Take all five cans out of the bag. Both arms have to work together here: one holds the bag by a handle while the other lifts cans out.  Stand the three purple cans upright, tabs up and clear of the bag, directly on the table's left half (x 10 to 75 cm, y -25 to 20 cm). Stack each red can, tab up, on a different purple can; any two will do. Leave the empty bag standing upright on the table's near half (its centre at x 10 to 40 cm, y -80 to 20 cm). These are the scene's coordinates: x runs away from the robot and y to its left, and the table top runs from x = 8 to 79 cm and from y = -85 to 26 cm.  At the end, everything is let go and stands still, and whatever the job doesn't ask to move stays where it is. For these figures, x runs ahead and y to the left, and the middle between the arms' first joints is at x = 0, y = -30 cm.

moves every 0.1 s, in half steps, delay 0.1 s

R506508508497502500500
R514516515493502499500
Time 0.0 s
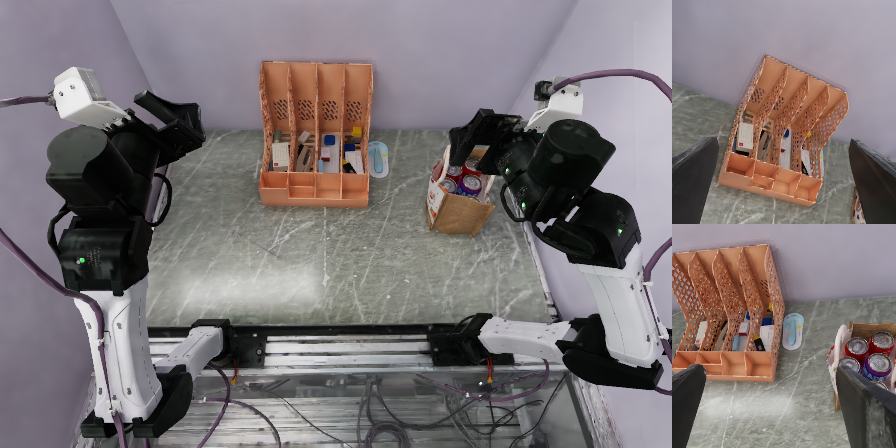C557 R565608369488508599598515511090 L440600366495495600589455502090

R530540535483504498495
R544564553473506497495
R554592575462506498489
R552616589452502497493
R551630596448498499489
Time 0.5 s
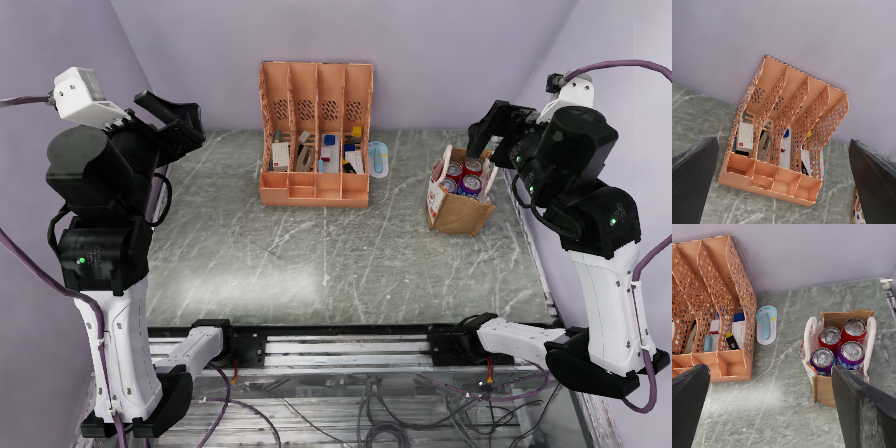C557 R577615377500518598599514497082 L440600366495496600589455502090

R550632598446496500493
R552628595446496500489
R556618590449498500493
R565610590453500499489
R572592585457502497493
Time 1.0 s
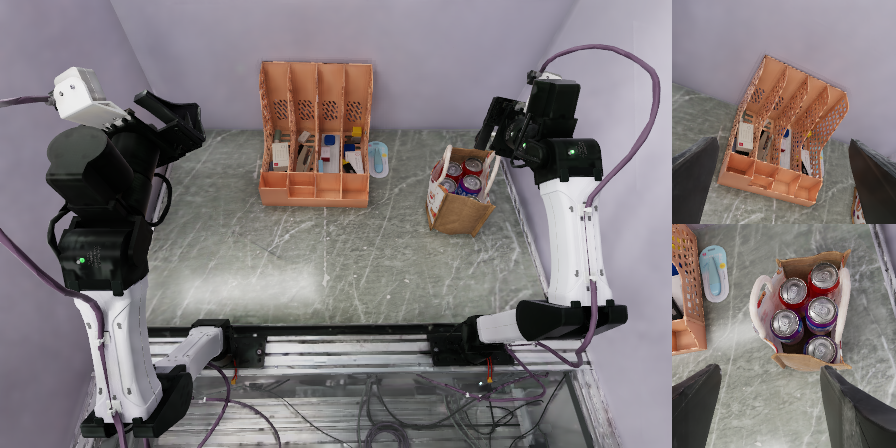C557 R592643398507554584598511485068 L440600366495496600589455502090

R574584582461504495489
R576582580461506495494
R567578570464504495492
R560568556467504495495
R546548538474502496494
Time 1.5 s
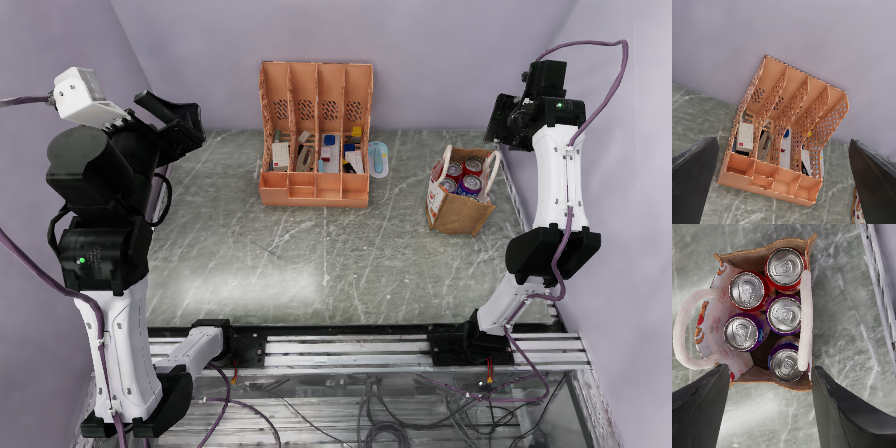C557 R606663416512575565597505476055 L440600366495496600589455502090

R537532525480502496500
R528518511486500495500
R521510503490500496500
R517504496493500496500
R512498495496500496500
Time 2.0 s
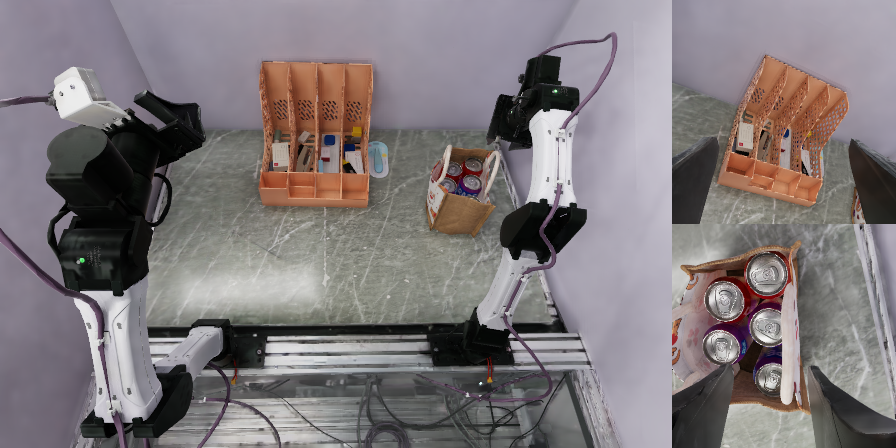C557 R611670422513581557597503474051 L440600366495496600589455502090

R511496496
R511494496
R510496498
R511496499
R511496499
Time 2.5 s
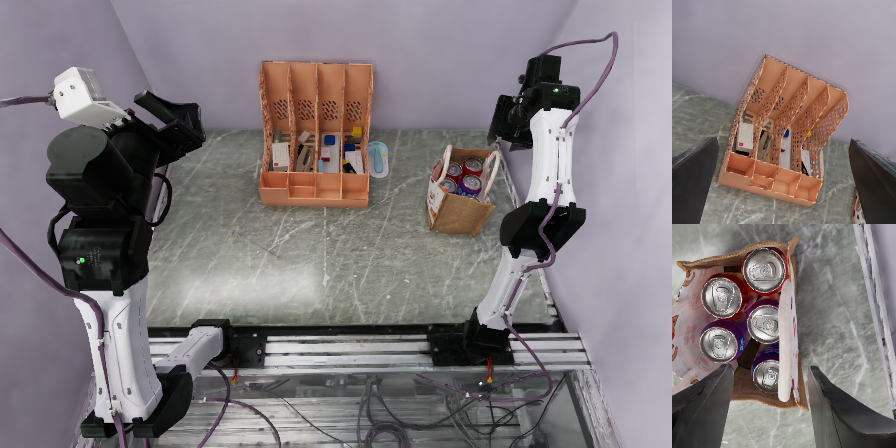C557 R611670421513582556597502475051 L440600366495496600589455502090

R508498499
R504500498
hold
hold
hold
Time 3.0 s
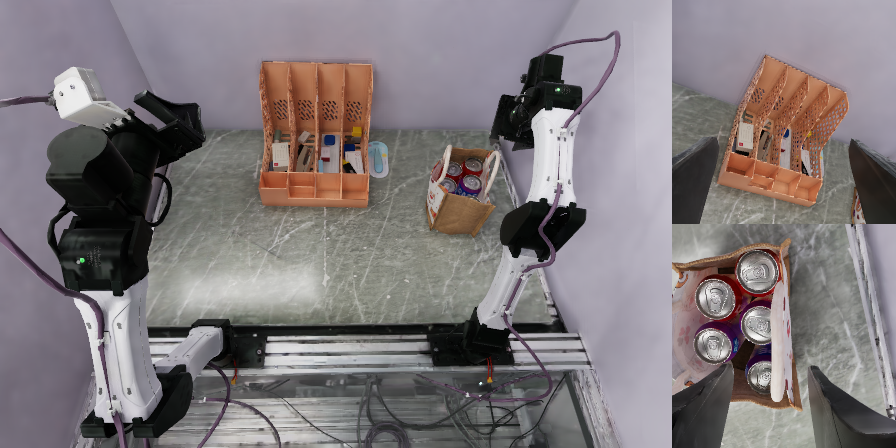C557 R613669421514582555597500474051 L440600366495496600589455502090

R500510497
R500520494499500501500
R501540487496502502500
R503542484499502501500
R503530487
R504518496511502499500
R503510505517502499500
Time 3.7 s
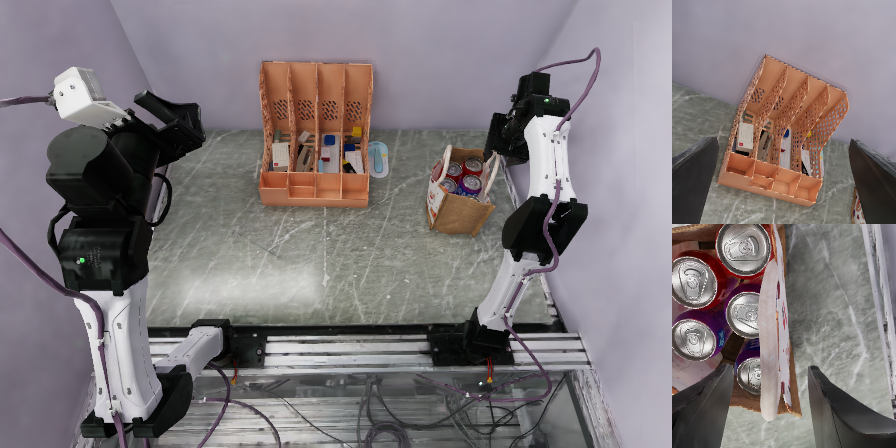C557 R613683418513588546597499474051 L440600366495496600589455502090

R502510510517500499500
R503508508514500499500
R502498507514500499500
R501486508514500499460
R499480504514500499460
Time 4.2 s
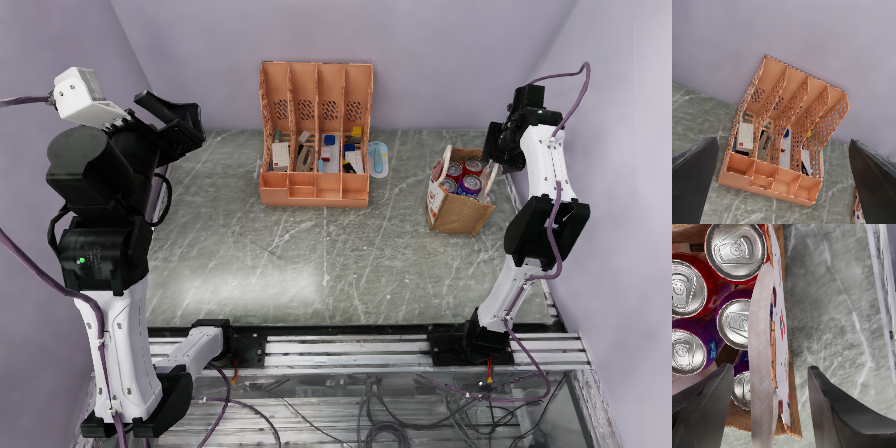C557 R613689418514587548596499474046 L440600366495496600589455502090

R499476501511500499460
R499476499511500499486
R497476497510500501491
R496476499510498501491
R496478499510498501491
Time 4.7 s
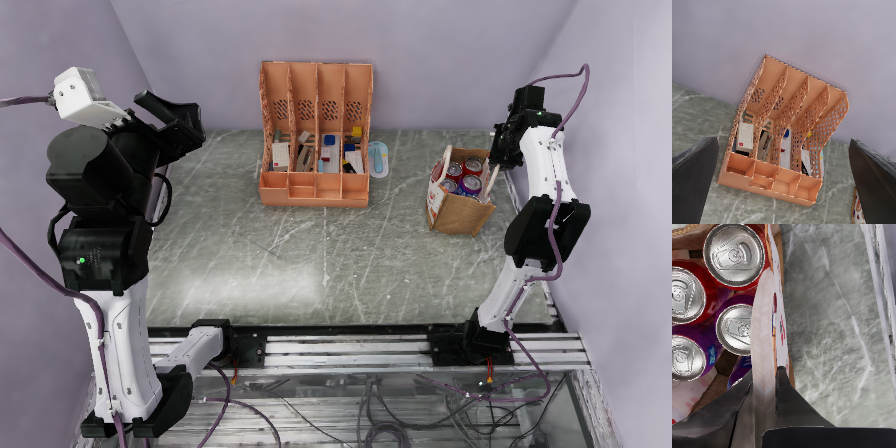C557 R614689418515586549596499473009 L440600366495496600589455502090

R496478499507500501491
R497478497506500500491
R497478497
R497480497
R497480497
R497480497
R497480497
R497480497
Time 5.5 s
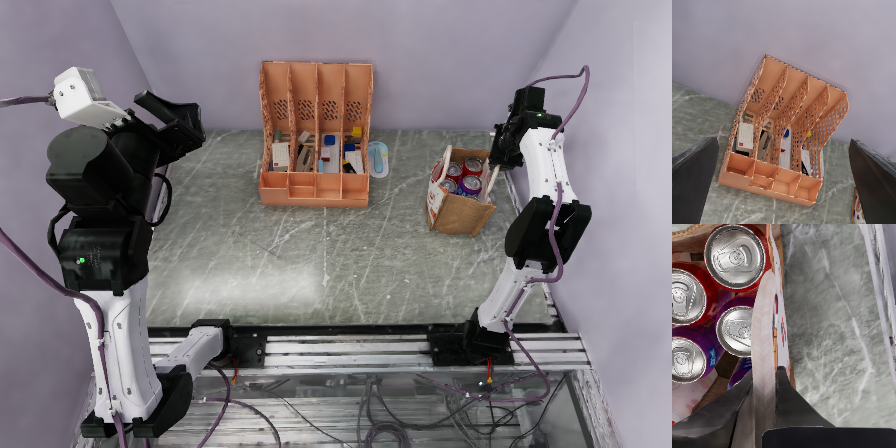C557 R614689418515585550596499473009 L440600366495496600589455502090

R499480501
R499482504506498500491
R502482510508498499491
R502482513508498499491
R501484514508498499491
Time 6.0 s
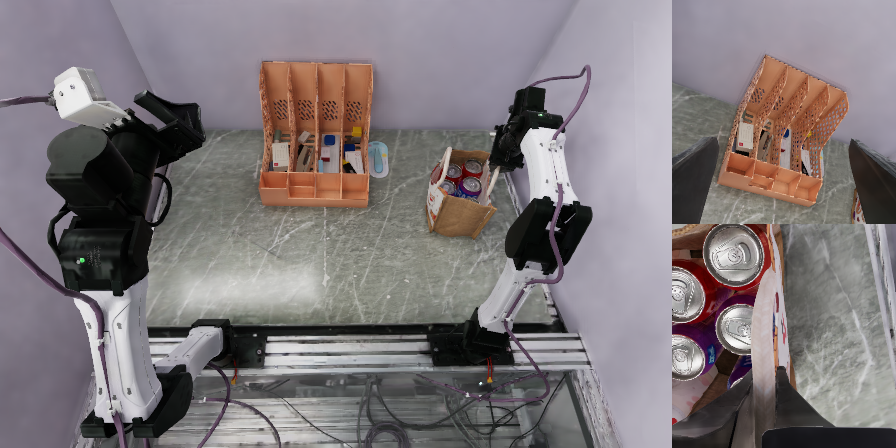C557 R613689417514586548596500472009 L440600366495496600589455502090

R502486513508498499491
R502486513507498498491
R502486513507498498491
R502488513507500498491
R502488513507500498491
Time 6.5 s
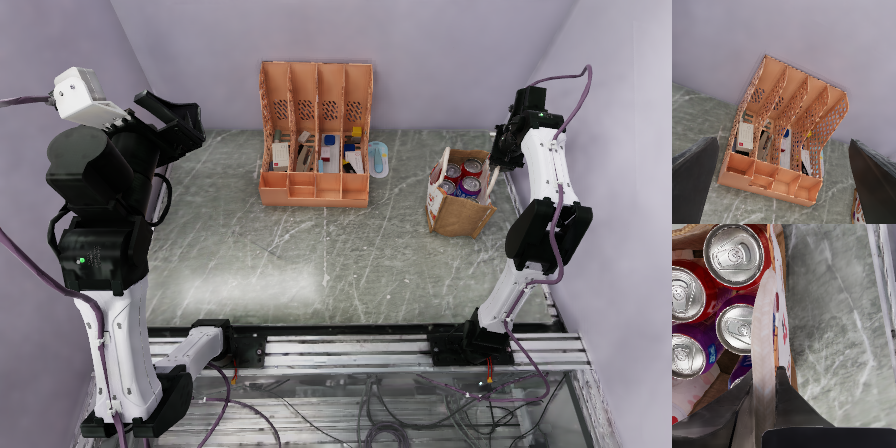C557 R613688417513586549596500473009 L440600366495496600589455502090

R504492511505500497491
R504492511505500497491
R504492511505500497491
R505494510
R505496510
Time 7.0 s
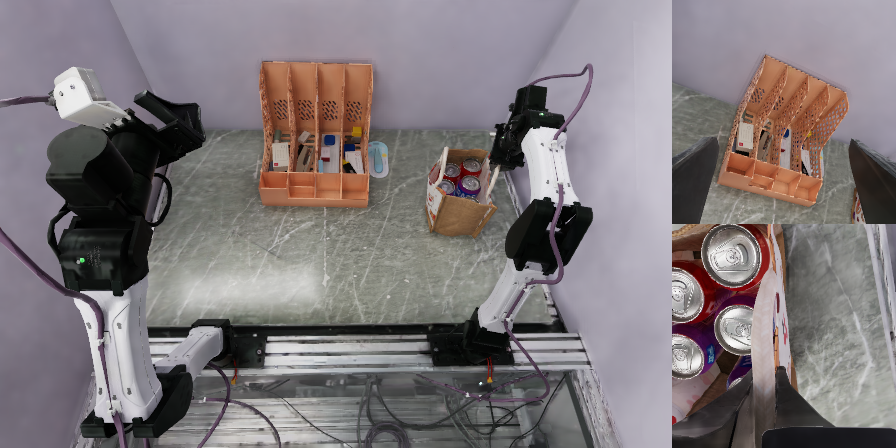C557 R613687417513586550596500474009 L440600366495496600589455502090

R505496510
R503496508
R502496507
R500498497504508501492
R499498486503514503492
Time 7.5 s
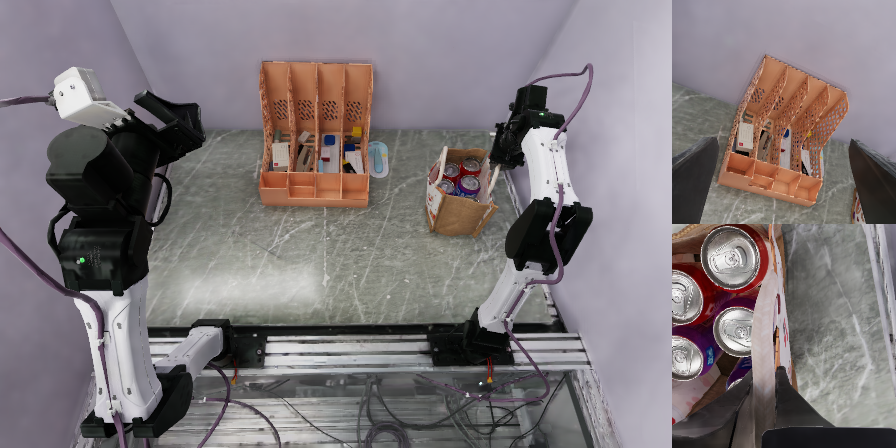C557 R613687417513585551597500474009 L440600366495496600589455502090

R495500463503528505491
R494508441501542508491
R491522425495552512491
R490534421492558515492
R480544423490558515492
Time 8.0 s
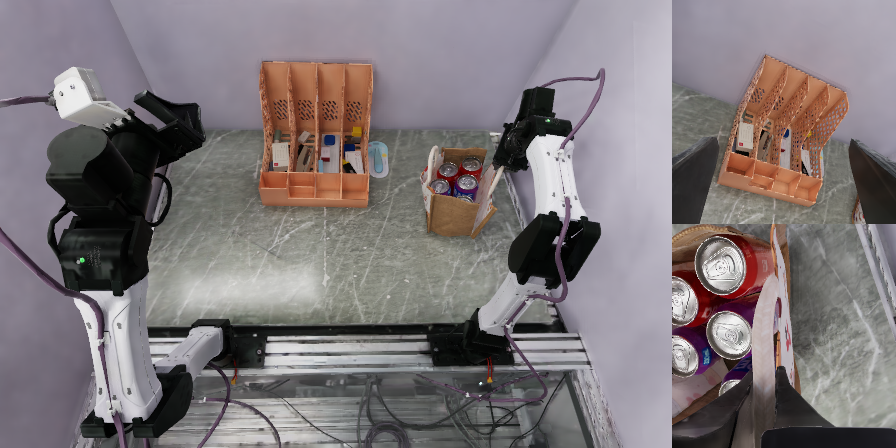C557 R613681411519582555592505460009 L440600366495496600589455502090

R473554422487558515492
R468556421485558516492
R465560419483558517492
R459564416481560518492
R455570412478560518492
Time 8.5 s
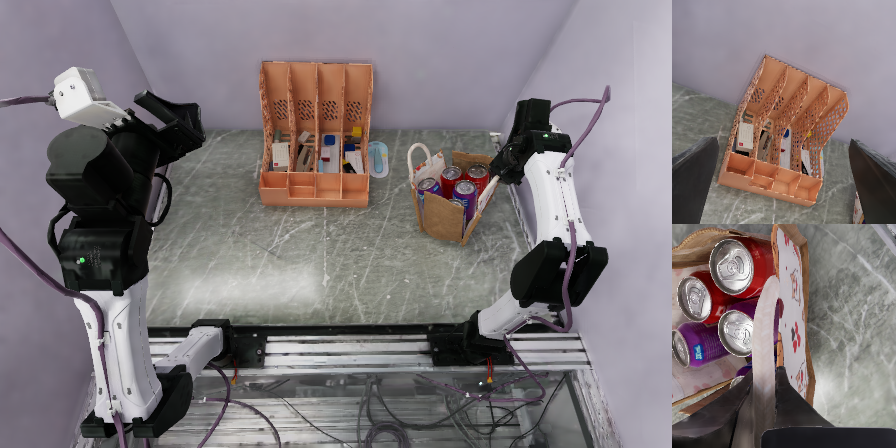C557 R608678401529579554575516436009 L440600366495496600589455502090

R448576411476560518492
R448584408473560519492
R439590403468556517492
R433598398464552519492
R426604394459540517492
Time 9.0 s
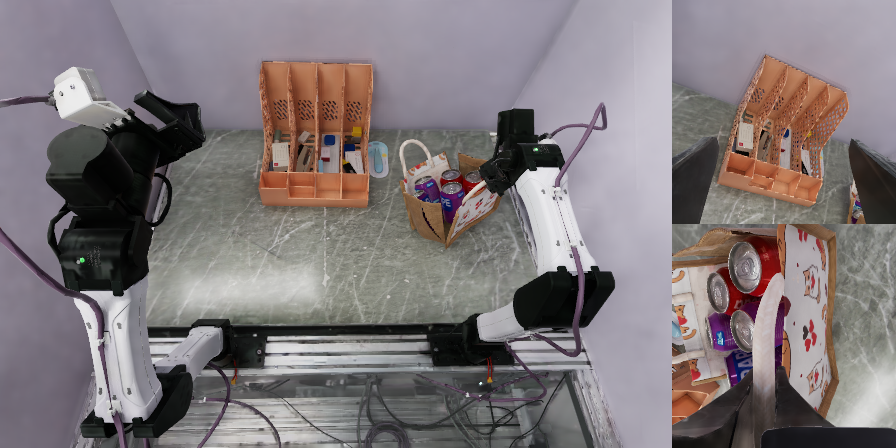C557 R599674393536576554552532421009 L440600366495496600589455502090

R421612390451528516492
R412618388446516513492
R407620385441508512492
R407620385440504508492 L511508499497504503500
R409620385437500505492 L523514501496508504500
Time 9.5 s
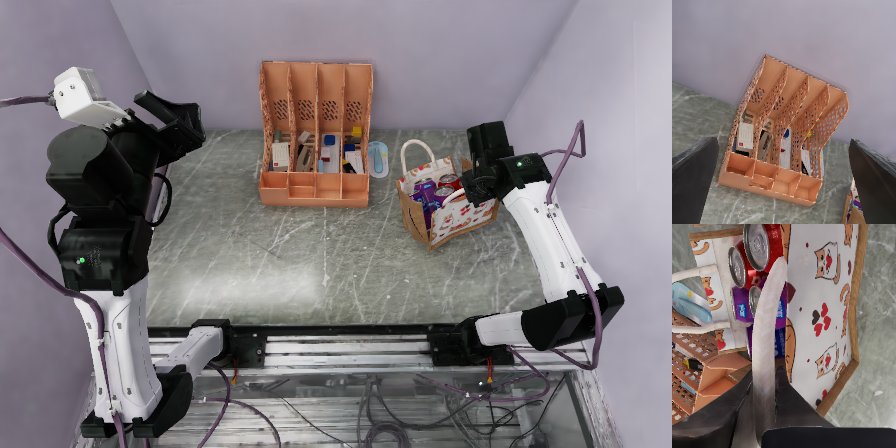C557 R585672385535575556536544418009 L440600366495496600589455502090

R409624382434498503491 L554536502491516513500
R412624379432496501491 L578556502486524522500
R416624378433496497491 L603576501482530532500
R417620376433494494491 L609584500481532537500
R422620377433490491491 L613592502480532541500
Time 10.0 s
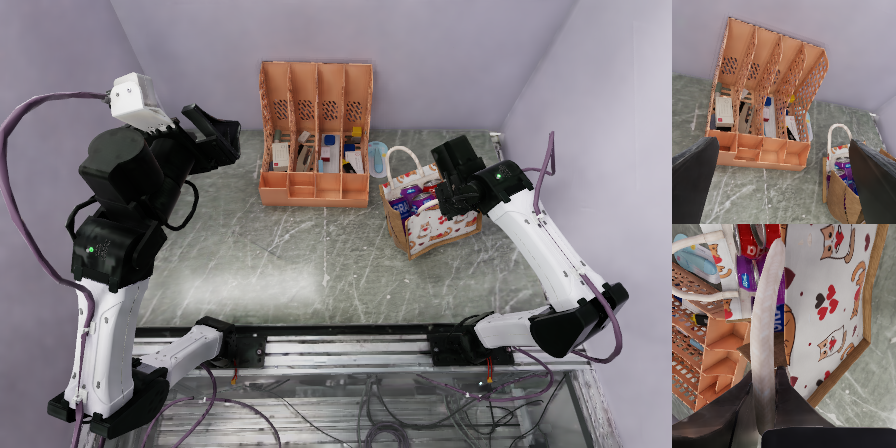C557 R567672377525578558533549419009 L457609367517504598591462486090

R425618377431484487491 L614594504481532542500
R438616383434472481491 L620598510480532544500
R451614390435460477491 L625602512479536545500
R472616395445458478491 L627600511477538544495
R491618401453458480491 L628600506478540542495
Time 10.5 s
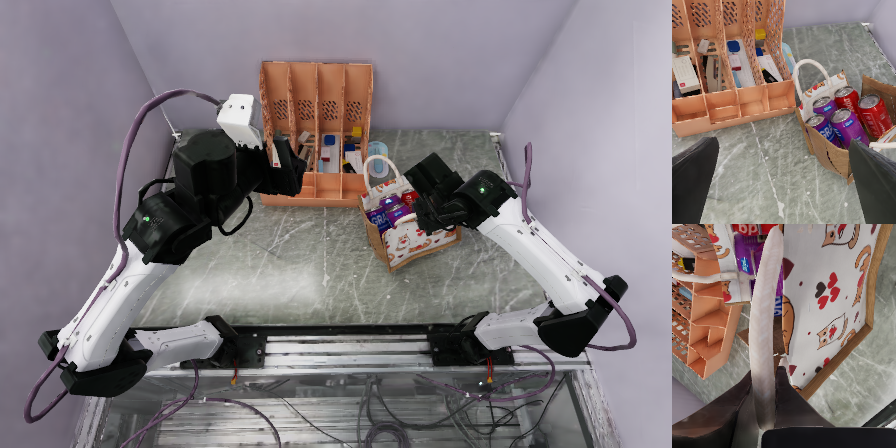C557 R553672368512581558537550422009 L484627367540525588591481464089

R508622403464464484491 L633598500478546542495
R513622410468468488492 L636586492481550537500
R512622420472472489492 L638578492481552534500
R507622426474472490492 L641574491481554534500
R503622430475472492492 L640572490481554531500
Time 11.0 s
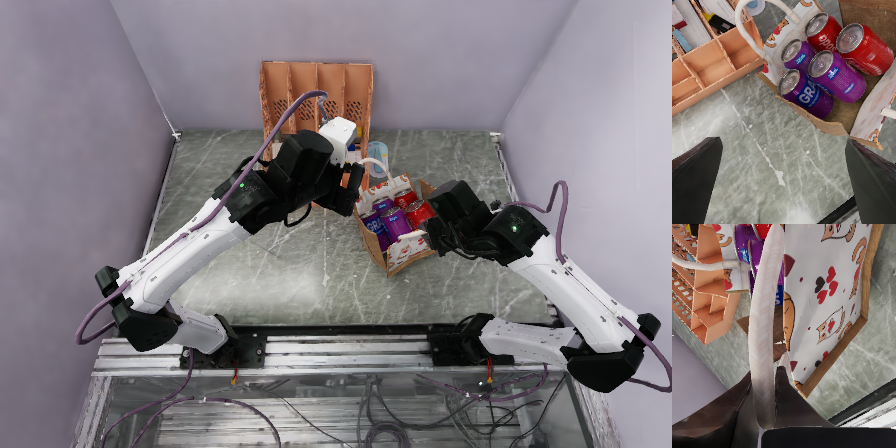C557 R556673359497575566538562431009 L512650369551552568581496442085

R502622435477474493492 L638572489479554532500
R498616439477474493492 L617566486480550528500
R492610445477474493492 L600554484483544525500
R484604454475474489492 L570538482487536521500
R481596464475476486492 L551522481490530515500
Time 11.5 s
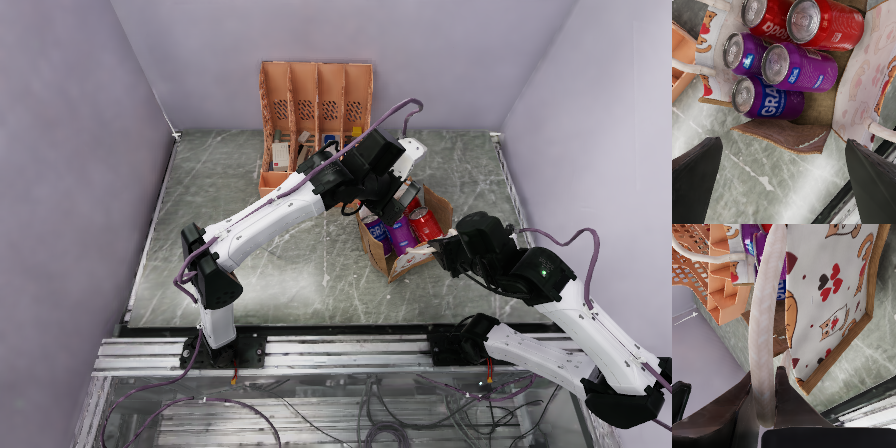C557 R561677351485566573532573440009 L537666371555571544563500422085

R477592474473478482492 L533512481494524510495
R476590479470480479492 L519506482495518509495
R476590479467482476492 L509500484498514506500
R476592479467482476492 L505494486499510501500
R476592479467482476492 L501492487500508500500
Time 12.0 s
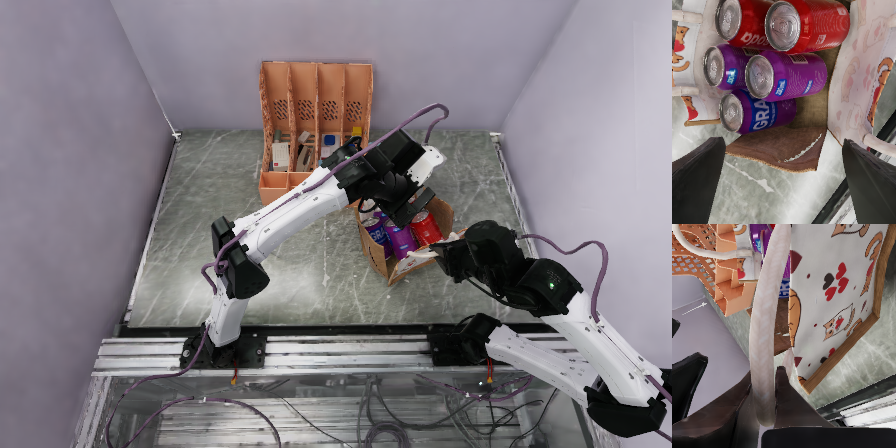C557 R561678350481563575530576443009 L543670370555576536555500416081

R478590480467482476492 L499490489
R483584477469484475492 L499490489
R489572477470486476491 L499490489
R497554479478488480491 L501490490
R505528486487494488491 L499490492
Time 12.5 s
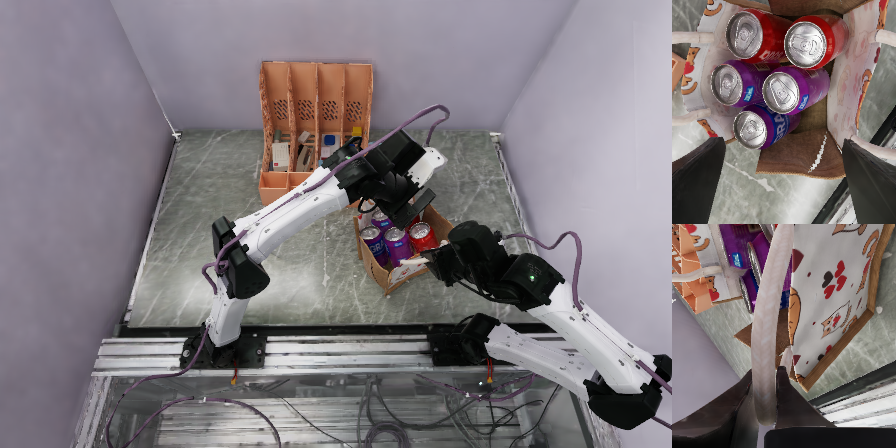C557 R557686349481571568537569438010 L543670369555576534553500415081

R515522486491496486490 L498490496
R519520493495500485490 L499488499
R523516499498504485490 L497488500
R524514503501506487490 L499488501
R524512503501506487490 L499488501
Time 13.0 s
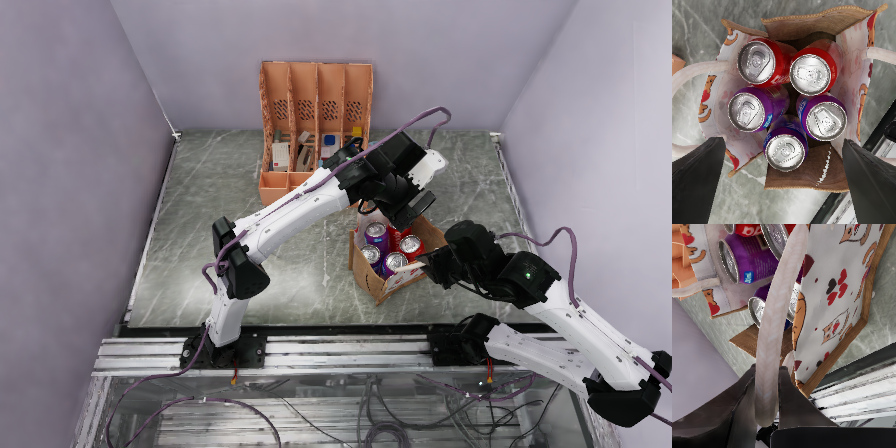C557 R555687347477574564540567437012 L543670368555577533552500414081

R521512503499506489490 L499488501
R517510502499504492490 L499492501
R514508502499504492490 L497496500
R514508502499504492490 L497496500
R514508502498504493490 L497496500
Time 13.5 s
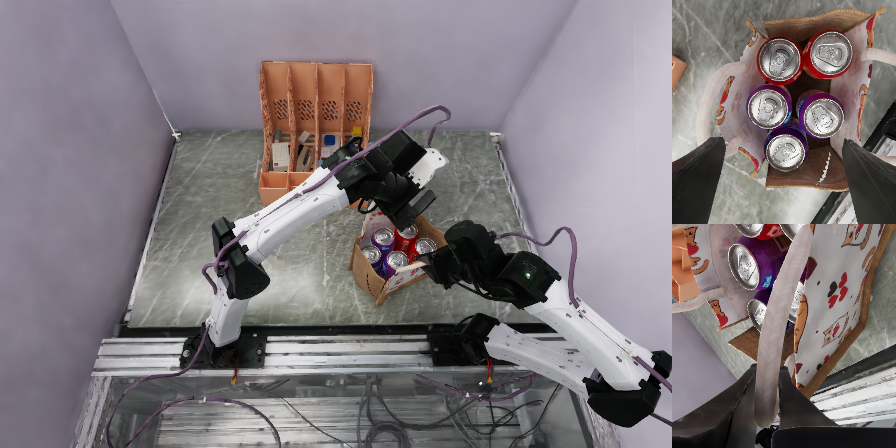C557 R556687347478574564541566438012 L544669368556576534552500414081

R514508502498504493490
R513508501498504493490
R513508501498504493490
R511508499500502494490
R513508501500504494490
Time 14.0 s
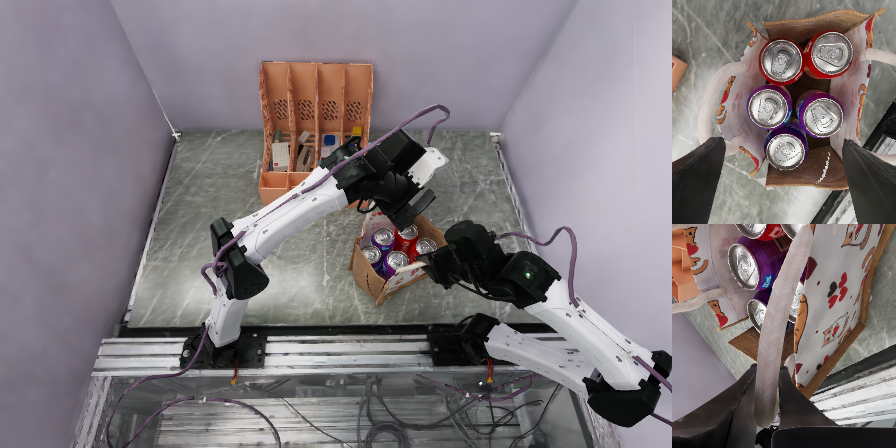C557 R556687347478574564541566437012 L543669368556575534552500414081

R511508499500502494490 L500504500
R511508499500502494490
R511508499500502494490
R510508501500502494490
R508508499500502494490
R508506499
R508506499
R508506499
R506506500
R503504497
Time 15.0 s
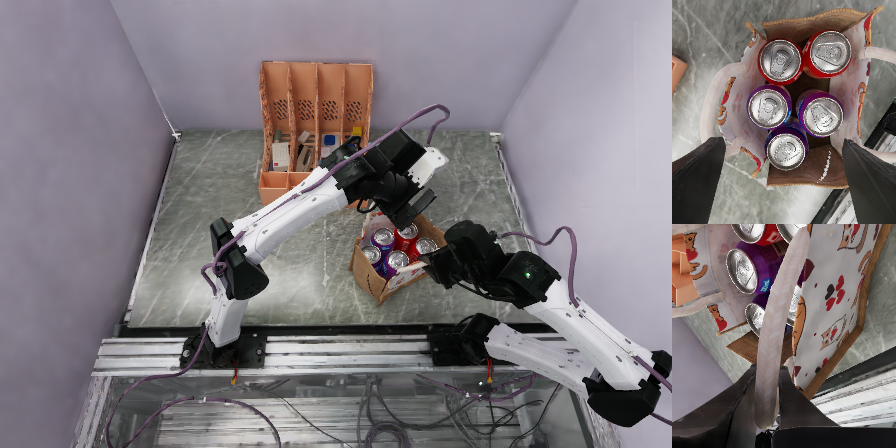C557 R557688347481574564543565438012 L543668368556575534552500414081

hold
R494500500
R492498501499502507490
R489494504501502508490
R489494504501502508490
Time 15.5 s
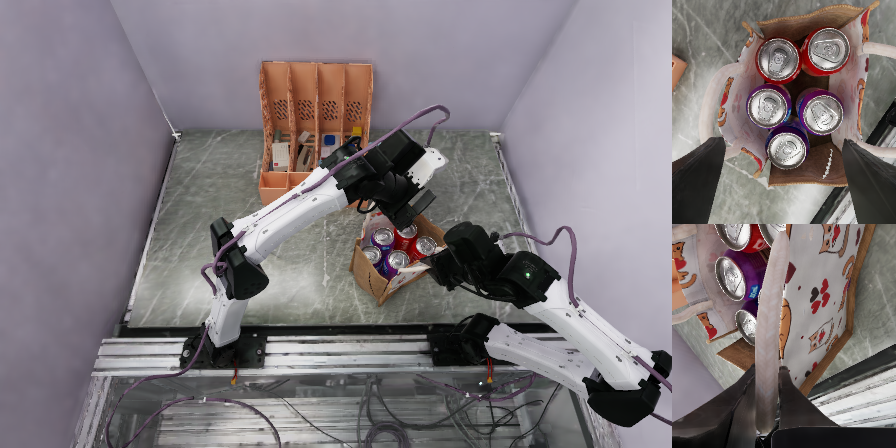C557 R559689347483575563545563437012 L543669368556576534552500414081

R488492505501502508490
R489492504501502508490
R494496495501502508490 L504512496498500506500
R501500487501500508490 L508524488495500509500
R508504475502500507490 L517558472488502519495
R516504466502500507490 L527592457482504529495
R515502465503500505490 L535624448477502538492
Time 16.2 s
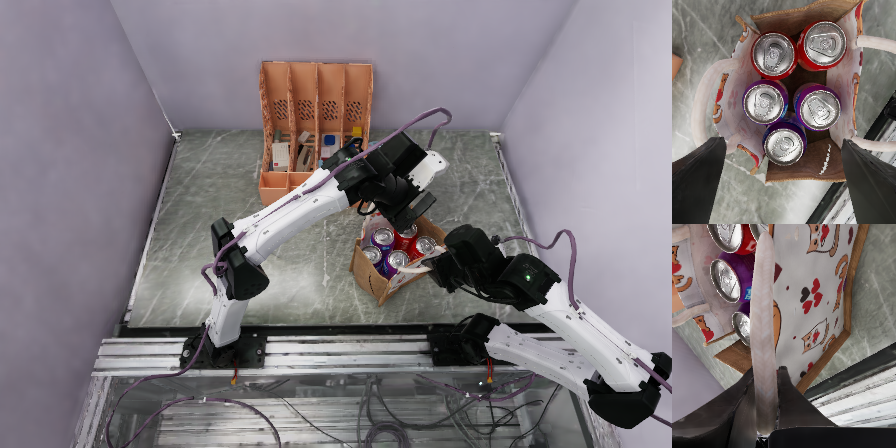C557 R560690346484575564543564436011 L544670365555578532550500414078

R512504468 L535646445475502547495
R506502478 L523636456476498545495
R500500484498496506490 L511614467481496539500
R498498487496496504490 L499590483486494531500
R496498489496496504490 L491576492489494525500
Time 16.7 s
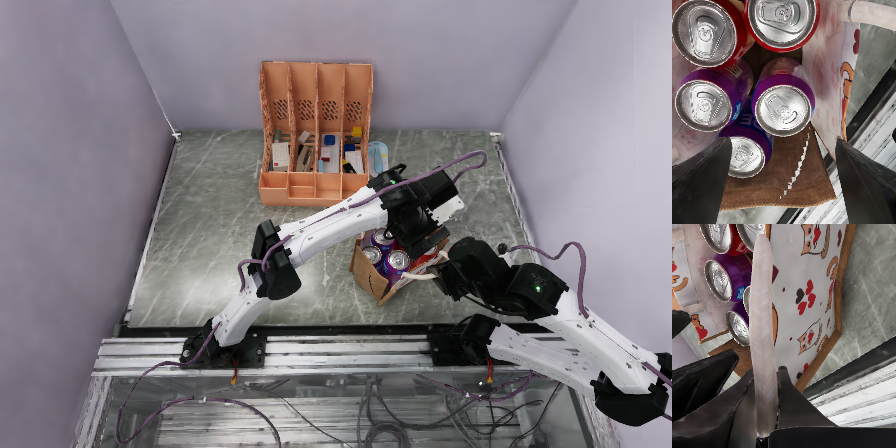C557 R562691343484574566542565437011 L550692356537591518547499412071

R495498488496494504490 L493564499491496522500
R496498489496496504490 L494562500493496517500
R496498489496496504490 L494558500493498517500
R494498489496494504490 L494554500494498516500
R494498492498496506490 L494548500495498514500
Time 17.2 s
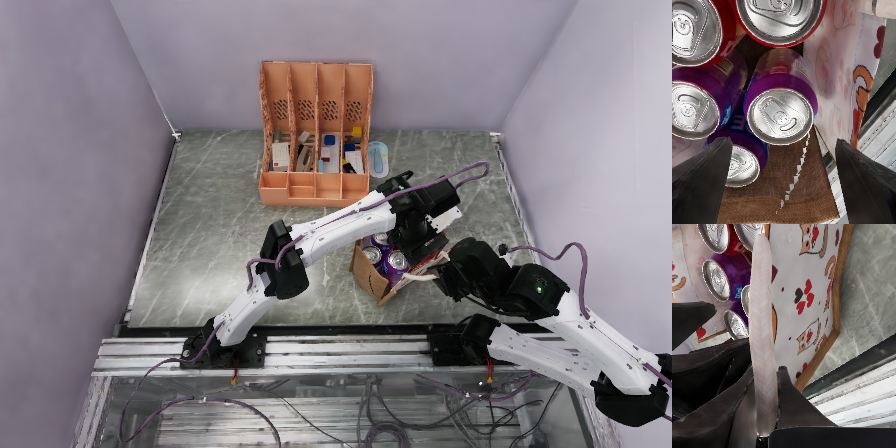C557 R563691342484574565542565437011 L550698356531594515548499412071

R491498495499496504490 L496544499495498514500
R491496498 L493538499495498512500
R490494499 L493534499495498512500
R492494501 L493532499496498510500
R492494501 L494532498496498510500
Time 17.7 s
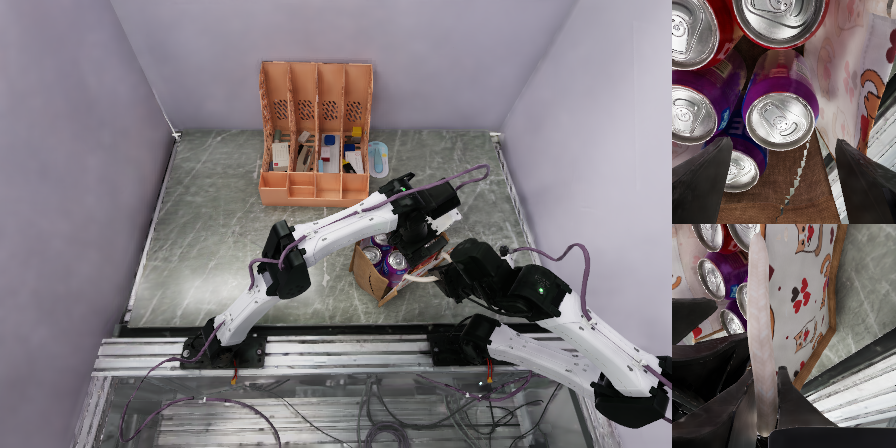C557 R563692341484575564542564436011 L550700356529594515548499412071

R492494501 L494530498496498510500
R492494501 L493524499498498509500
R493494502 L494512500499498507500
R493494502
R493496502 L499492501
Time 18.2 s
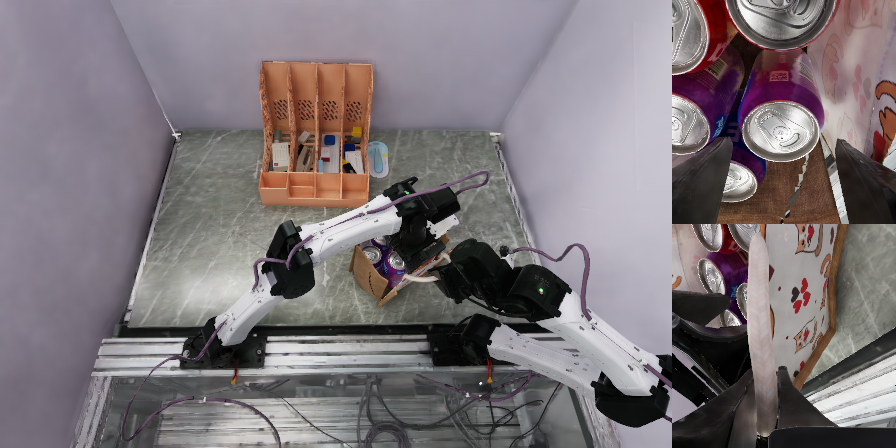C557 R563692341484575564542564436011 L549705355524596513549499413071

R493496502 L503490503
R494496500 L504490501
R494496500 L504490501
R494496500 L504492501
R494498500
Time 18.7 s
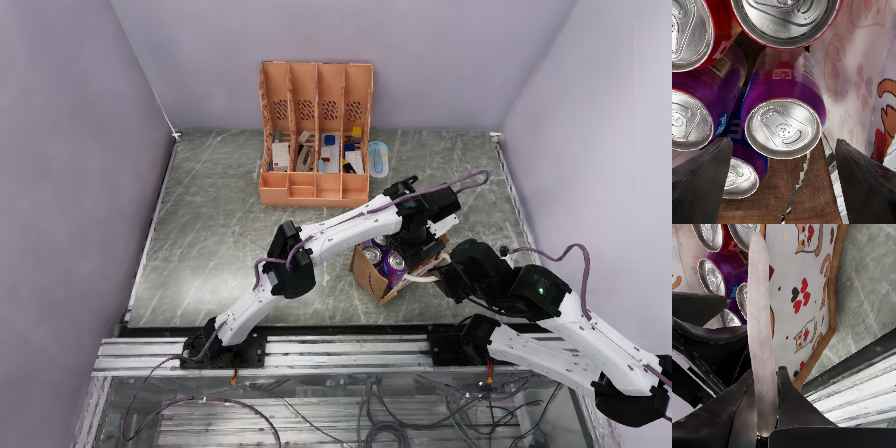C557 R563692341484575564542564436011 L549704356524596514549500413071

R494498500
R494498500
R494498500
R494498500
R496498502
R496498502
R496498502
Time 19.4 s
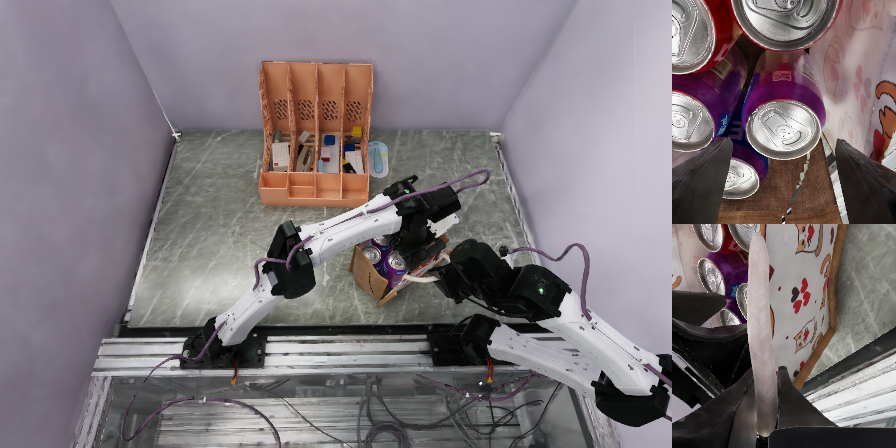C557 R563692341484575564543564436011 L549704356524596514549500413071

R496498502
R496498502 L494508498
R496498502 L488514495
R496498502 L488532495
R496498502 L494534498
R496498502 L504522498502500489500
R497498503 L510528498502502489500
R497498503 L510532498499502492500
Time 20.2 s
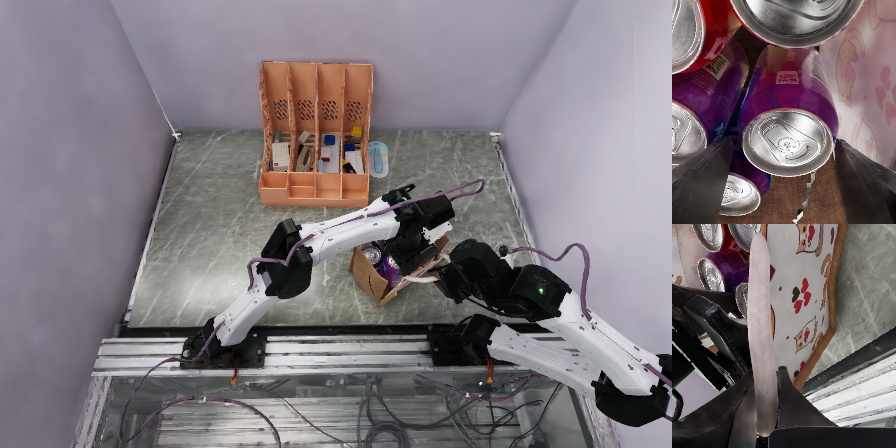C557 R563692341484575564543564436011 L546711356521597514550502413070

R496498502 L510536498498502493500
R496498502 L511528496497502495500
R496498502 L512522495497502495500
R497498503 L511514494498502496500
R497498503 L511512494497502495500
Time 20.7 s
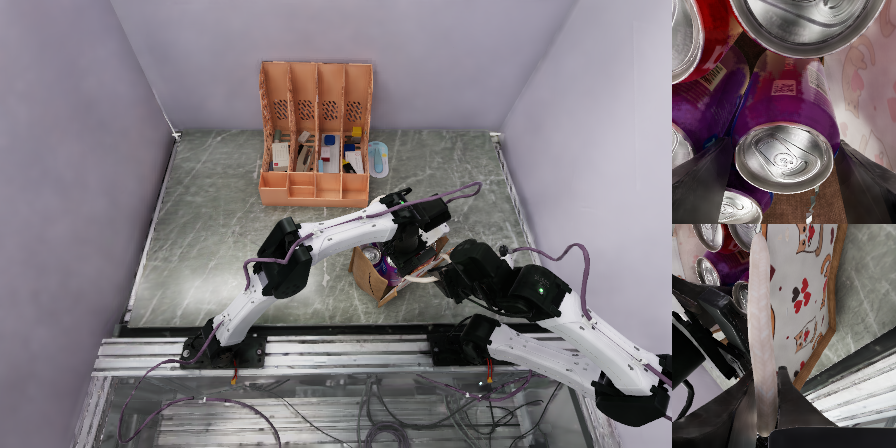C557 R563692341484575564543564436011 L546714356522596515550502413070

R497498503 L511514494
R496498502 L511512494497502495500
R497498503 L511510494
R497498503 L509504492
R497498503 L508502491
R497498503 L507500493
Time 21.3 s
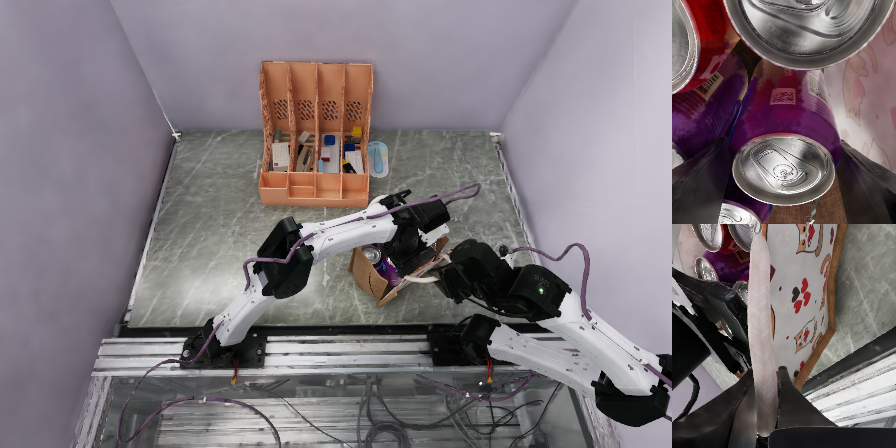C557 R563692341484575564543564436011 L546715357523596515550502413069

R496498502 L505498491
R497498503 L505498491
R497496503 L504498493
R497498503 L504498493
R496498502 L504498493
R497498503 L502498494
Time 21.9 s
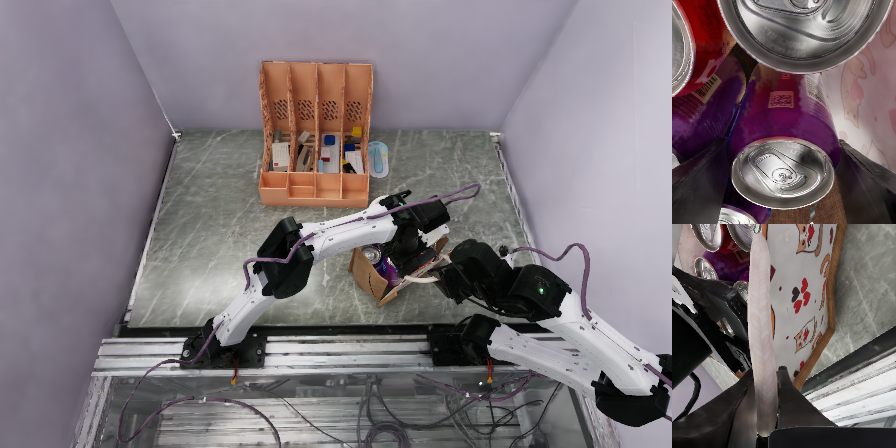C557 R563692341484575564543564436011 L547716356524596514550501413069

R497498503 L502496494
R497498503 L502496494
R497498503 L502496494
R497498503 L502496494
R497498503 L501496496
R497498503 L501496496
R497498503 L501496496
R497498503 L501496496
R497498503 L501496496
R497498503 L501496496500500500460
R497498503 L501496496500500500460
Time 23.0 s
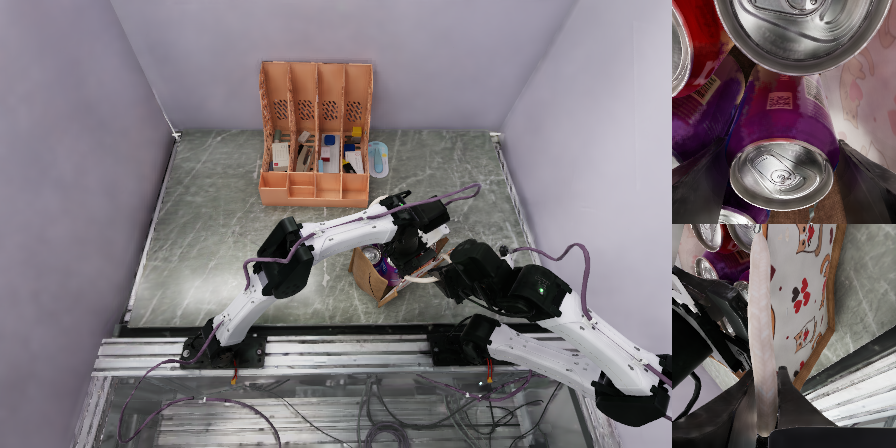C557 R563692341484575564543564436011 L547716356524596514550500413067

R497498503 L500496500501500501460
R497498503 L500496500503500500460
R497498503 L500496500503500500460
R497498503
R497498503
R497498503 L500484500
R497498503 L500474500
R497498503 L499458501
R497498503 L499442501
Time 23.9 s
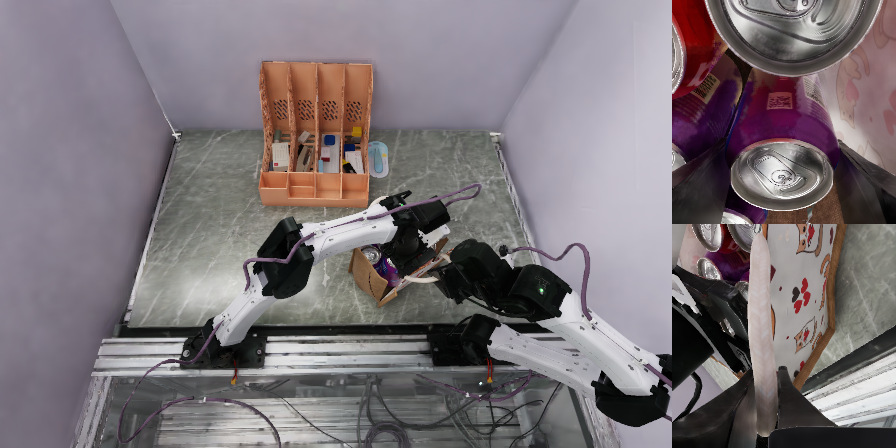C557 R563692341483575564544564436011 L547716356524596513549500413066

R499498504 L503418508
R500498506 L504410517504498496490
R503500505 L499394523509498487490
R503500505 L479392535517494483490
R503500505 L470376540521492476490
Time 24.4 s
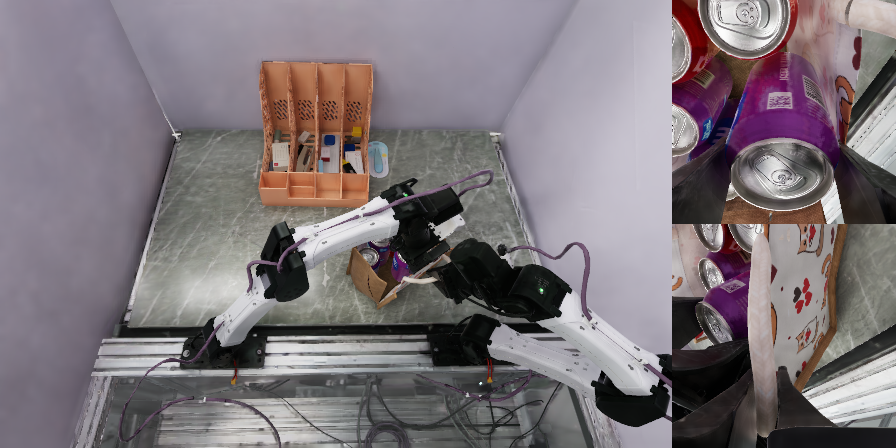C557 R562691341482575564544564437011 L552700352531594513546497411066

R504500504 L471334541530490463490
R504500504 L469302544535488454490
R506500502 L466296545538486451490
R504500501 L436342542530474463490
R504500501 L409388540523462475490
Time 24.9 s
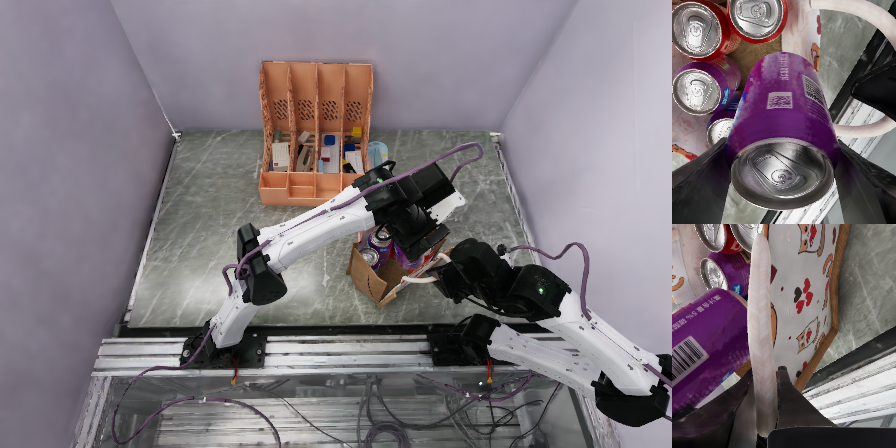C557 R562691341482575564544564437011 L548676350548585520546495411066

R504500501 L365438541512448489490
R504500501 L334460545507436498490
R504500501 L318470563506428502490
R504500501 L307476583506424505490
L300484593503424508490
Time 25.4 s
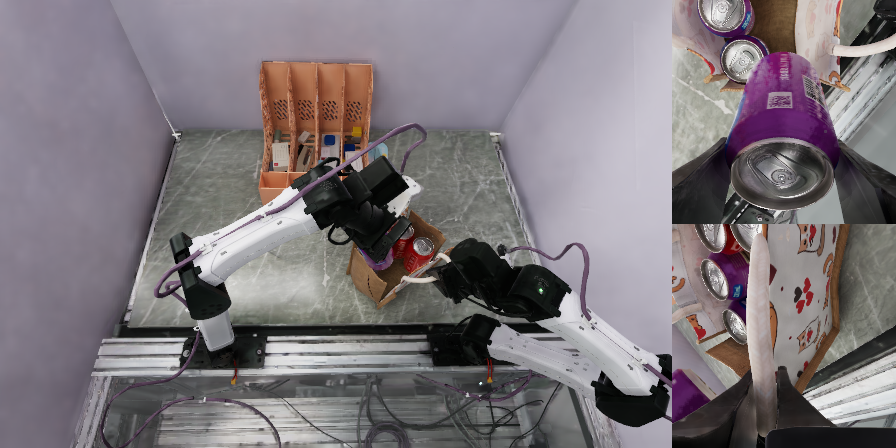C557 R562691341482575564543565437010 L524668346546585526563490423066

L297496593499426513490
L296502589497428516490
L297506582495432517490
L297510572494436519490
L297510563491438519490
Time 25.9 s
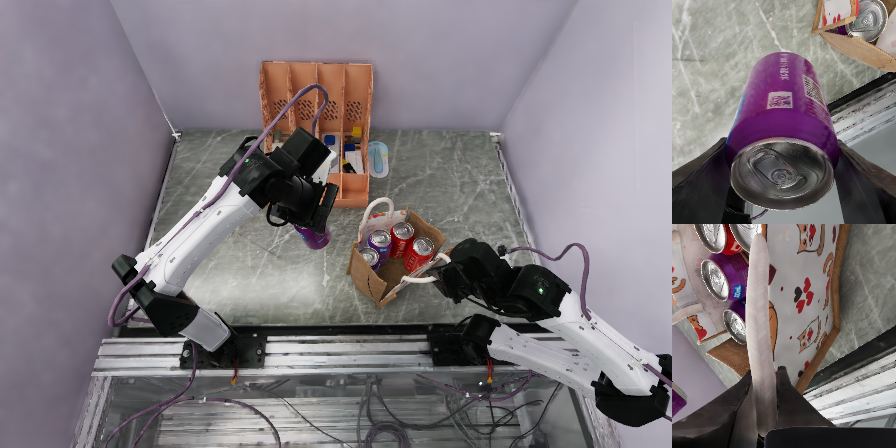C557 R562691341482575564542565436010 L490667358528589536590489457066

L295512556490442520490
L293512552487446521490
L293524547486448522490
L296534544484452521490
L315570540484460521490
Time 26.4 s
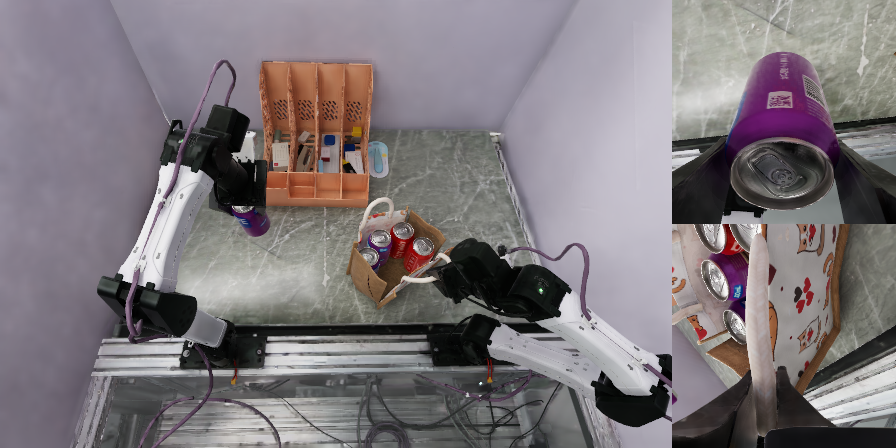C557 R562691341482575564542565436010 L455669367510593535600491497066

L334608537483466519490
L371648530487478518490
L401662533495488514490
L424650537505494515490
L436626539514498515490
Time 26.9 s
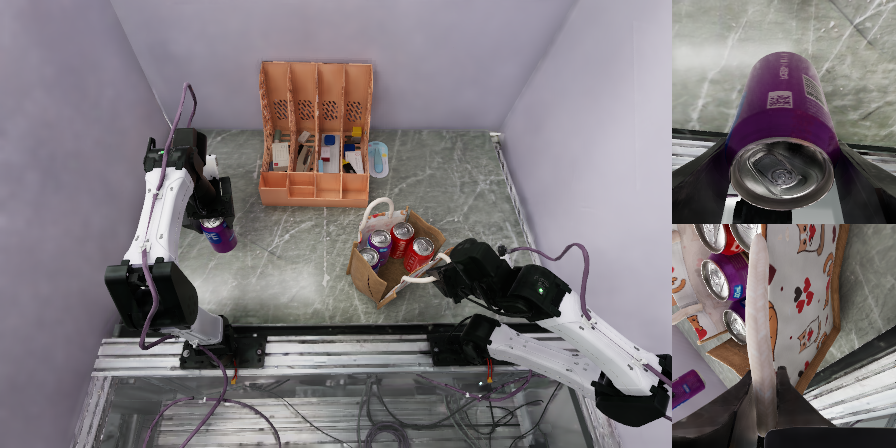C557 R562691341482575564542565436010 L435693368501598521599495516066

L442586542519498514490
L443562540519498514490
L445538534516496515490
L446526527512496513490
L450516517509496514490
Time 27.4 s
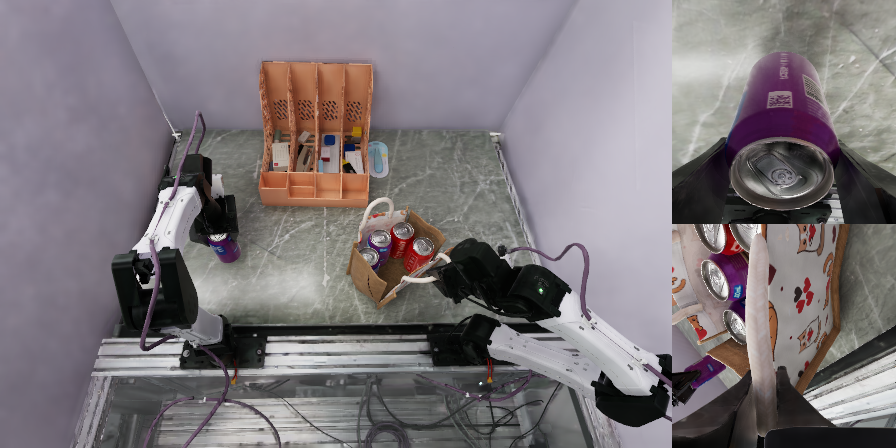C557 R562691341482575564542565436010 L433710371501597525599495515066

L451508513505494512490
L452506506502494513490
L454502504502494513490
L454502504501494514490
L452502503501494514490
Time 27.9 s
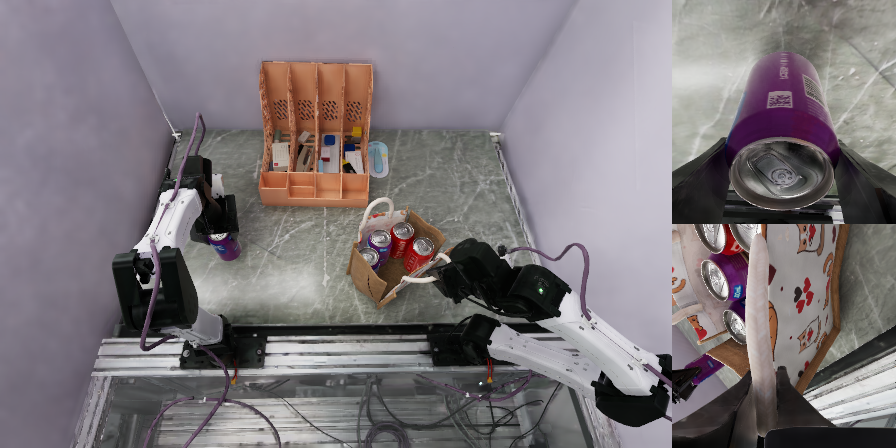C557 R562691341482575564542565436010 L433711373501596527599495515066

L458502503499494513490
L467502501499498510490
L482502500499500507490
L492502501
hold
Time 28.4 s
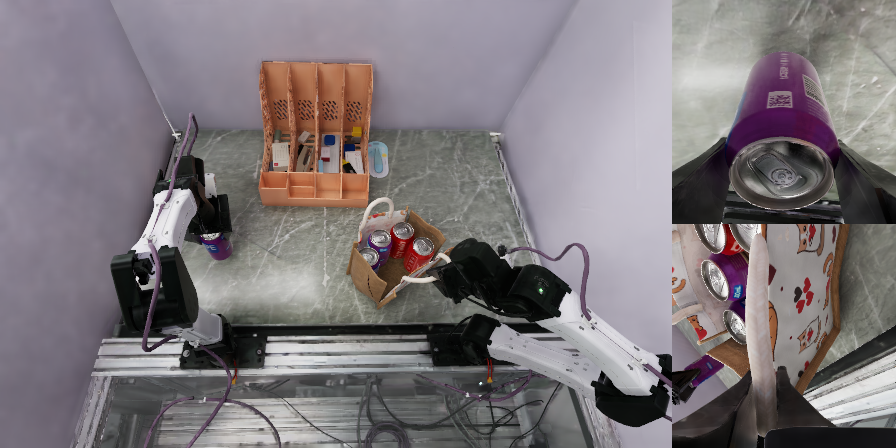C557 R562691341482575564542565436010 L428711373496596528599499517066

hold
hold
hold
hold
hold
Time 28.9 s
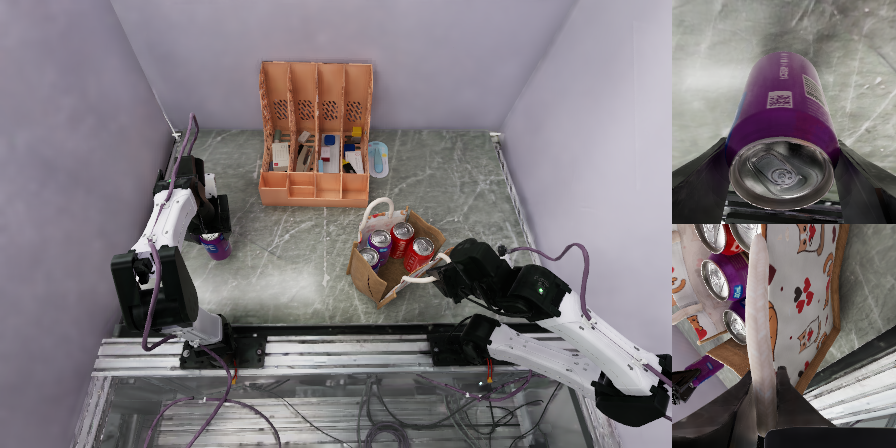C557 R562691341482575564542565436010 L427712373496596528599499517066

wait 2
L501510501499498499490
L503520500494500498490
L503526500
L501528499
L503526497
L503522497
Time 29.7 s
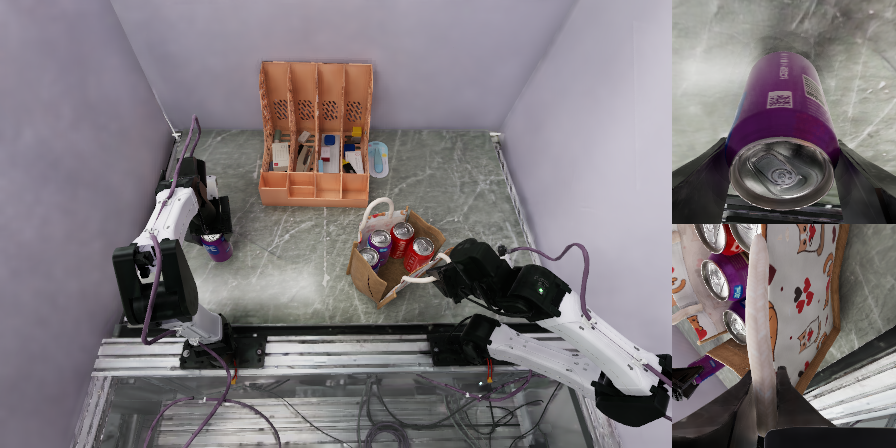C557 R562691341482575564542565436010 L427715374496597526599499517066

L503518497499500499519
L503512497499500499519
L501508496499498499518
L502508491
L504508490
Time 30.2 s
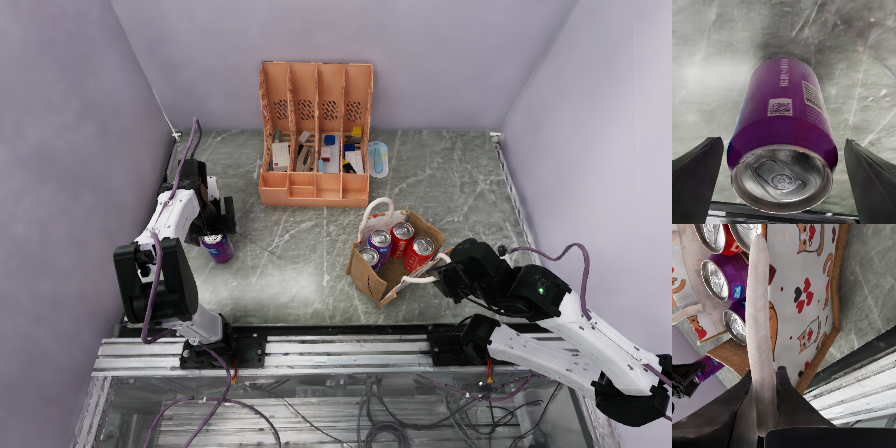C557 R562691341482575564542565436010 L427716375496596527599499517083

L503508487
L503508487
L502508489
L502506491
L502502494
L502502494
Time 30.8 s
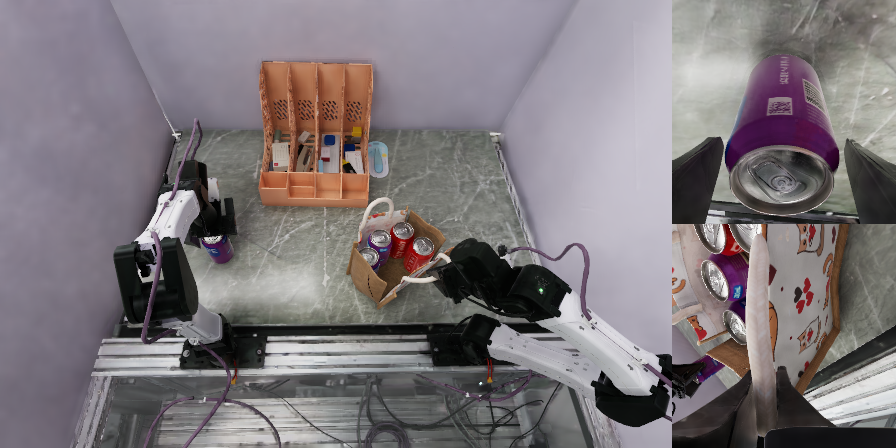C557 R562691341482575564542565436010 L427717374496596526599499517083

L502502494
L501502496
L501502496
hold
hold
hold
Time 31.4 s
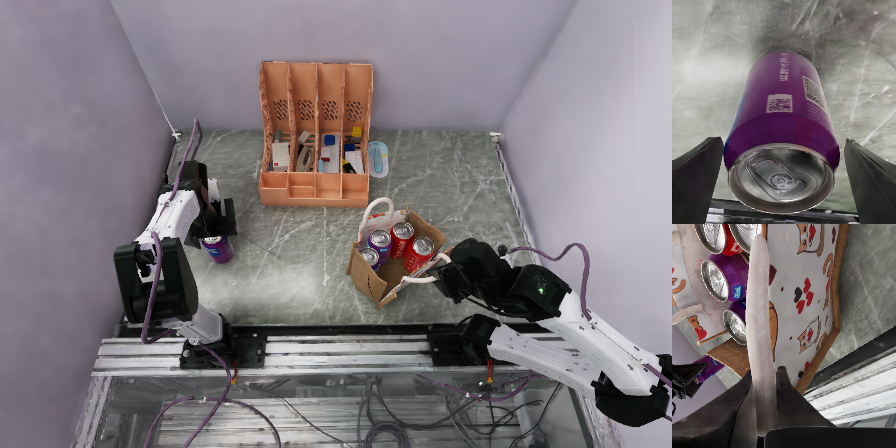C557 R562691341482575564542565436010 L428717373496597525599499517083

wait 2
L500486500
L500472500
L499434501
L498396509504502501500
L498352514510514501500
L500332506508526499500
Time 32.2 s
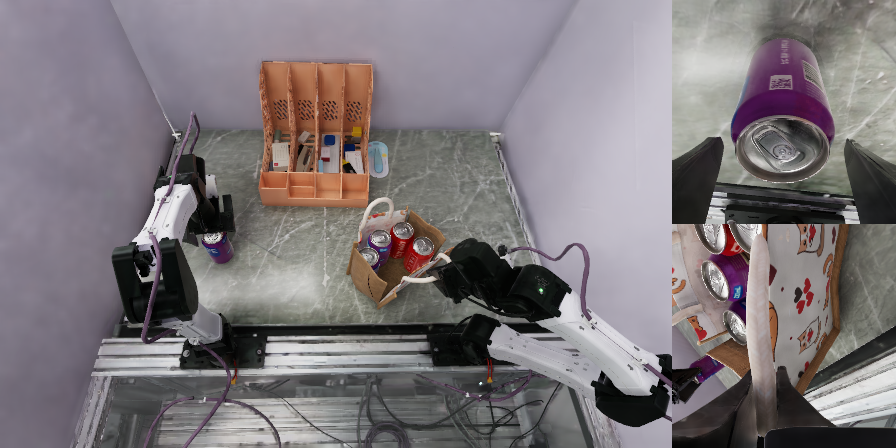C557 R562691341482575564542565436010 L427710373497597524599499517083

L521334489507540498500
L539344474504550496500
L588388458501556496500
L629422448498560496500
L667452445500560494500
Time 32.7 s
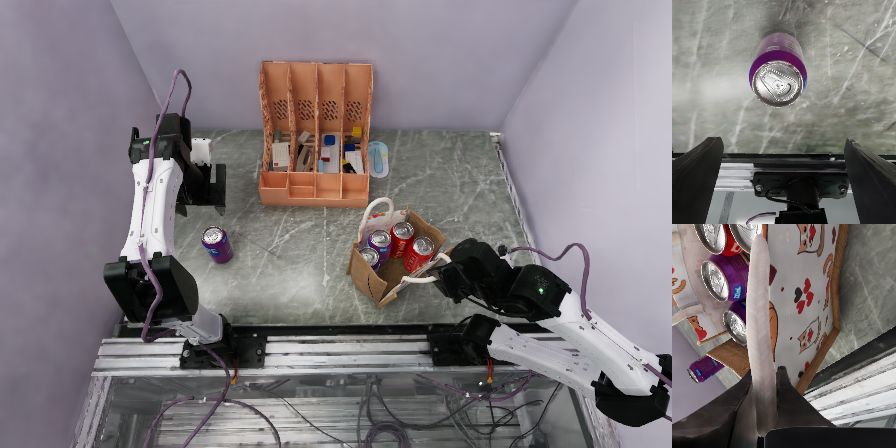C557 R562691341482575564542565436010 L432683375502595530600499498083

L675458444505556494500
L673454453512548495500
L672454457515544492500
L669456463517540493500
L667458466517536493500
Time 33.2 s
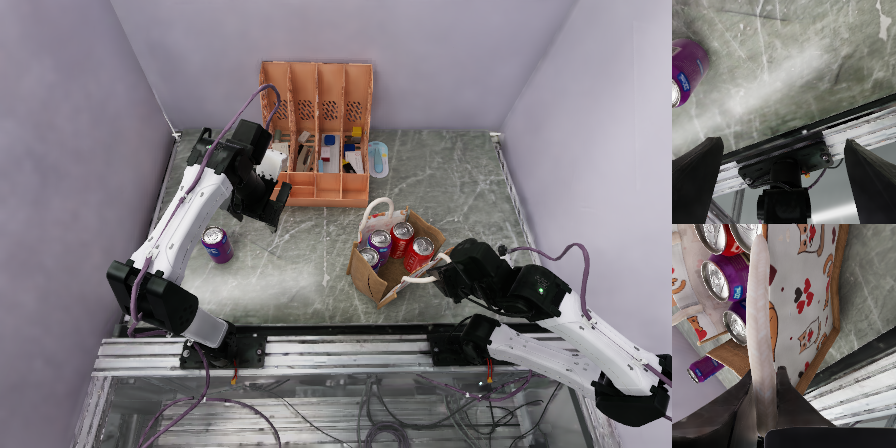C557 R562691341482575564542565436010 L467678364516596525591496458083

L667464471514536493500
L670470474512536495500
L669470476512536495500
L670468474514536493500
L669468476515538492500
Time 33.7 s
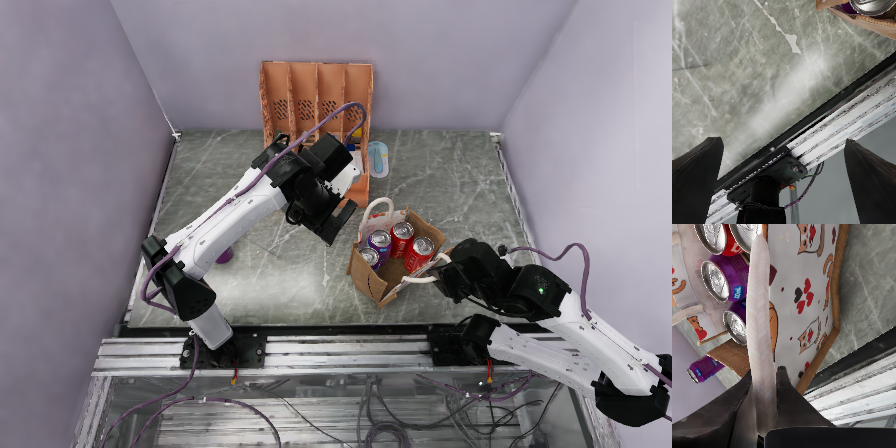C557 R562691341482575564542565436010 L501675356525594523574496433083

L664472477514538493500
L644492491511534496488
L622510504508532499488
L570552509499522513491
L536578505491516522500
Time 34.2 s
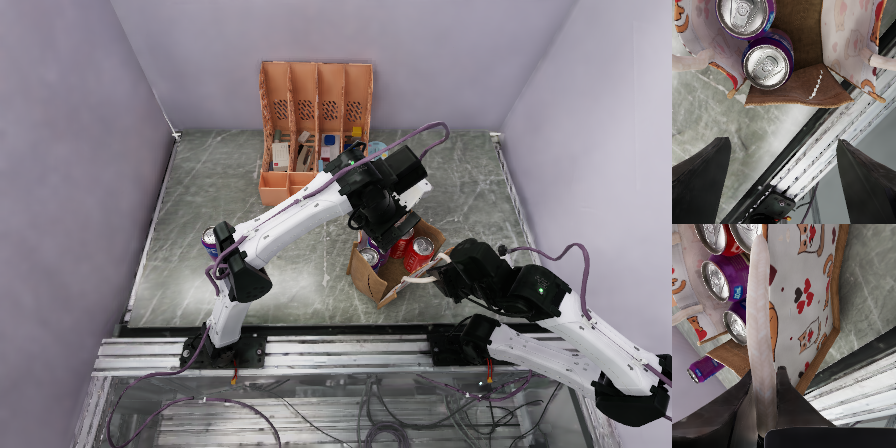C557 R562691341482575564542565436010 L531676353532593520557498418072

L510594498486512528500
L502596494485510529500
L501586493490510520500
L500578494494508513500
L497558503497508503500
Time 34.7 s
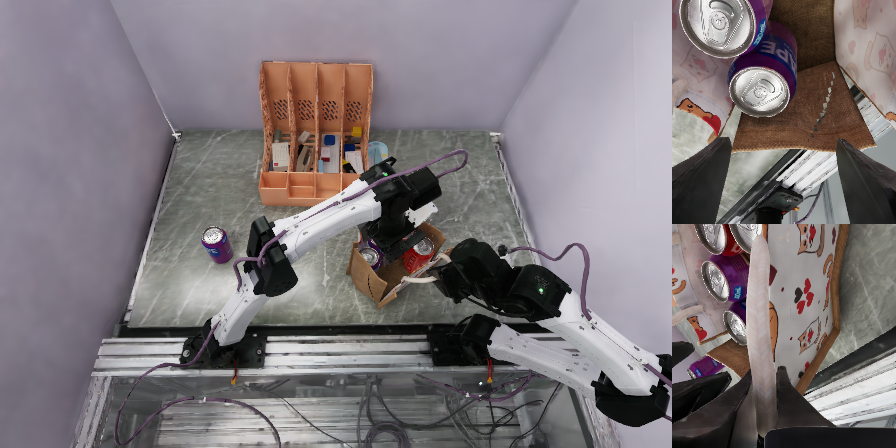C557 R562691341482575564542565436010 L532695353514599509555500417072

L505536515504508493500
L507514528508506485500
L501500535509506484500
L502482534509506481500
L505474531510506480500
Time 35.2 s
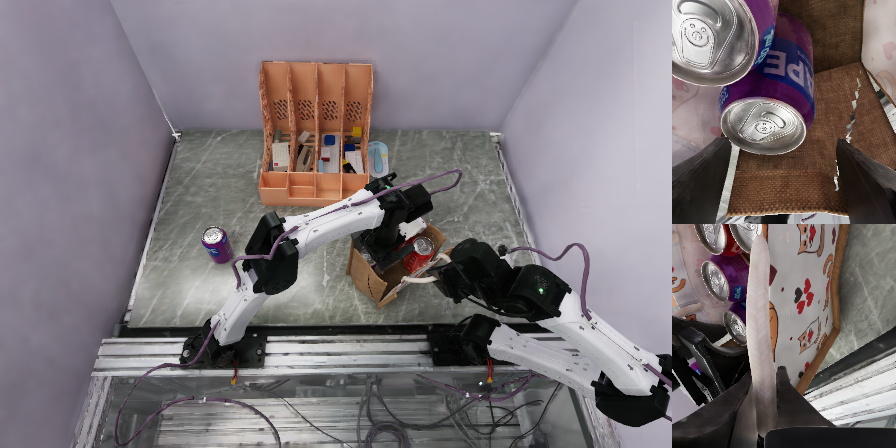C557 R562691341482575564542565436010 L528708355507600505555501416072

L508472521510508482500
L511468512509508484500
L513464509509508484500
L513462506508506485500
L512462505508506485500
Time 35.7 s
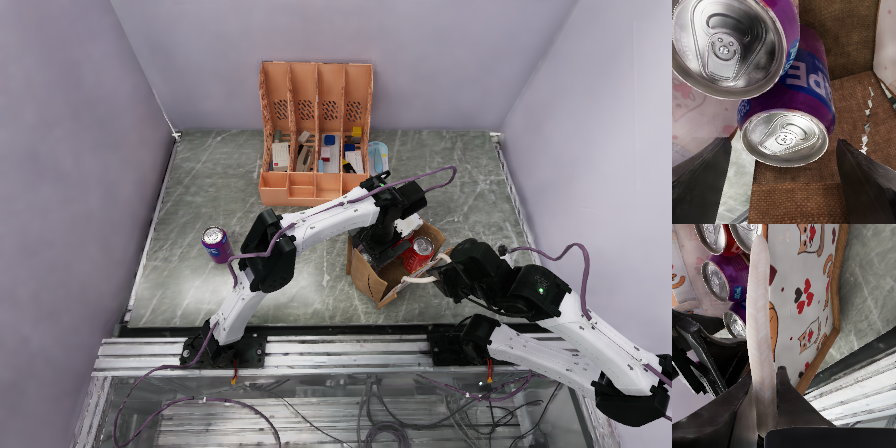C557 R562691341482575564542565436010 L528709357509599506554500416072

L512462505508506485500
L509464505506504487500
L507474504505504491500
L503492503
L501506501
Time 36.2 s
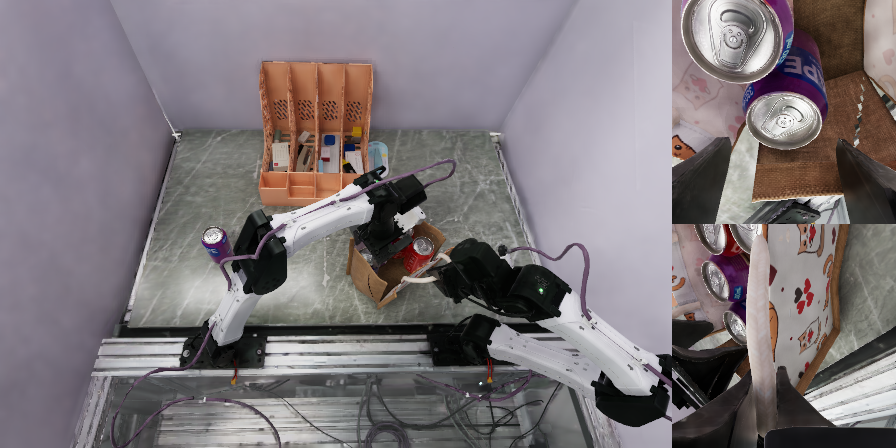C557 R562691341482575564542565436010 L529704358516598509552500415072

L501508501
L501508501
L500508500
L500508500
L500508500
L500508500
L500508500
L500508500
L497516497
L491524495
L491542495
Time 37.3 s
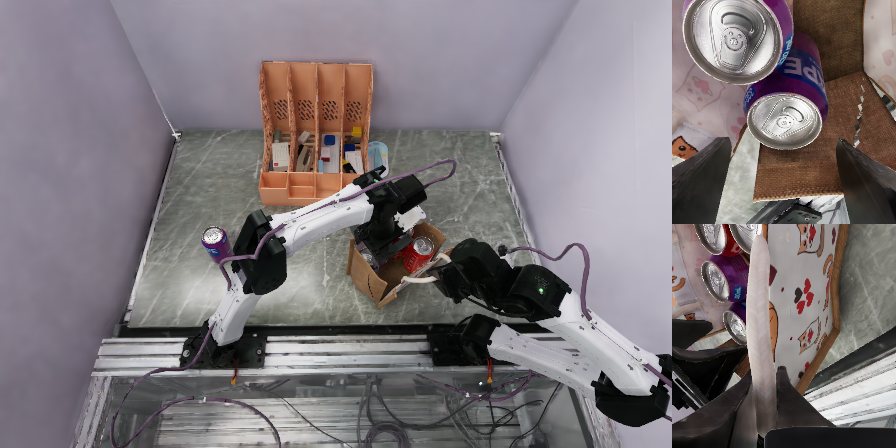C557 R562691341482575564542565436010 L529704358516598510552500414072

L491552495
L499546499
L504538504504498493500
L507522507505498491500
L509516505504498493500
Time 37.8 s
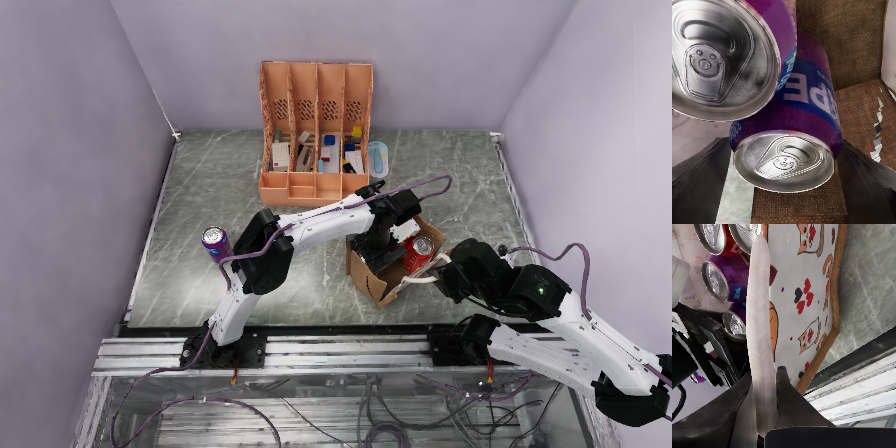C557 R562691341482575564542564436010 L527715357512599508552500415072

L509514502502500494500
L507514501
L507514501
L507514501
L507514501
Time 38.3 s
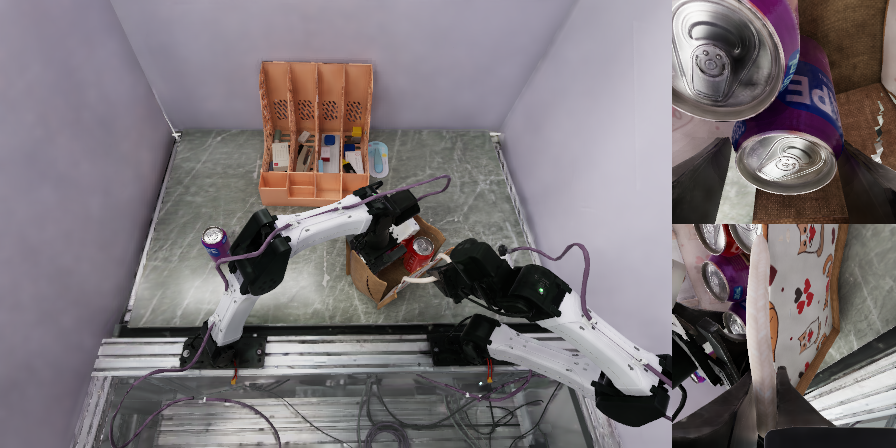C557 R562691341482575564542564436010 L527715357514599509552501415072

L507514501
L507514501
L507514501
L507514501
L507514501
L507514501
L507516501
L507514501
L507514501500500497460
L507514501500500497460
L506516500500500497460
L506514500500500497460
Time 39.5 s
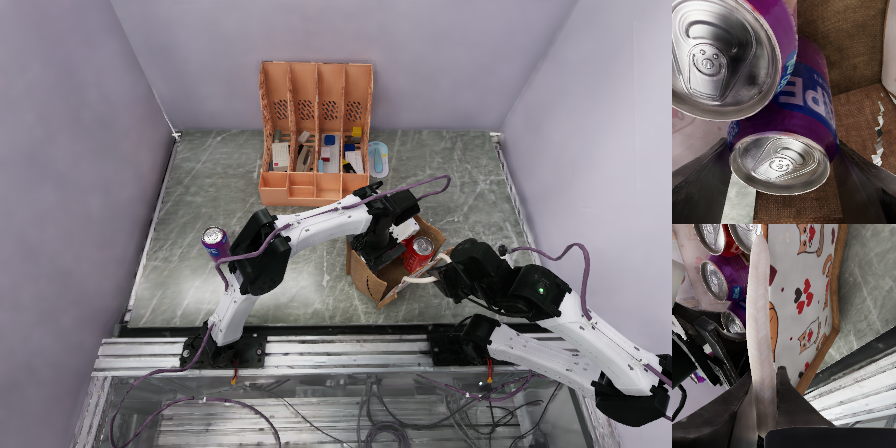C557 R562691341482575564542564436010 L527715357514599509552501415066

L506514500500500497460
L506514500
L506516500
L506508500
L506502500
L506494500
L508486499
L517482496
L526476491
L547472480
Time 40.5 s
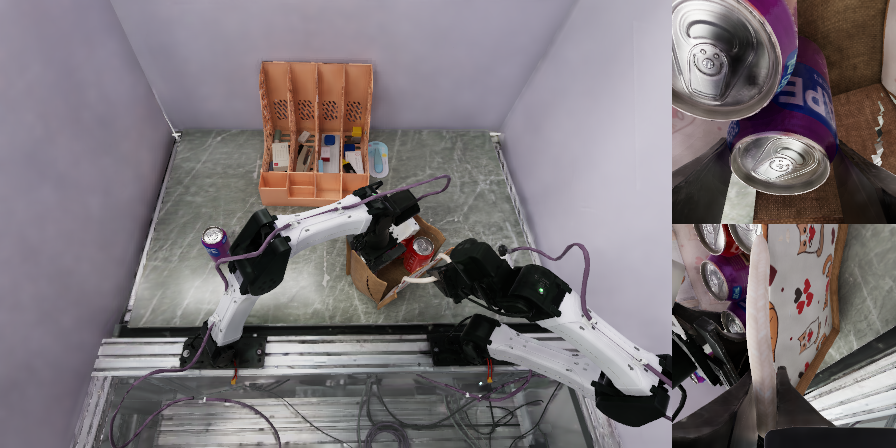C557 R562691341482575564542564436010 L527715357513599509552501415066

L566466470
L569446470504498490490
L564426473506498487490
L539386483512496481490
L516352491513496479490
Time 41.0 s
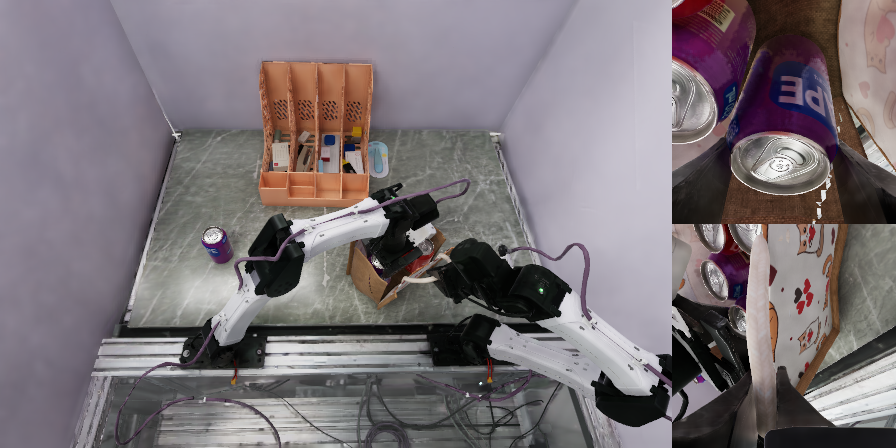C557 R562691341482575564543564436010 L537711353515598508551499414066

L498328493516496476490
L490310491518496473490
L485302490523496465490
L480298490529496459490
L451322486526488462490
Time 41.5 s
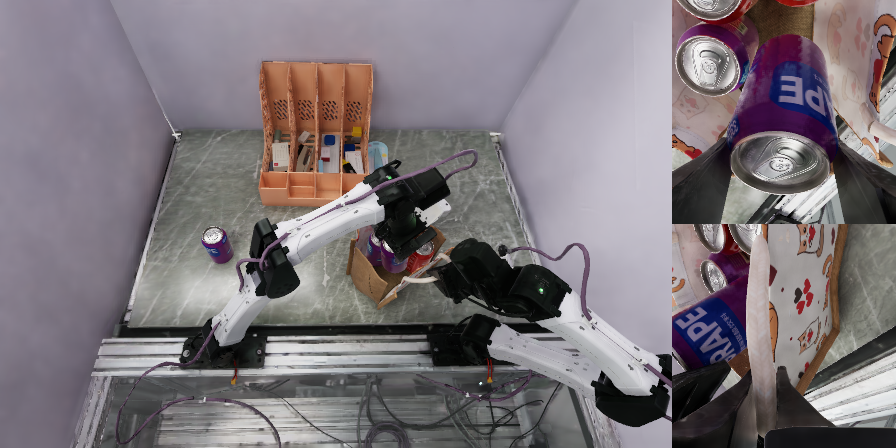C557 R562691341482575564543564436010 L541689355529595515551498414066

L430338486526482464490
L387374488517468475490
L359410496509458484490
L343440524504450490490
L333456550502444494490
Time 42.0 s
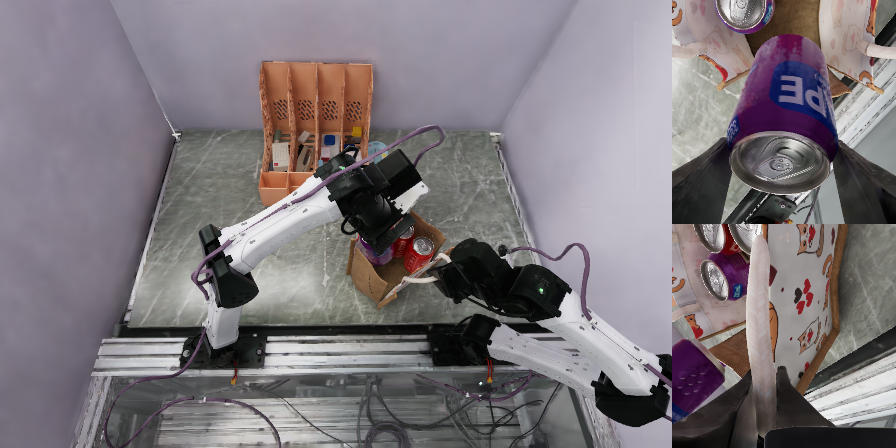C557 R562691341482575564543564436010 L525672351535591523560497420066

L331464558503444497490
L329470554503446500490
L329472546501448501490
L330472541500450503490
L332486538499454504490
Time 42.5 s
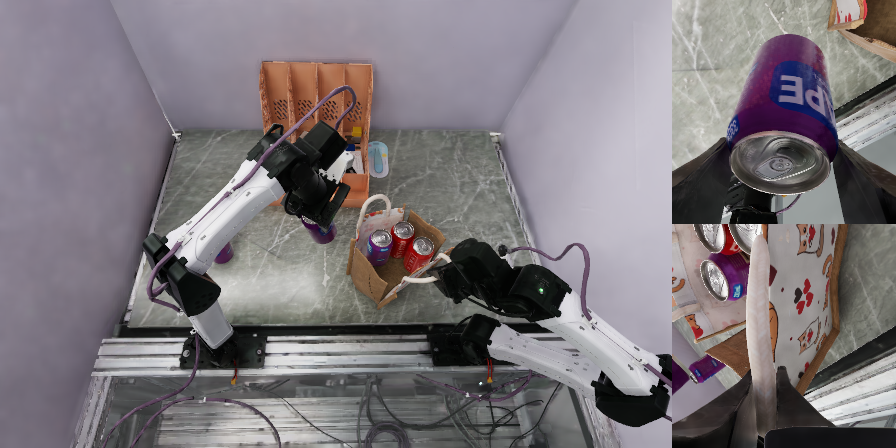C557 R562691341482575564543564436010 L493672364522593529585497447066

L336504534495458506490
L358546521491468508490
L381576517488476508490
L424606507490490505490
L458618514496498502490
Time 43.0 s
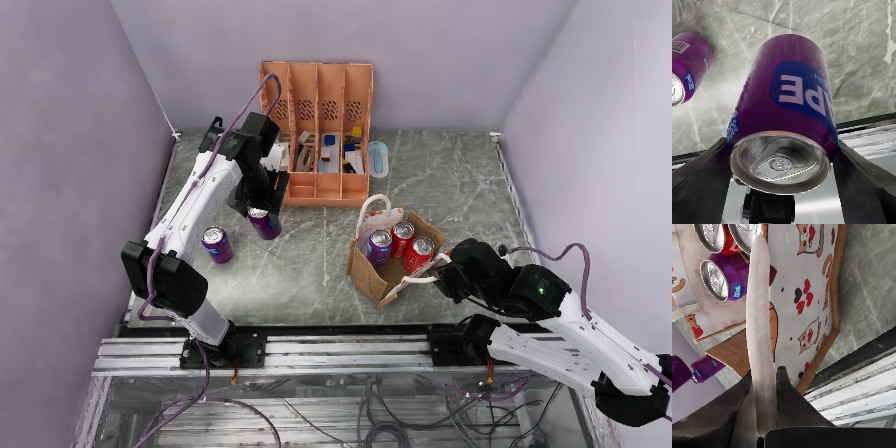C557 R562691341482575564543564436010 L462684370505598520597500476066

L484606518504504498490
L497588524508506497490
L502558528512504495490
L502542528511504496490
L503528524510502498490
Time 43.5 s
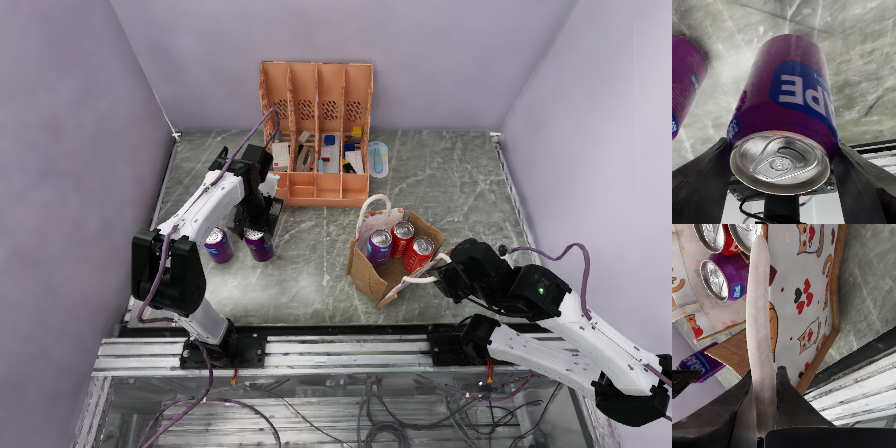C557 R562691341482575564543564436010 L457706370503599513597500476066

L501520517507502498490
L501508511506502500490
L501498508
L500492506
L499490504
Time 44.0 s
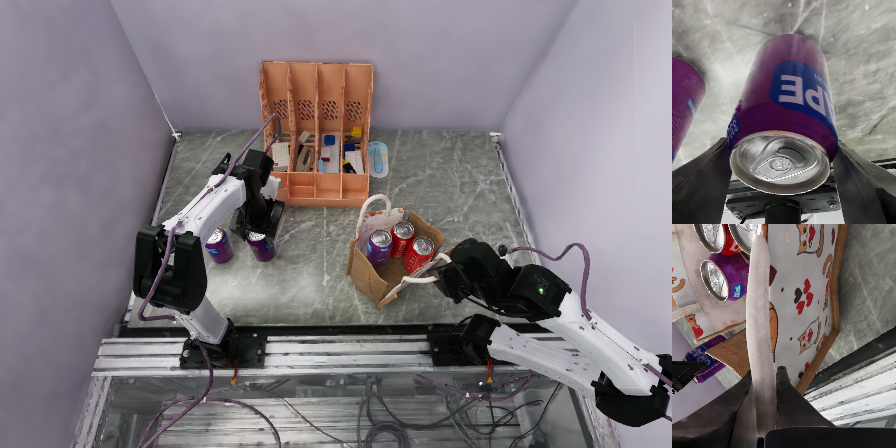C557 R562691341482575564542564436010 L457711372504599515597500476066

L500490503
L499490501
L499490501
L499490501
L499492501
L499492501
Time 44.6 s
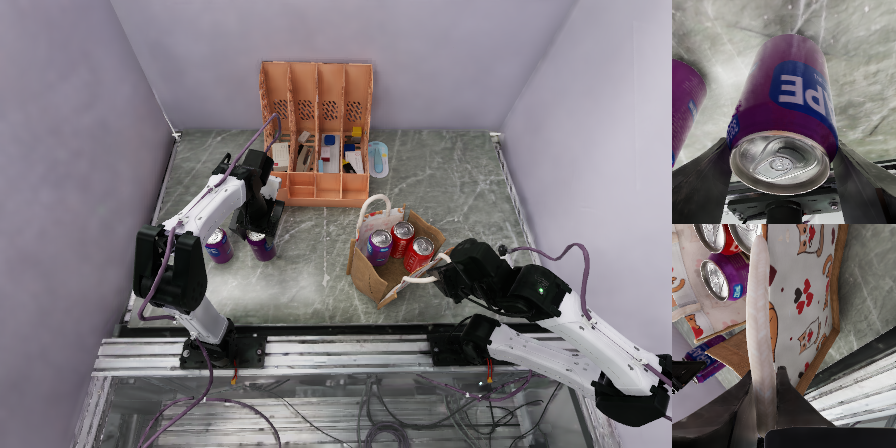C557 R562691341482575564542564436010 L457711372504599515597500475066

L500492503
L500492503
L501492501
L500502500500498503490
L500514500498498506490
L500520500496498507490
L499528501496498507490
L499534501496498507490
L500538500496498504490
L500534500496498504519
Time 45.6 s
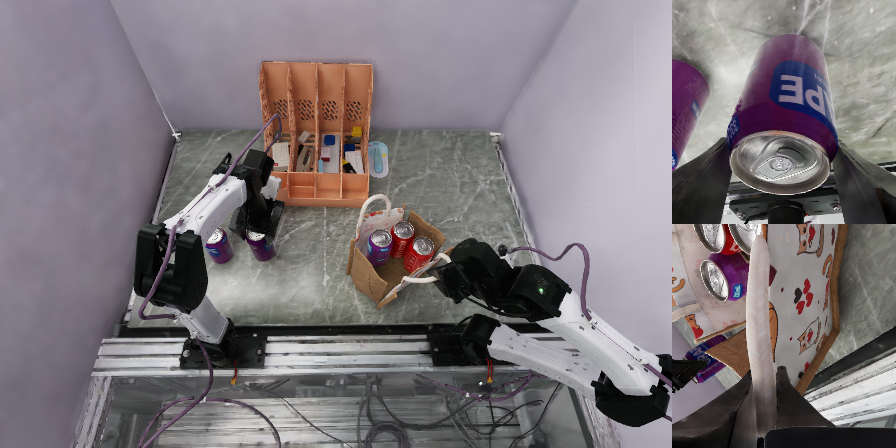C557 R562691341482575564542564436010 L457712372503599515597501475066

L501532496496498504519
L500528494496498504518
L500528494495498503500
L499528492493498505500
L498528490493498505500
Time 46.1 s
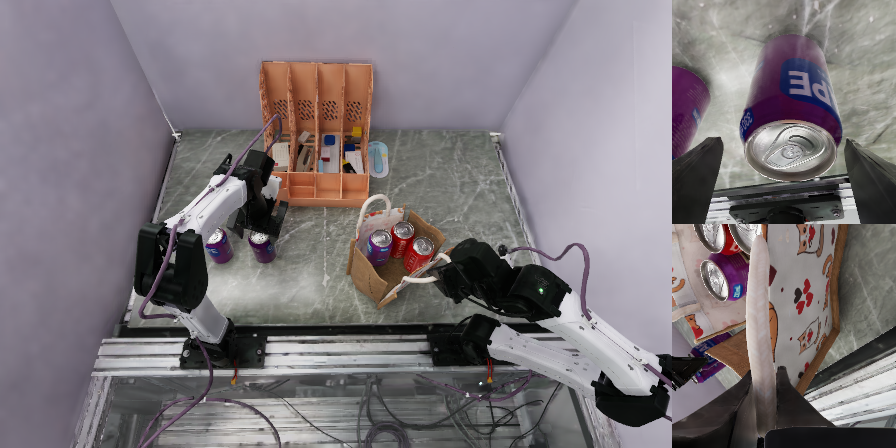C557 R562691341482575564542564436010 L457712373503599516597501475084

L499528489493498505500
L499524489493498505500
L500514494
hold
hold
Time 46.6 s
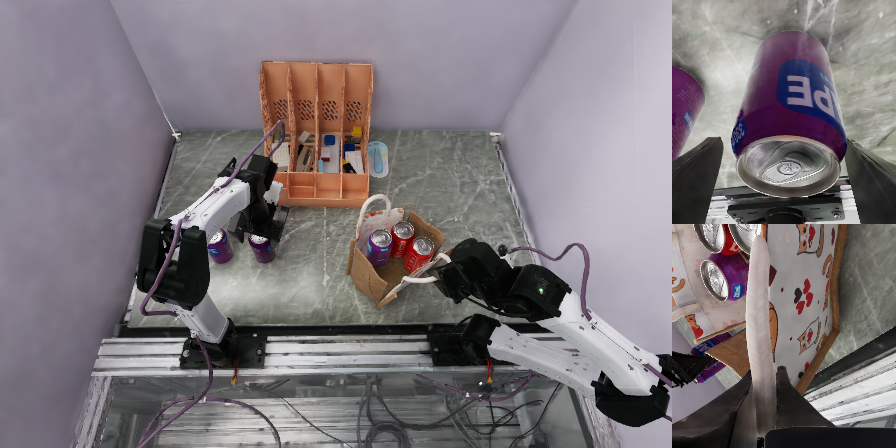C557 R562691341482575564542564436010 L457716372500599513597503476084

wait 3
L500484500
L500470500
L500432500500502497500
L501396501501504496500
L503354500506522487500
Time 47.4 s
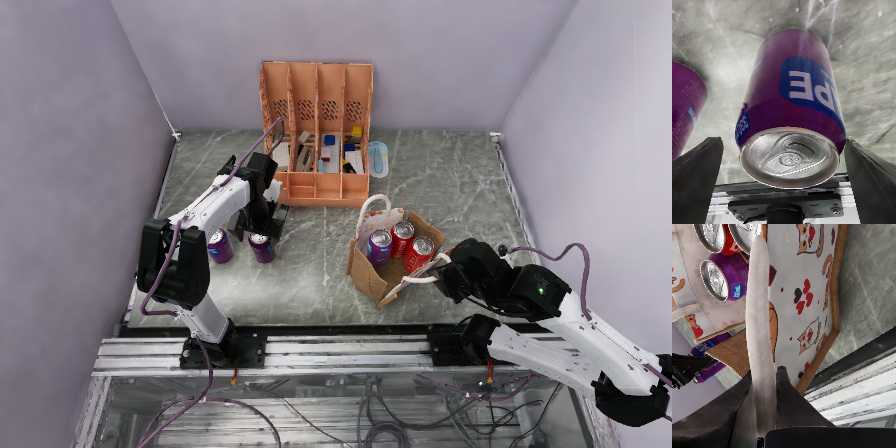C557 R562691341482575564542564436010 L457712373500599514597503476084

L501332490509538478500
L521334470510554471500
L543342455511562467500
L591380436512568465500
L630414426512572462500
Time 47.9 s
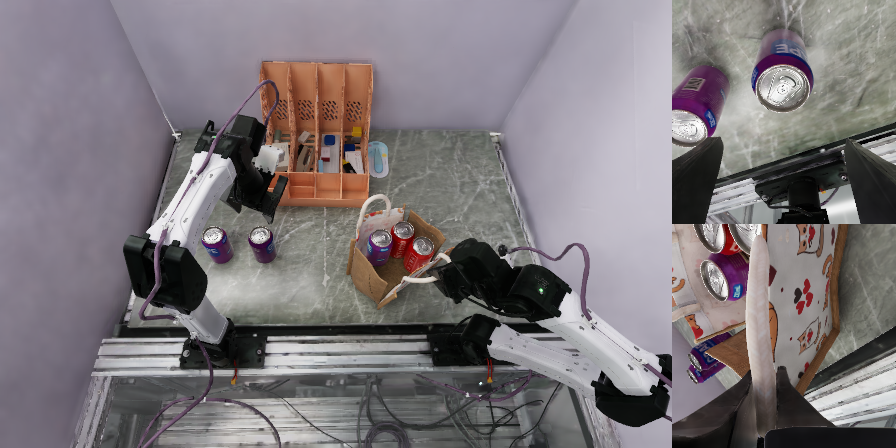C557 R562691341482575564542564436010 L460685376515596523590496458084

L666440418513574461500
L677448421515570459500
L677450433517564456500
L679450442520562453500
L681448449521560452500
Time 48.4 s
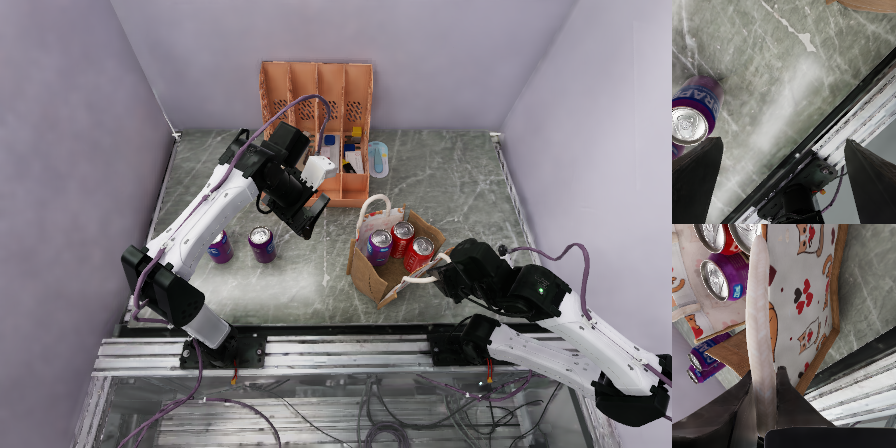C557 R562691341482575564542564436010 L490677361540590516562486423084

L686448453521560452500
L692452470520560451500
L699456487521562449500
L703462512522562448494
L703464525524566446494
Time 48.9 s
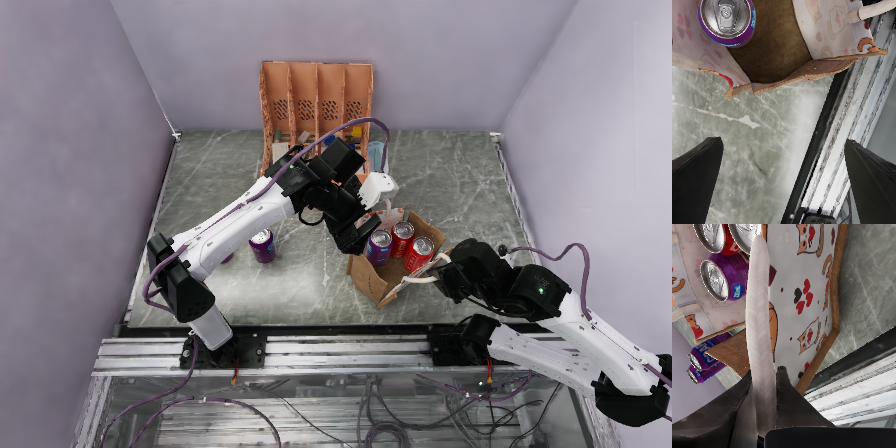C557 R562691341482575564542564436010 L522675353561579504528483405083

L700462533526568446491
L696462538526568446495
L667482528524562457494
L640502517522558469500
L588542503519544493500
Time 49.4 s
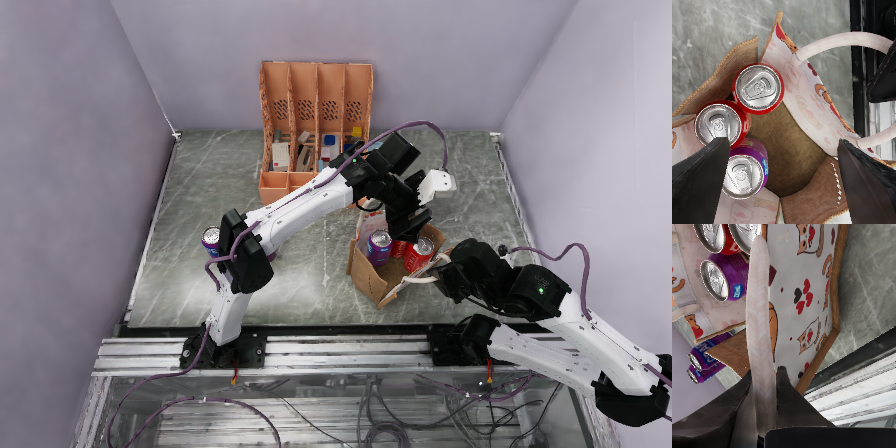C557 R562691341482575564542564436010 L556678361575565489493491401073

L548572494516532512500
L513582485513522522500
L499578489511514523500
L499562499511510518500
L500554506511508512500
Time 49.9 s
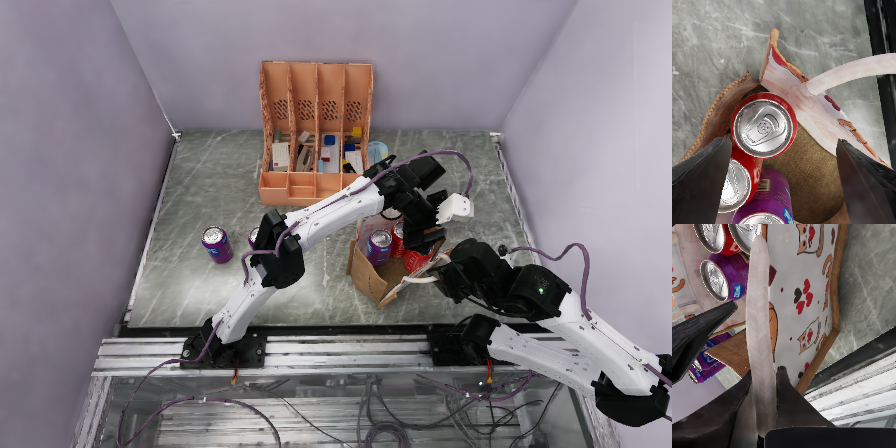C557 R562691341482575564542564436010 L564694361567572483479496402072

L504548511508506509500
L508546515505506507500
L511536515503506505500
L514522515503506503500
L511498512504506498500
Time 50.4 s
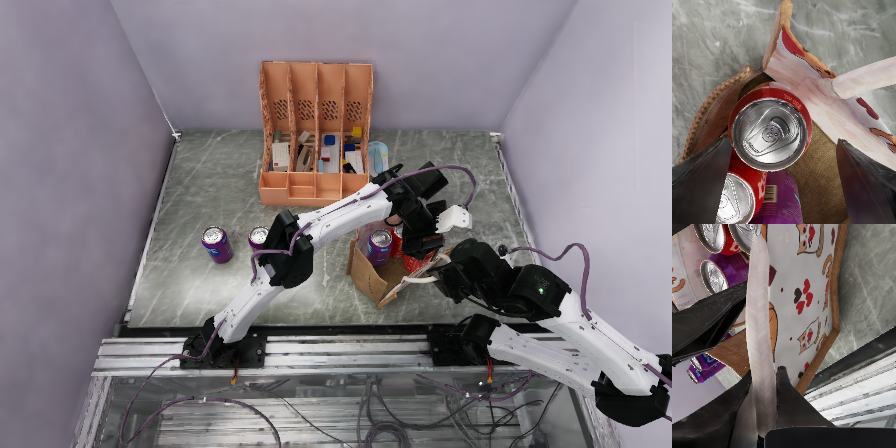C557 R562691341482575564542564436010 L564705363560578484479496402072

L507484507504506496500
L503480503504506496500
L504482501502506494500
L503482500502506494500
L503484500502506494500
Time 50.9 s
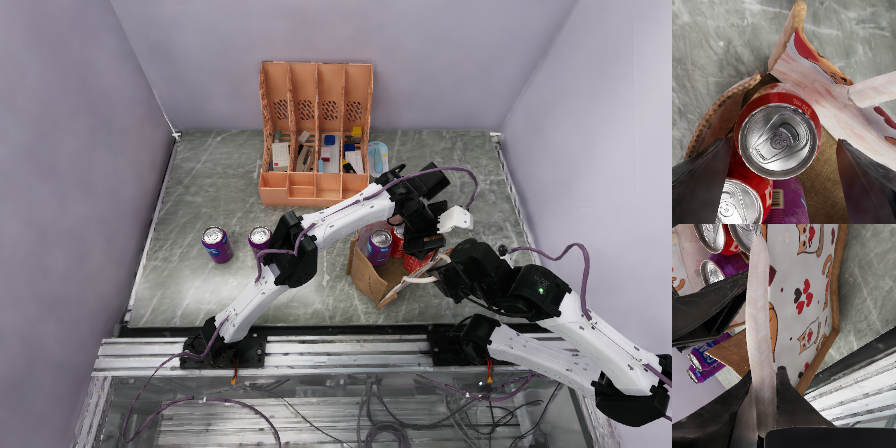C557 R562691341482575564542564436010 L565706364560579484479497402072

L503484500502506494500
L503484500501504496500
L504484498
L503486497
L501496496
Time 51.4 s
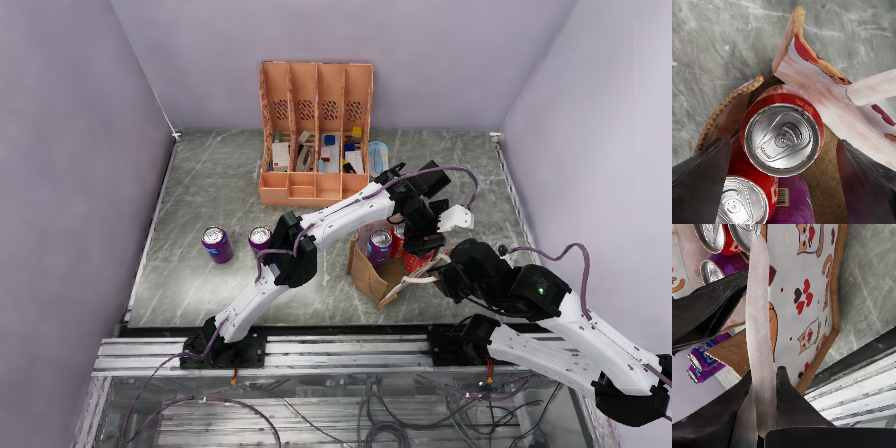C557 R562691341482575564542564436010 L566704364561578485477499403072

L500504494
L498504496
L498504496
L499504499
L499504499
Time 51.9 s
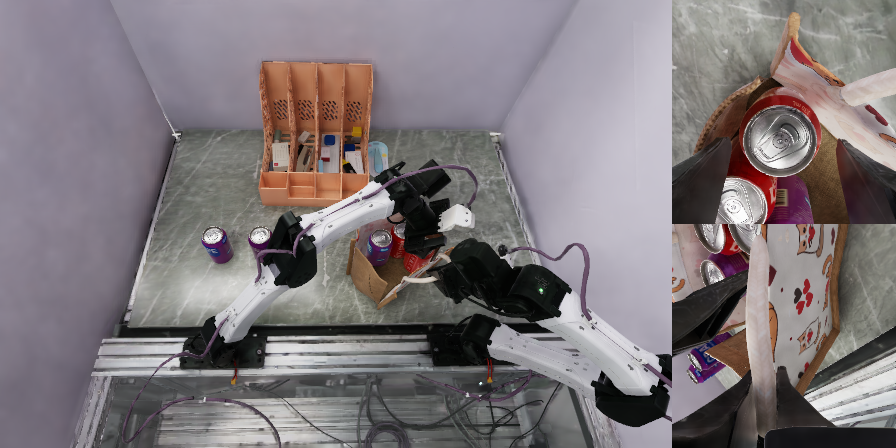C557 R562691341482575564542564436010 L566703364561578484476499403072

L499504499
L499504499
L499504499
L499504499
L496510504
L493516507
L495530509
L501534508
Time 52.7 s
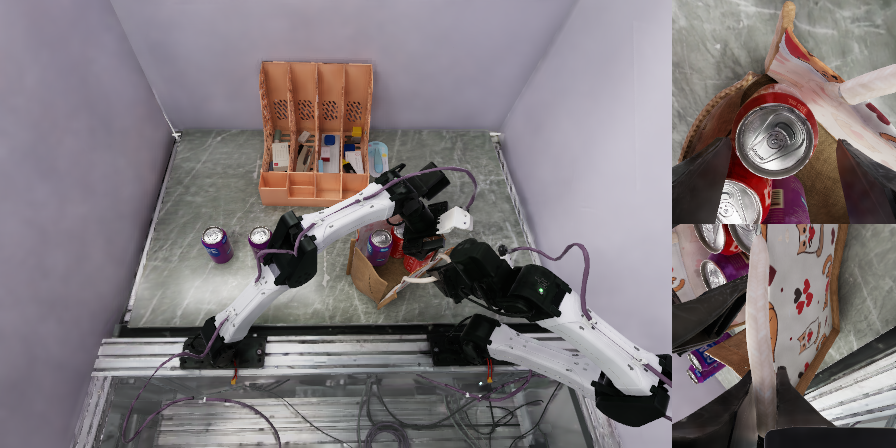C557 R562691341482575564542564436010 L565707363559579483476497403072

L503530508502500494500
L502518504504500493500
L500502506504498493500
L495500506
L492498506
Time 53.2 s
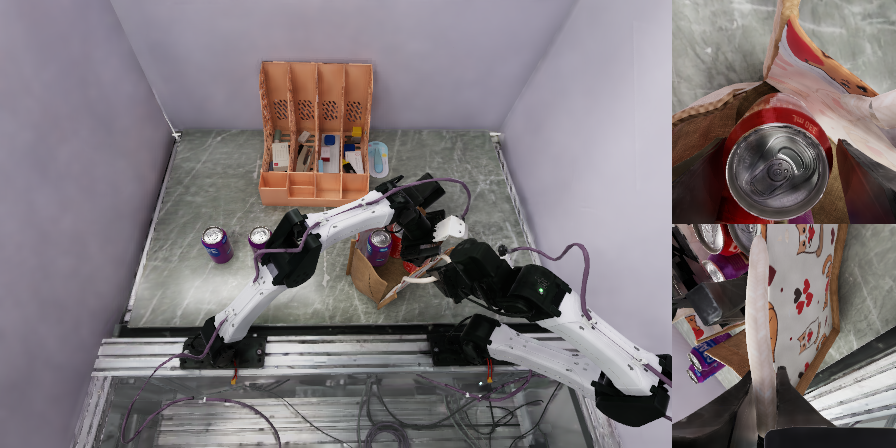C557 R562691341482575564542564436010 L566715363561577481474498404072

L491498508
L488494505
L486494507502496504500
L486492507502496504500
L486492507502496504500
L486494507502496504500
L488494505502496504500
L488494505
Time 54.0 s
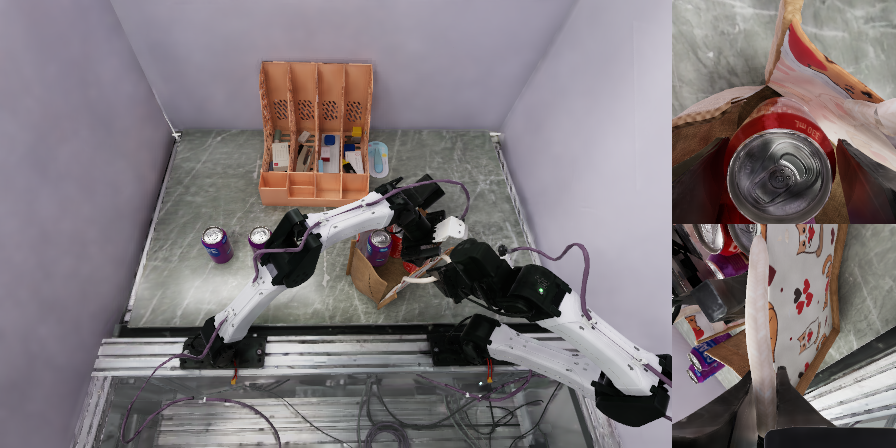C557 R562691341482575564542564436010 L566715363562576482474498404072

L488494505
L493496505
L496498504
L499498504
L499500504
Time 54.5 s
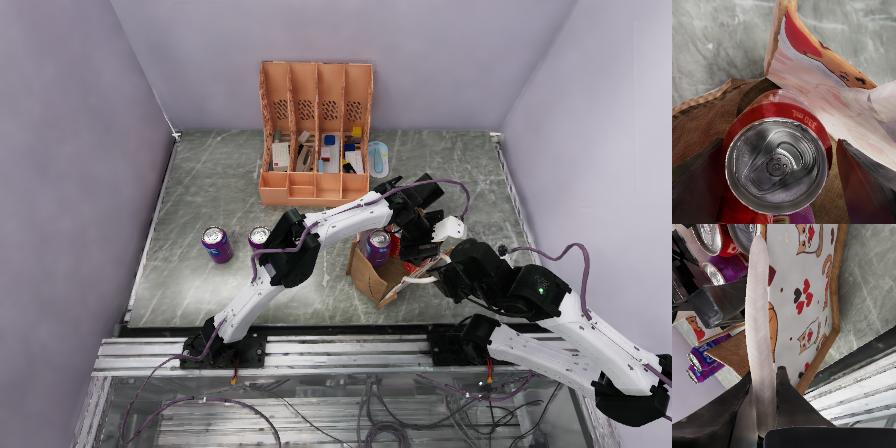C557 R562691341482575564543564436010 L565715363561578483475499403072

L499500504
L499500504
hold
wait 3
L501500501500500500460
L501500501500500500460
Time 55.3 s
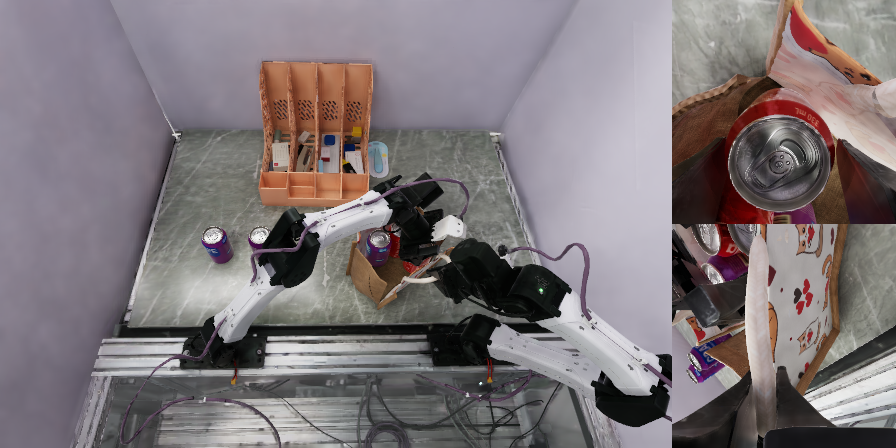C557 R562691341482575564543564436010 L565714364561578483475499403069

L501500499499500499460
L503500497499500499460
L503500497499500499460
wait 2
L503490497
L503478497
L503462497
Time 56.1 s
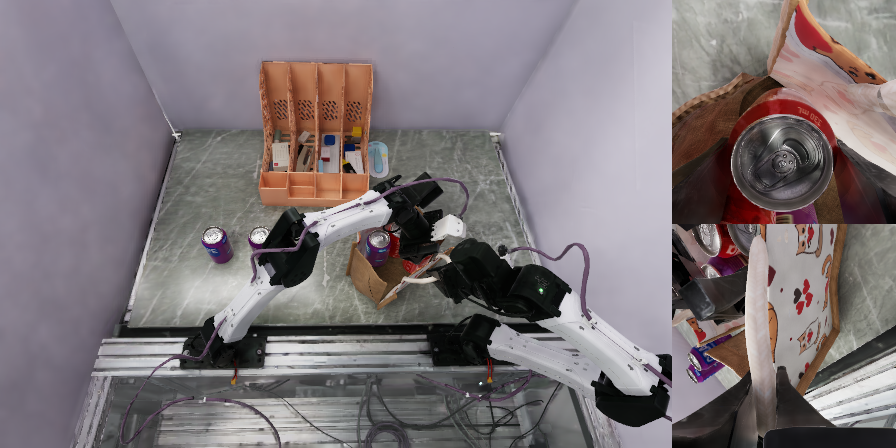C557 R562691341482575564543564436010 L565714364561578484476499403066

L503446497500498500490
L503426497500484497490
L508412497504474493490
L508388497505456488490
L508348494509444484490
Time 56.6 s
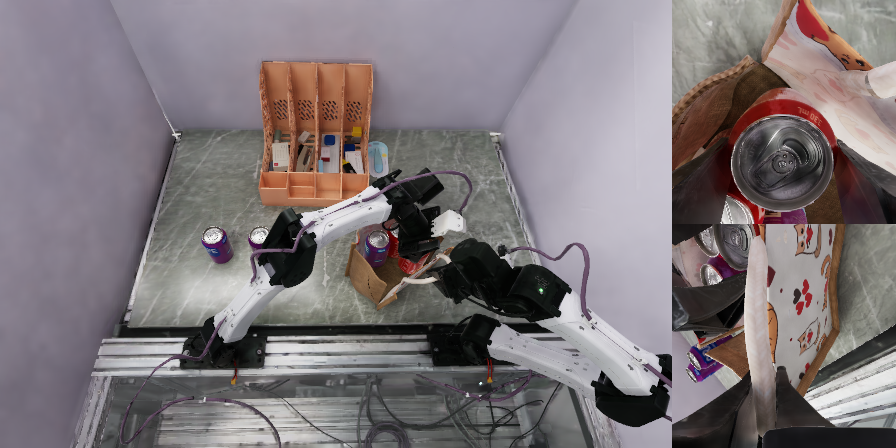C557 R562691341482575564543564436010 L562711364557581486485493401066

L507308493513436477490
L510282495518432471490
L507270495520434462490
L505264497524436455490
L472298486522440458490
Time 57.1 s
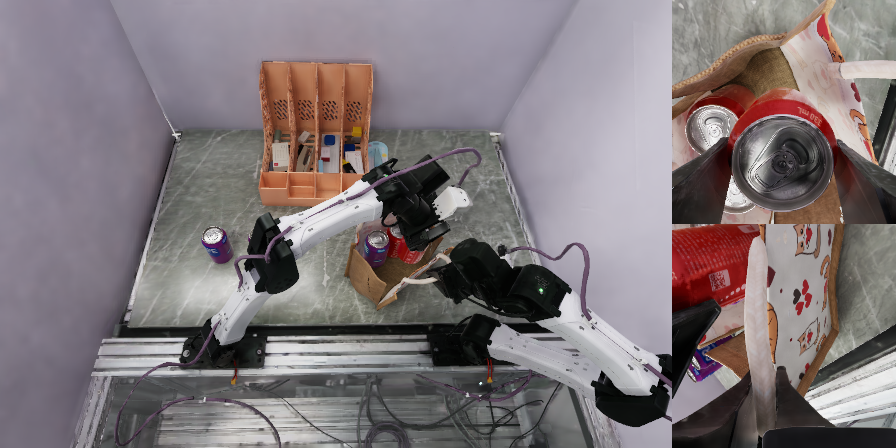C557 R562691341482575564543564437009 L558689363558581511523496403066

L443330479520442462490
L403376470515440471490
L383408469514440475490
L374430479514438478490
L373438489514438478490
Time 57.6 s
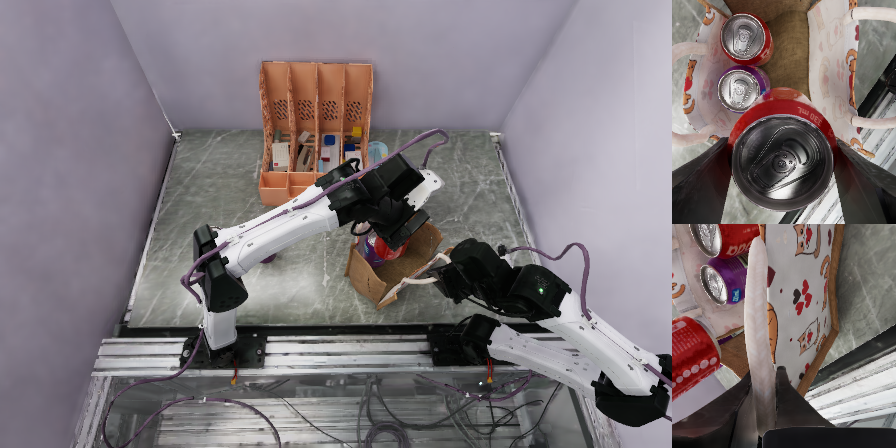C557 R562691341482575564543564437009 L537672355552578534556499417066

L373448505516436479490
L365460517513436482490
L359478533512436487490
L351488547511434491490
L352494553511436494490
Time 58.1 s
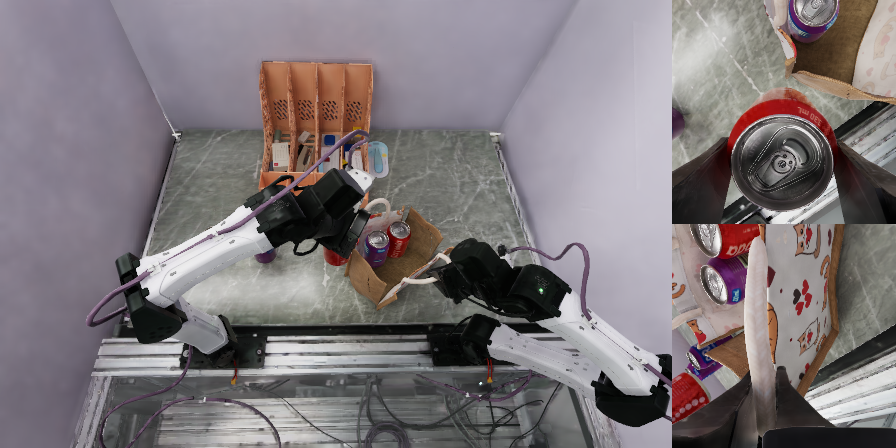C557 R562691341482575564543564437009 L506671352537578551582499443066

L354498553511440494490
L354500553510442495490
L352502553510444498490
L356502554511446499490
L360504552510450501490
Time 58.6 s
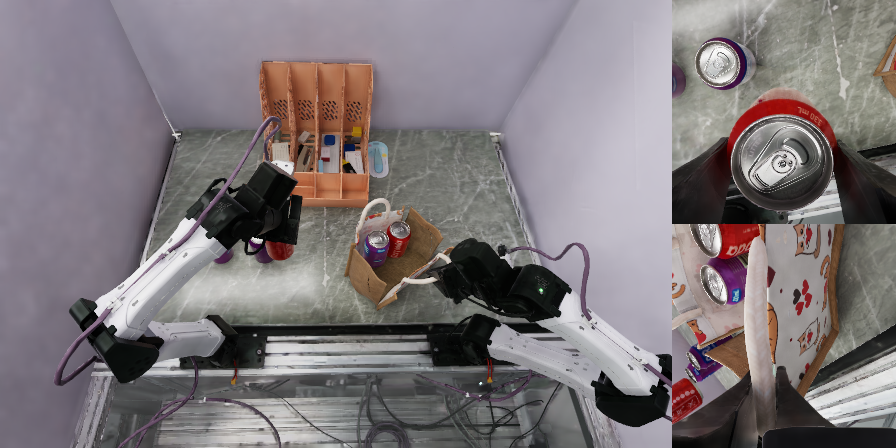C557 R562691341482575564543564436009 L472675359511580559599499484066

L380502548510460501490
L399498547509470502490
L432494544511484502490
L453490544514492502490
L474484544514500502490
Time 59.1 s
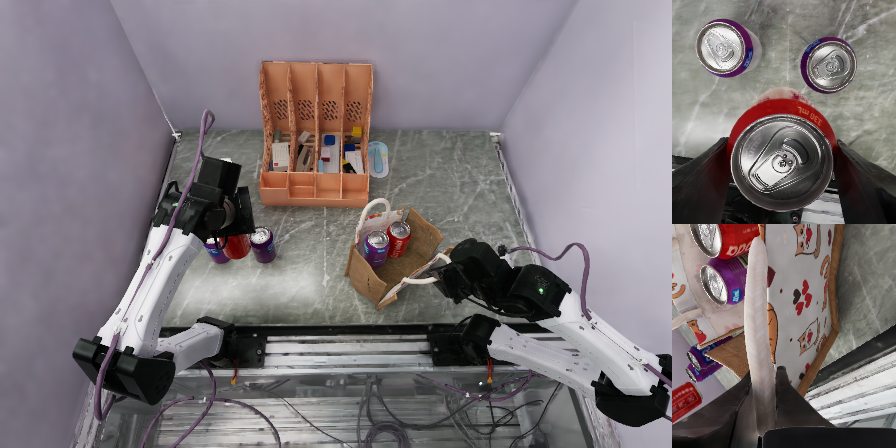C557 R562691341482575564543564436009 L446681362489582556598501517066

L486476546518504500490
L499470550521508500490
L507470549521508500490
L511470547520510502490
L511470547520510502490
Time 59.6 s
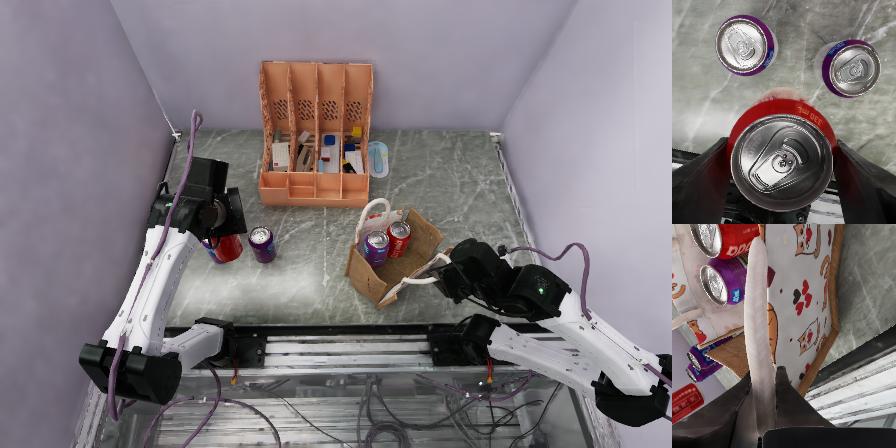C557 R562691341482575564543564436009 L442682362487583554598502521066

L511470547520510502490
L511470547520510502490
L511472545520508502490
L510474541518506500490
L506476532514502499490
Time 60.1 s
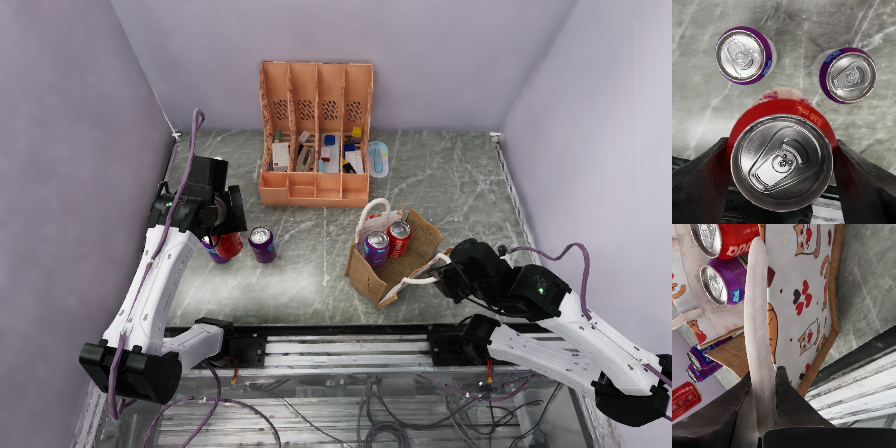C557 R562691341482575564543564436009 L442681364488581557598502519066

L506480524511502499490
L504484514508500499490
L503490505
L500496500
L497498497
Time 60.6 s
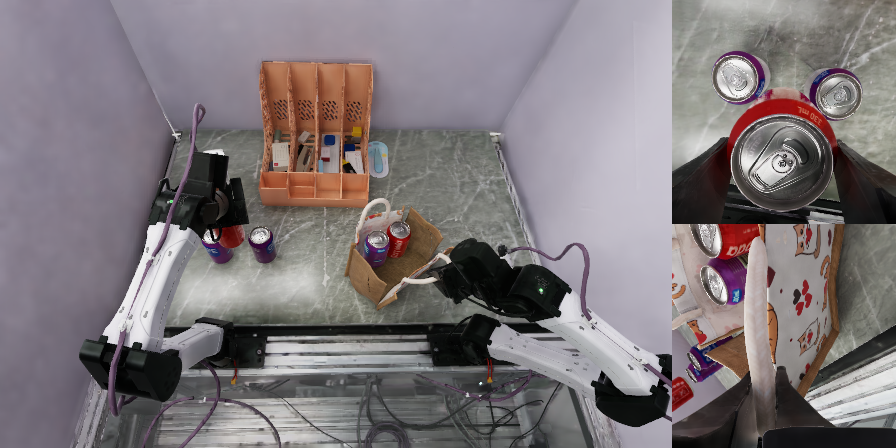C557 R562691341482575564543564436009 L443679368489578561599501517066

L497498497
L497498497
L497498497
L497500497
L497500497
L497500497
L497500497
L498500496
L498500496
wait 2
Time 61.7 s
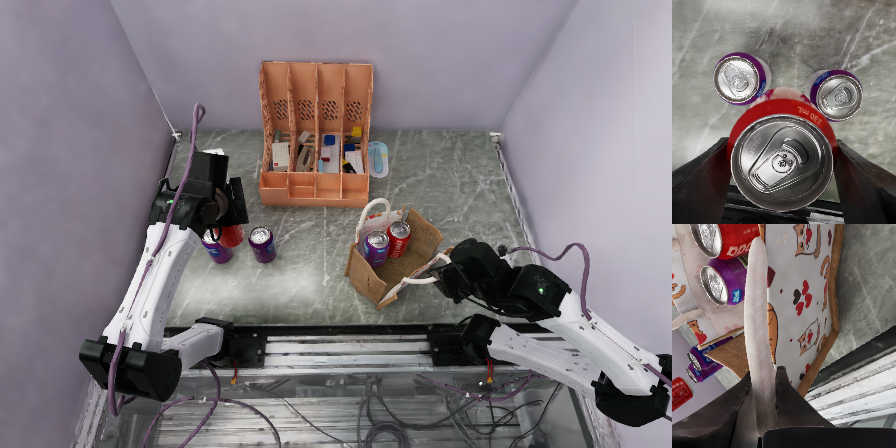C557 R562691341482575564543564436009 L443678368488578562598501517066

L492504501
L482506505
L463512515496500499490
L448520523494502498490
L442524532494506498490
L447528541494512498490
L463528542496516496490
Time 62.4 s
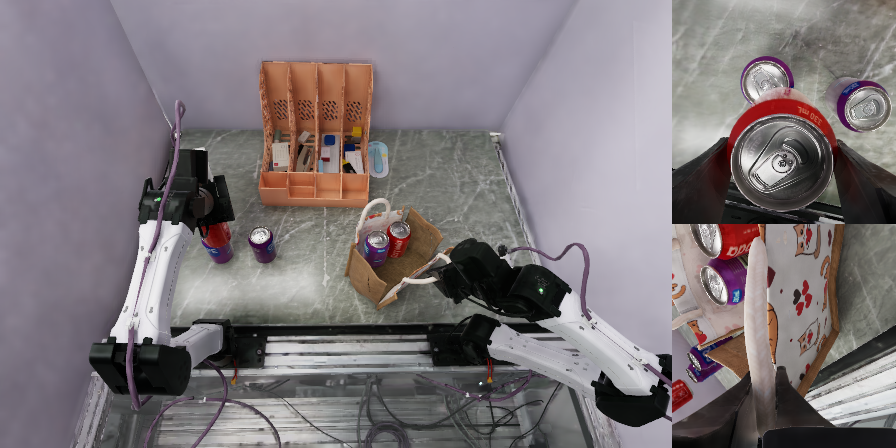C557 R562691341482575564543564436009 L433679369484579559597501524066

L473524540498516496490
L484518534500516497490
L490514529501516496490
L497512524501514496490
L501510520501512496490
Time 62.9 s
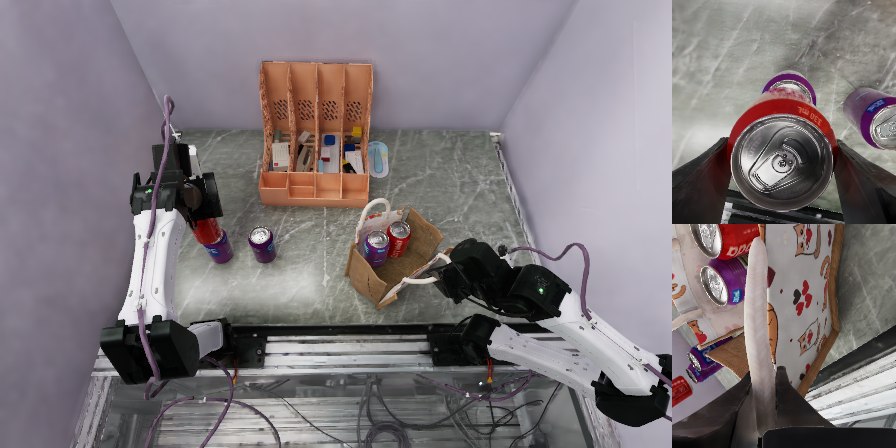C557 R562691341482575564543564436009 L427682373485581557598502522066

L505508515501510496490
L505506515501510496490
L505508515501508496490
L505508515501508496490
L505506512501506496490
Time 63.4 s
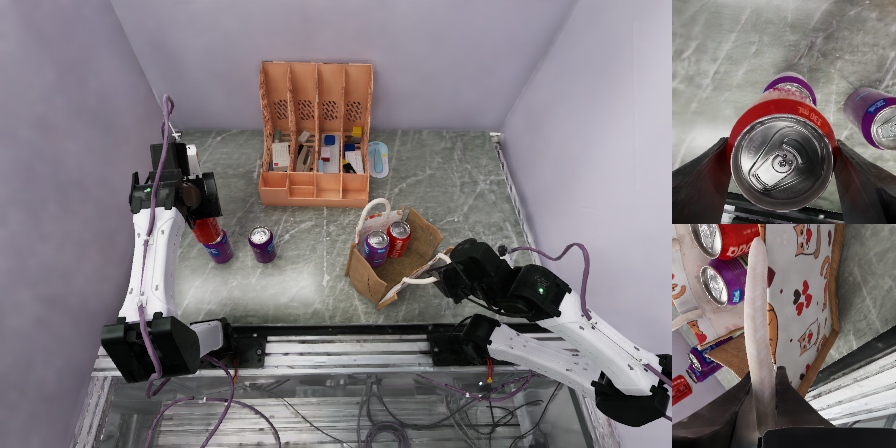C557 R562691341482575564543564436009 L427683374487581557598501520066

L503504508
L503502503
hold
hold
L500504497
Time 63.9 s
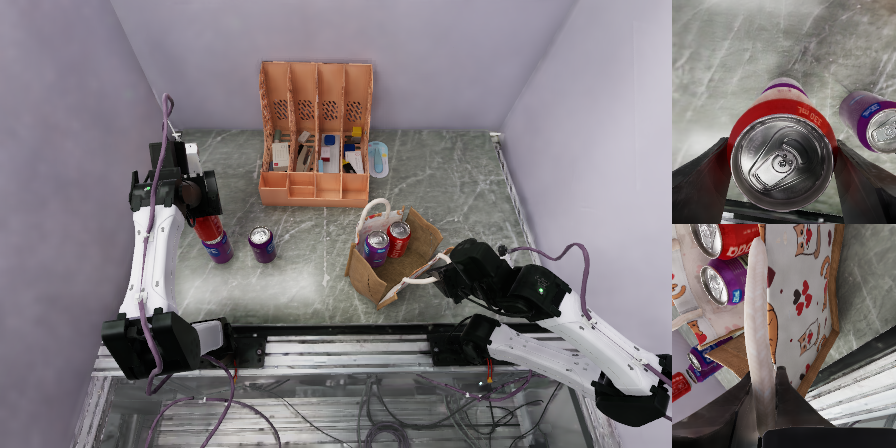C557 R562691341482575564543564436009 L427683375490580559598500517066

L500504497
L500504497
L500504497
L500504497
L500504497
L500504497
L500508497
L500514497
L500520497
L500520497
L499516499
L497512500
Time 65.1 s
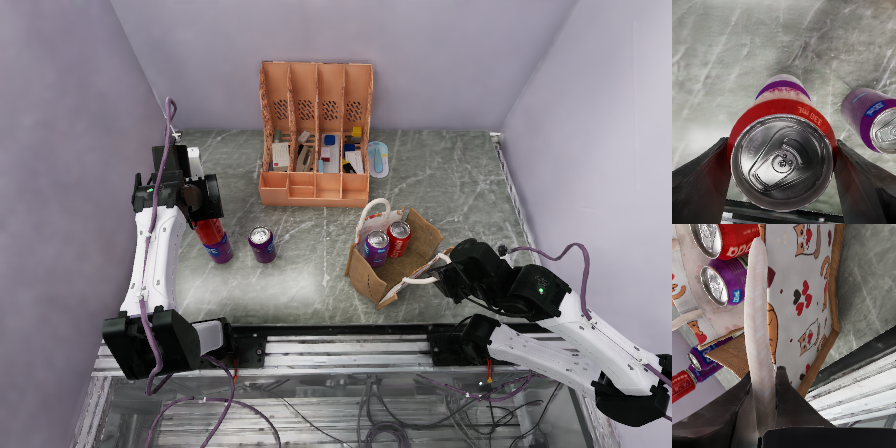C557 R562691341482575564543564436009 L427686375490581557599499517066

L498512496501500501519
L499512492499500501519
L499512489497500500518
L500514484494500500500
L502518480490500499500
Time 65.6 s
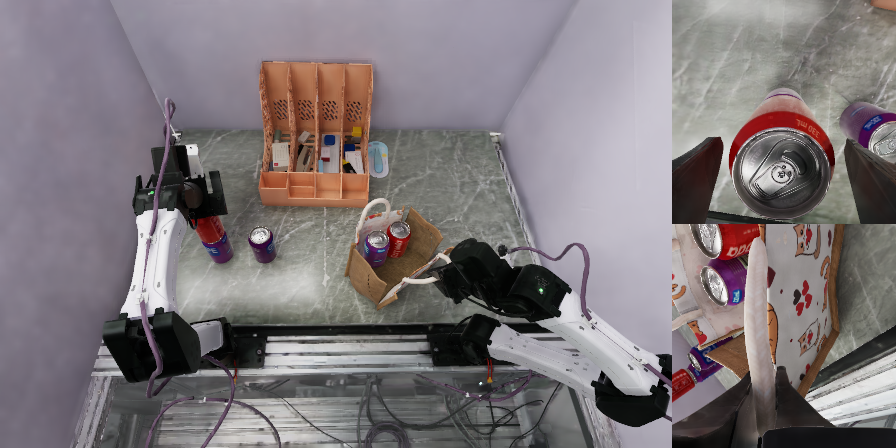C557 R562691341482575564543564436009 L427685378490578562598499517084

L503520479490500499500
L503520479490500499500
L502516480490500499500
L502510486492500501500
L501504490
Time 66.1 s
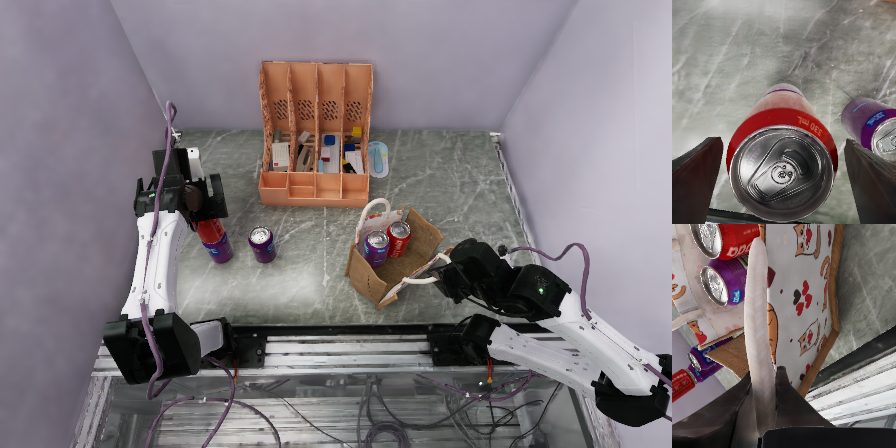C557 R562691341482575564543564436009 L427687376490579560598499517084

L501502493
hold
hold
L500496503
L499496504
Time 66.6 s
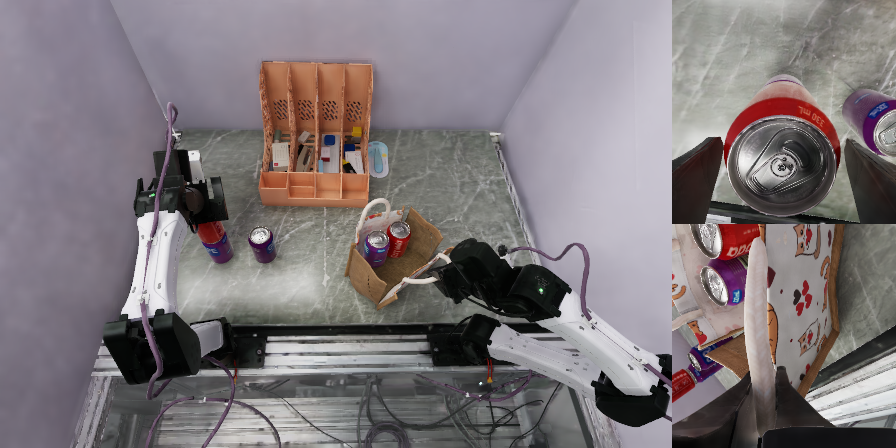C557 R562691341482575564543564436009 L427688374490581558598500517084

L499496504
L499496504
L499496504
L499496504
L499496504
L499496504
L499482504
L499468504
L500434503
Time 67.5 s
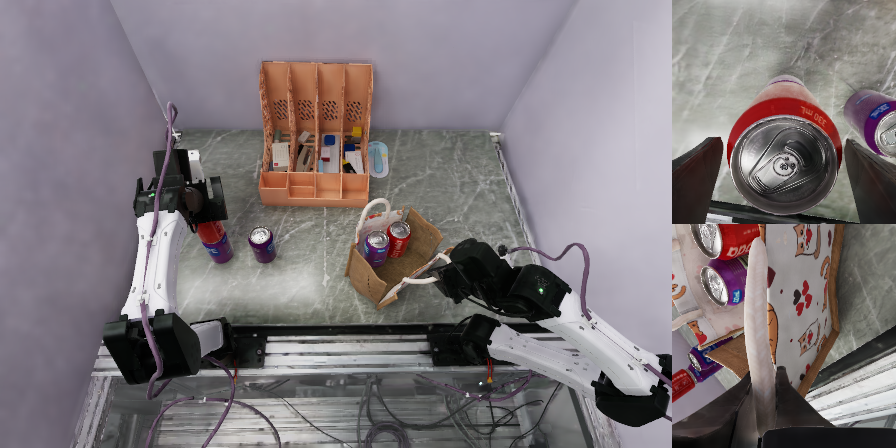C557 R562691341482575564543564436009 L427686375489580559598500518084

L501414499499504499500
L507406493494514498500
L515412486491526498500
L551452473487538497500
L583486464484546497500
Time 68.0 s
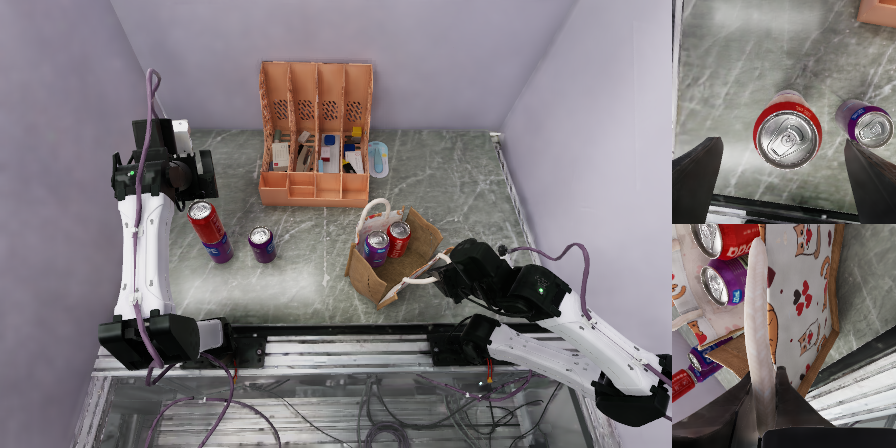C557 R562691341482575564543564436009 L426666378490576564599502513084

L630516452483556495500
L664518448487562497500
L679512445493564496500
L678514441494560495500
L669520444493554496500
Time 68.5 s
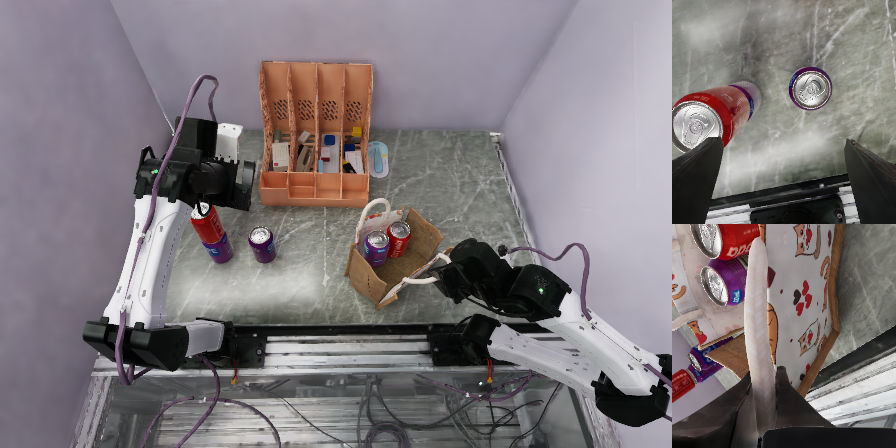C557 R562691341482575564543564436009 L453664371515579560596502473084

L663526449490550499500
L663528455492550501500
L666526463492548501500
L671518470496548499500
L676504474500550494500
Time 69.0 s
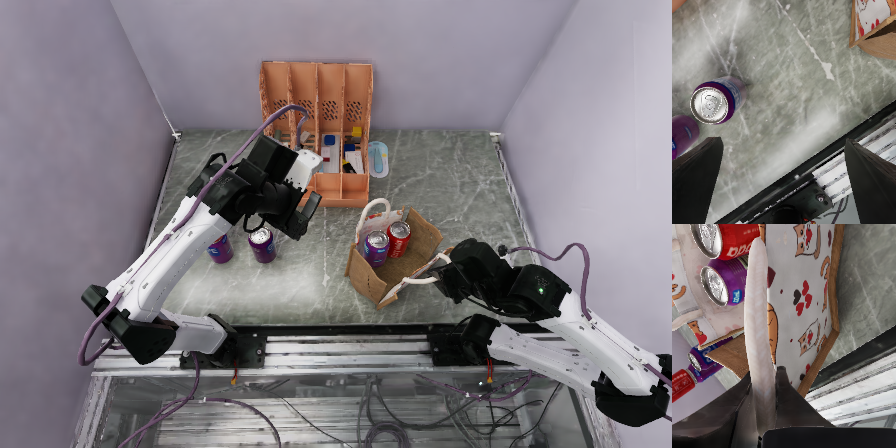C557 R562691341482575564543564436009 L486668359536582545577501436084

L677498475502552491500
L680500475502554491500
L684506489501558493495
L687510503500562494495
L673524522497562497489
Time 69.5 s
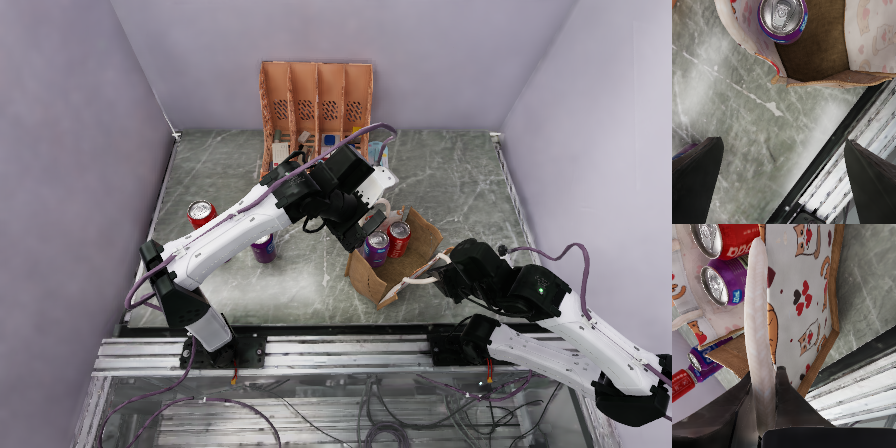C557 R562691341482575564543564436009 L519669355549582531552502414081

L655538530494560500492
L606574516490548515494
L564604500486538528500
L522622482482524538500
L504622474483518541500
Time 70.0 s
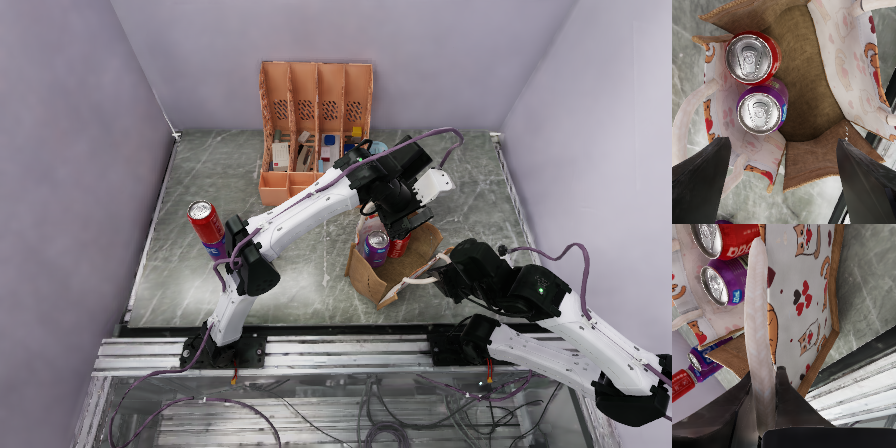C557 R562691341482575564543564436009 L544680364550585516527502404073

L494604476485512532500
L492588482490506523500
L484566494493504517500
L481556507495502514500
L481540518496502510500
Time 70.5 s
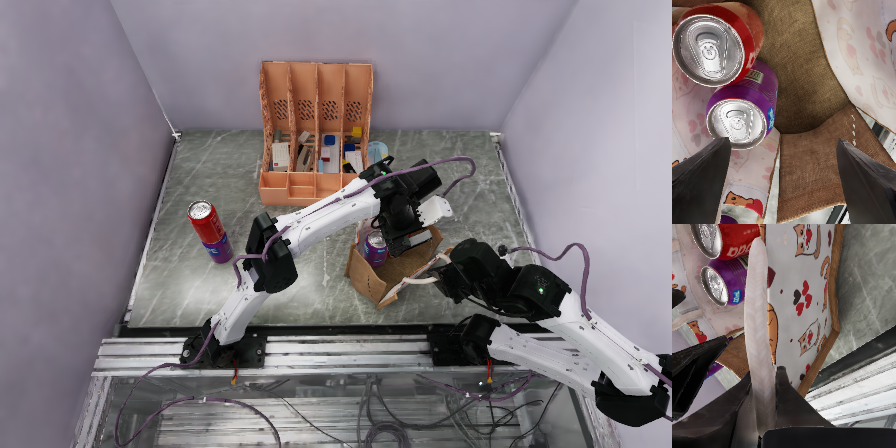C557 R562691341482575564543564436009 L543696361536593507522499402073

L477538525496502510500
L471542533495502512500
L467544537494502513500
L465542536492502512500
L467538532492502512500
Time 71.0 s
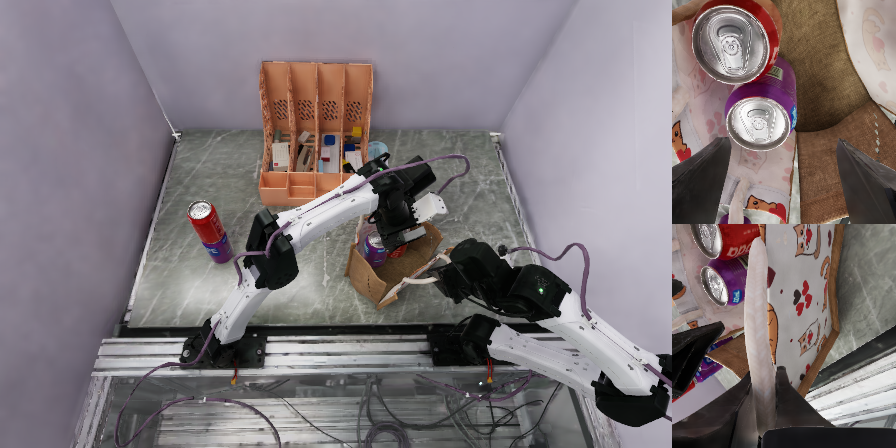C557 R562691341482575564543564436009 L540699367533594508521501402073

L470530522492502512500
L474524517494502510500
L481518507493502507500
L483516501493502507500
L486514498493502505500
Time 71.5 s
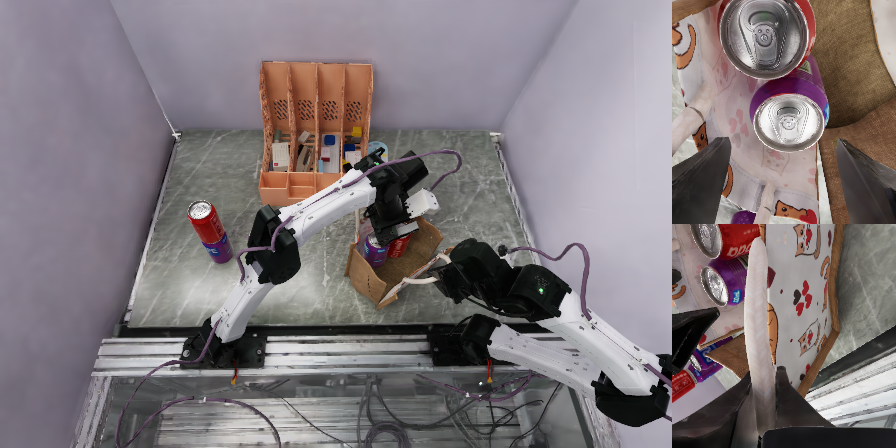C557 R562691341482575564543564436009 L537702371530595507521501402073

L487514497493500505500
L488514495493500505500
L488514495493500505500
L488514495493500505500
L491514495493500505500
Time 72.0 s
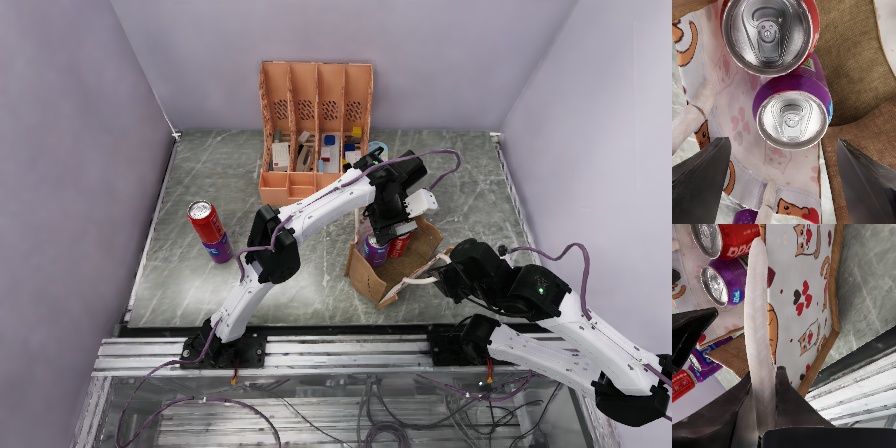C557 R562691341482575564543564436009 L536702372530595507520501402073

L495512493493500505500
L498512493
L501504493
L505494497
L506488500
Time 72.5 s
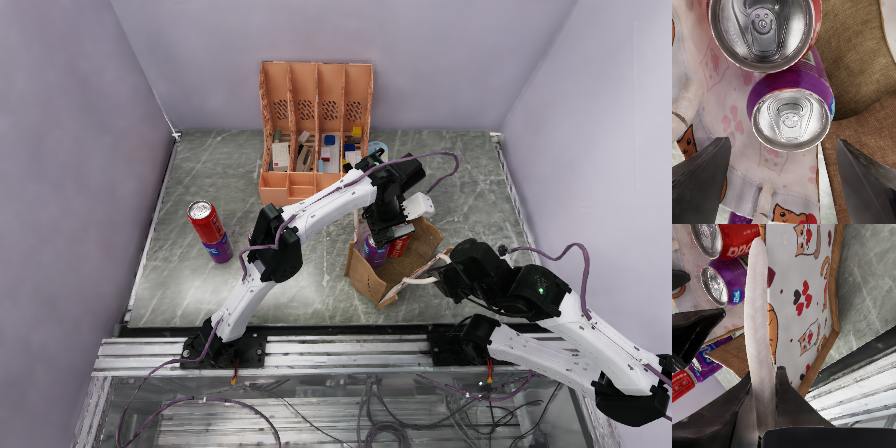C557 R562691341482575564543564436009 L535705371526597504521498402073

L506488500
L504490501
L504492501
L503494500
L503494500
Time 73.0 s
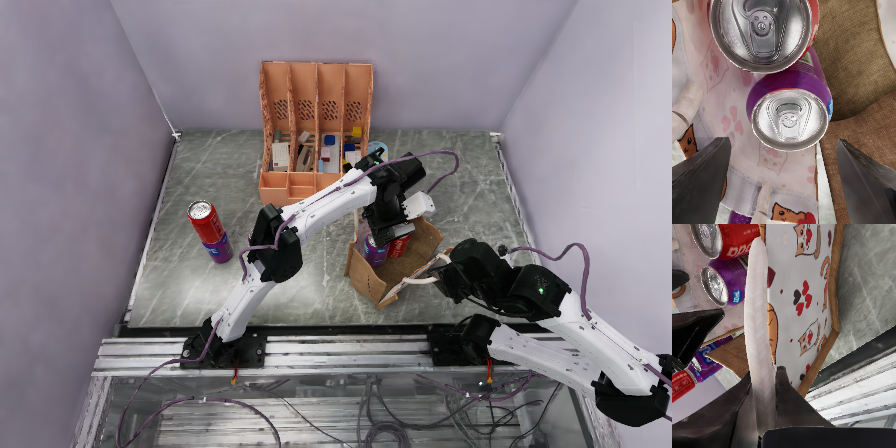C557 R562691341482575564543564436009 L535704371527596504520498402073

L501496499
L501496499
L501496499
L501496499
L500496500
L500496500
L499496501
L500496500
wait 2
L503504497
L504514493
L504532493
L501544496
L506546500
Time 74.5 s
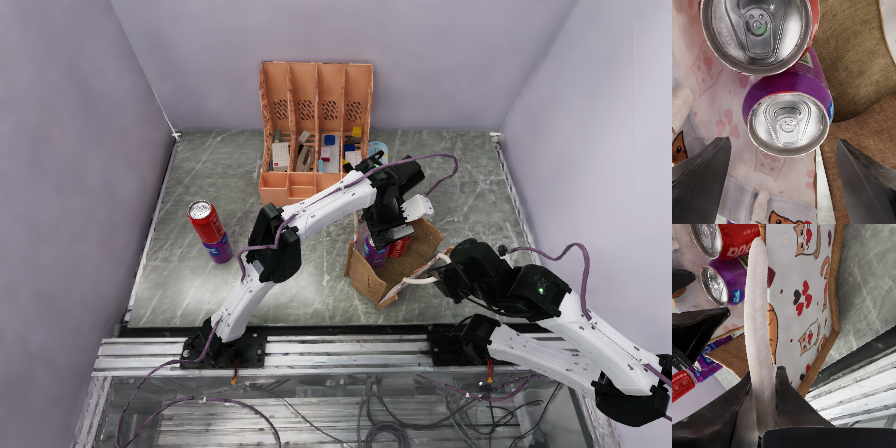C557 R562691341482575564543564436009 L534708371526597503520497402073

L510544504505500494500
L513532506505498494500
L513520506505500494500
L513506506505500494500
L510502504504500496500
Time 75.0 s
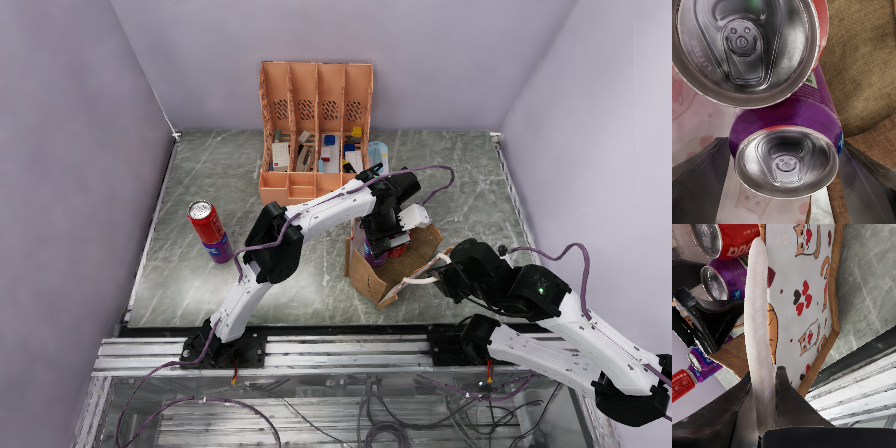C557 R562691341482575564543564436009 L534716370526597503520498402073

L506500500
L503498500
L503498500
L503498500
hold
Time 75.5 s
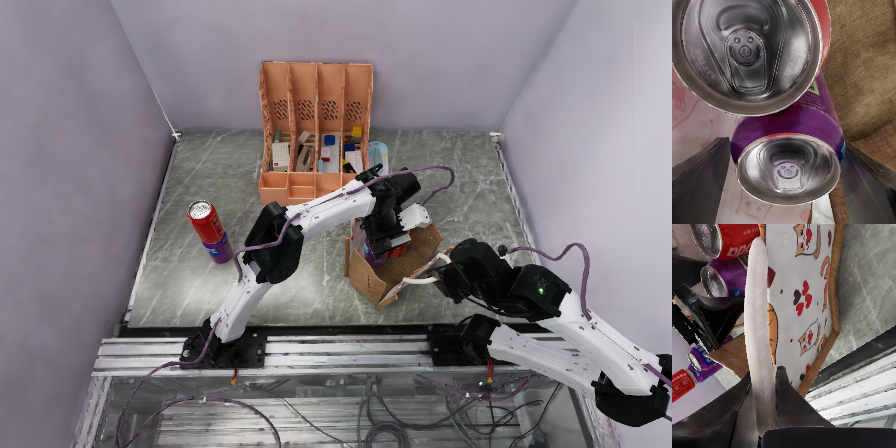C557 R562691341482575564543564436009 L535716371527596504520498402073

hold
hold
hold
hold
hold
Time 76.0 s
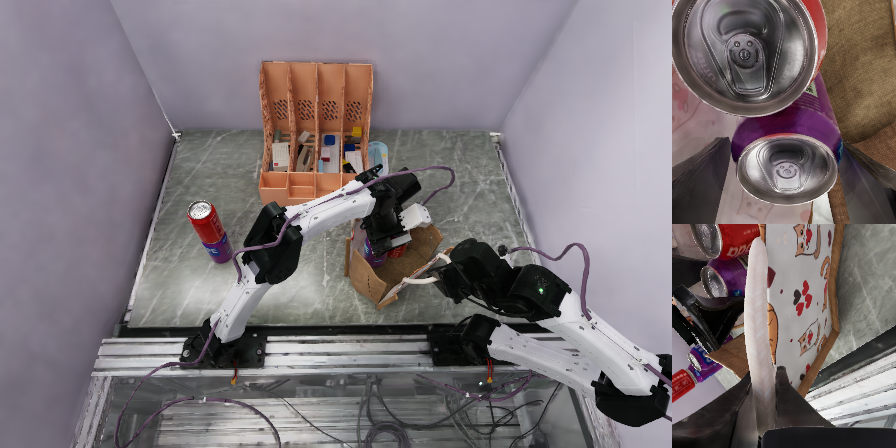C557 R562691341482575564543564436009 L536716371528596504520499402073

hold
L499502499500498500460
L499502499500498500460
L499502501500498500460
L499502501501498501460
L499502501501500501460
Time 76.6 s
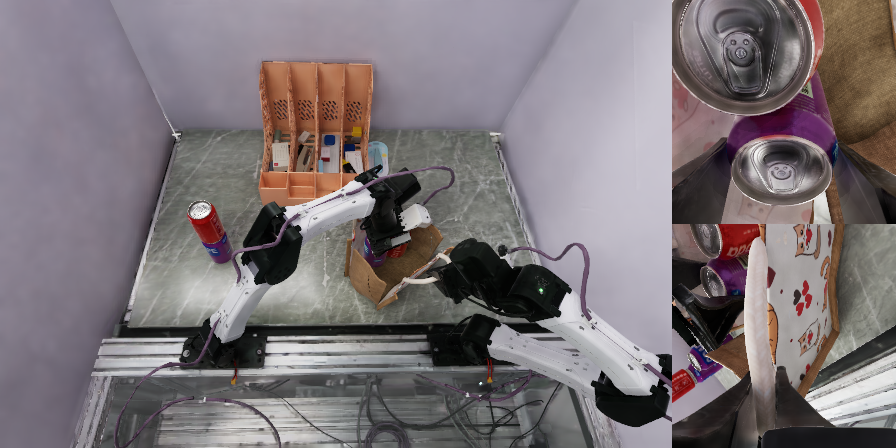C557 R562691341482575564543564436009 L536716370528596504520498402066

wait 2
L500494500
L500488500
L500480500
L500472500
L505468488
L513464479
L526466459
L535464443
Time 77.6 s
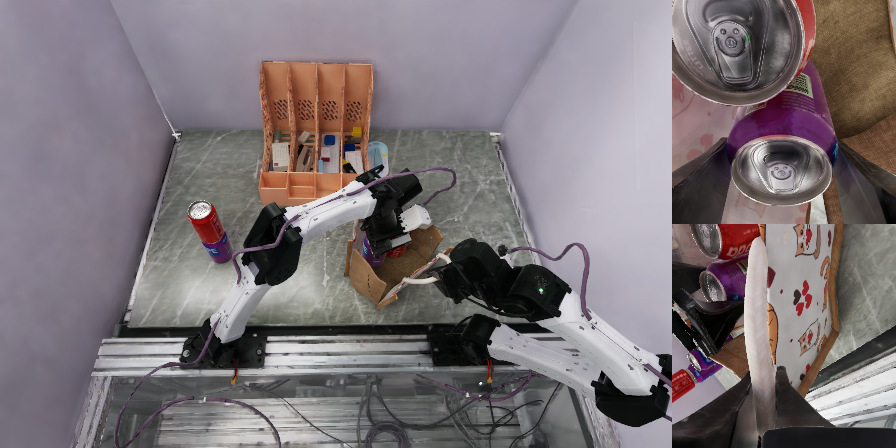C557 R562691341482575564543564436009 L535715368525597504521499402066

L541458432501500493490
L540452431501498493490
L527422452503496487490
L515392474505496483490
L508348494507496474490
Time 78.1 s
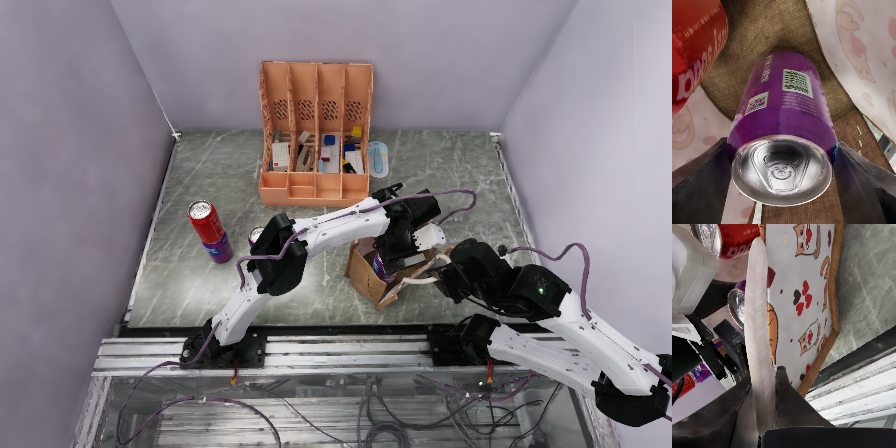C557 R562691341482575564543564436009 L541714355525597502518497402066

L507312507509496468490
L506292508512496457490
L499288504511498451490
L479312497508494451490
L468328493506492451490
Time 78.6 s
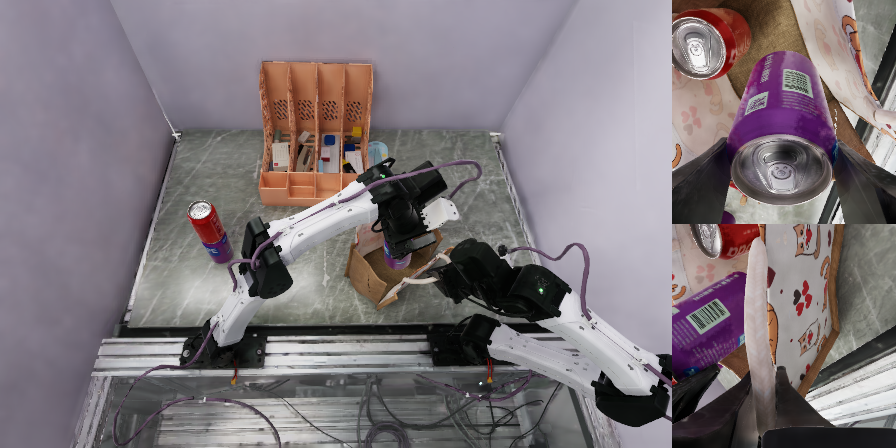C557 R562691341482575564543564436009 L544686356542590510520501402066

L437372487502476464490
L407410482497464479490
L374450495493448493490
L355466519492434503490
L345478558492426509490
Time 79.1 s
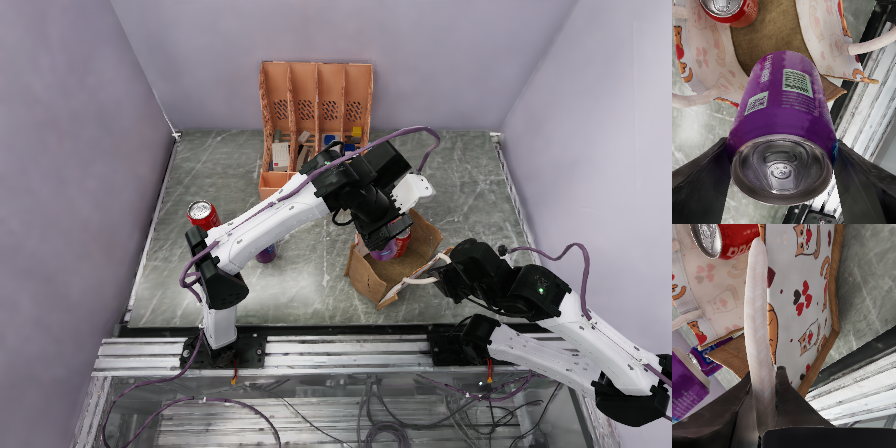C557 R562691341482575564543564436009 L527668351549585517536497407066

L341486583491422513490
L347510591491426516490
L351534587488432519490
L381578565487450518490
L407608548490462515490
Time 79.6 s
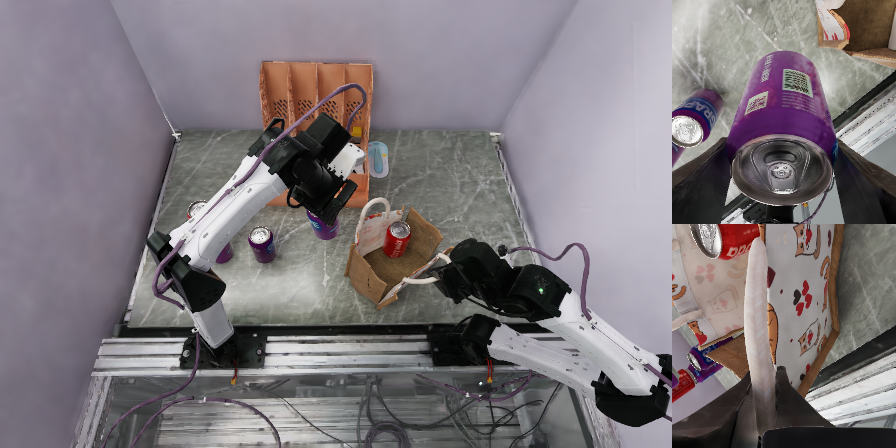C557 R562691341482575564543564436009 L497670366528592528575498434066

L447634533492480509490
L481642534500490503490
L504624541507496495490
L511606547512498492490
L514572550515500489490
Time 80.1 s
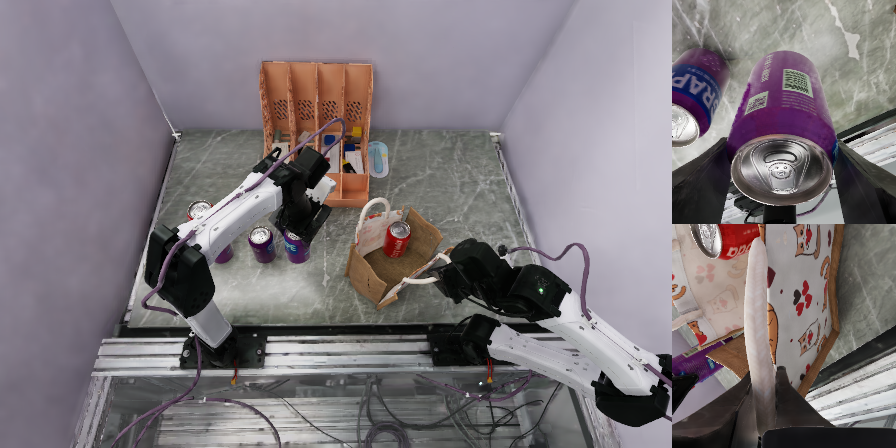C557 R562691341482575564543564436009 L484699365512598517583500444066

L516554549515500489490
L514534542512502492490
L512524535509502492490
L510514528507504495490
L507510525505504497490
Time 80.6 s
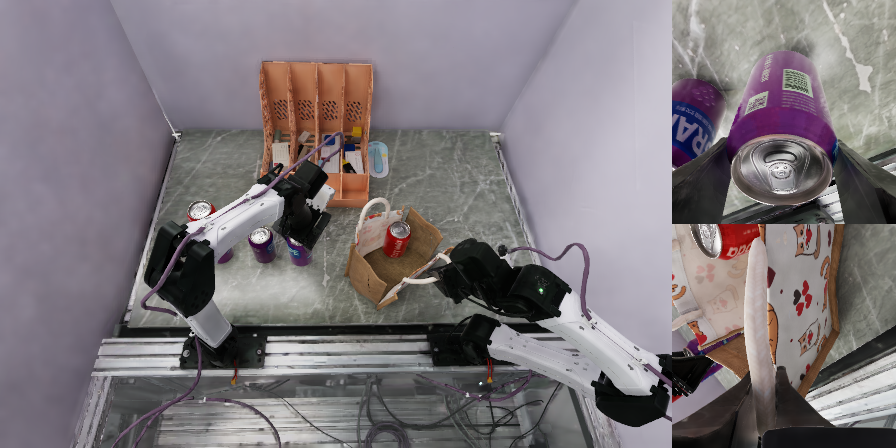C557 R562691341482575564543564436009 L485709368515597522584500445066

L506506521
L504504520
L504504517
L502504515
L502504515
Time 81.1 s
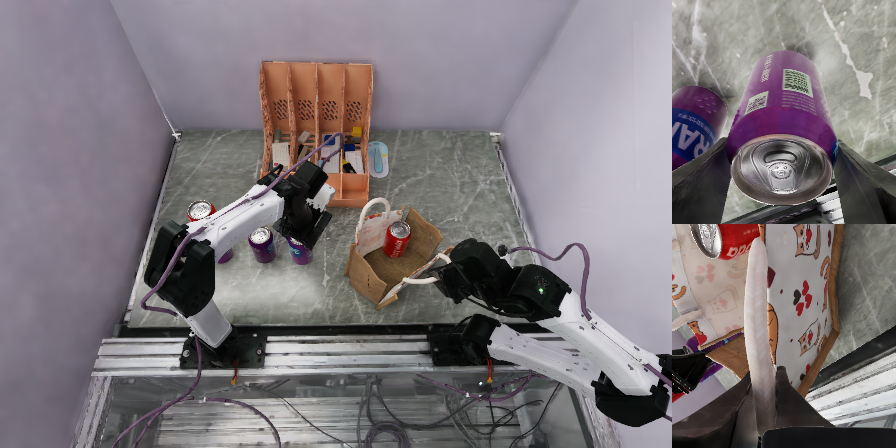C557 R562691341482575564543564436009 L485710369515596523583500445066

L502504513
L503502508
L506498505
L504494504
L504494504
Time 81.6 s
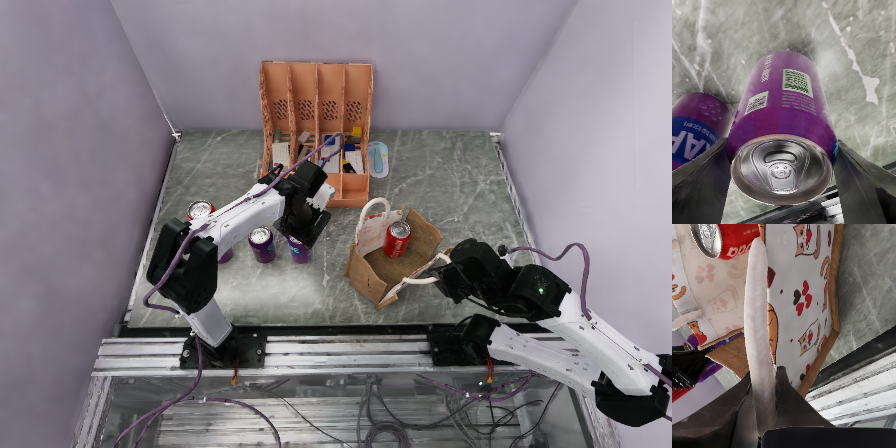C557 R562691341482575564543564436009 L485711371515596523583500444066

L503494503
L504494504
L503494503
L504496501
hold
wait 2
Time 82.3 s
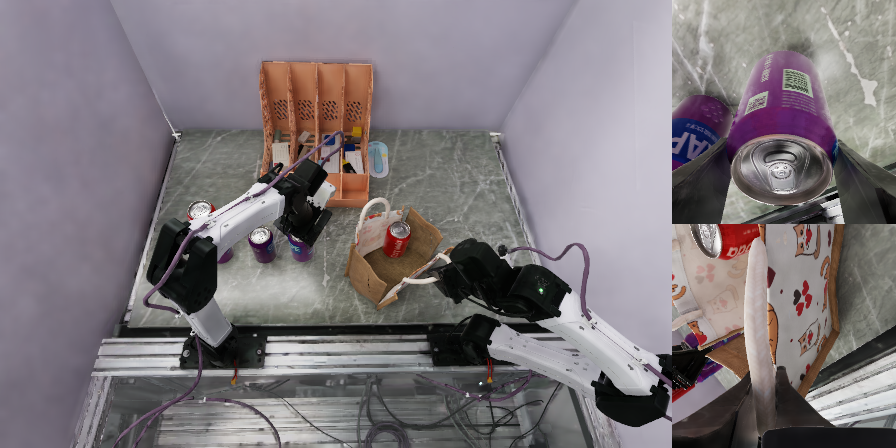C557 R562691341482575564543564436009 L485710372516596524583500444066

L500512497496500502490
L500524497495500503490
L500532497495498503490
L500534497
L498530496
L497532492
L494530489495500503519
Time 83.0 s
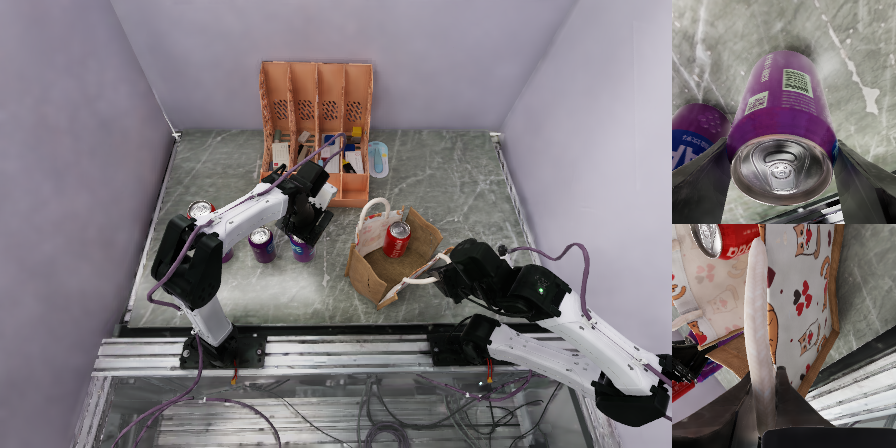C557 R562691341482575564543564436009 L486713373515596523583500444066

L492526488495500503519
L494520489495500503518
L492520485493500505500
L489522482493500505500
L489522482493500505500
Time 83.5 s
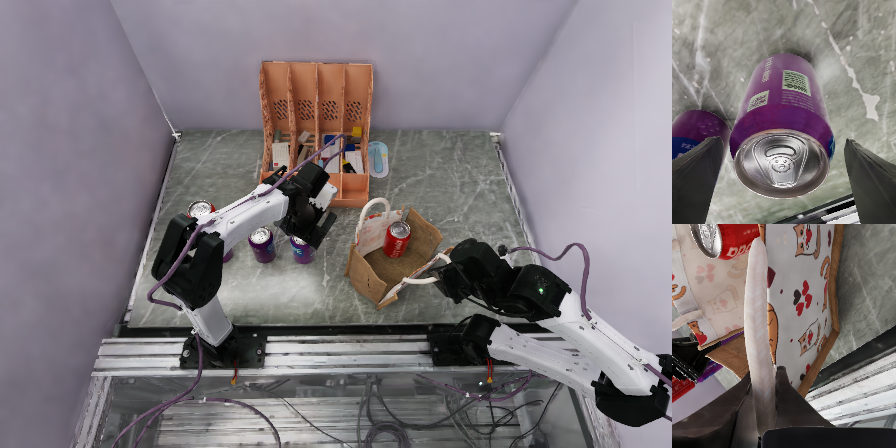C557 R562691341482575564543564436009 L487714373516596524583500444083

L489522482493500505500
L491518484493500505500
L494512489495500503500
L497506495
L497504495
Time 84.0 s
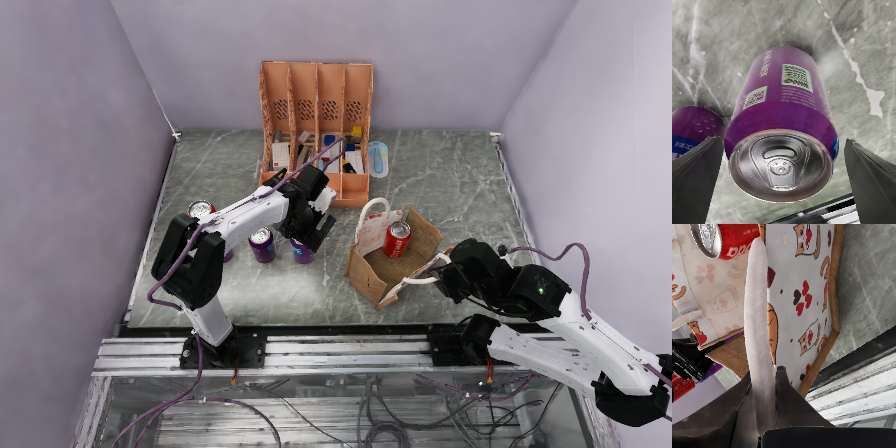C557 R562691341482575564543564436009 L486716372515596522583500444083

L497504495
L497504495
L497502495
L498502496
hold
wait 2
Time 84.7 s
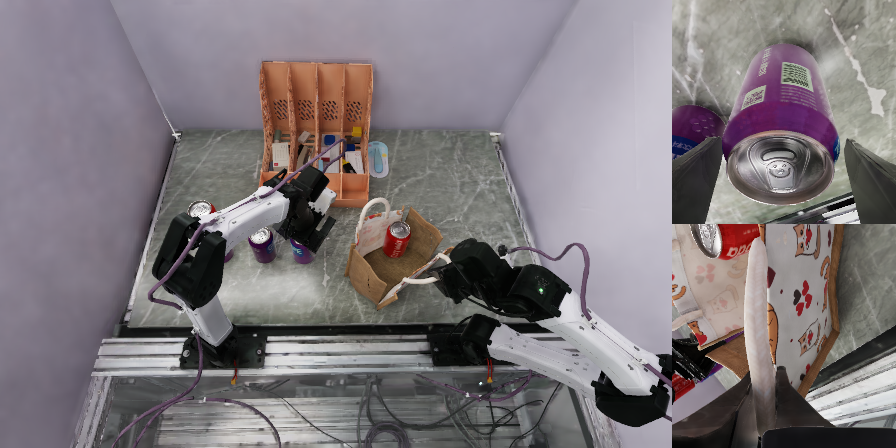C557 R562691341482575564543564436009 L485717371514597521583500444083

hold
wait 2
L501484501
L501472501
L500434503
L503398508
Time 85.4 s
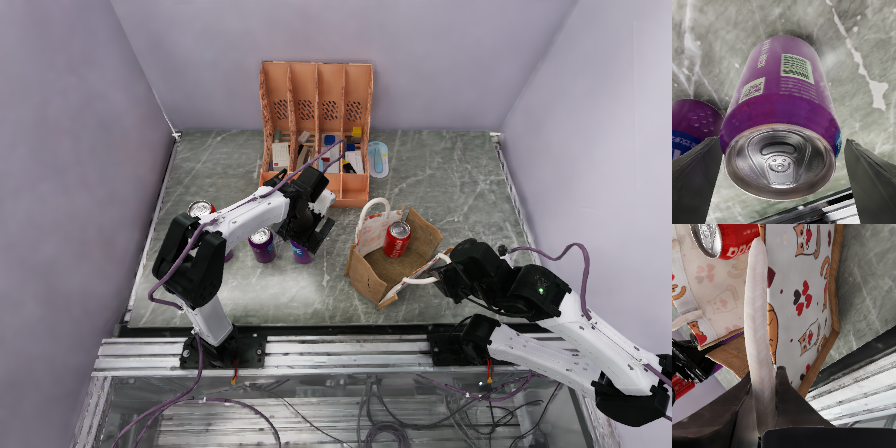C557 R562691341482575564543564436009 L485716370513597519583500444083

L506358511512498492500
L503338503518496489500
L510334485522496487500
L521328473527494484500
L562354451530492481500
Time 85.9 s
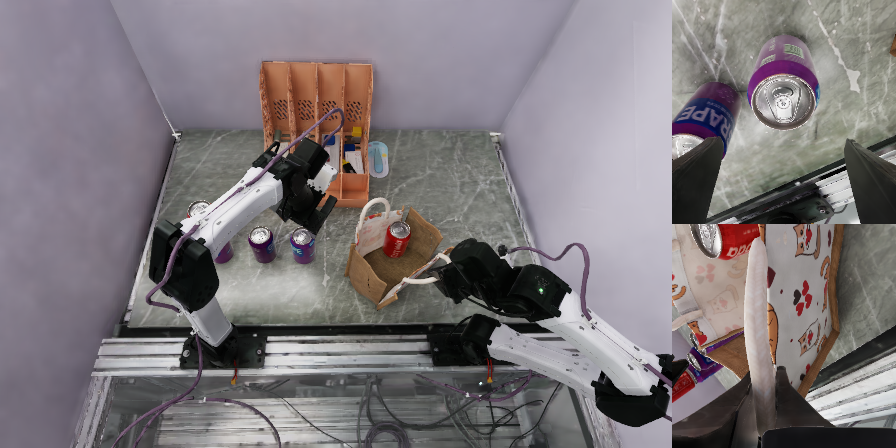C557 R562691341482575564543564436009 L487693373518595526583500444083

L594384433530492484500
L620416425530488484500
L632430430532484483500
L641438459536478478500
L651446487537474477500
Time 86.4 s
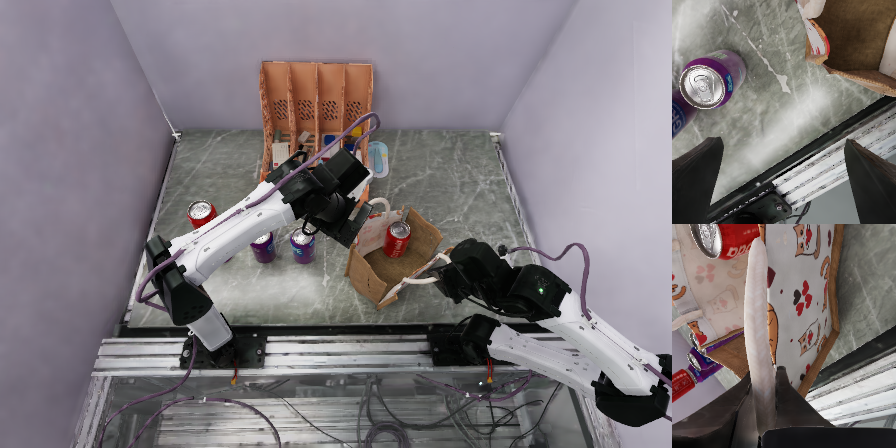C557 R562691341482575564543564436009 L509676357528588539580501440083

L661460536538472475495
L666468569541472472495
L660472599542476471491
L654470613543478469495
L635484604536482471494
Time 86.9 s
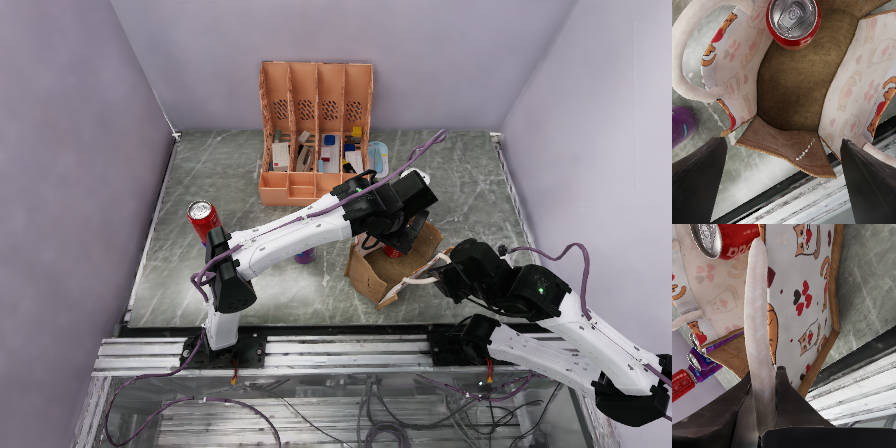C557 R562691341482575564543564436009 L539677360531579553584504446077

L615498591531486474500
L573534565522488482500
L545558545515490486500
L527562532511492488500
L519558527511492488500
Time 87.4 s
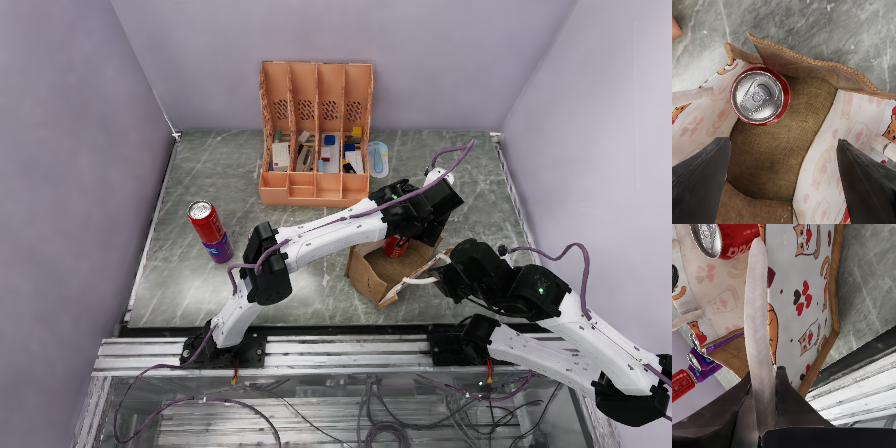C557 R562691341482575564543564436009 L554690369532573560586505449073

L519532530512492484500
L516520533513492479500
L510502541513492479500
L500490548513494479500
L496472553513494479500
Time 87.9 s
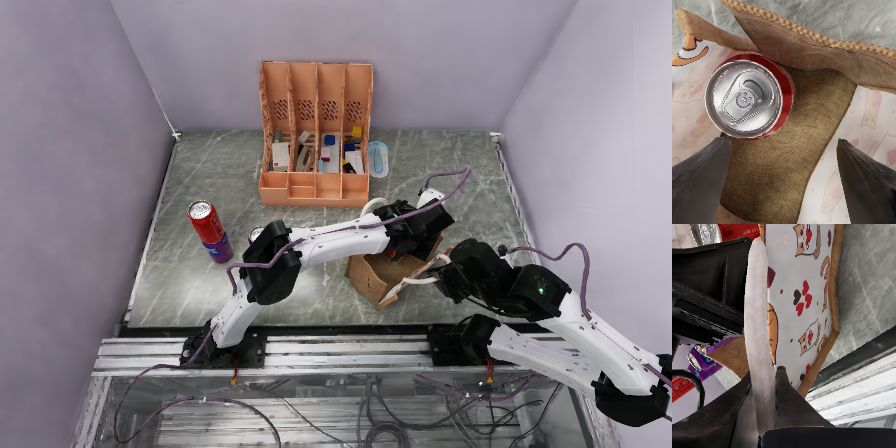C557 R562691341482575564543564436009 L554706370529575559586507450073

L493464553513496479500
L492470549512496484500
L495468541512498484500
L505456531512500484500
L510448522513500482500
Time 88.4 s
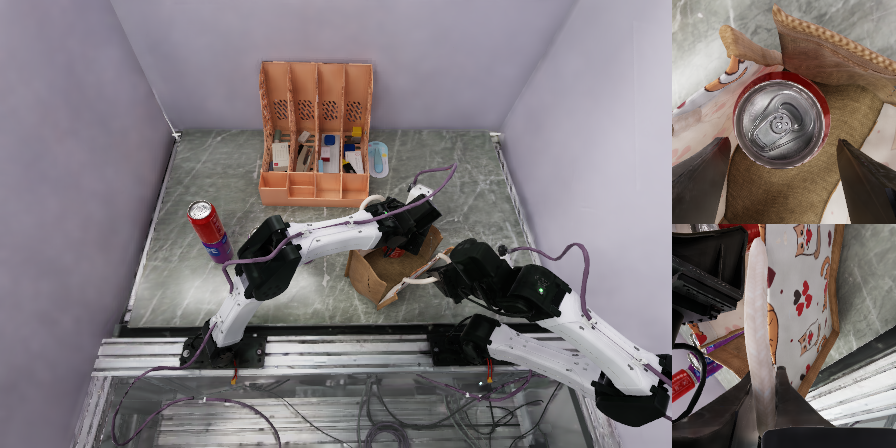C557 R562691341482575564543564436009 L550711376529574560588505452073

L512442519513500482500
L510442519512500484500
L508440518512498484500
L508440518513498485500
L507444517512498487500
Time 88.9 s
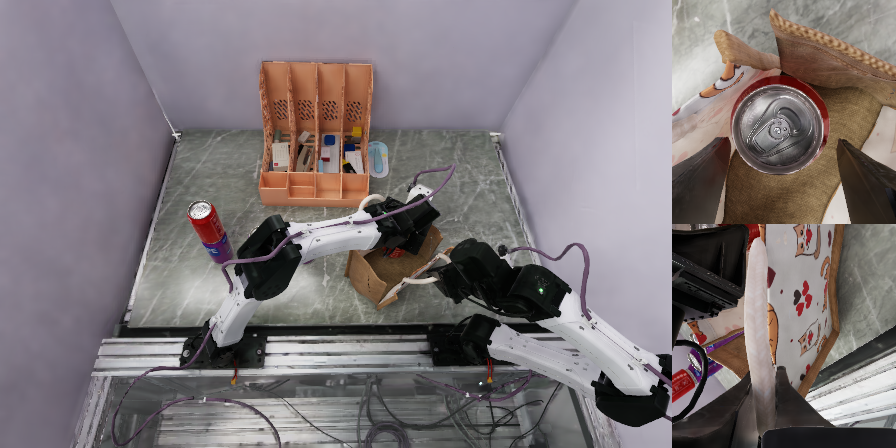C557 R562691341482575564543564436009 L551710377531573561587504451073

L504458514509498490500
L501480511505498497500
L499502507
L497512503
L497512500
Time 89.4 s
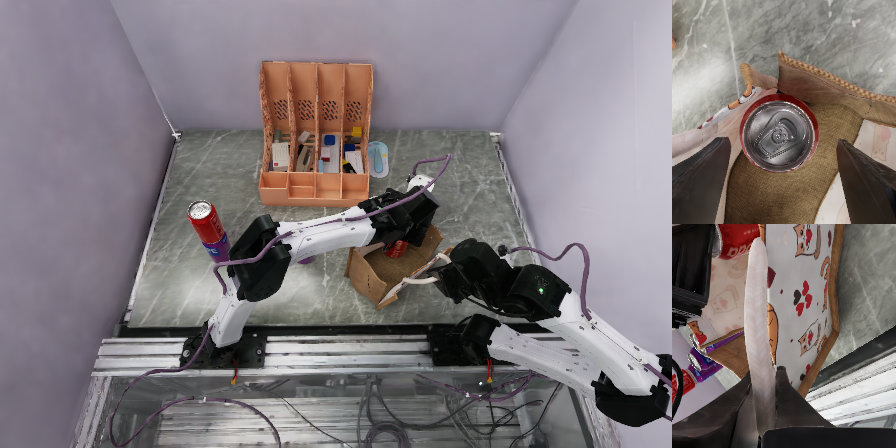C557 R562691341482575564543564436009 L552702379536568564587500452073

L497512500
L500512500
L500512500
L501512499
L501512499
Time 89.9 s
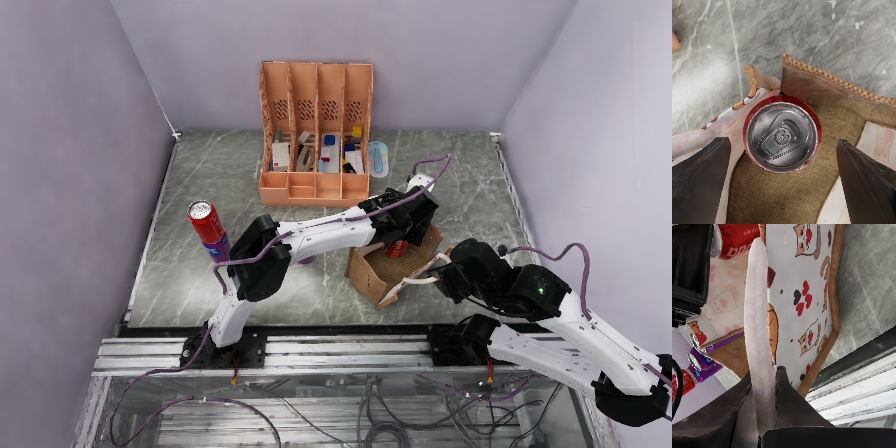C557 R562691341482575564543564436009 L551702379535568565588501452073

L501512499
L500508497
L500504497
hold
hold
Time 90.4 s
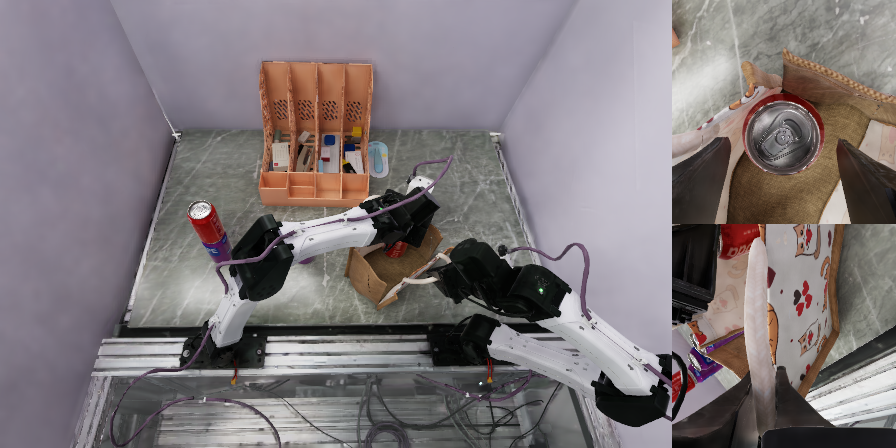C557 R562691341482575564543564436009 L551704379533569564588502452073

hold
L501508501
L499516504
L499534504
L499552504
L499566504
L499568504
L502554504
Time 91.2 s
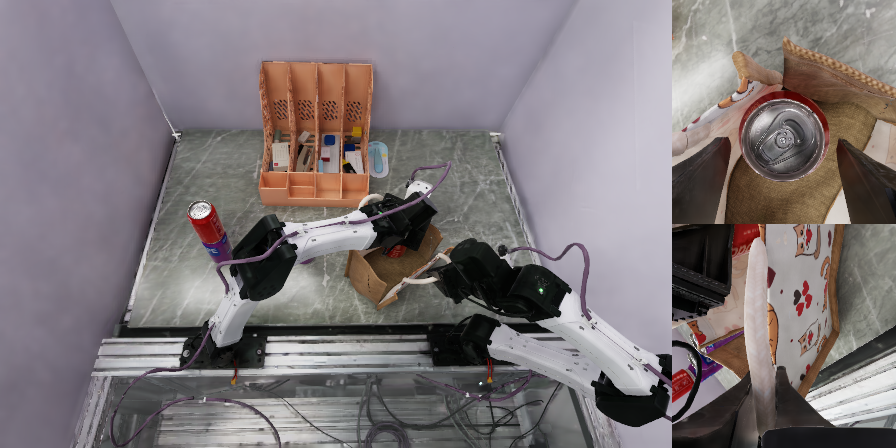C557 R562691341482575564543564436009 L551709379533569564588502452073

L503540505
L503524505
L502516504
L499516504
L497518503
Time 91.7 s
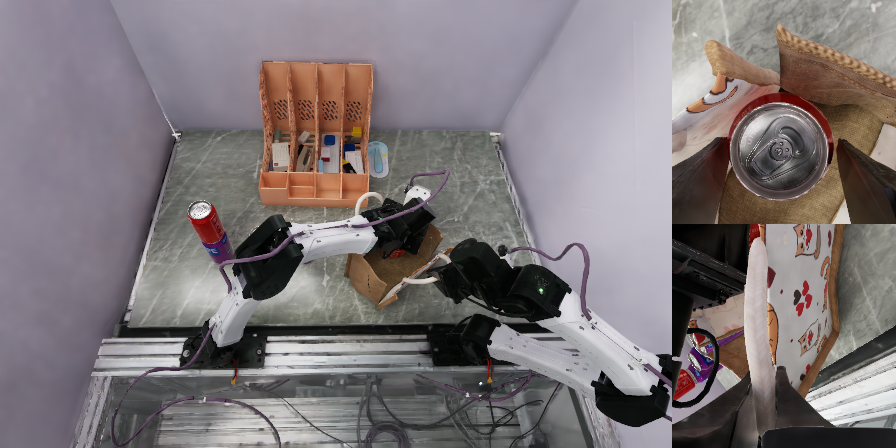C557 R562691341482575564543564436009 L552713379534569564588502452073

L496518502
L496518502
L496516502
L497508503
L500502503
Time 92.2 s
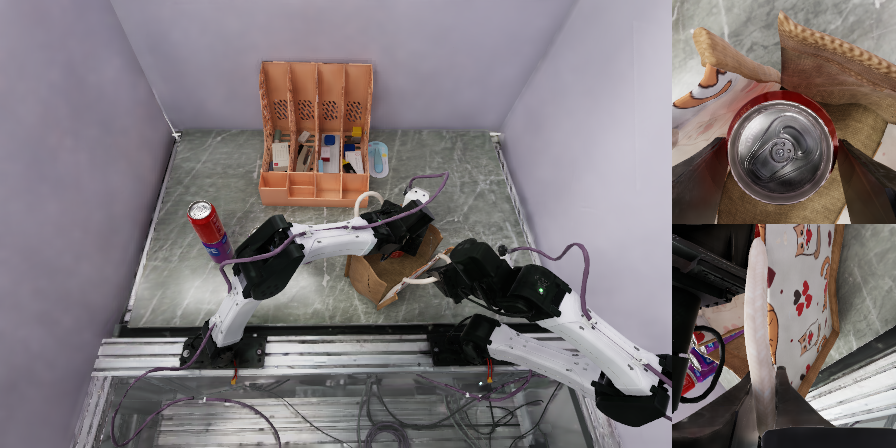C557 R562691341482575564543564436009 L551715379533569564588502452073

hold
hold
hold
hold
hold
L500502497499500499460
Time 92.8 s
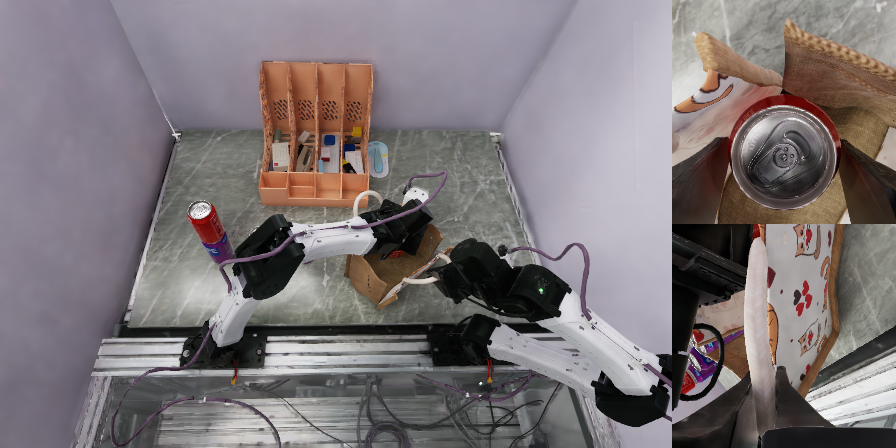C557 R562691341482575564543564436009 L551715380534568565588502452073

L500502497499500499460
L499502499500500500460
L499502499500500500460
L499502499500500500460
hold
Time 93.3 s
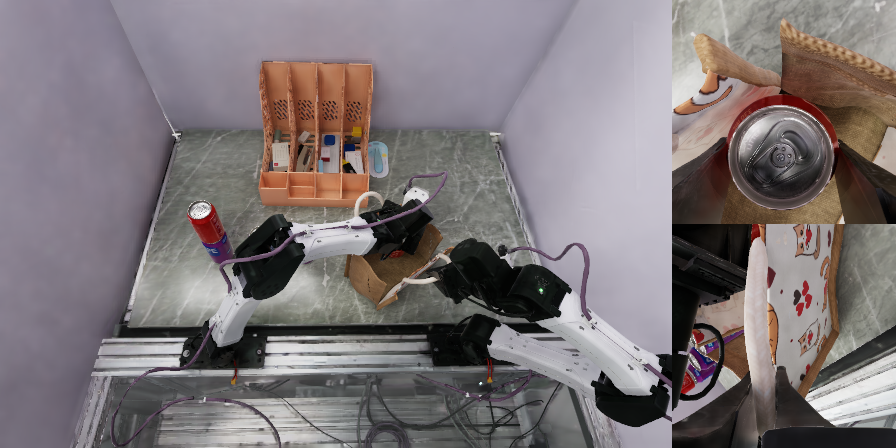C557 R562691341482575564543564436009 L551715379534568565588502452066

hold
L499494499
L497488497
L497480497
L497474497
L502468491499506501490
L509464484499512501490
L518460471499524501490
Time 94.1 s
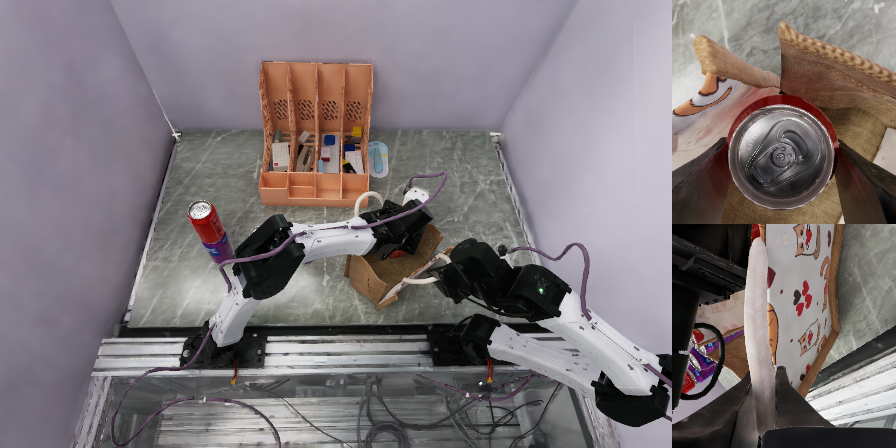C557 R562691341482575564543564436009 L551715380534568565588501452066

L530458457499536501490
L538456445499544499490
L543454439497548497490
L544436438498546496490
L545416441500540494490
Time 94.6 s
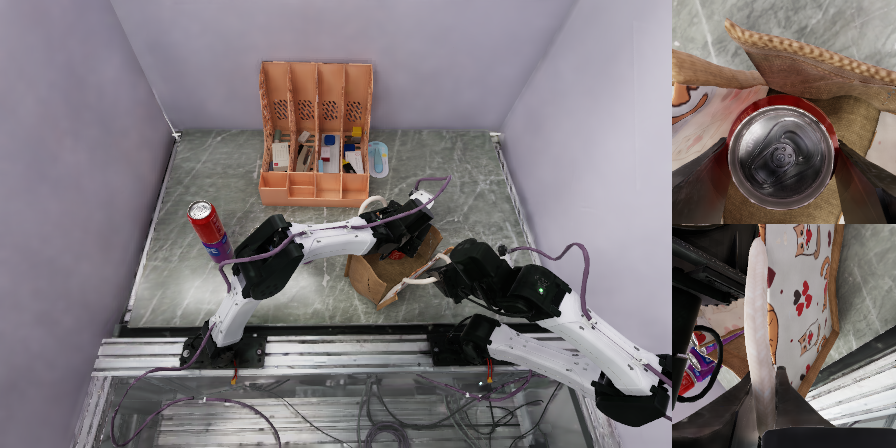C557 R562691341482575564543564437009 L553715377541570559580504440066

L539374447498532493490
L537330452496524489490
L536288462502518483490
L529262483509510478490
L512258492514504478490
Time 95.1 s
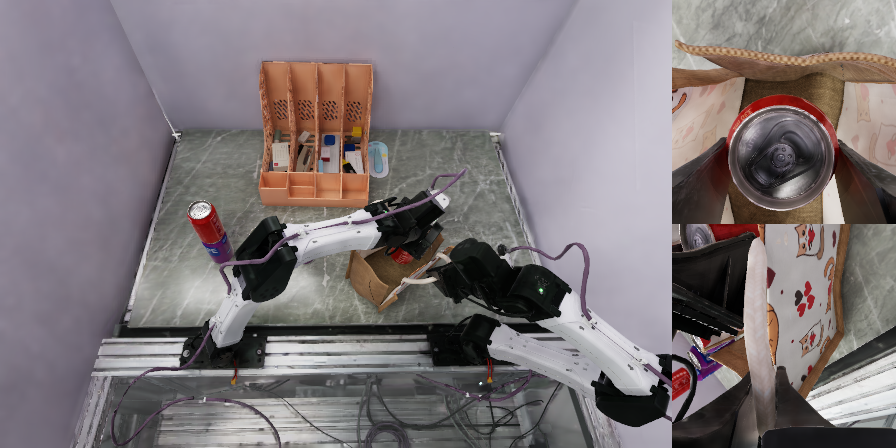C557 R562691341482575564543565437009 L557703371546574549571503429066

L499268492516502479490
L467312476515498484490
L441356464512492489490
L396410443508484497490
L360418429508476494490
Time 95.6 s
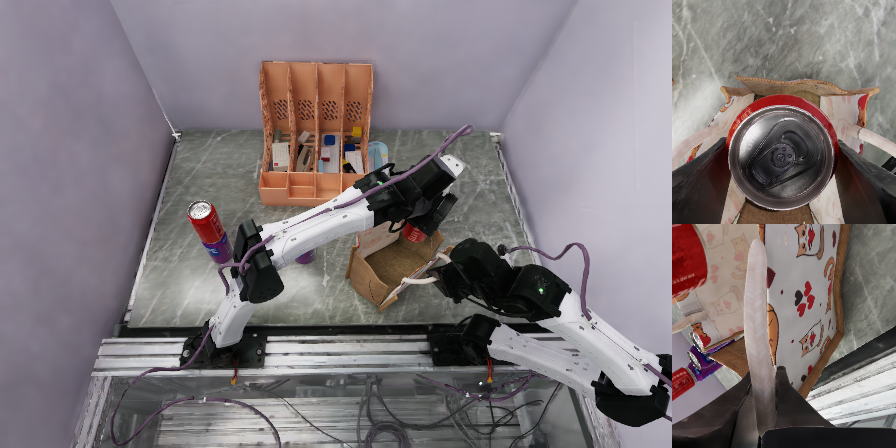C557 R562691341482575564543565437009 L556677369550569552571501430066

L335410426509468487490
L330394435514462478490
L335400458518458473490
L334428473516456476490
L332462493512456484490
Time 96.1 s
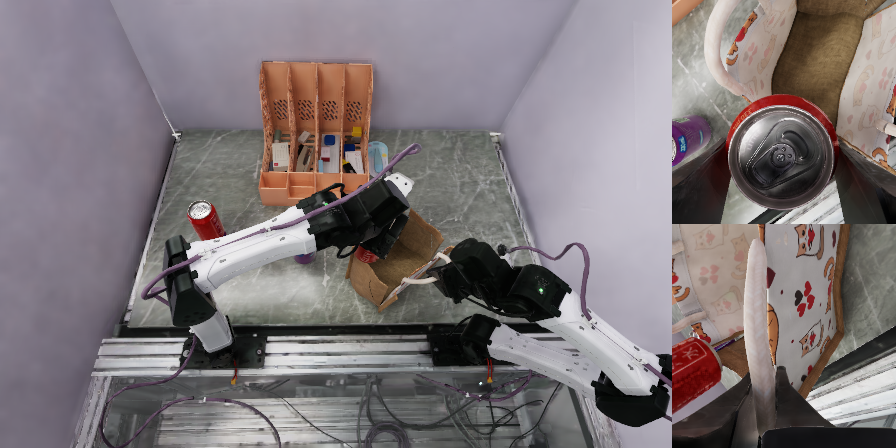C557 R562691341482575564543565437009 L525674355539572557580504440066

L332482509509456487490
L333492523511456488490
L333494529512458489490
L356486524513464488490
L378484523514470491490
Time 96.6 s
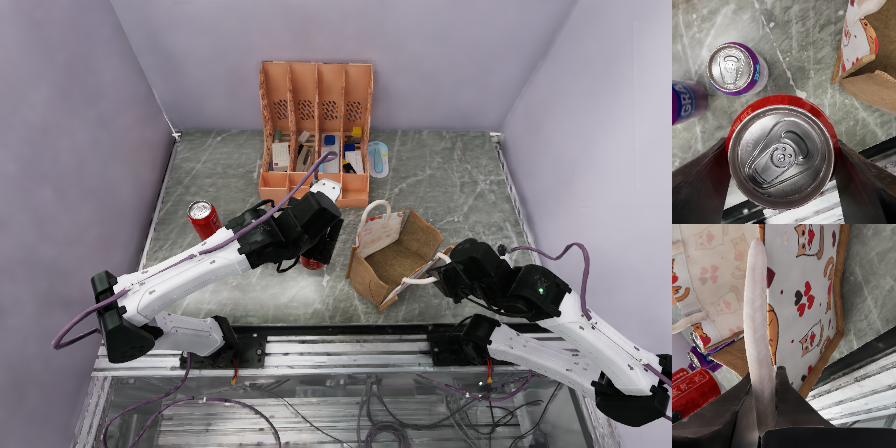C557 R562691341482575564543564437009 L493680354525573564592503461066

L415478518514480491490
L439480515512488492490
L462476509509496492490
L476472509511498491490
L492464509512500492490
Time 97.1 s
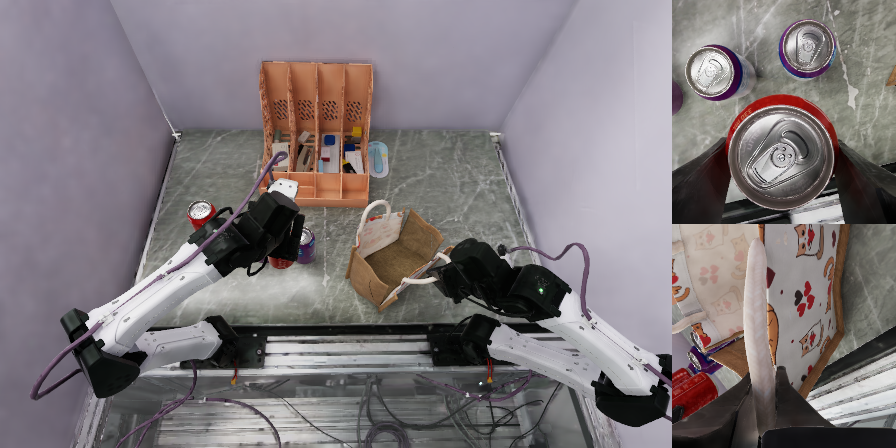C557 R562691341482575564543564437009 L475683356516573567596503474066

L499464507512502492490
L503462508514502491490
L503462508514502491490
L503462508514500491490
L505460510514500491490
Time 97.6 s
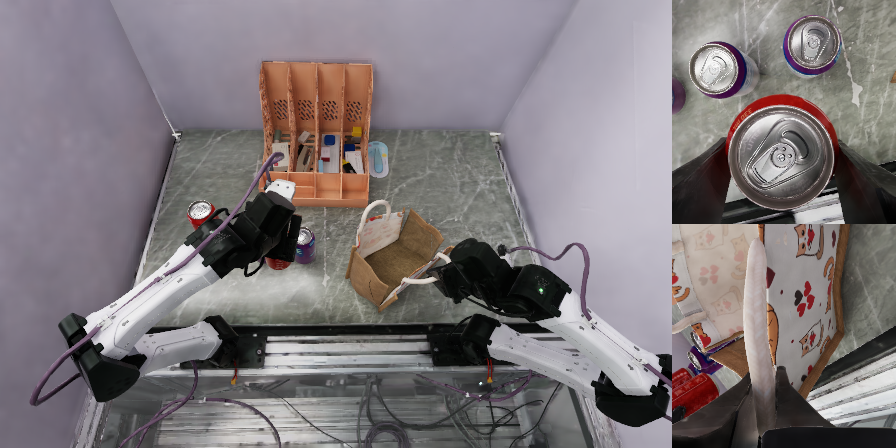C557 R562691341482575564543564437009 L474684356516573566596503473066

L504460511514500491490
L505464512512500492490
L508468512509498492490
L508474512508498494490
L505484510505498497490
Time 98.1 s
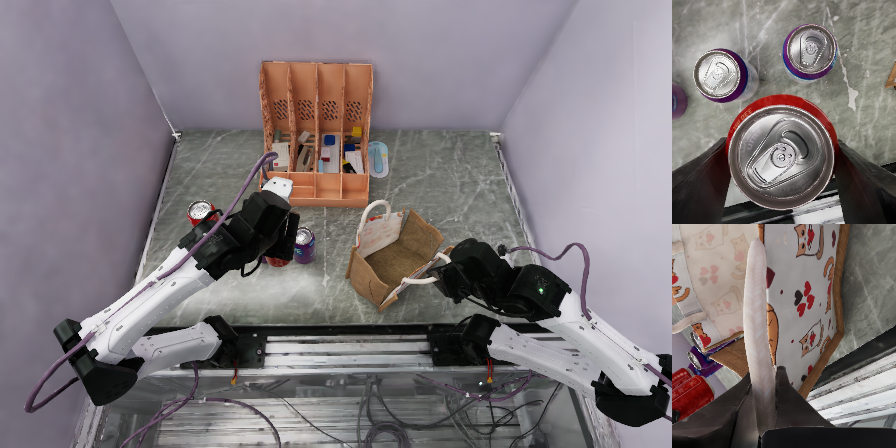C557 R562691341482575564543564437009 L474680356518570569596502473066

L503494505
hold
hold
L499504501
L500504500
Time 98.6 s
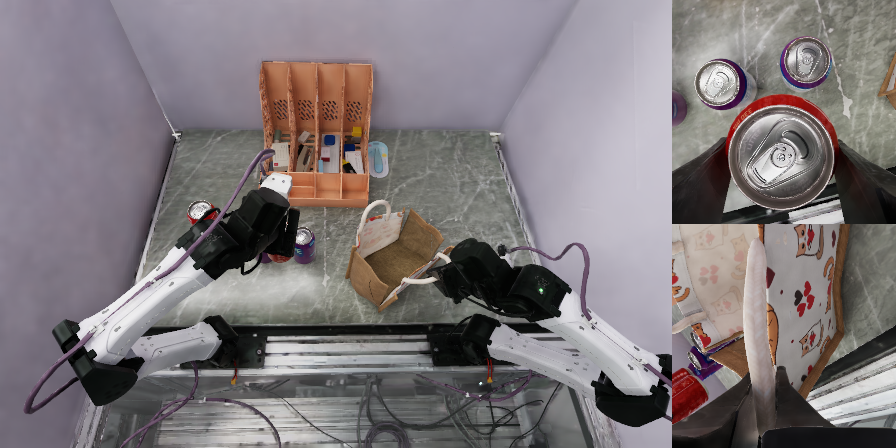C557 R562691341482575564543564437009 L475678357519568571596501473066

L500504500
hold
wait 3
L489504509
L480508520
L464514538
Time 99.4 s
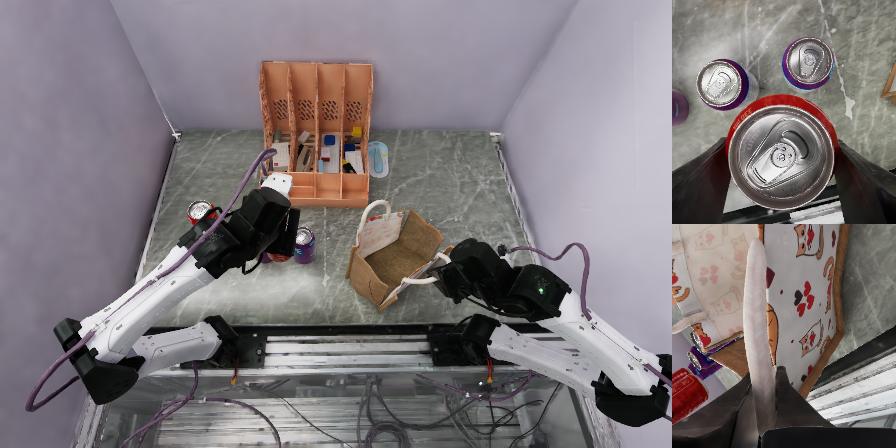C557 R562691341482575564543564437009 L474678358517568571597502475066

L456520552497504500490
L455526559496510499490
L460534561494516500490
L472538553493520499490
L483536546494522498490
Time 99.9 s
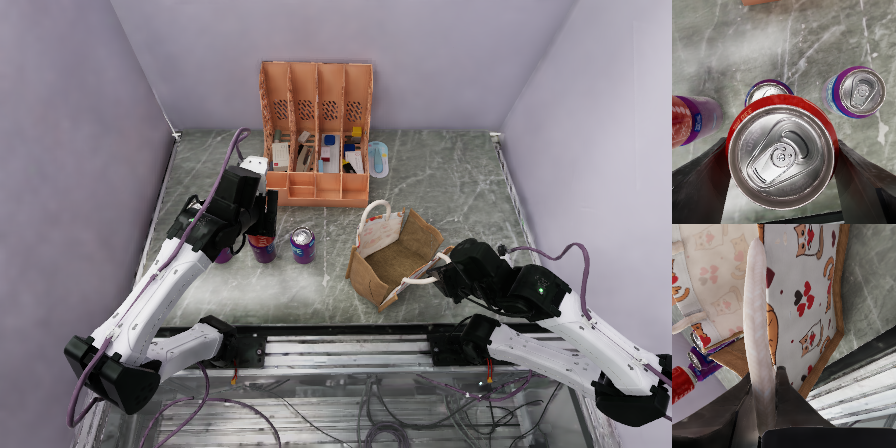C557 R562691341482575564543564437009 L461679369511569572599502483066

L498530533497524497490
L506524524498522496490
L513520512500520494490
L516518503500516494490
L517518499498514496490
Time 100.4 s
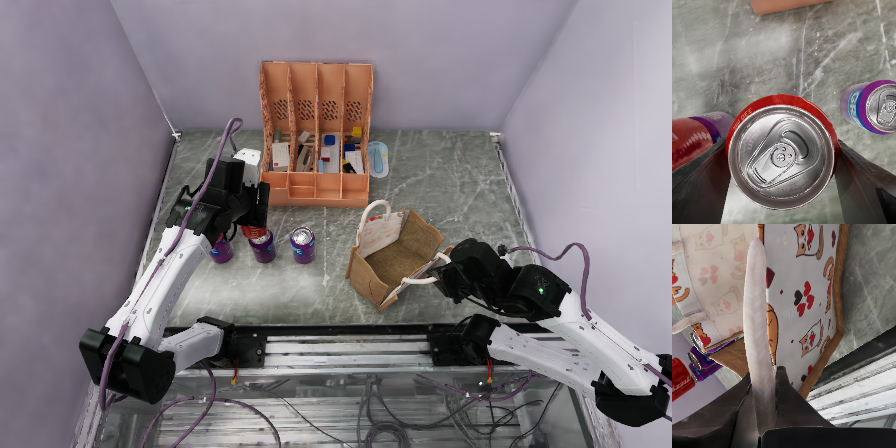C557 R562691341482575564543564437009 L457681375513570570598502479066

L515518498498512496490
L514518496497512495490
L514518496497512495490
L514516496497510495490
L510510498500506497490
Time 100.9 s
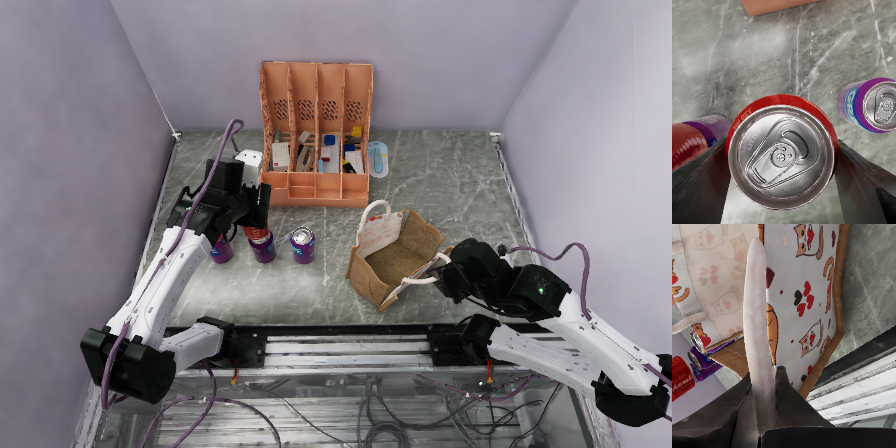C557 R562691341482575564543564437009 L458683375516570569597501476066

L506502500
hold
L500494500
L500496500
L499496499
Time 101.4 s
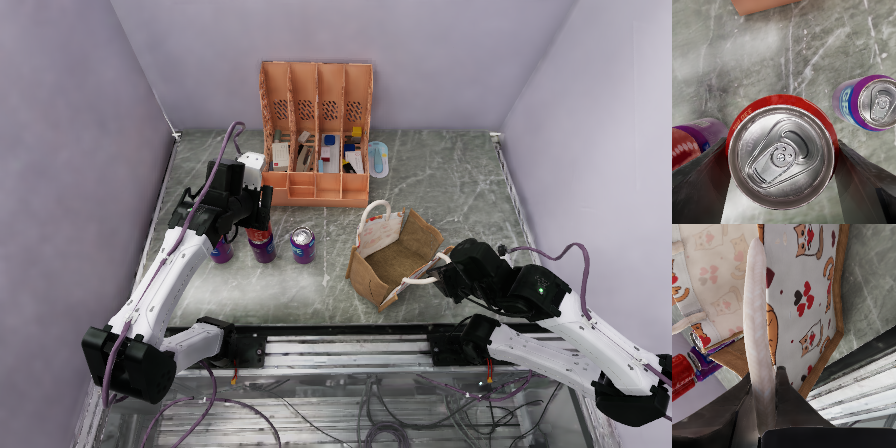C557 R562691341482575564543564437009 L459684375519570569596500474066

L499496499
L499496499
L499496499
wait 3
L501504499
L501508499
L500514497
L499520499
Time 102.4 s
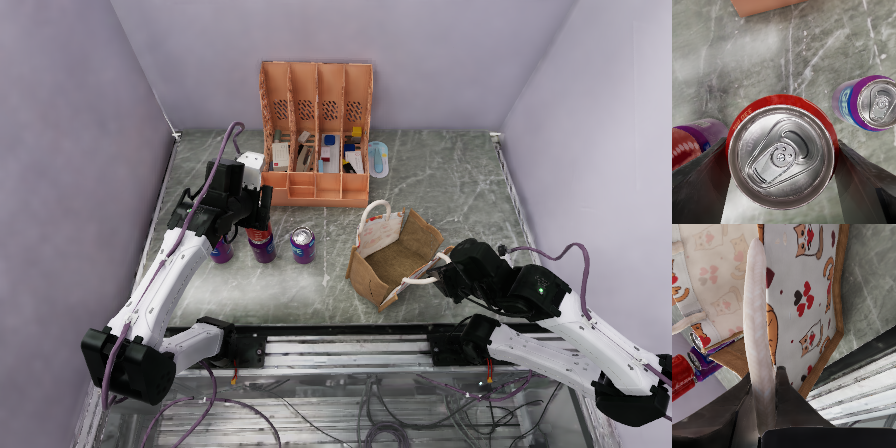C557 R562691341482575564543564437009 L459684375519570569596500474066

L499522499
L500520503
L500514503500500500519
L500508503500500500519
L500506503500500500518
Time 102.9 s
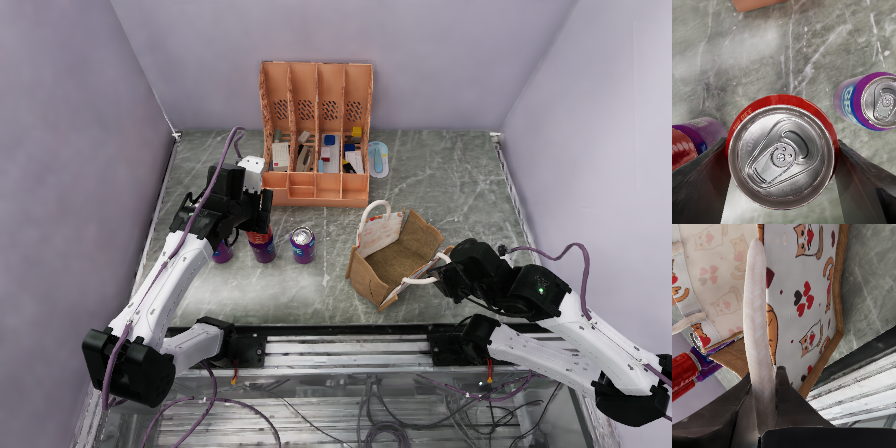C557 R562691341482575564543564437009 L459686375519569570596500474074

L500516494493500502500
L496528489487500502500
L496532486486500504500
L496532486486500504500
L496532486486500504500
L496530486486500504500
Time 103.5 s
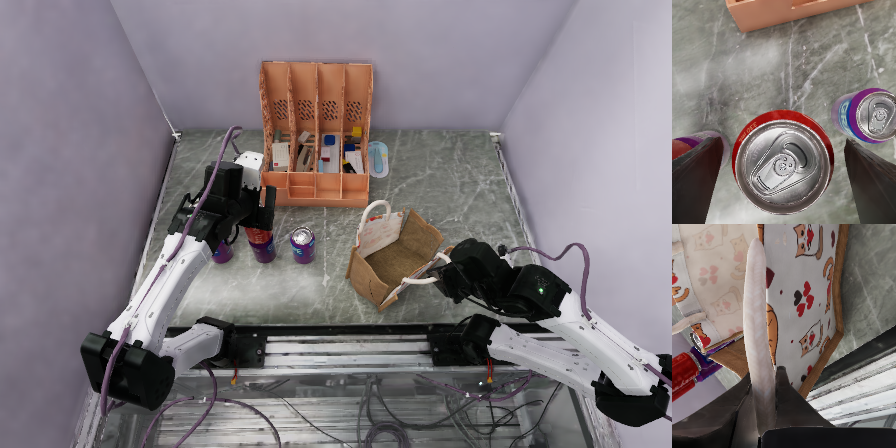C557 R562691341482575564543564437009 L459684377520565573596500474084

L498526487487500502500
L498516490493500502500
L500506494
hold
L500496500
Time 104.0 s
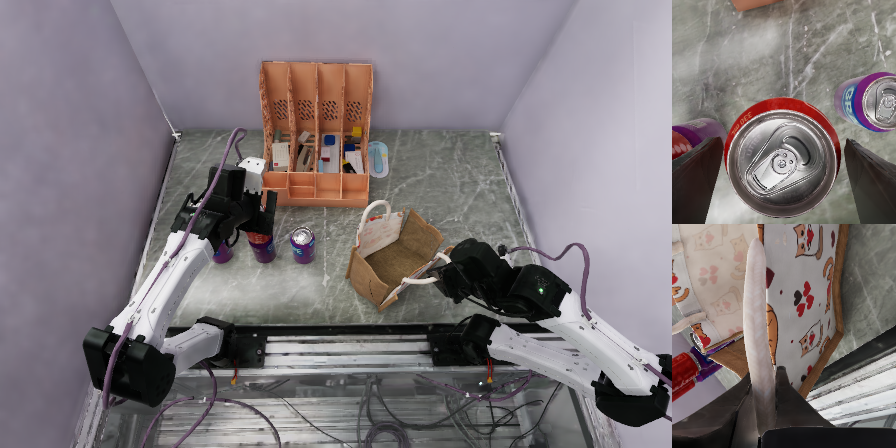C557 R562691341482575564543564437009 L459688375519570569596500474084

L500494503
L500494503
L501494501
L501494501
L500494503
L500494503
L500494503
L501494501
R496500504493500496491 L500482503
R494498510488500492491 L500470503
R486494519476500484491 L500442503
R478494528466498478491 L500414503
R475494526463494478491 L499396499490500502500
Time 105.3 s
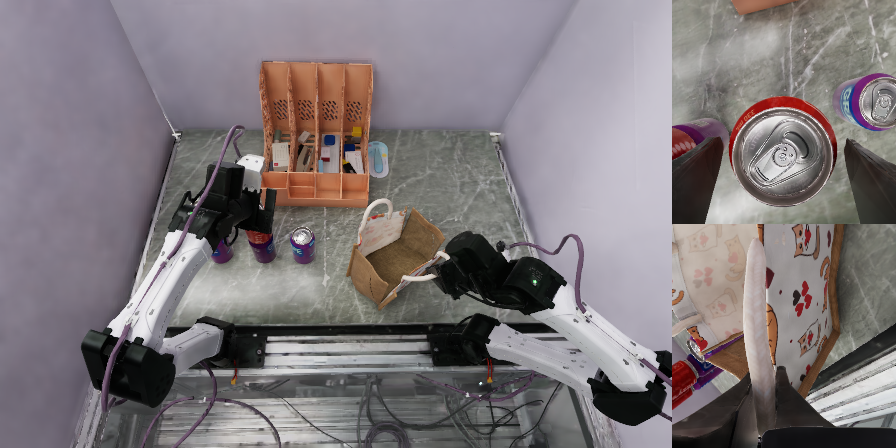C557 R561691343487579560544558432009 L459683375519569570596500474084

R477496520468492482491 L498398490479500506500
R483498507475490489491 L491418465468500509500
R491500495480492493491 L483440437461500511500
R495500490484492497536 L478468422461500511500
R495502490489492501536 L480482423462500509500
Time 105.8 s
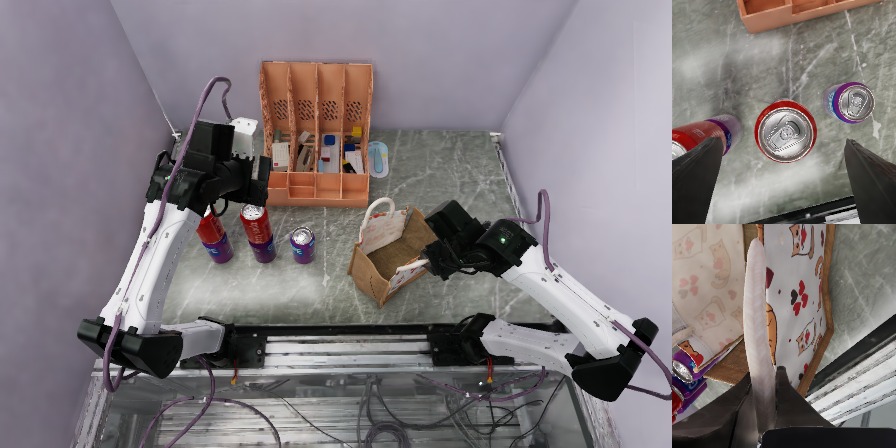C557 R558690348497588547549542424010 L459660375519571568596500474084

R495500490492492503532 L485498439468500509500
R487492499499494507500 L490504454472500507500
R486474495507494514500 L495508469479498506500
R484460491514496518500 L499508480486498504500
R490432481526496525500 L499506489490498502500
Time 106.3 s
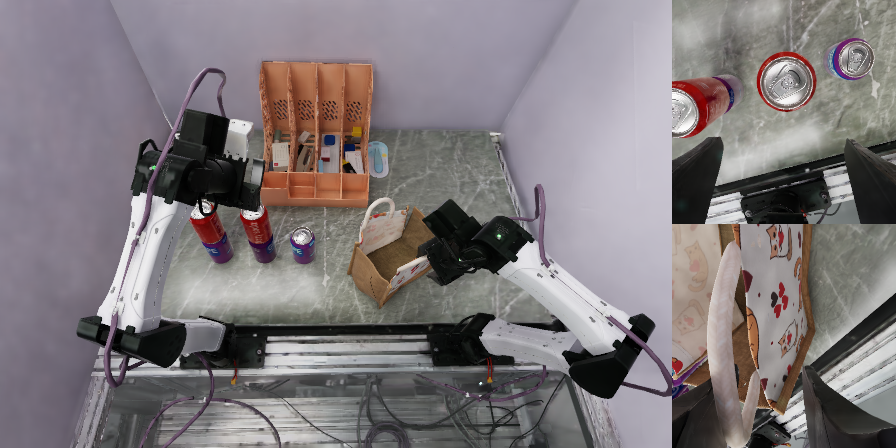C557 R560691346500591542552536423044 L456657367516580558596500473084

R498408472536498532500 L498504493493498502500
R508402475539500532500 L498504496495498503500
R517412483537504528500
R518436495527506521500
R513454501519506514500
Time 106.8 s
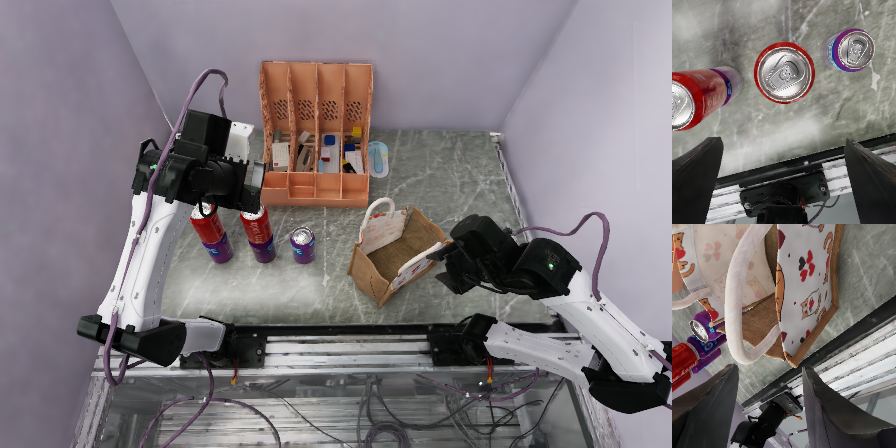C557 R561678340485580557548557433044 L456658365516582556596500473084

R505464507513506512500
R498470509512504511500
R493474507509504511500
R491476508509502511500
R491476508509502511500
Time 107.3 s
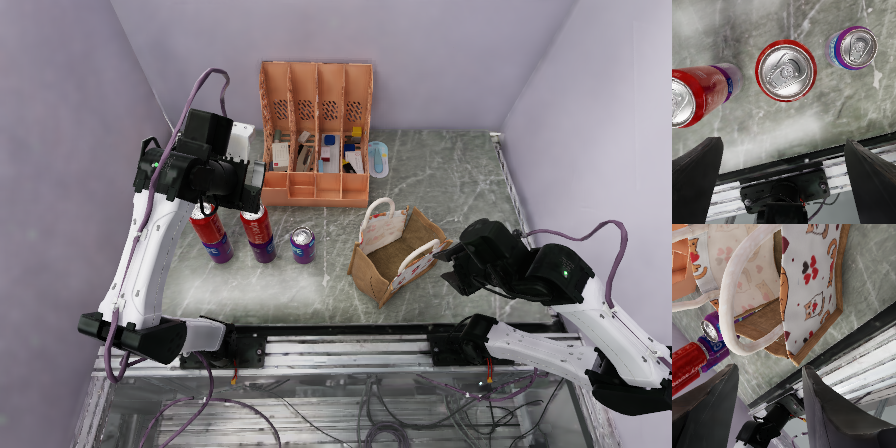C557 R564676339485578561547560435044 L456658365514582555597500474084

R491476508509502511500
R491478508508502509500
R491482508506502508500
R493488507505502507500
R495494506
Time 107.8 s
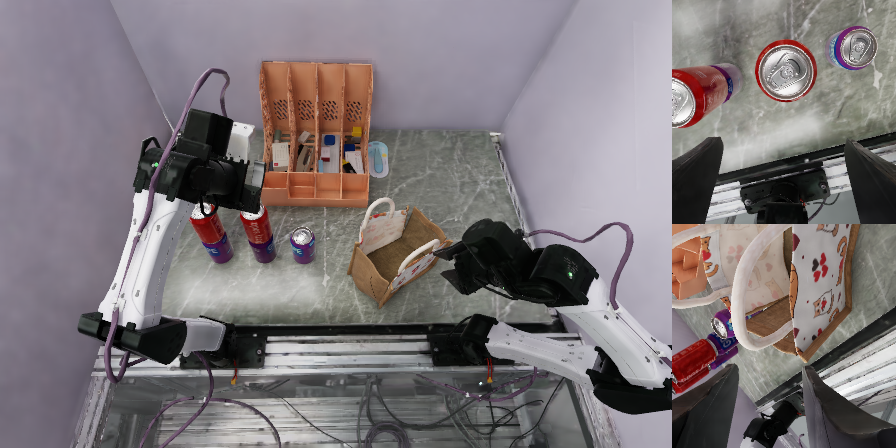C557 R563674340483576563544563436044 L456658365514582555597500474084

R496498502
hold
hold
hold
hold
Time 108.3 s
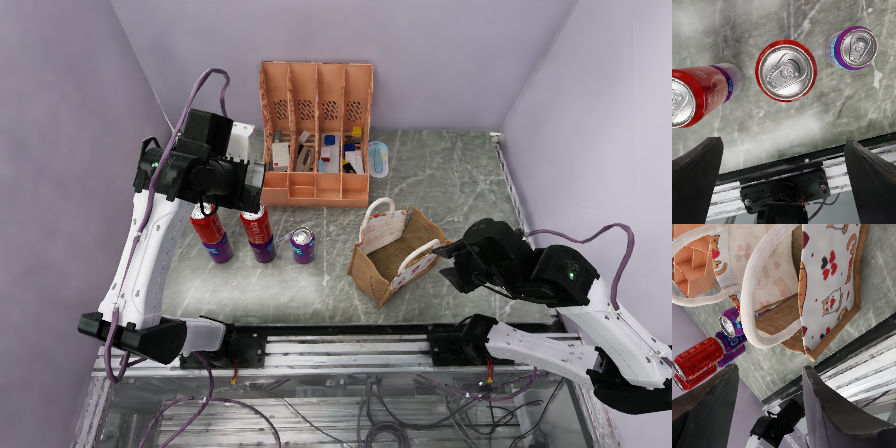C557 R562673340482575564542565437044 L456658365514582555597500474084

hold
hold
hold
hold
hold
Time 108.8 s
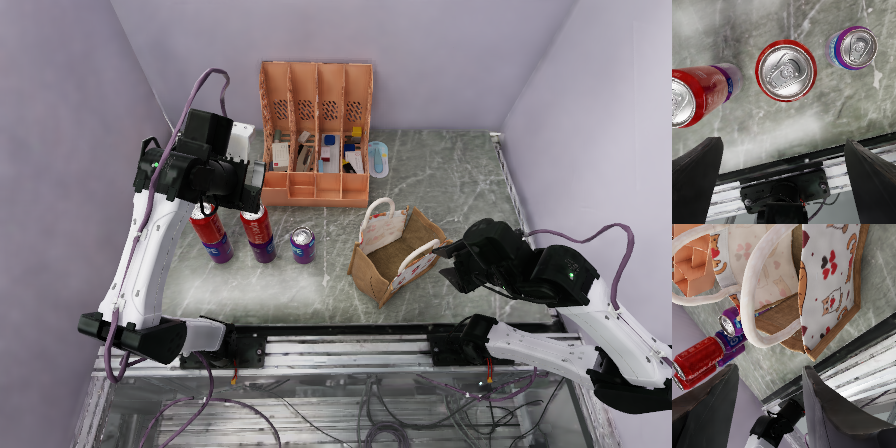C557 R562673340482575564543565437044 L456658365514582555597500474084

hold
hold
hold
hold
hold
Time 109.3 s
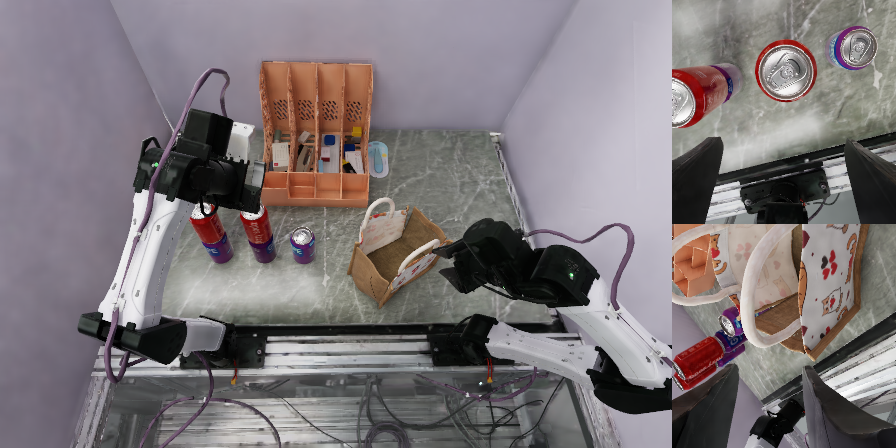C557 R562673340482575564543565437044 L456658365514582555597500474084

done
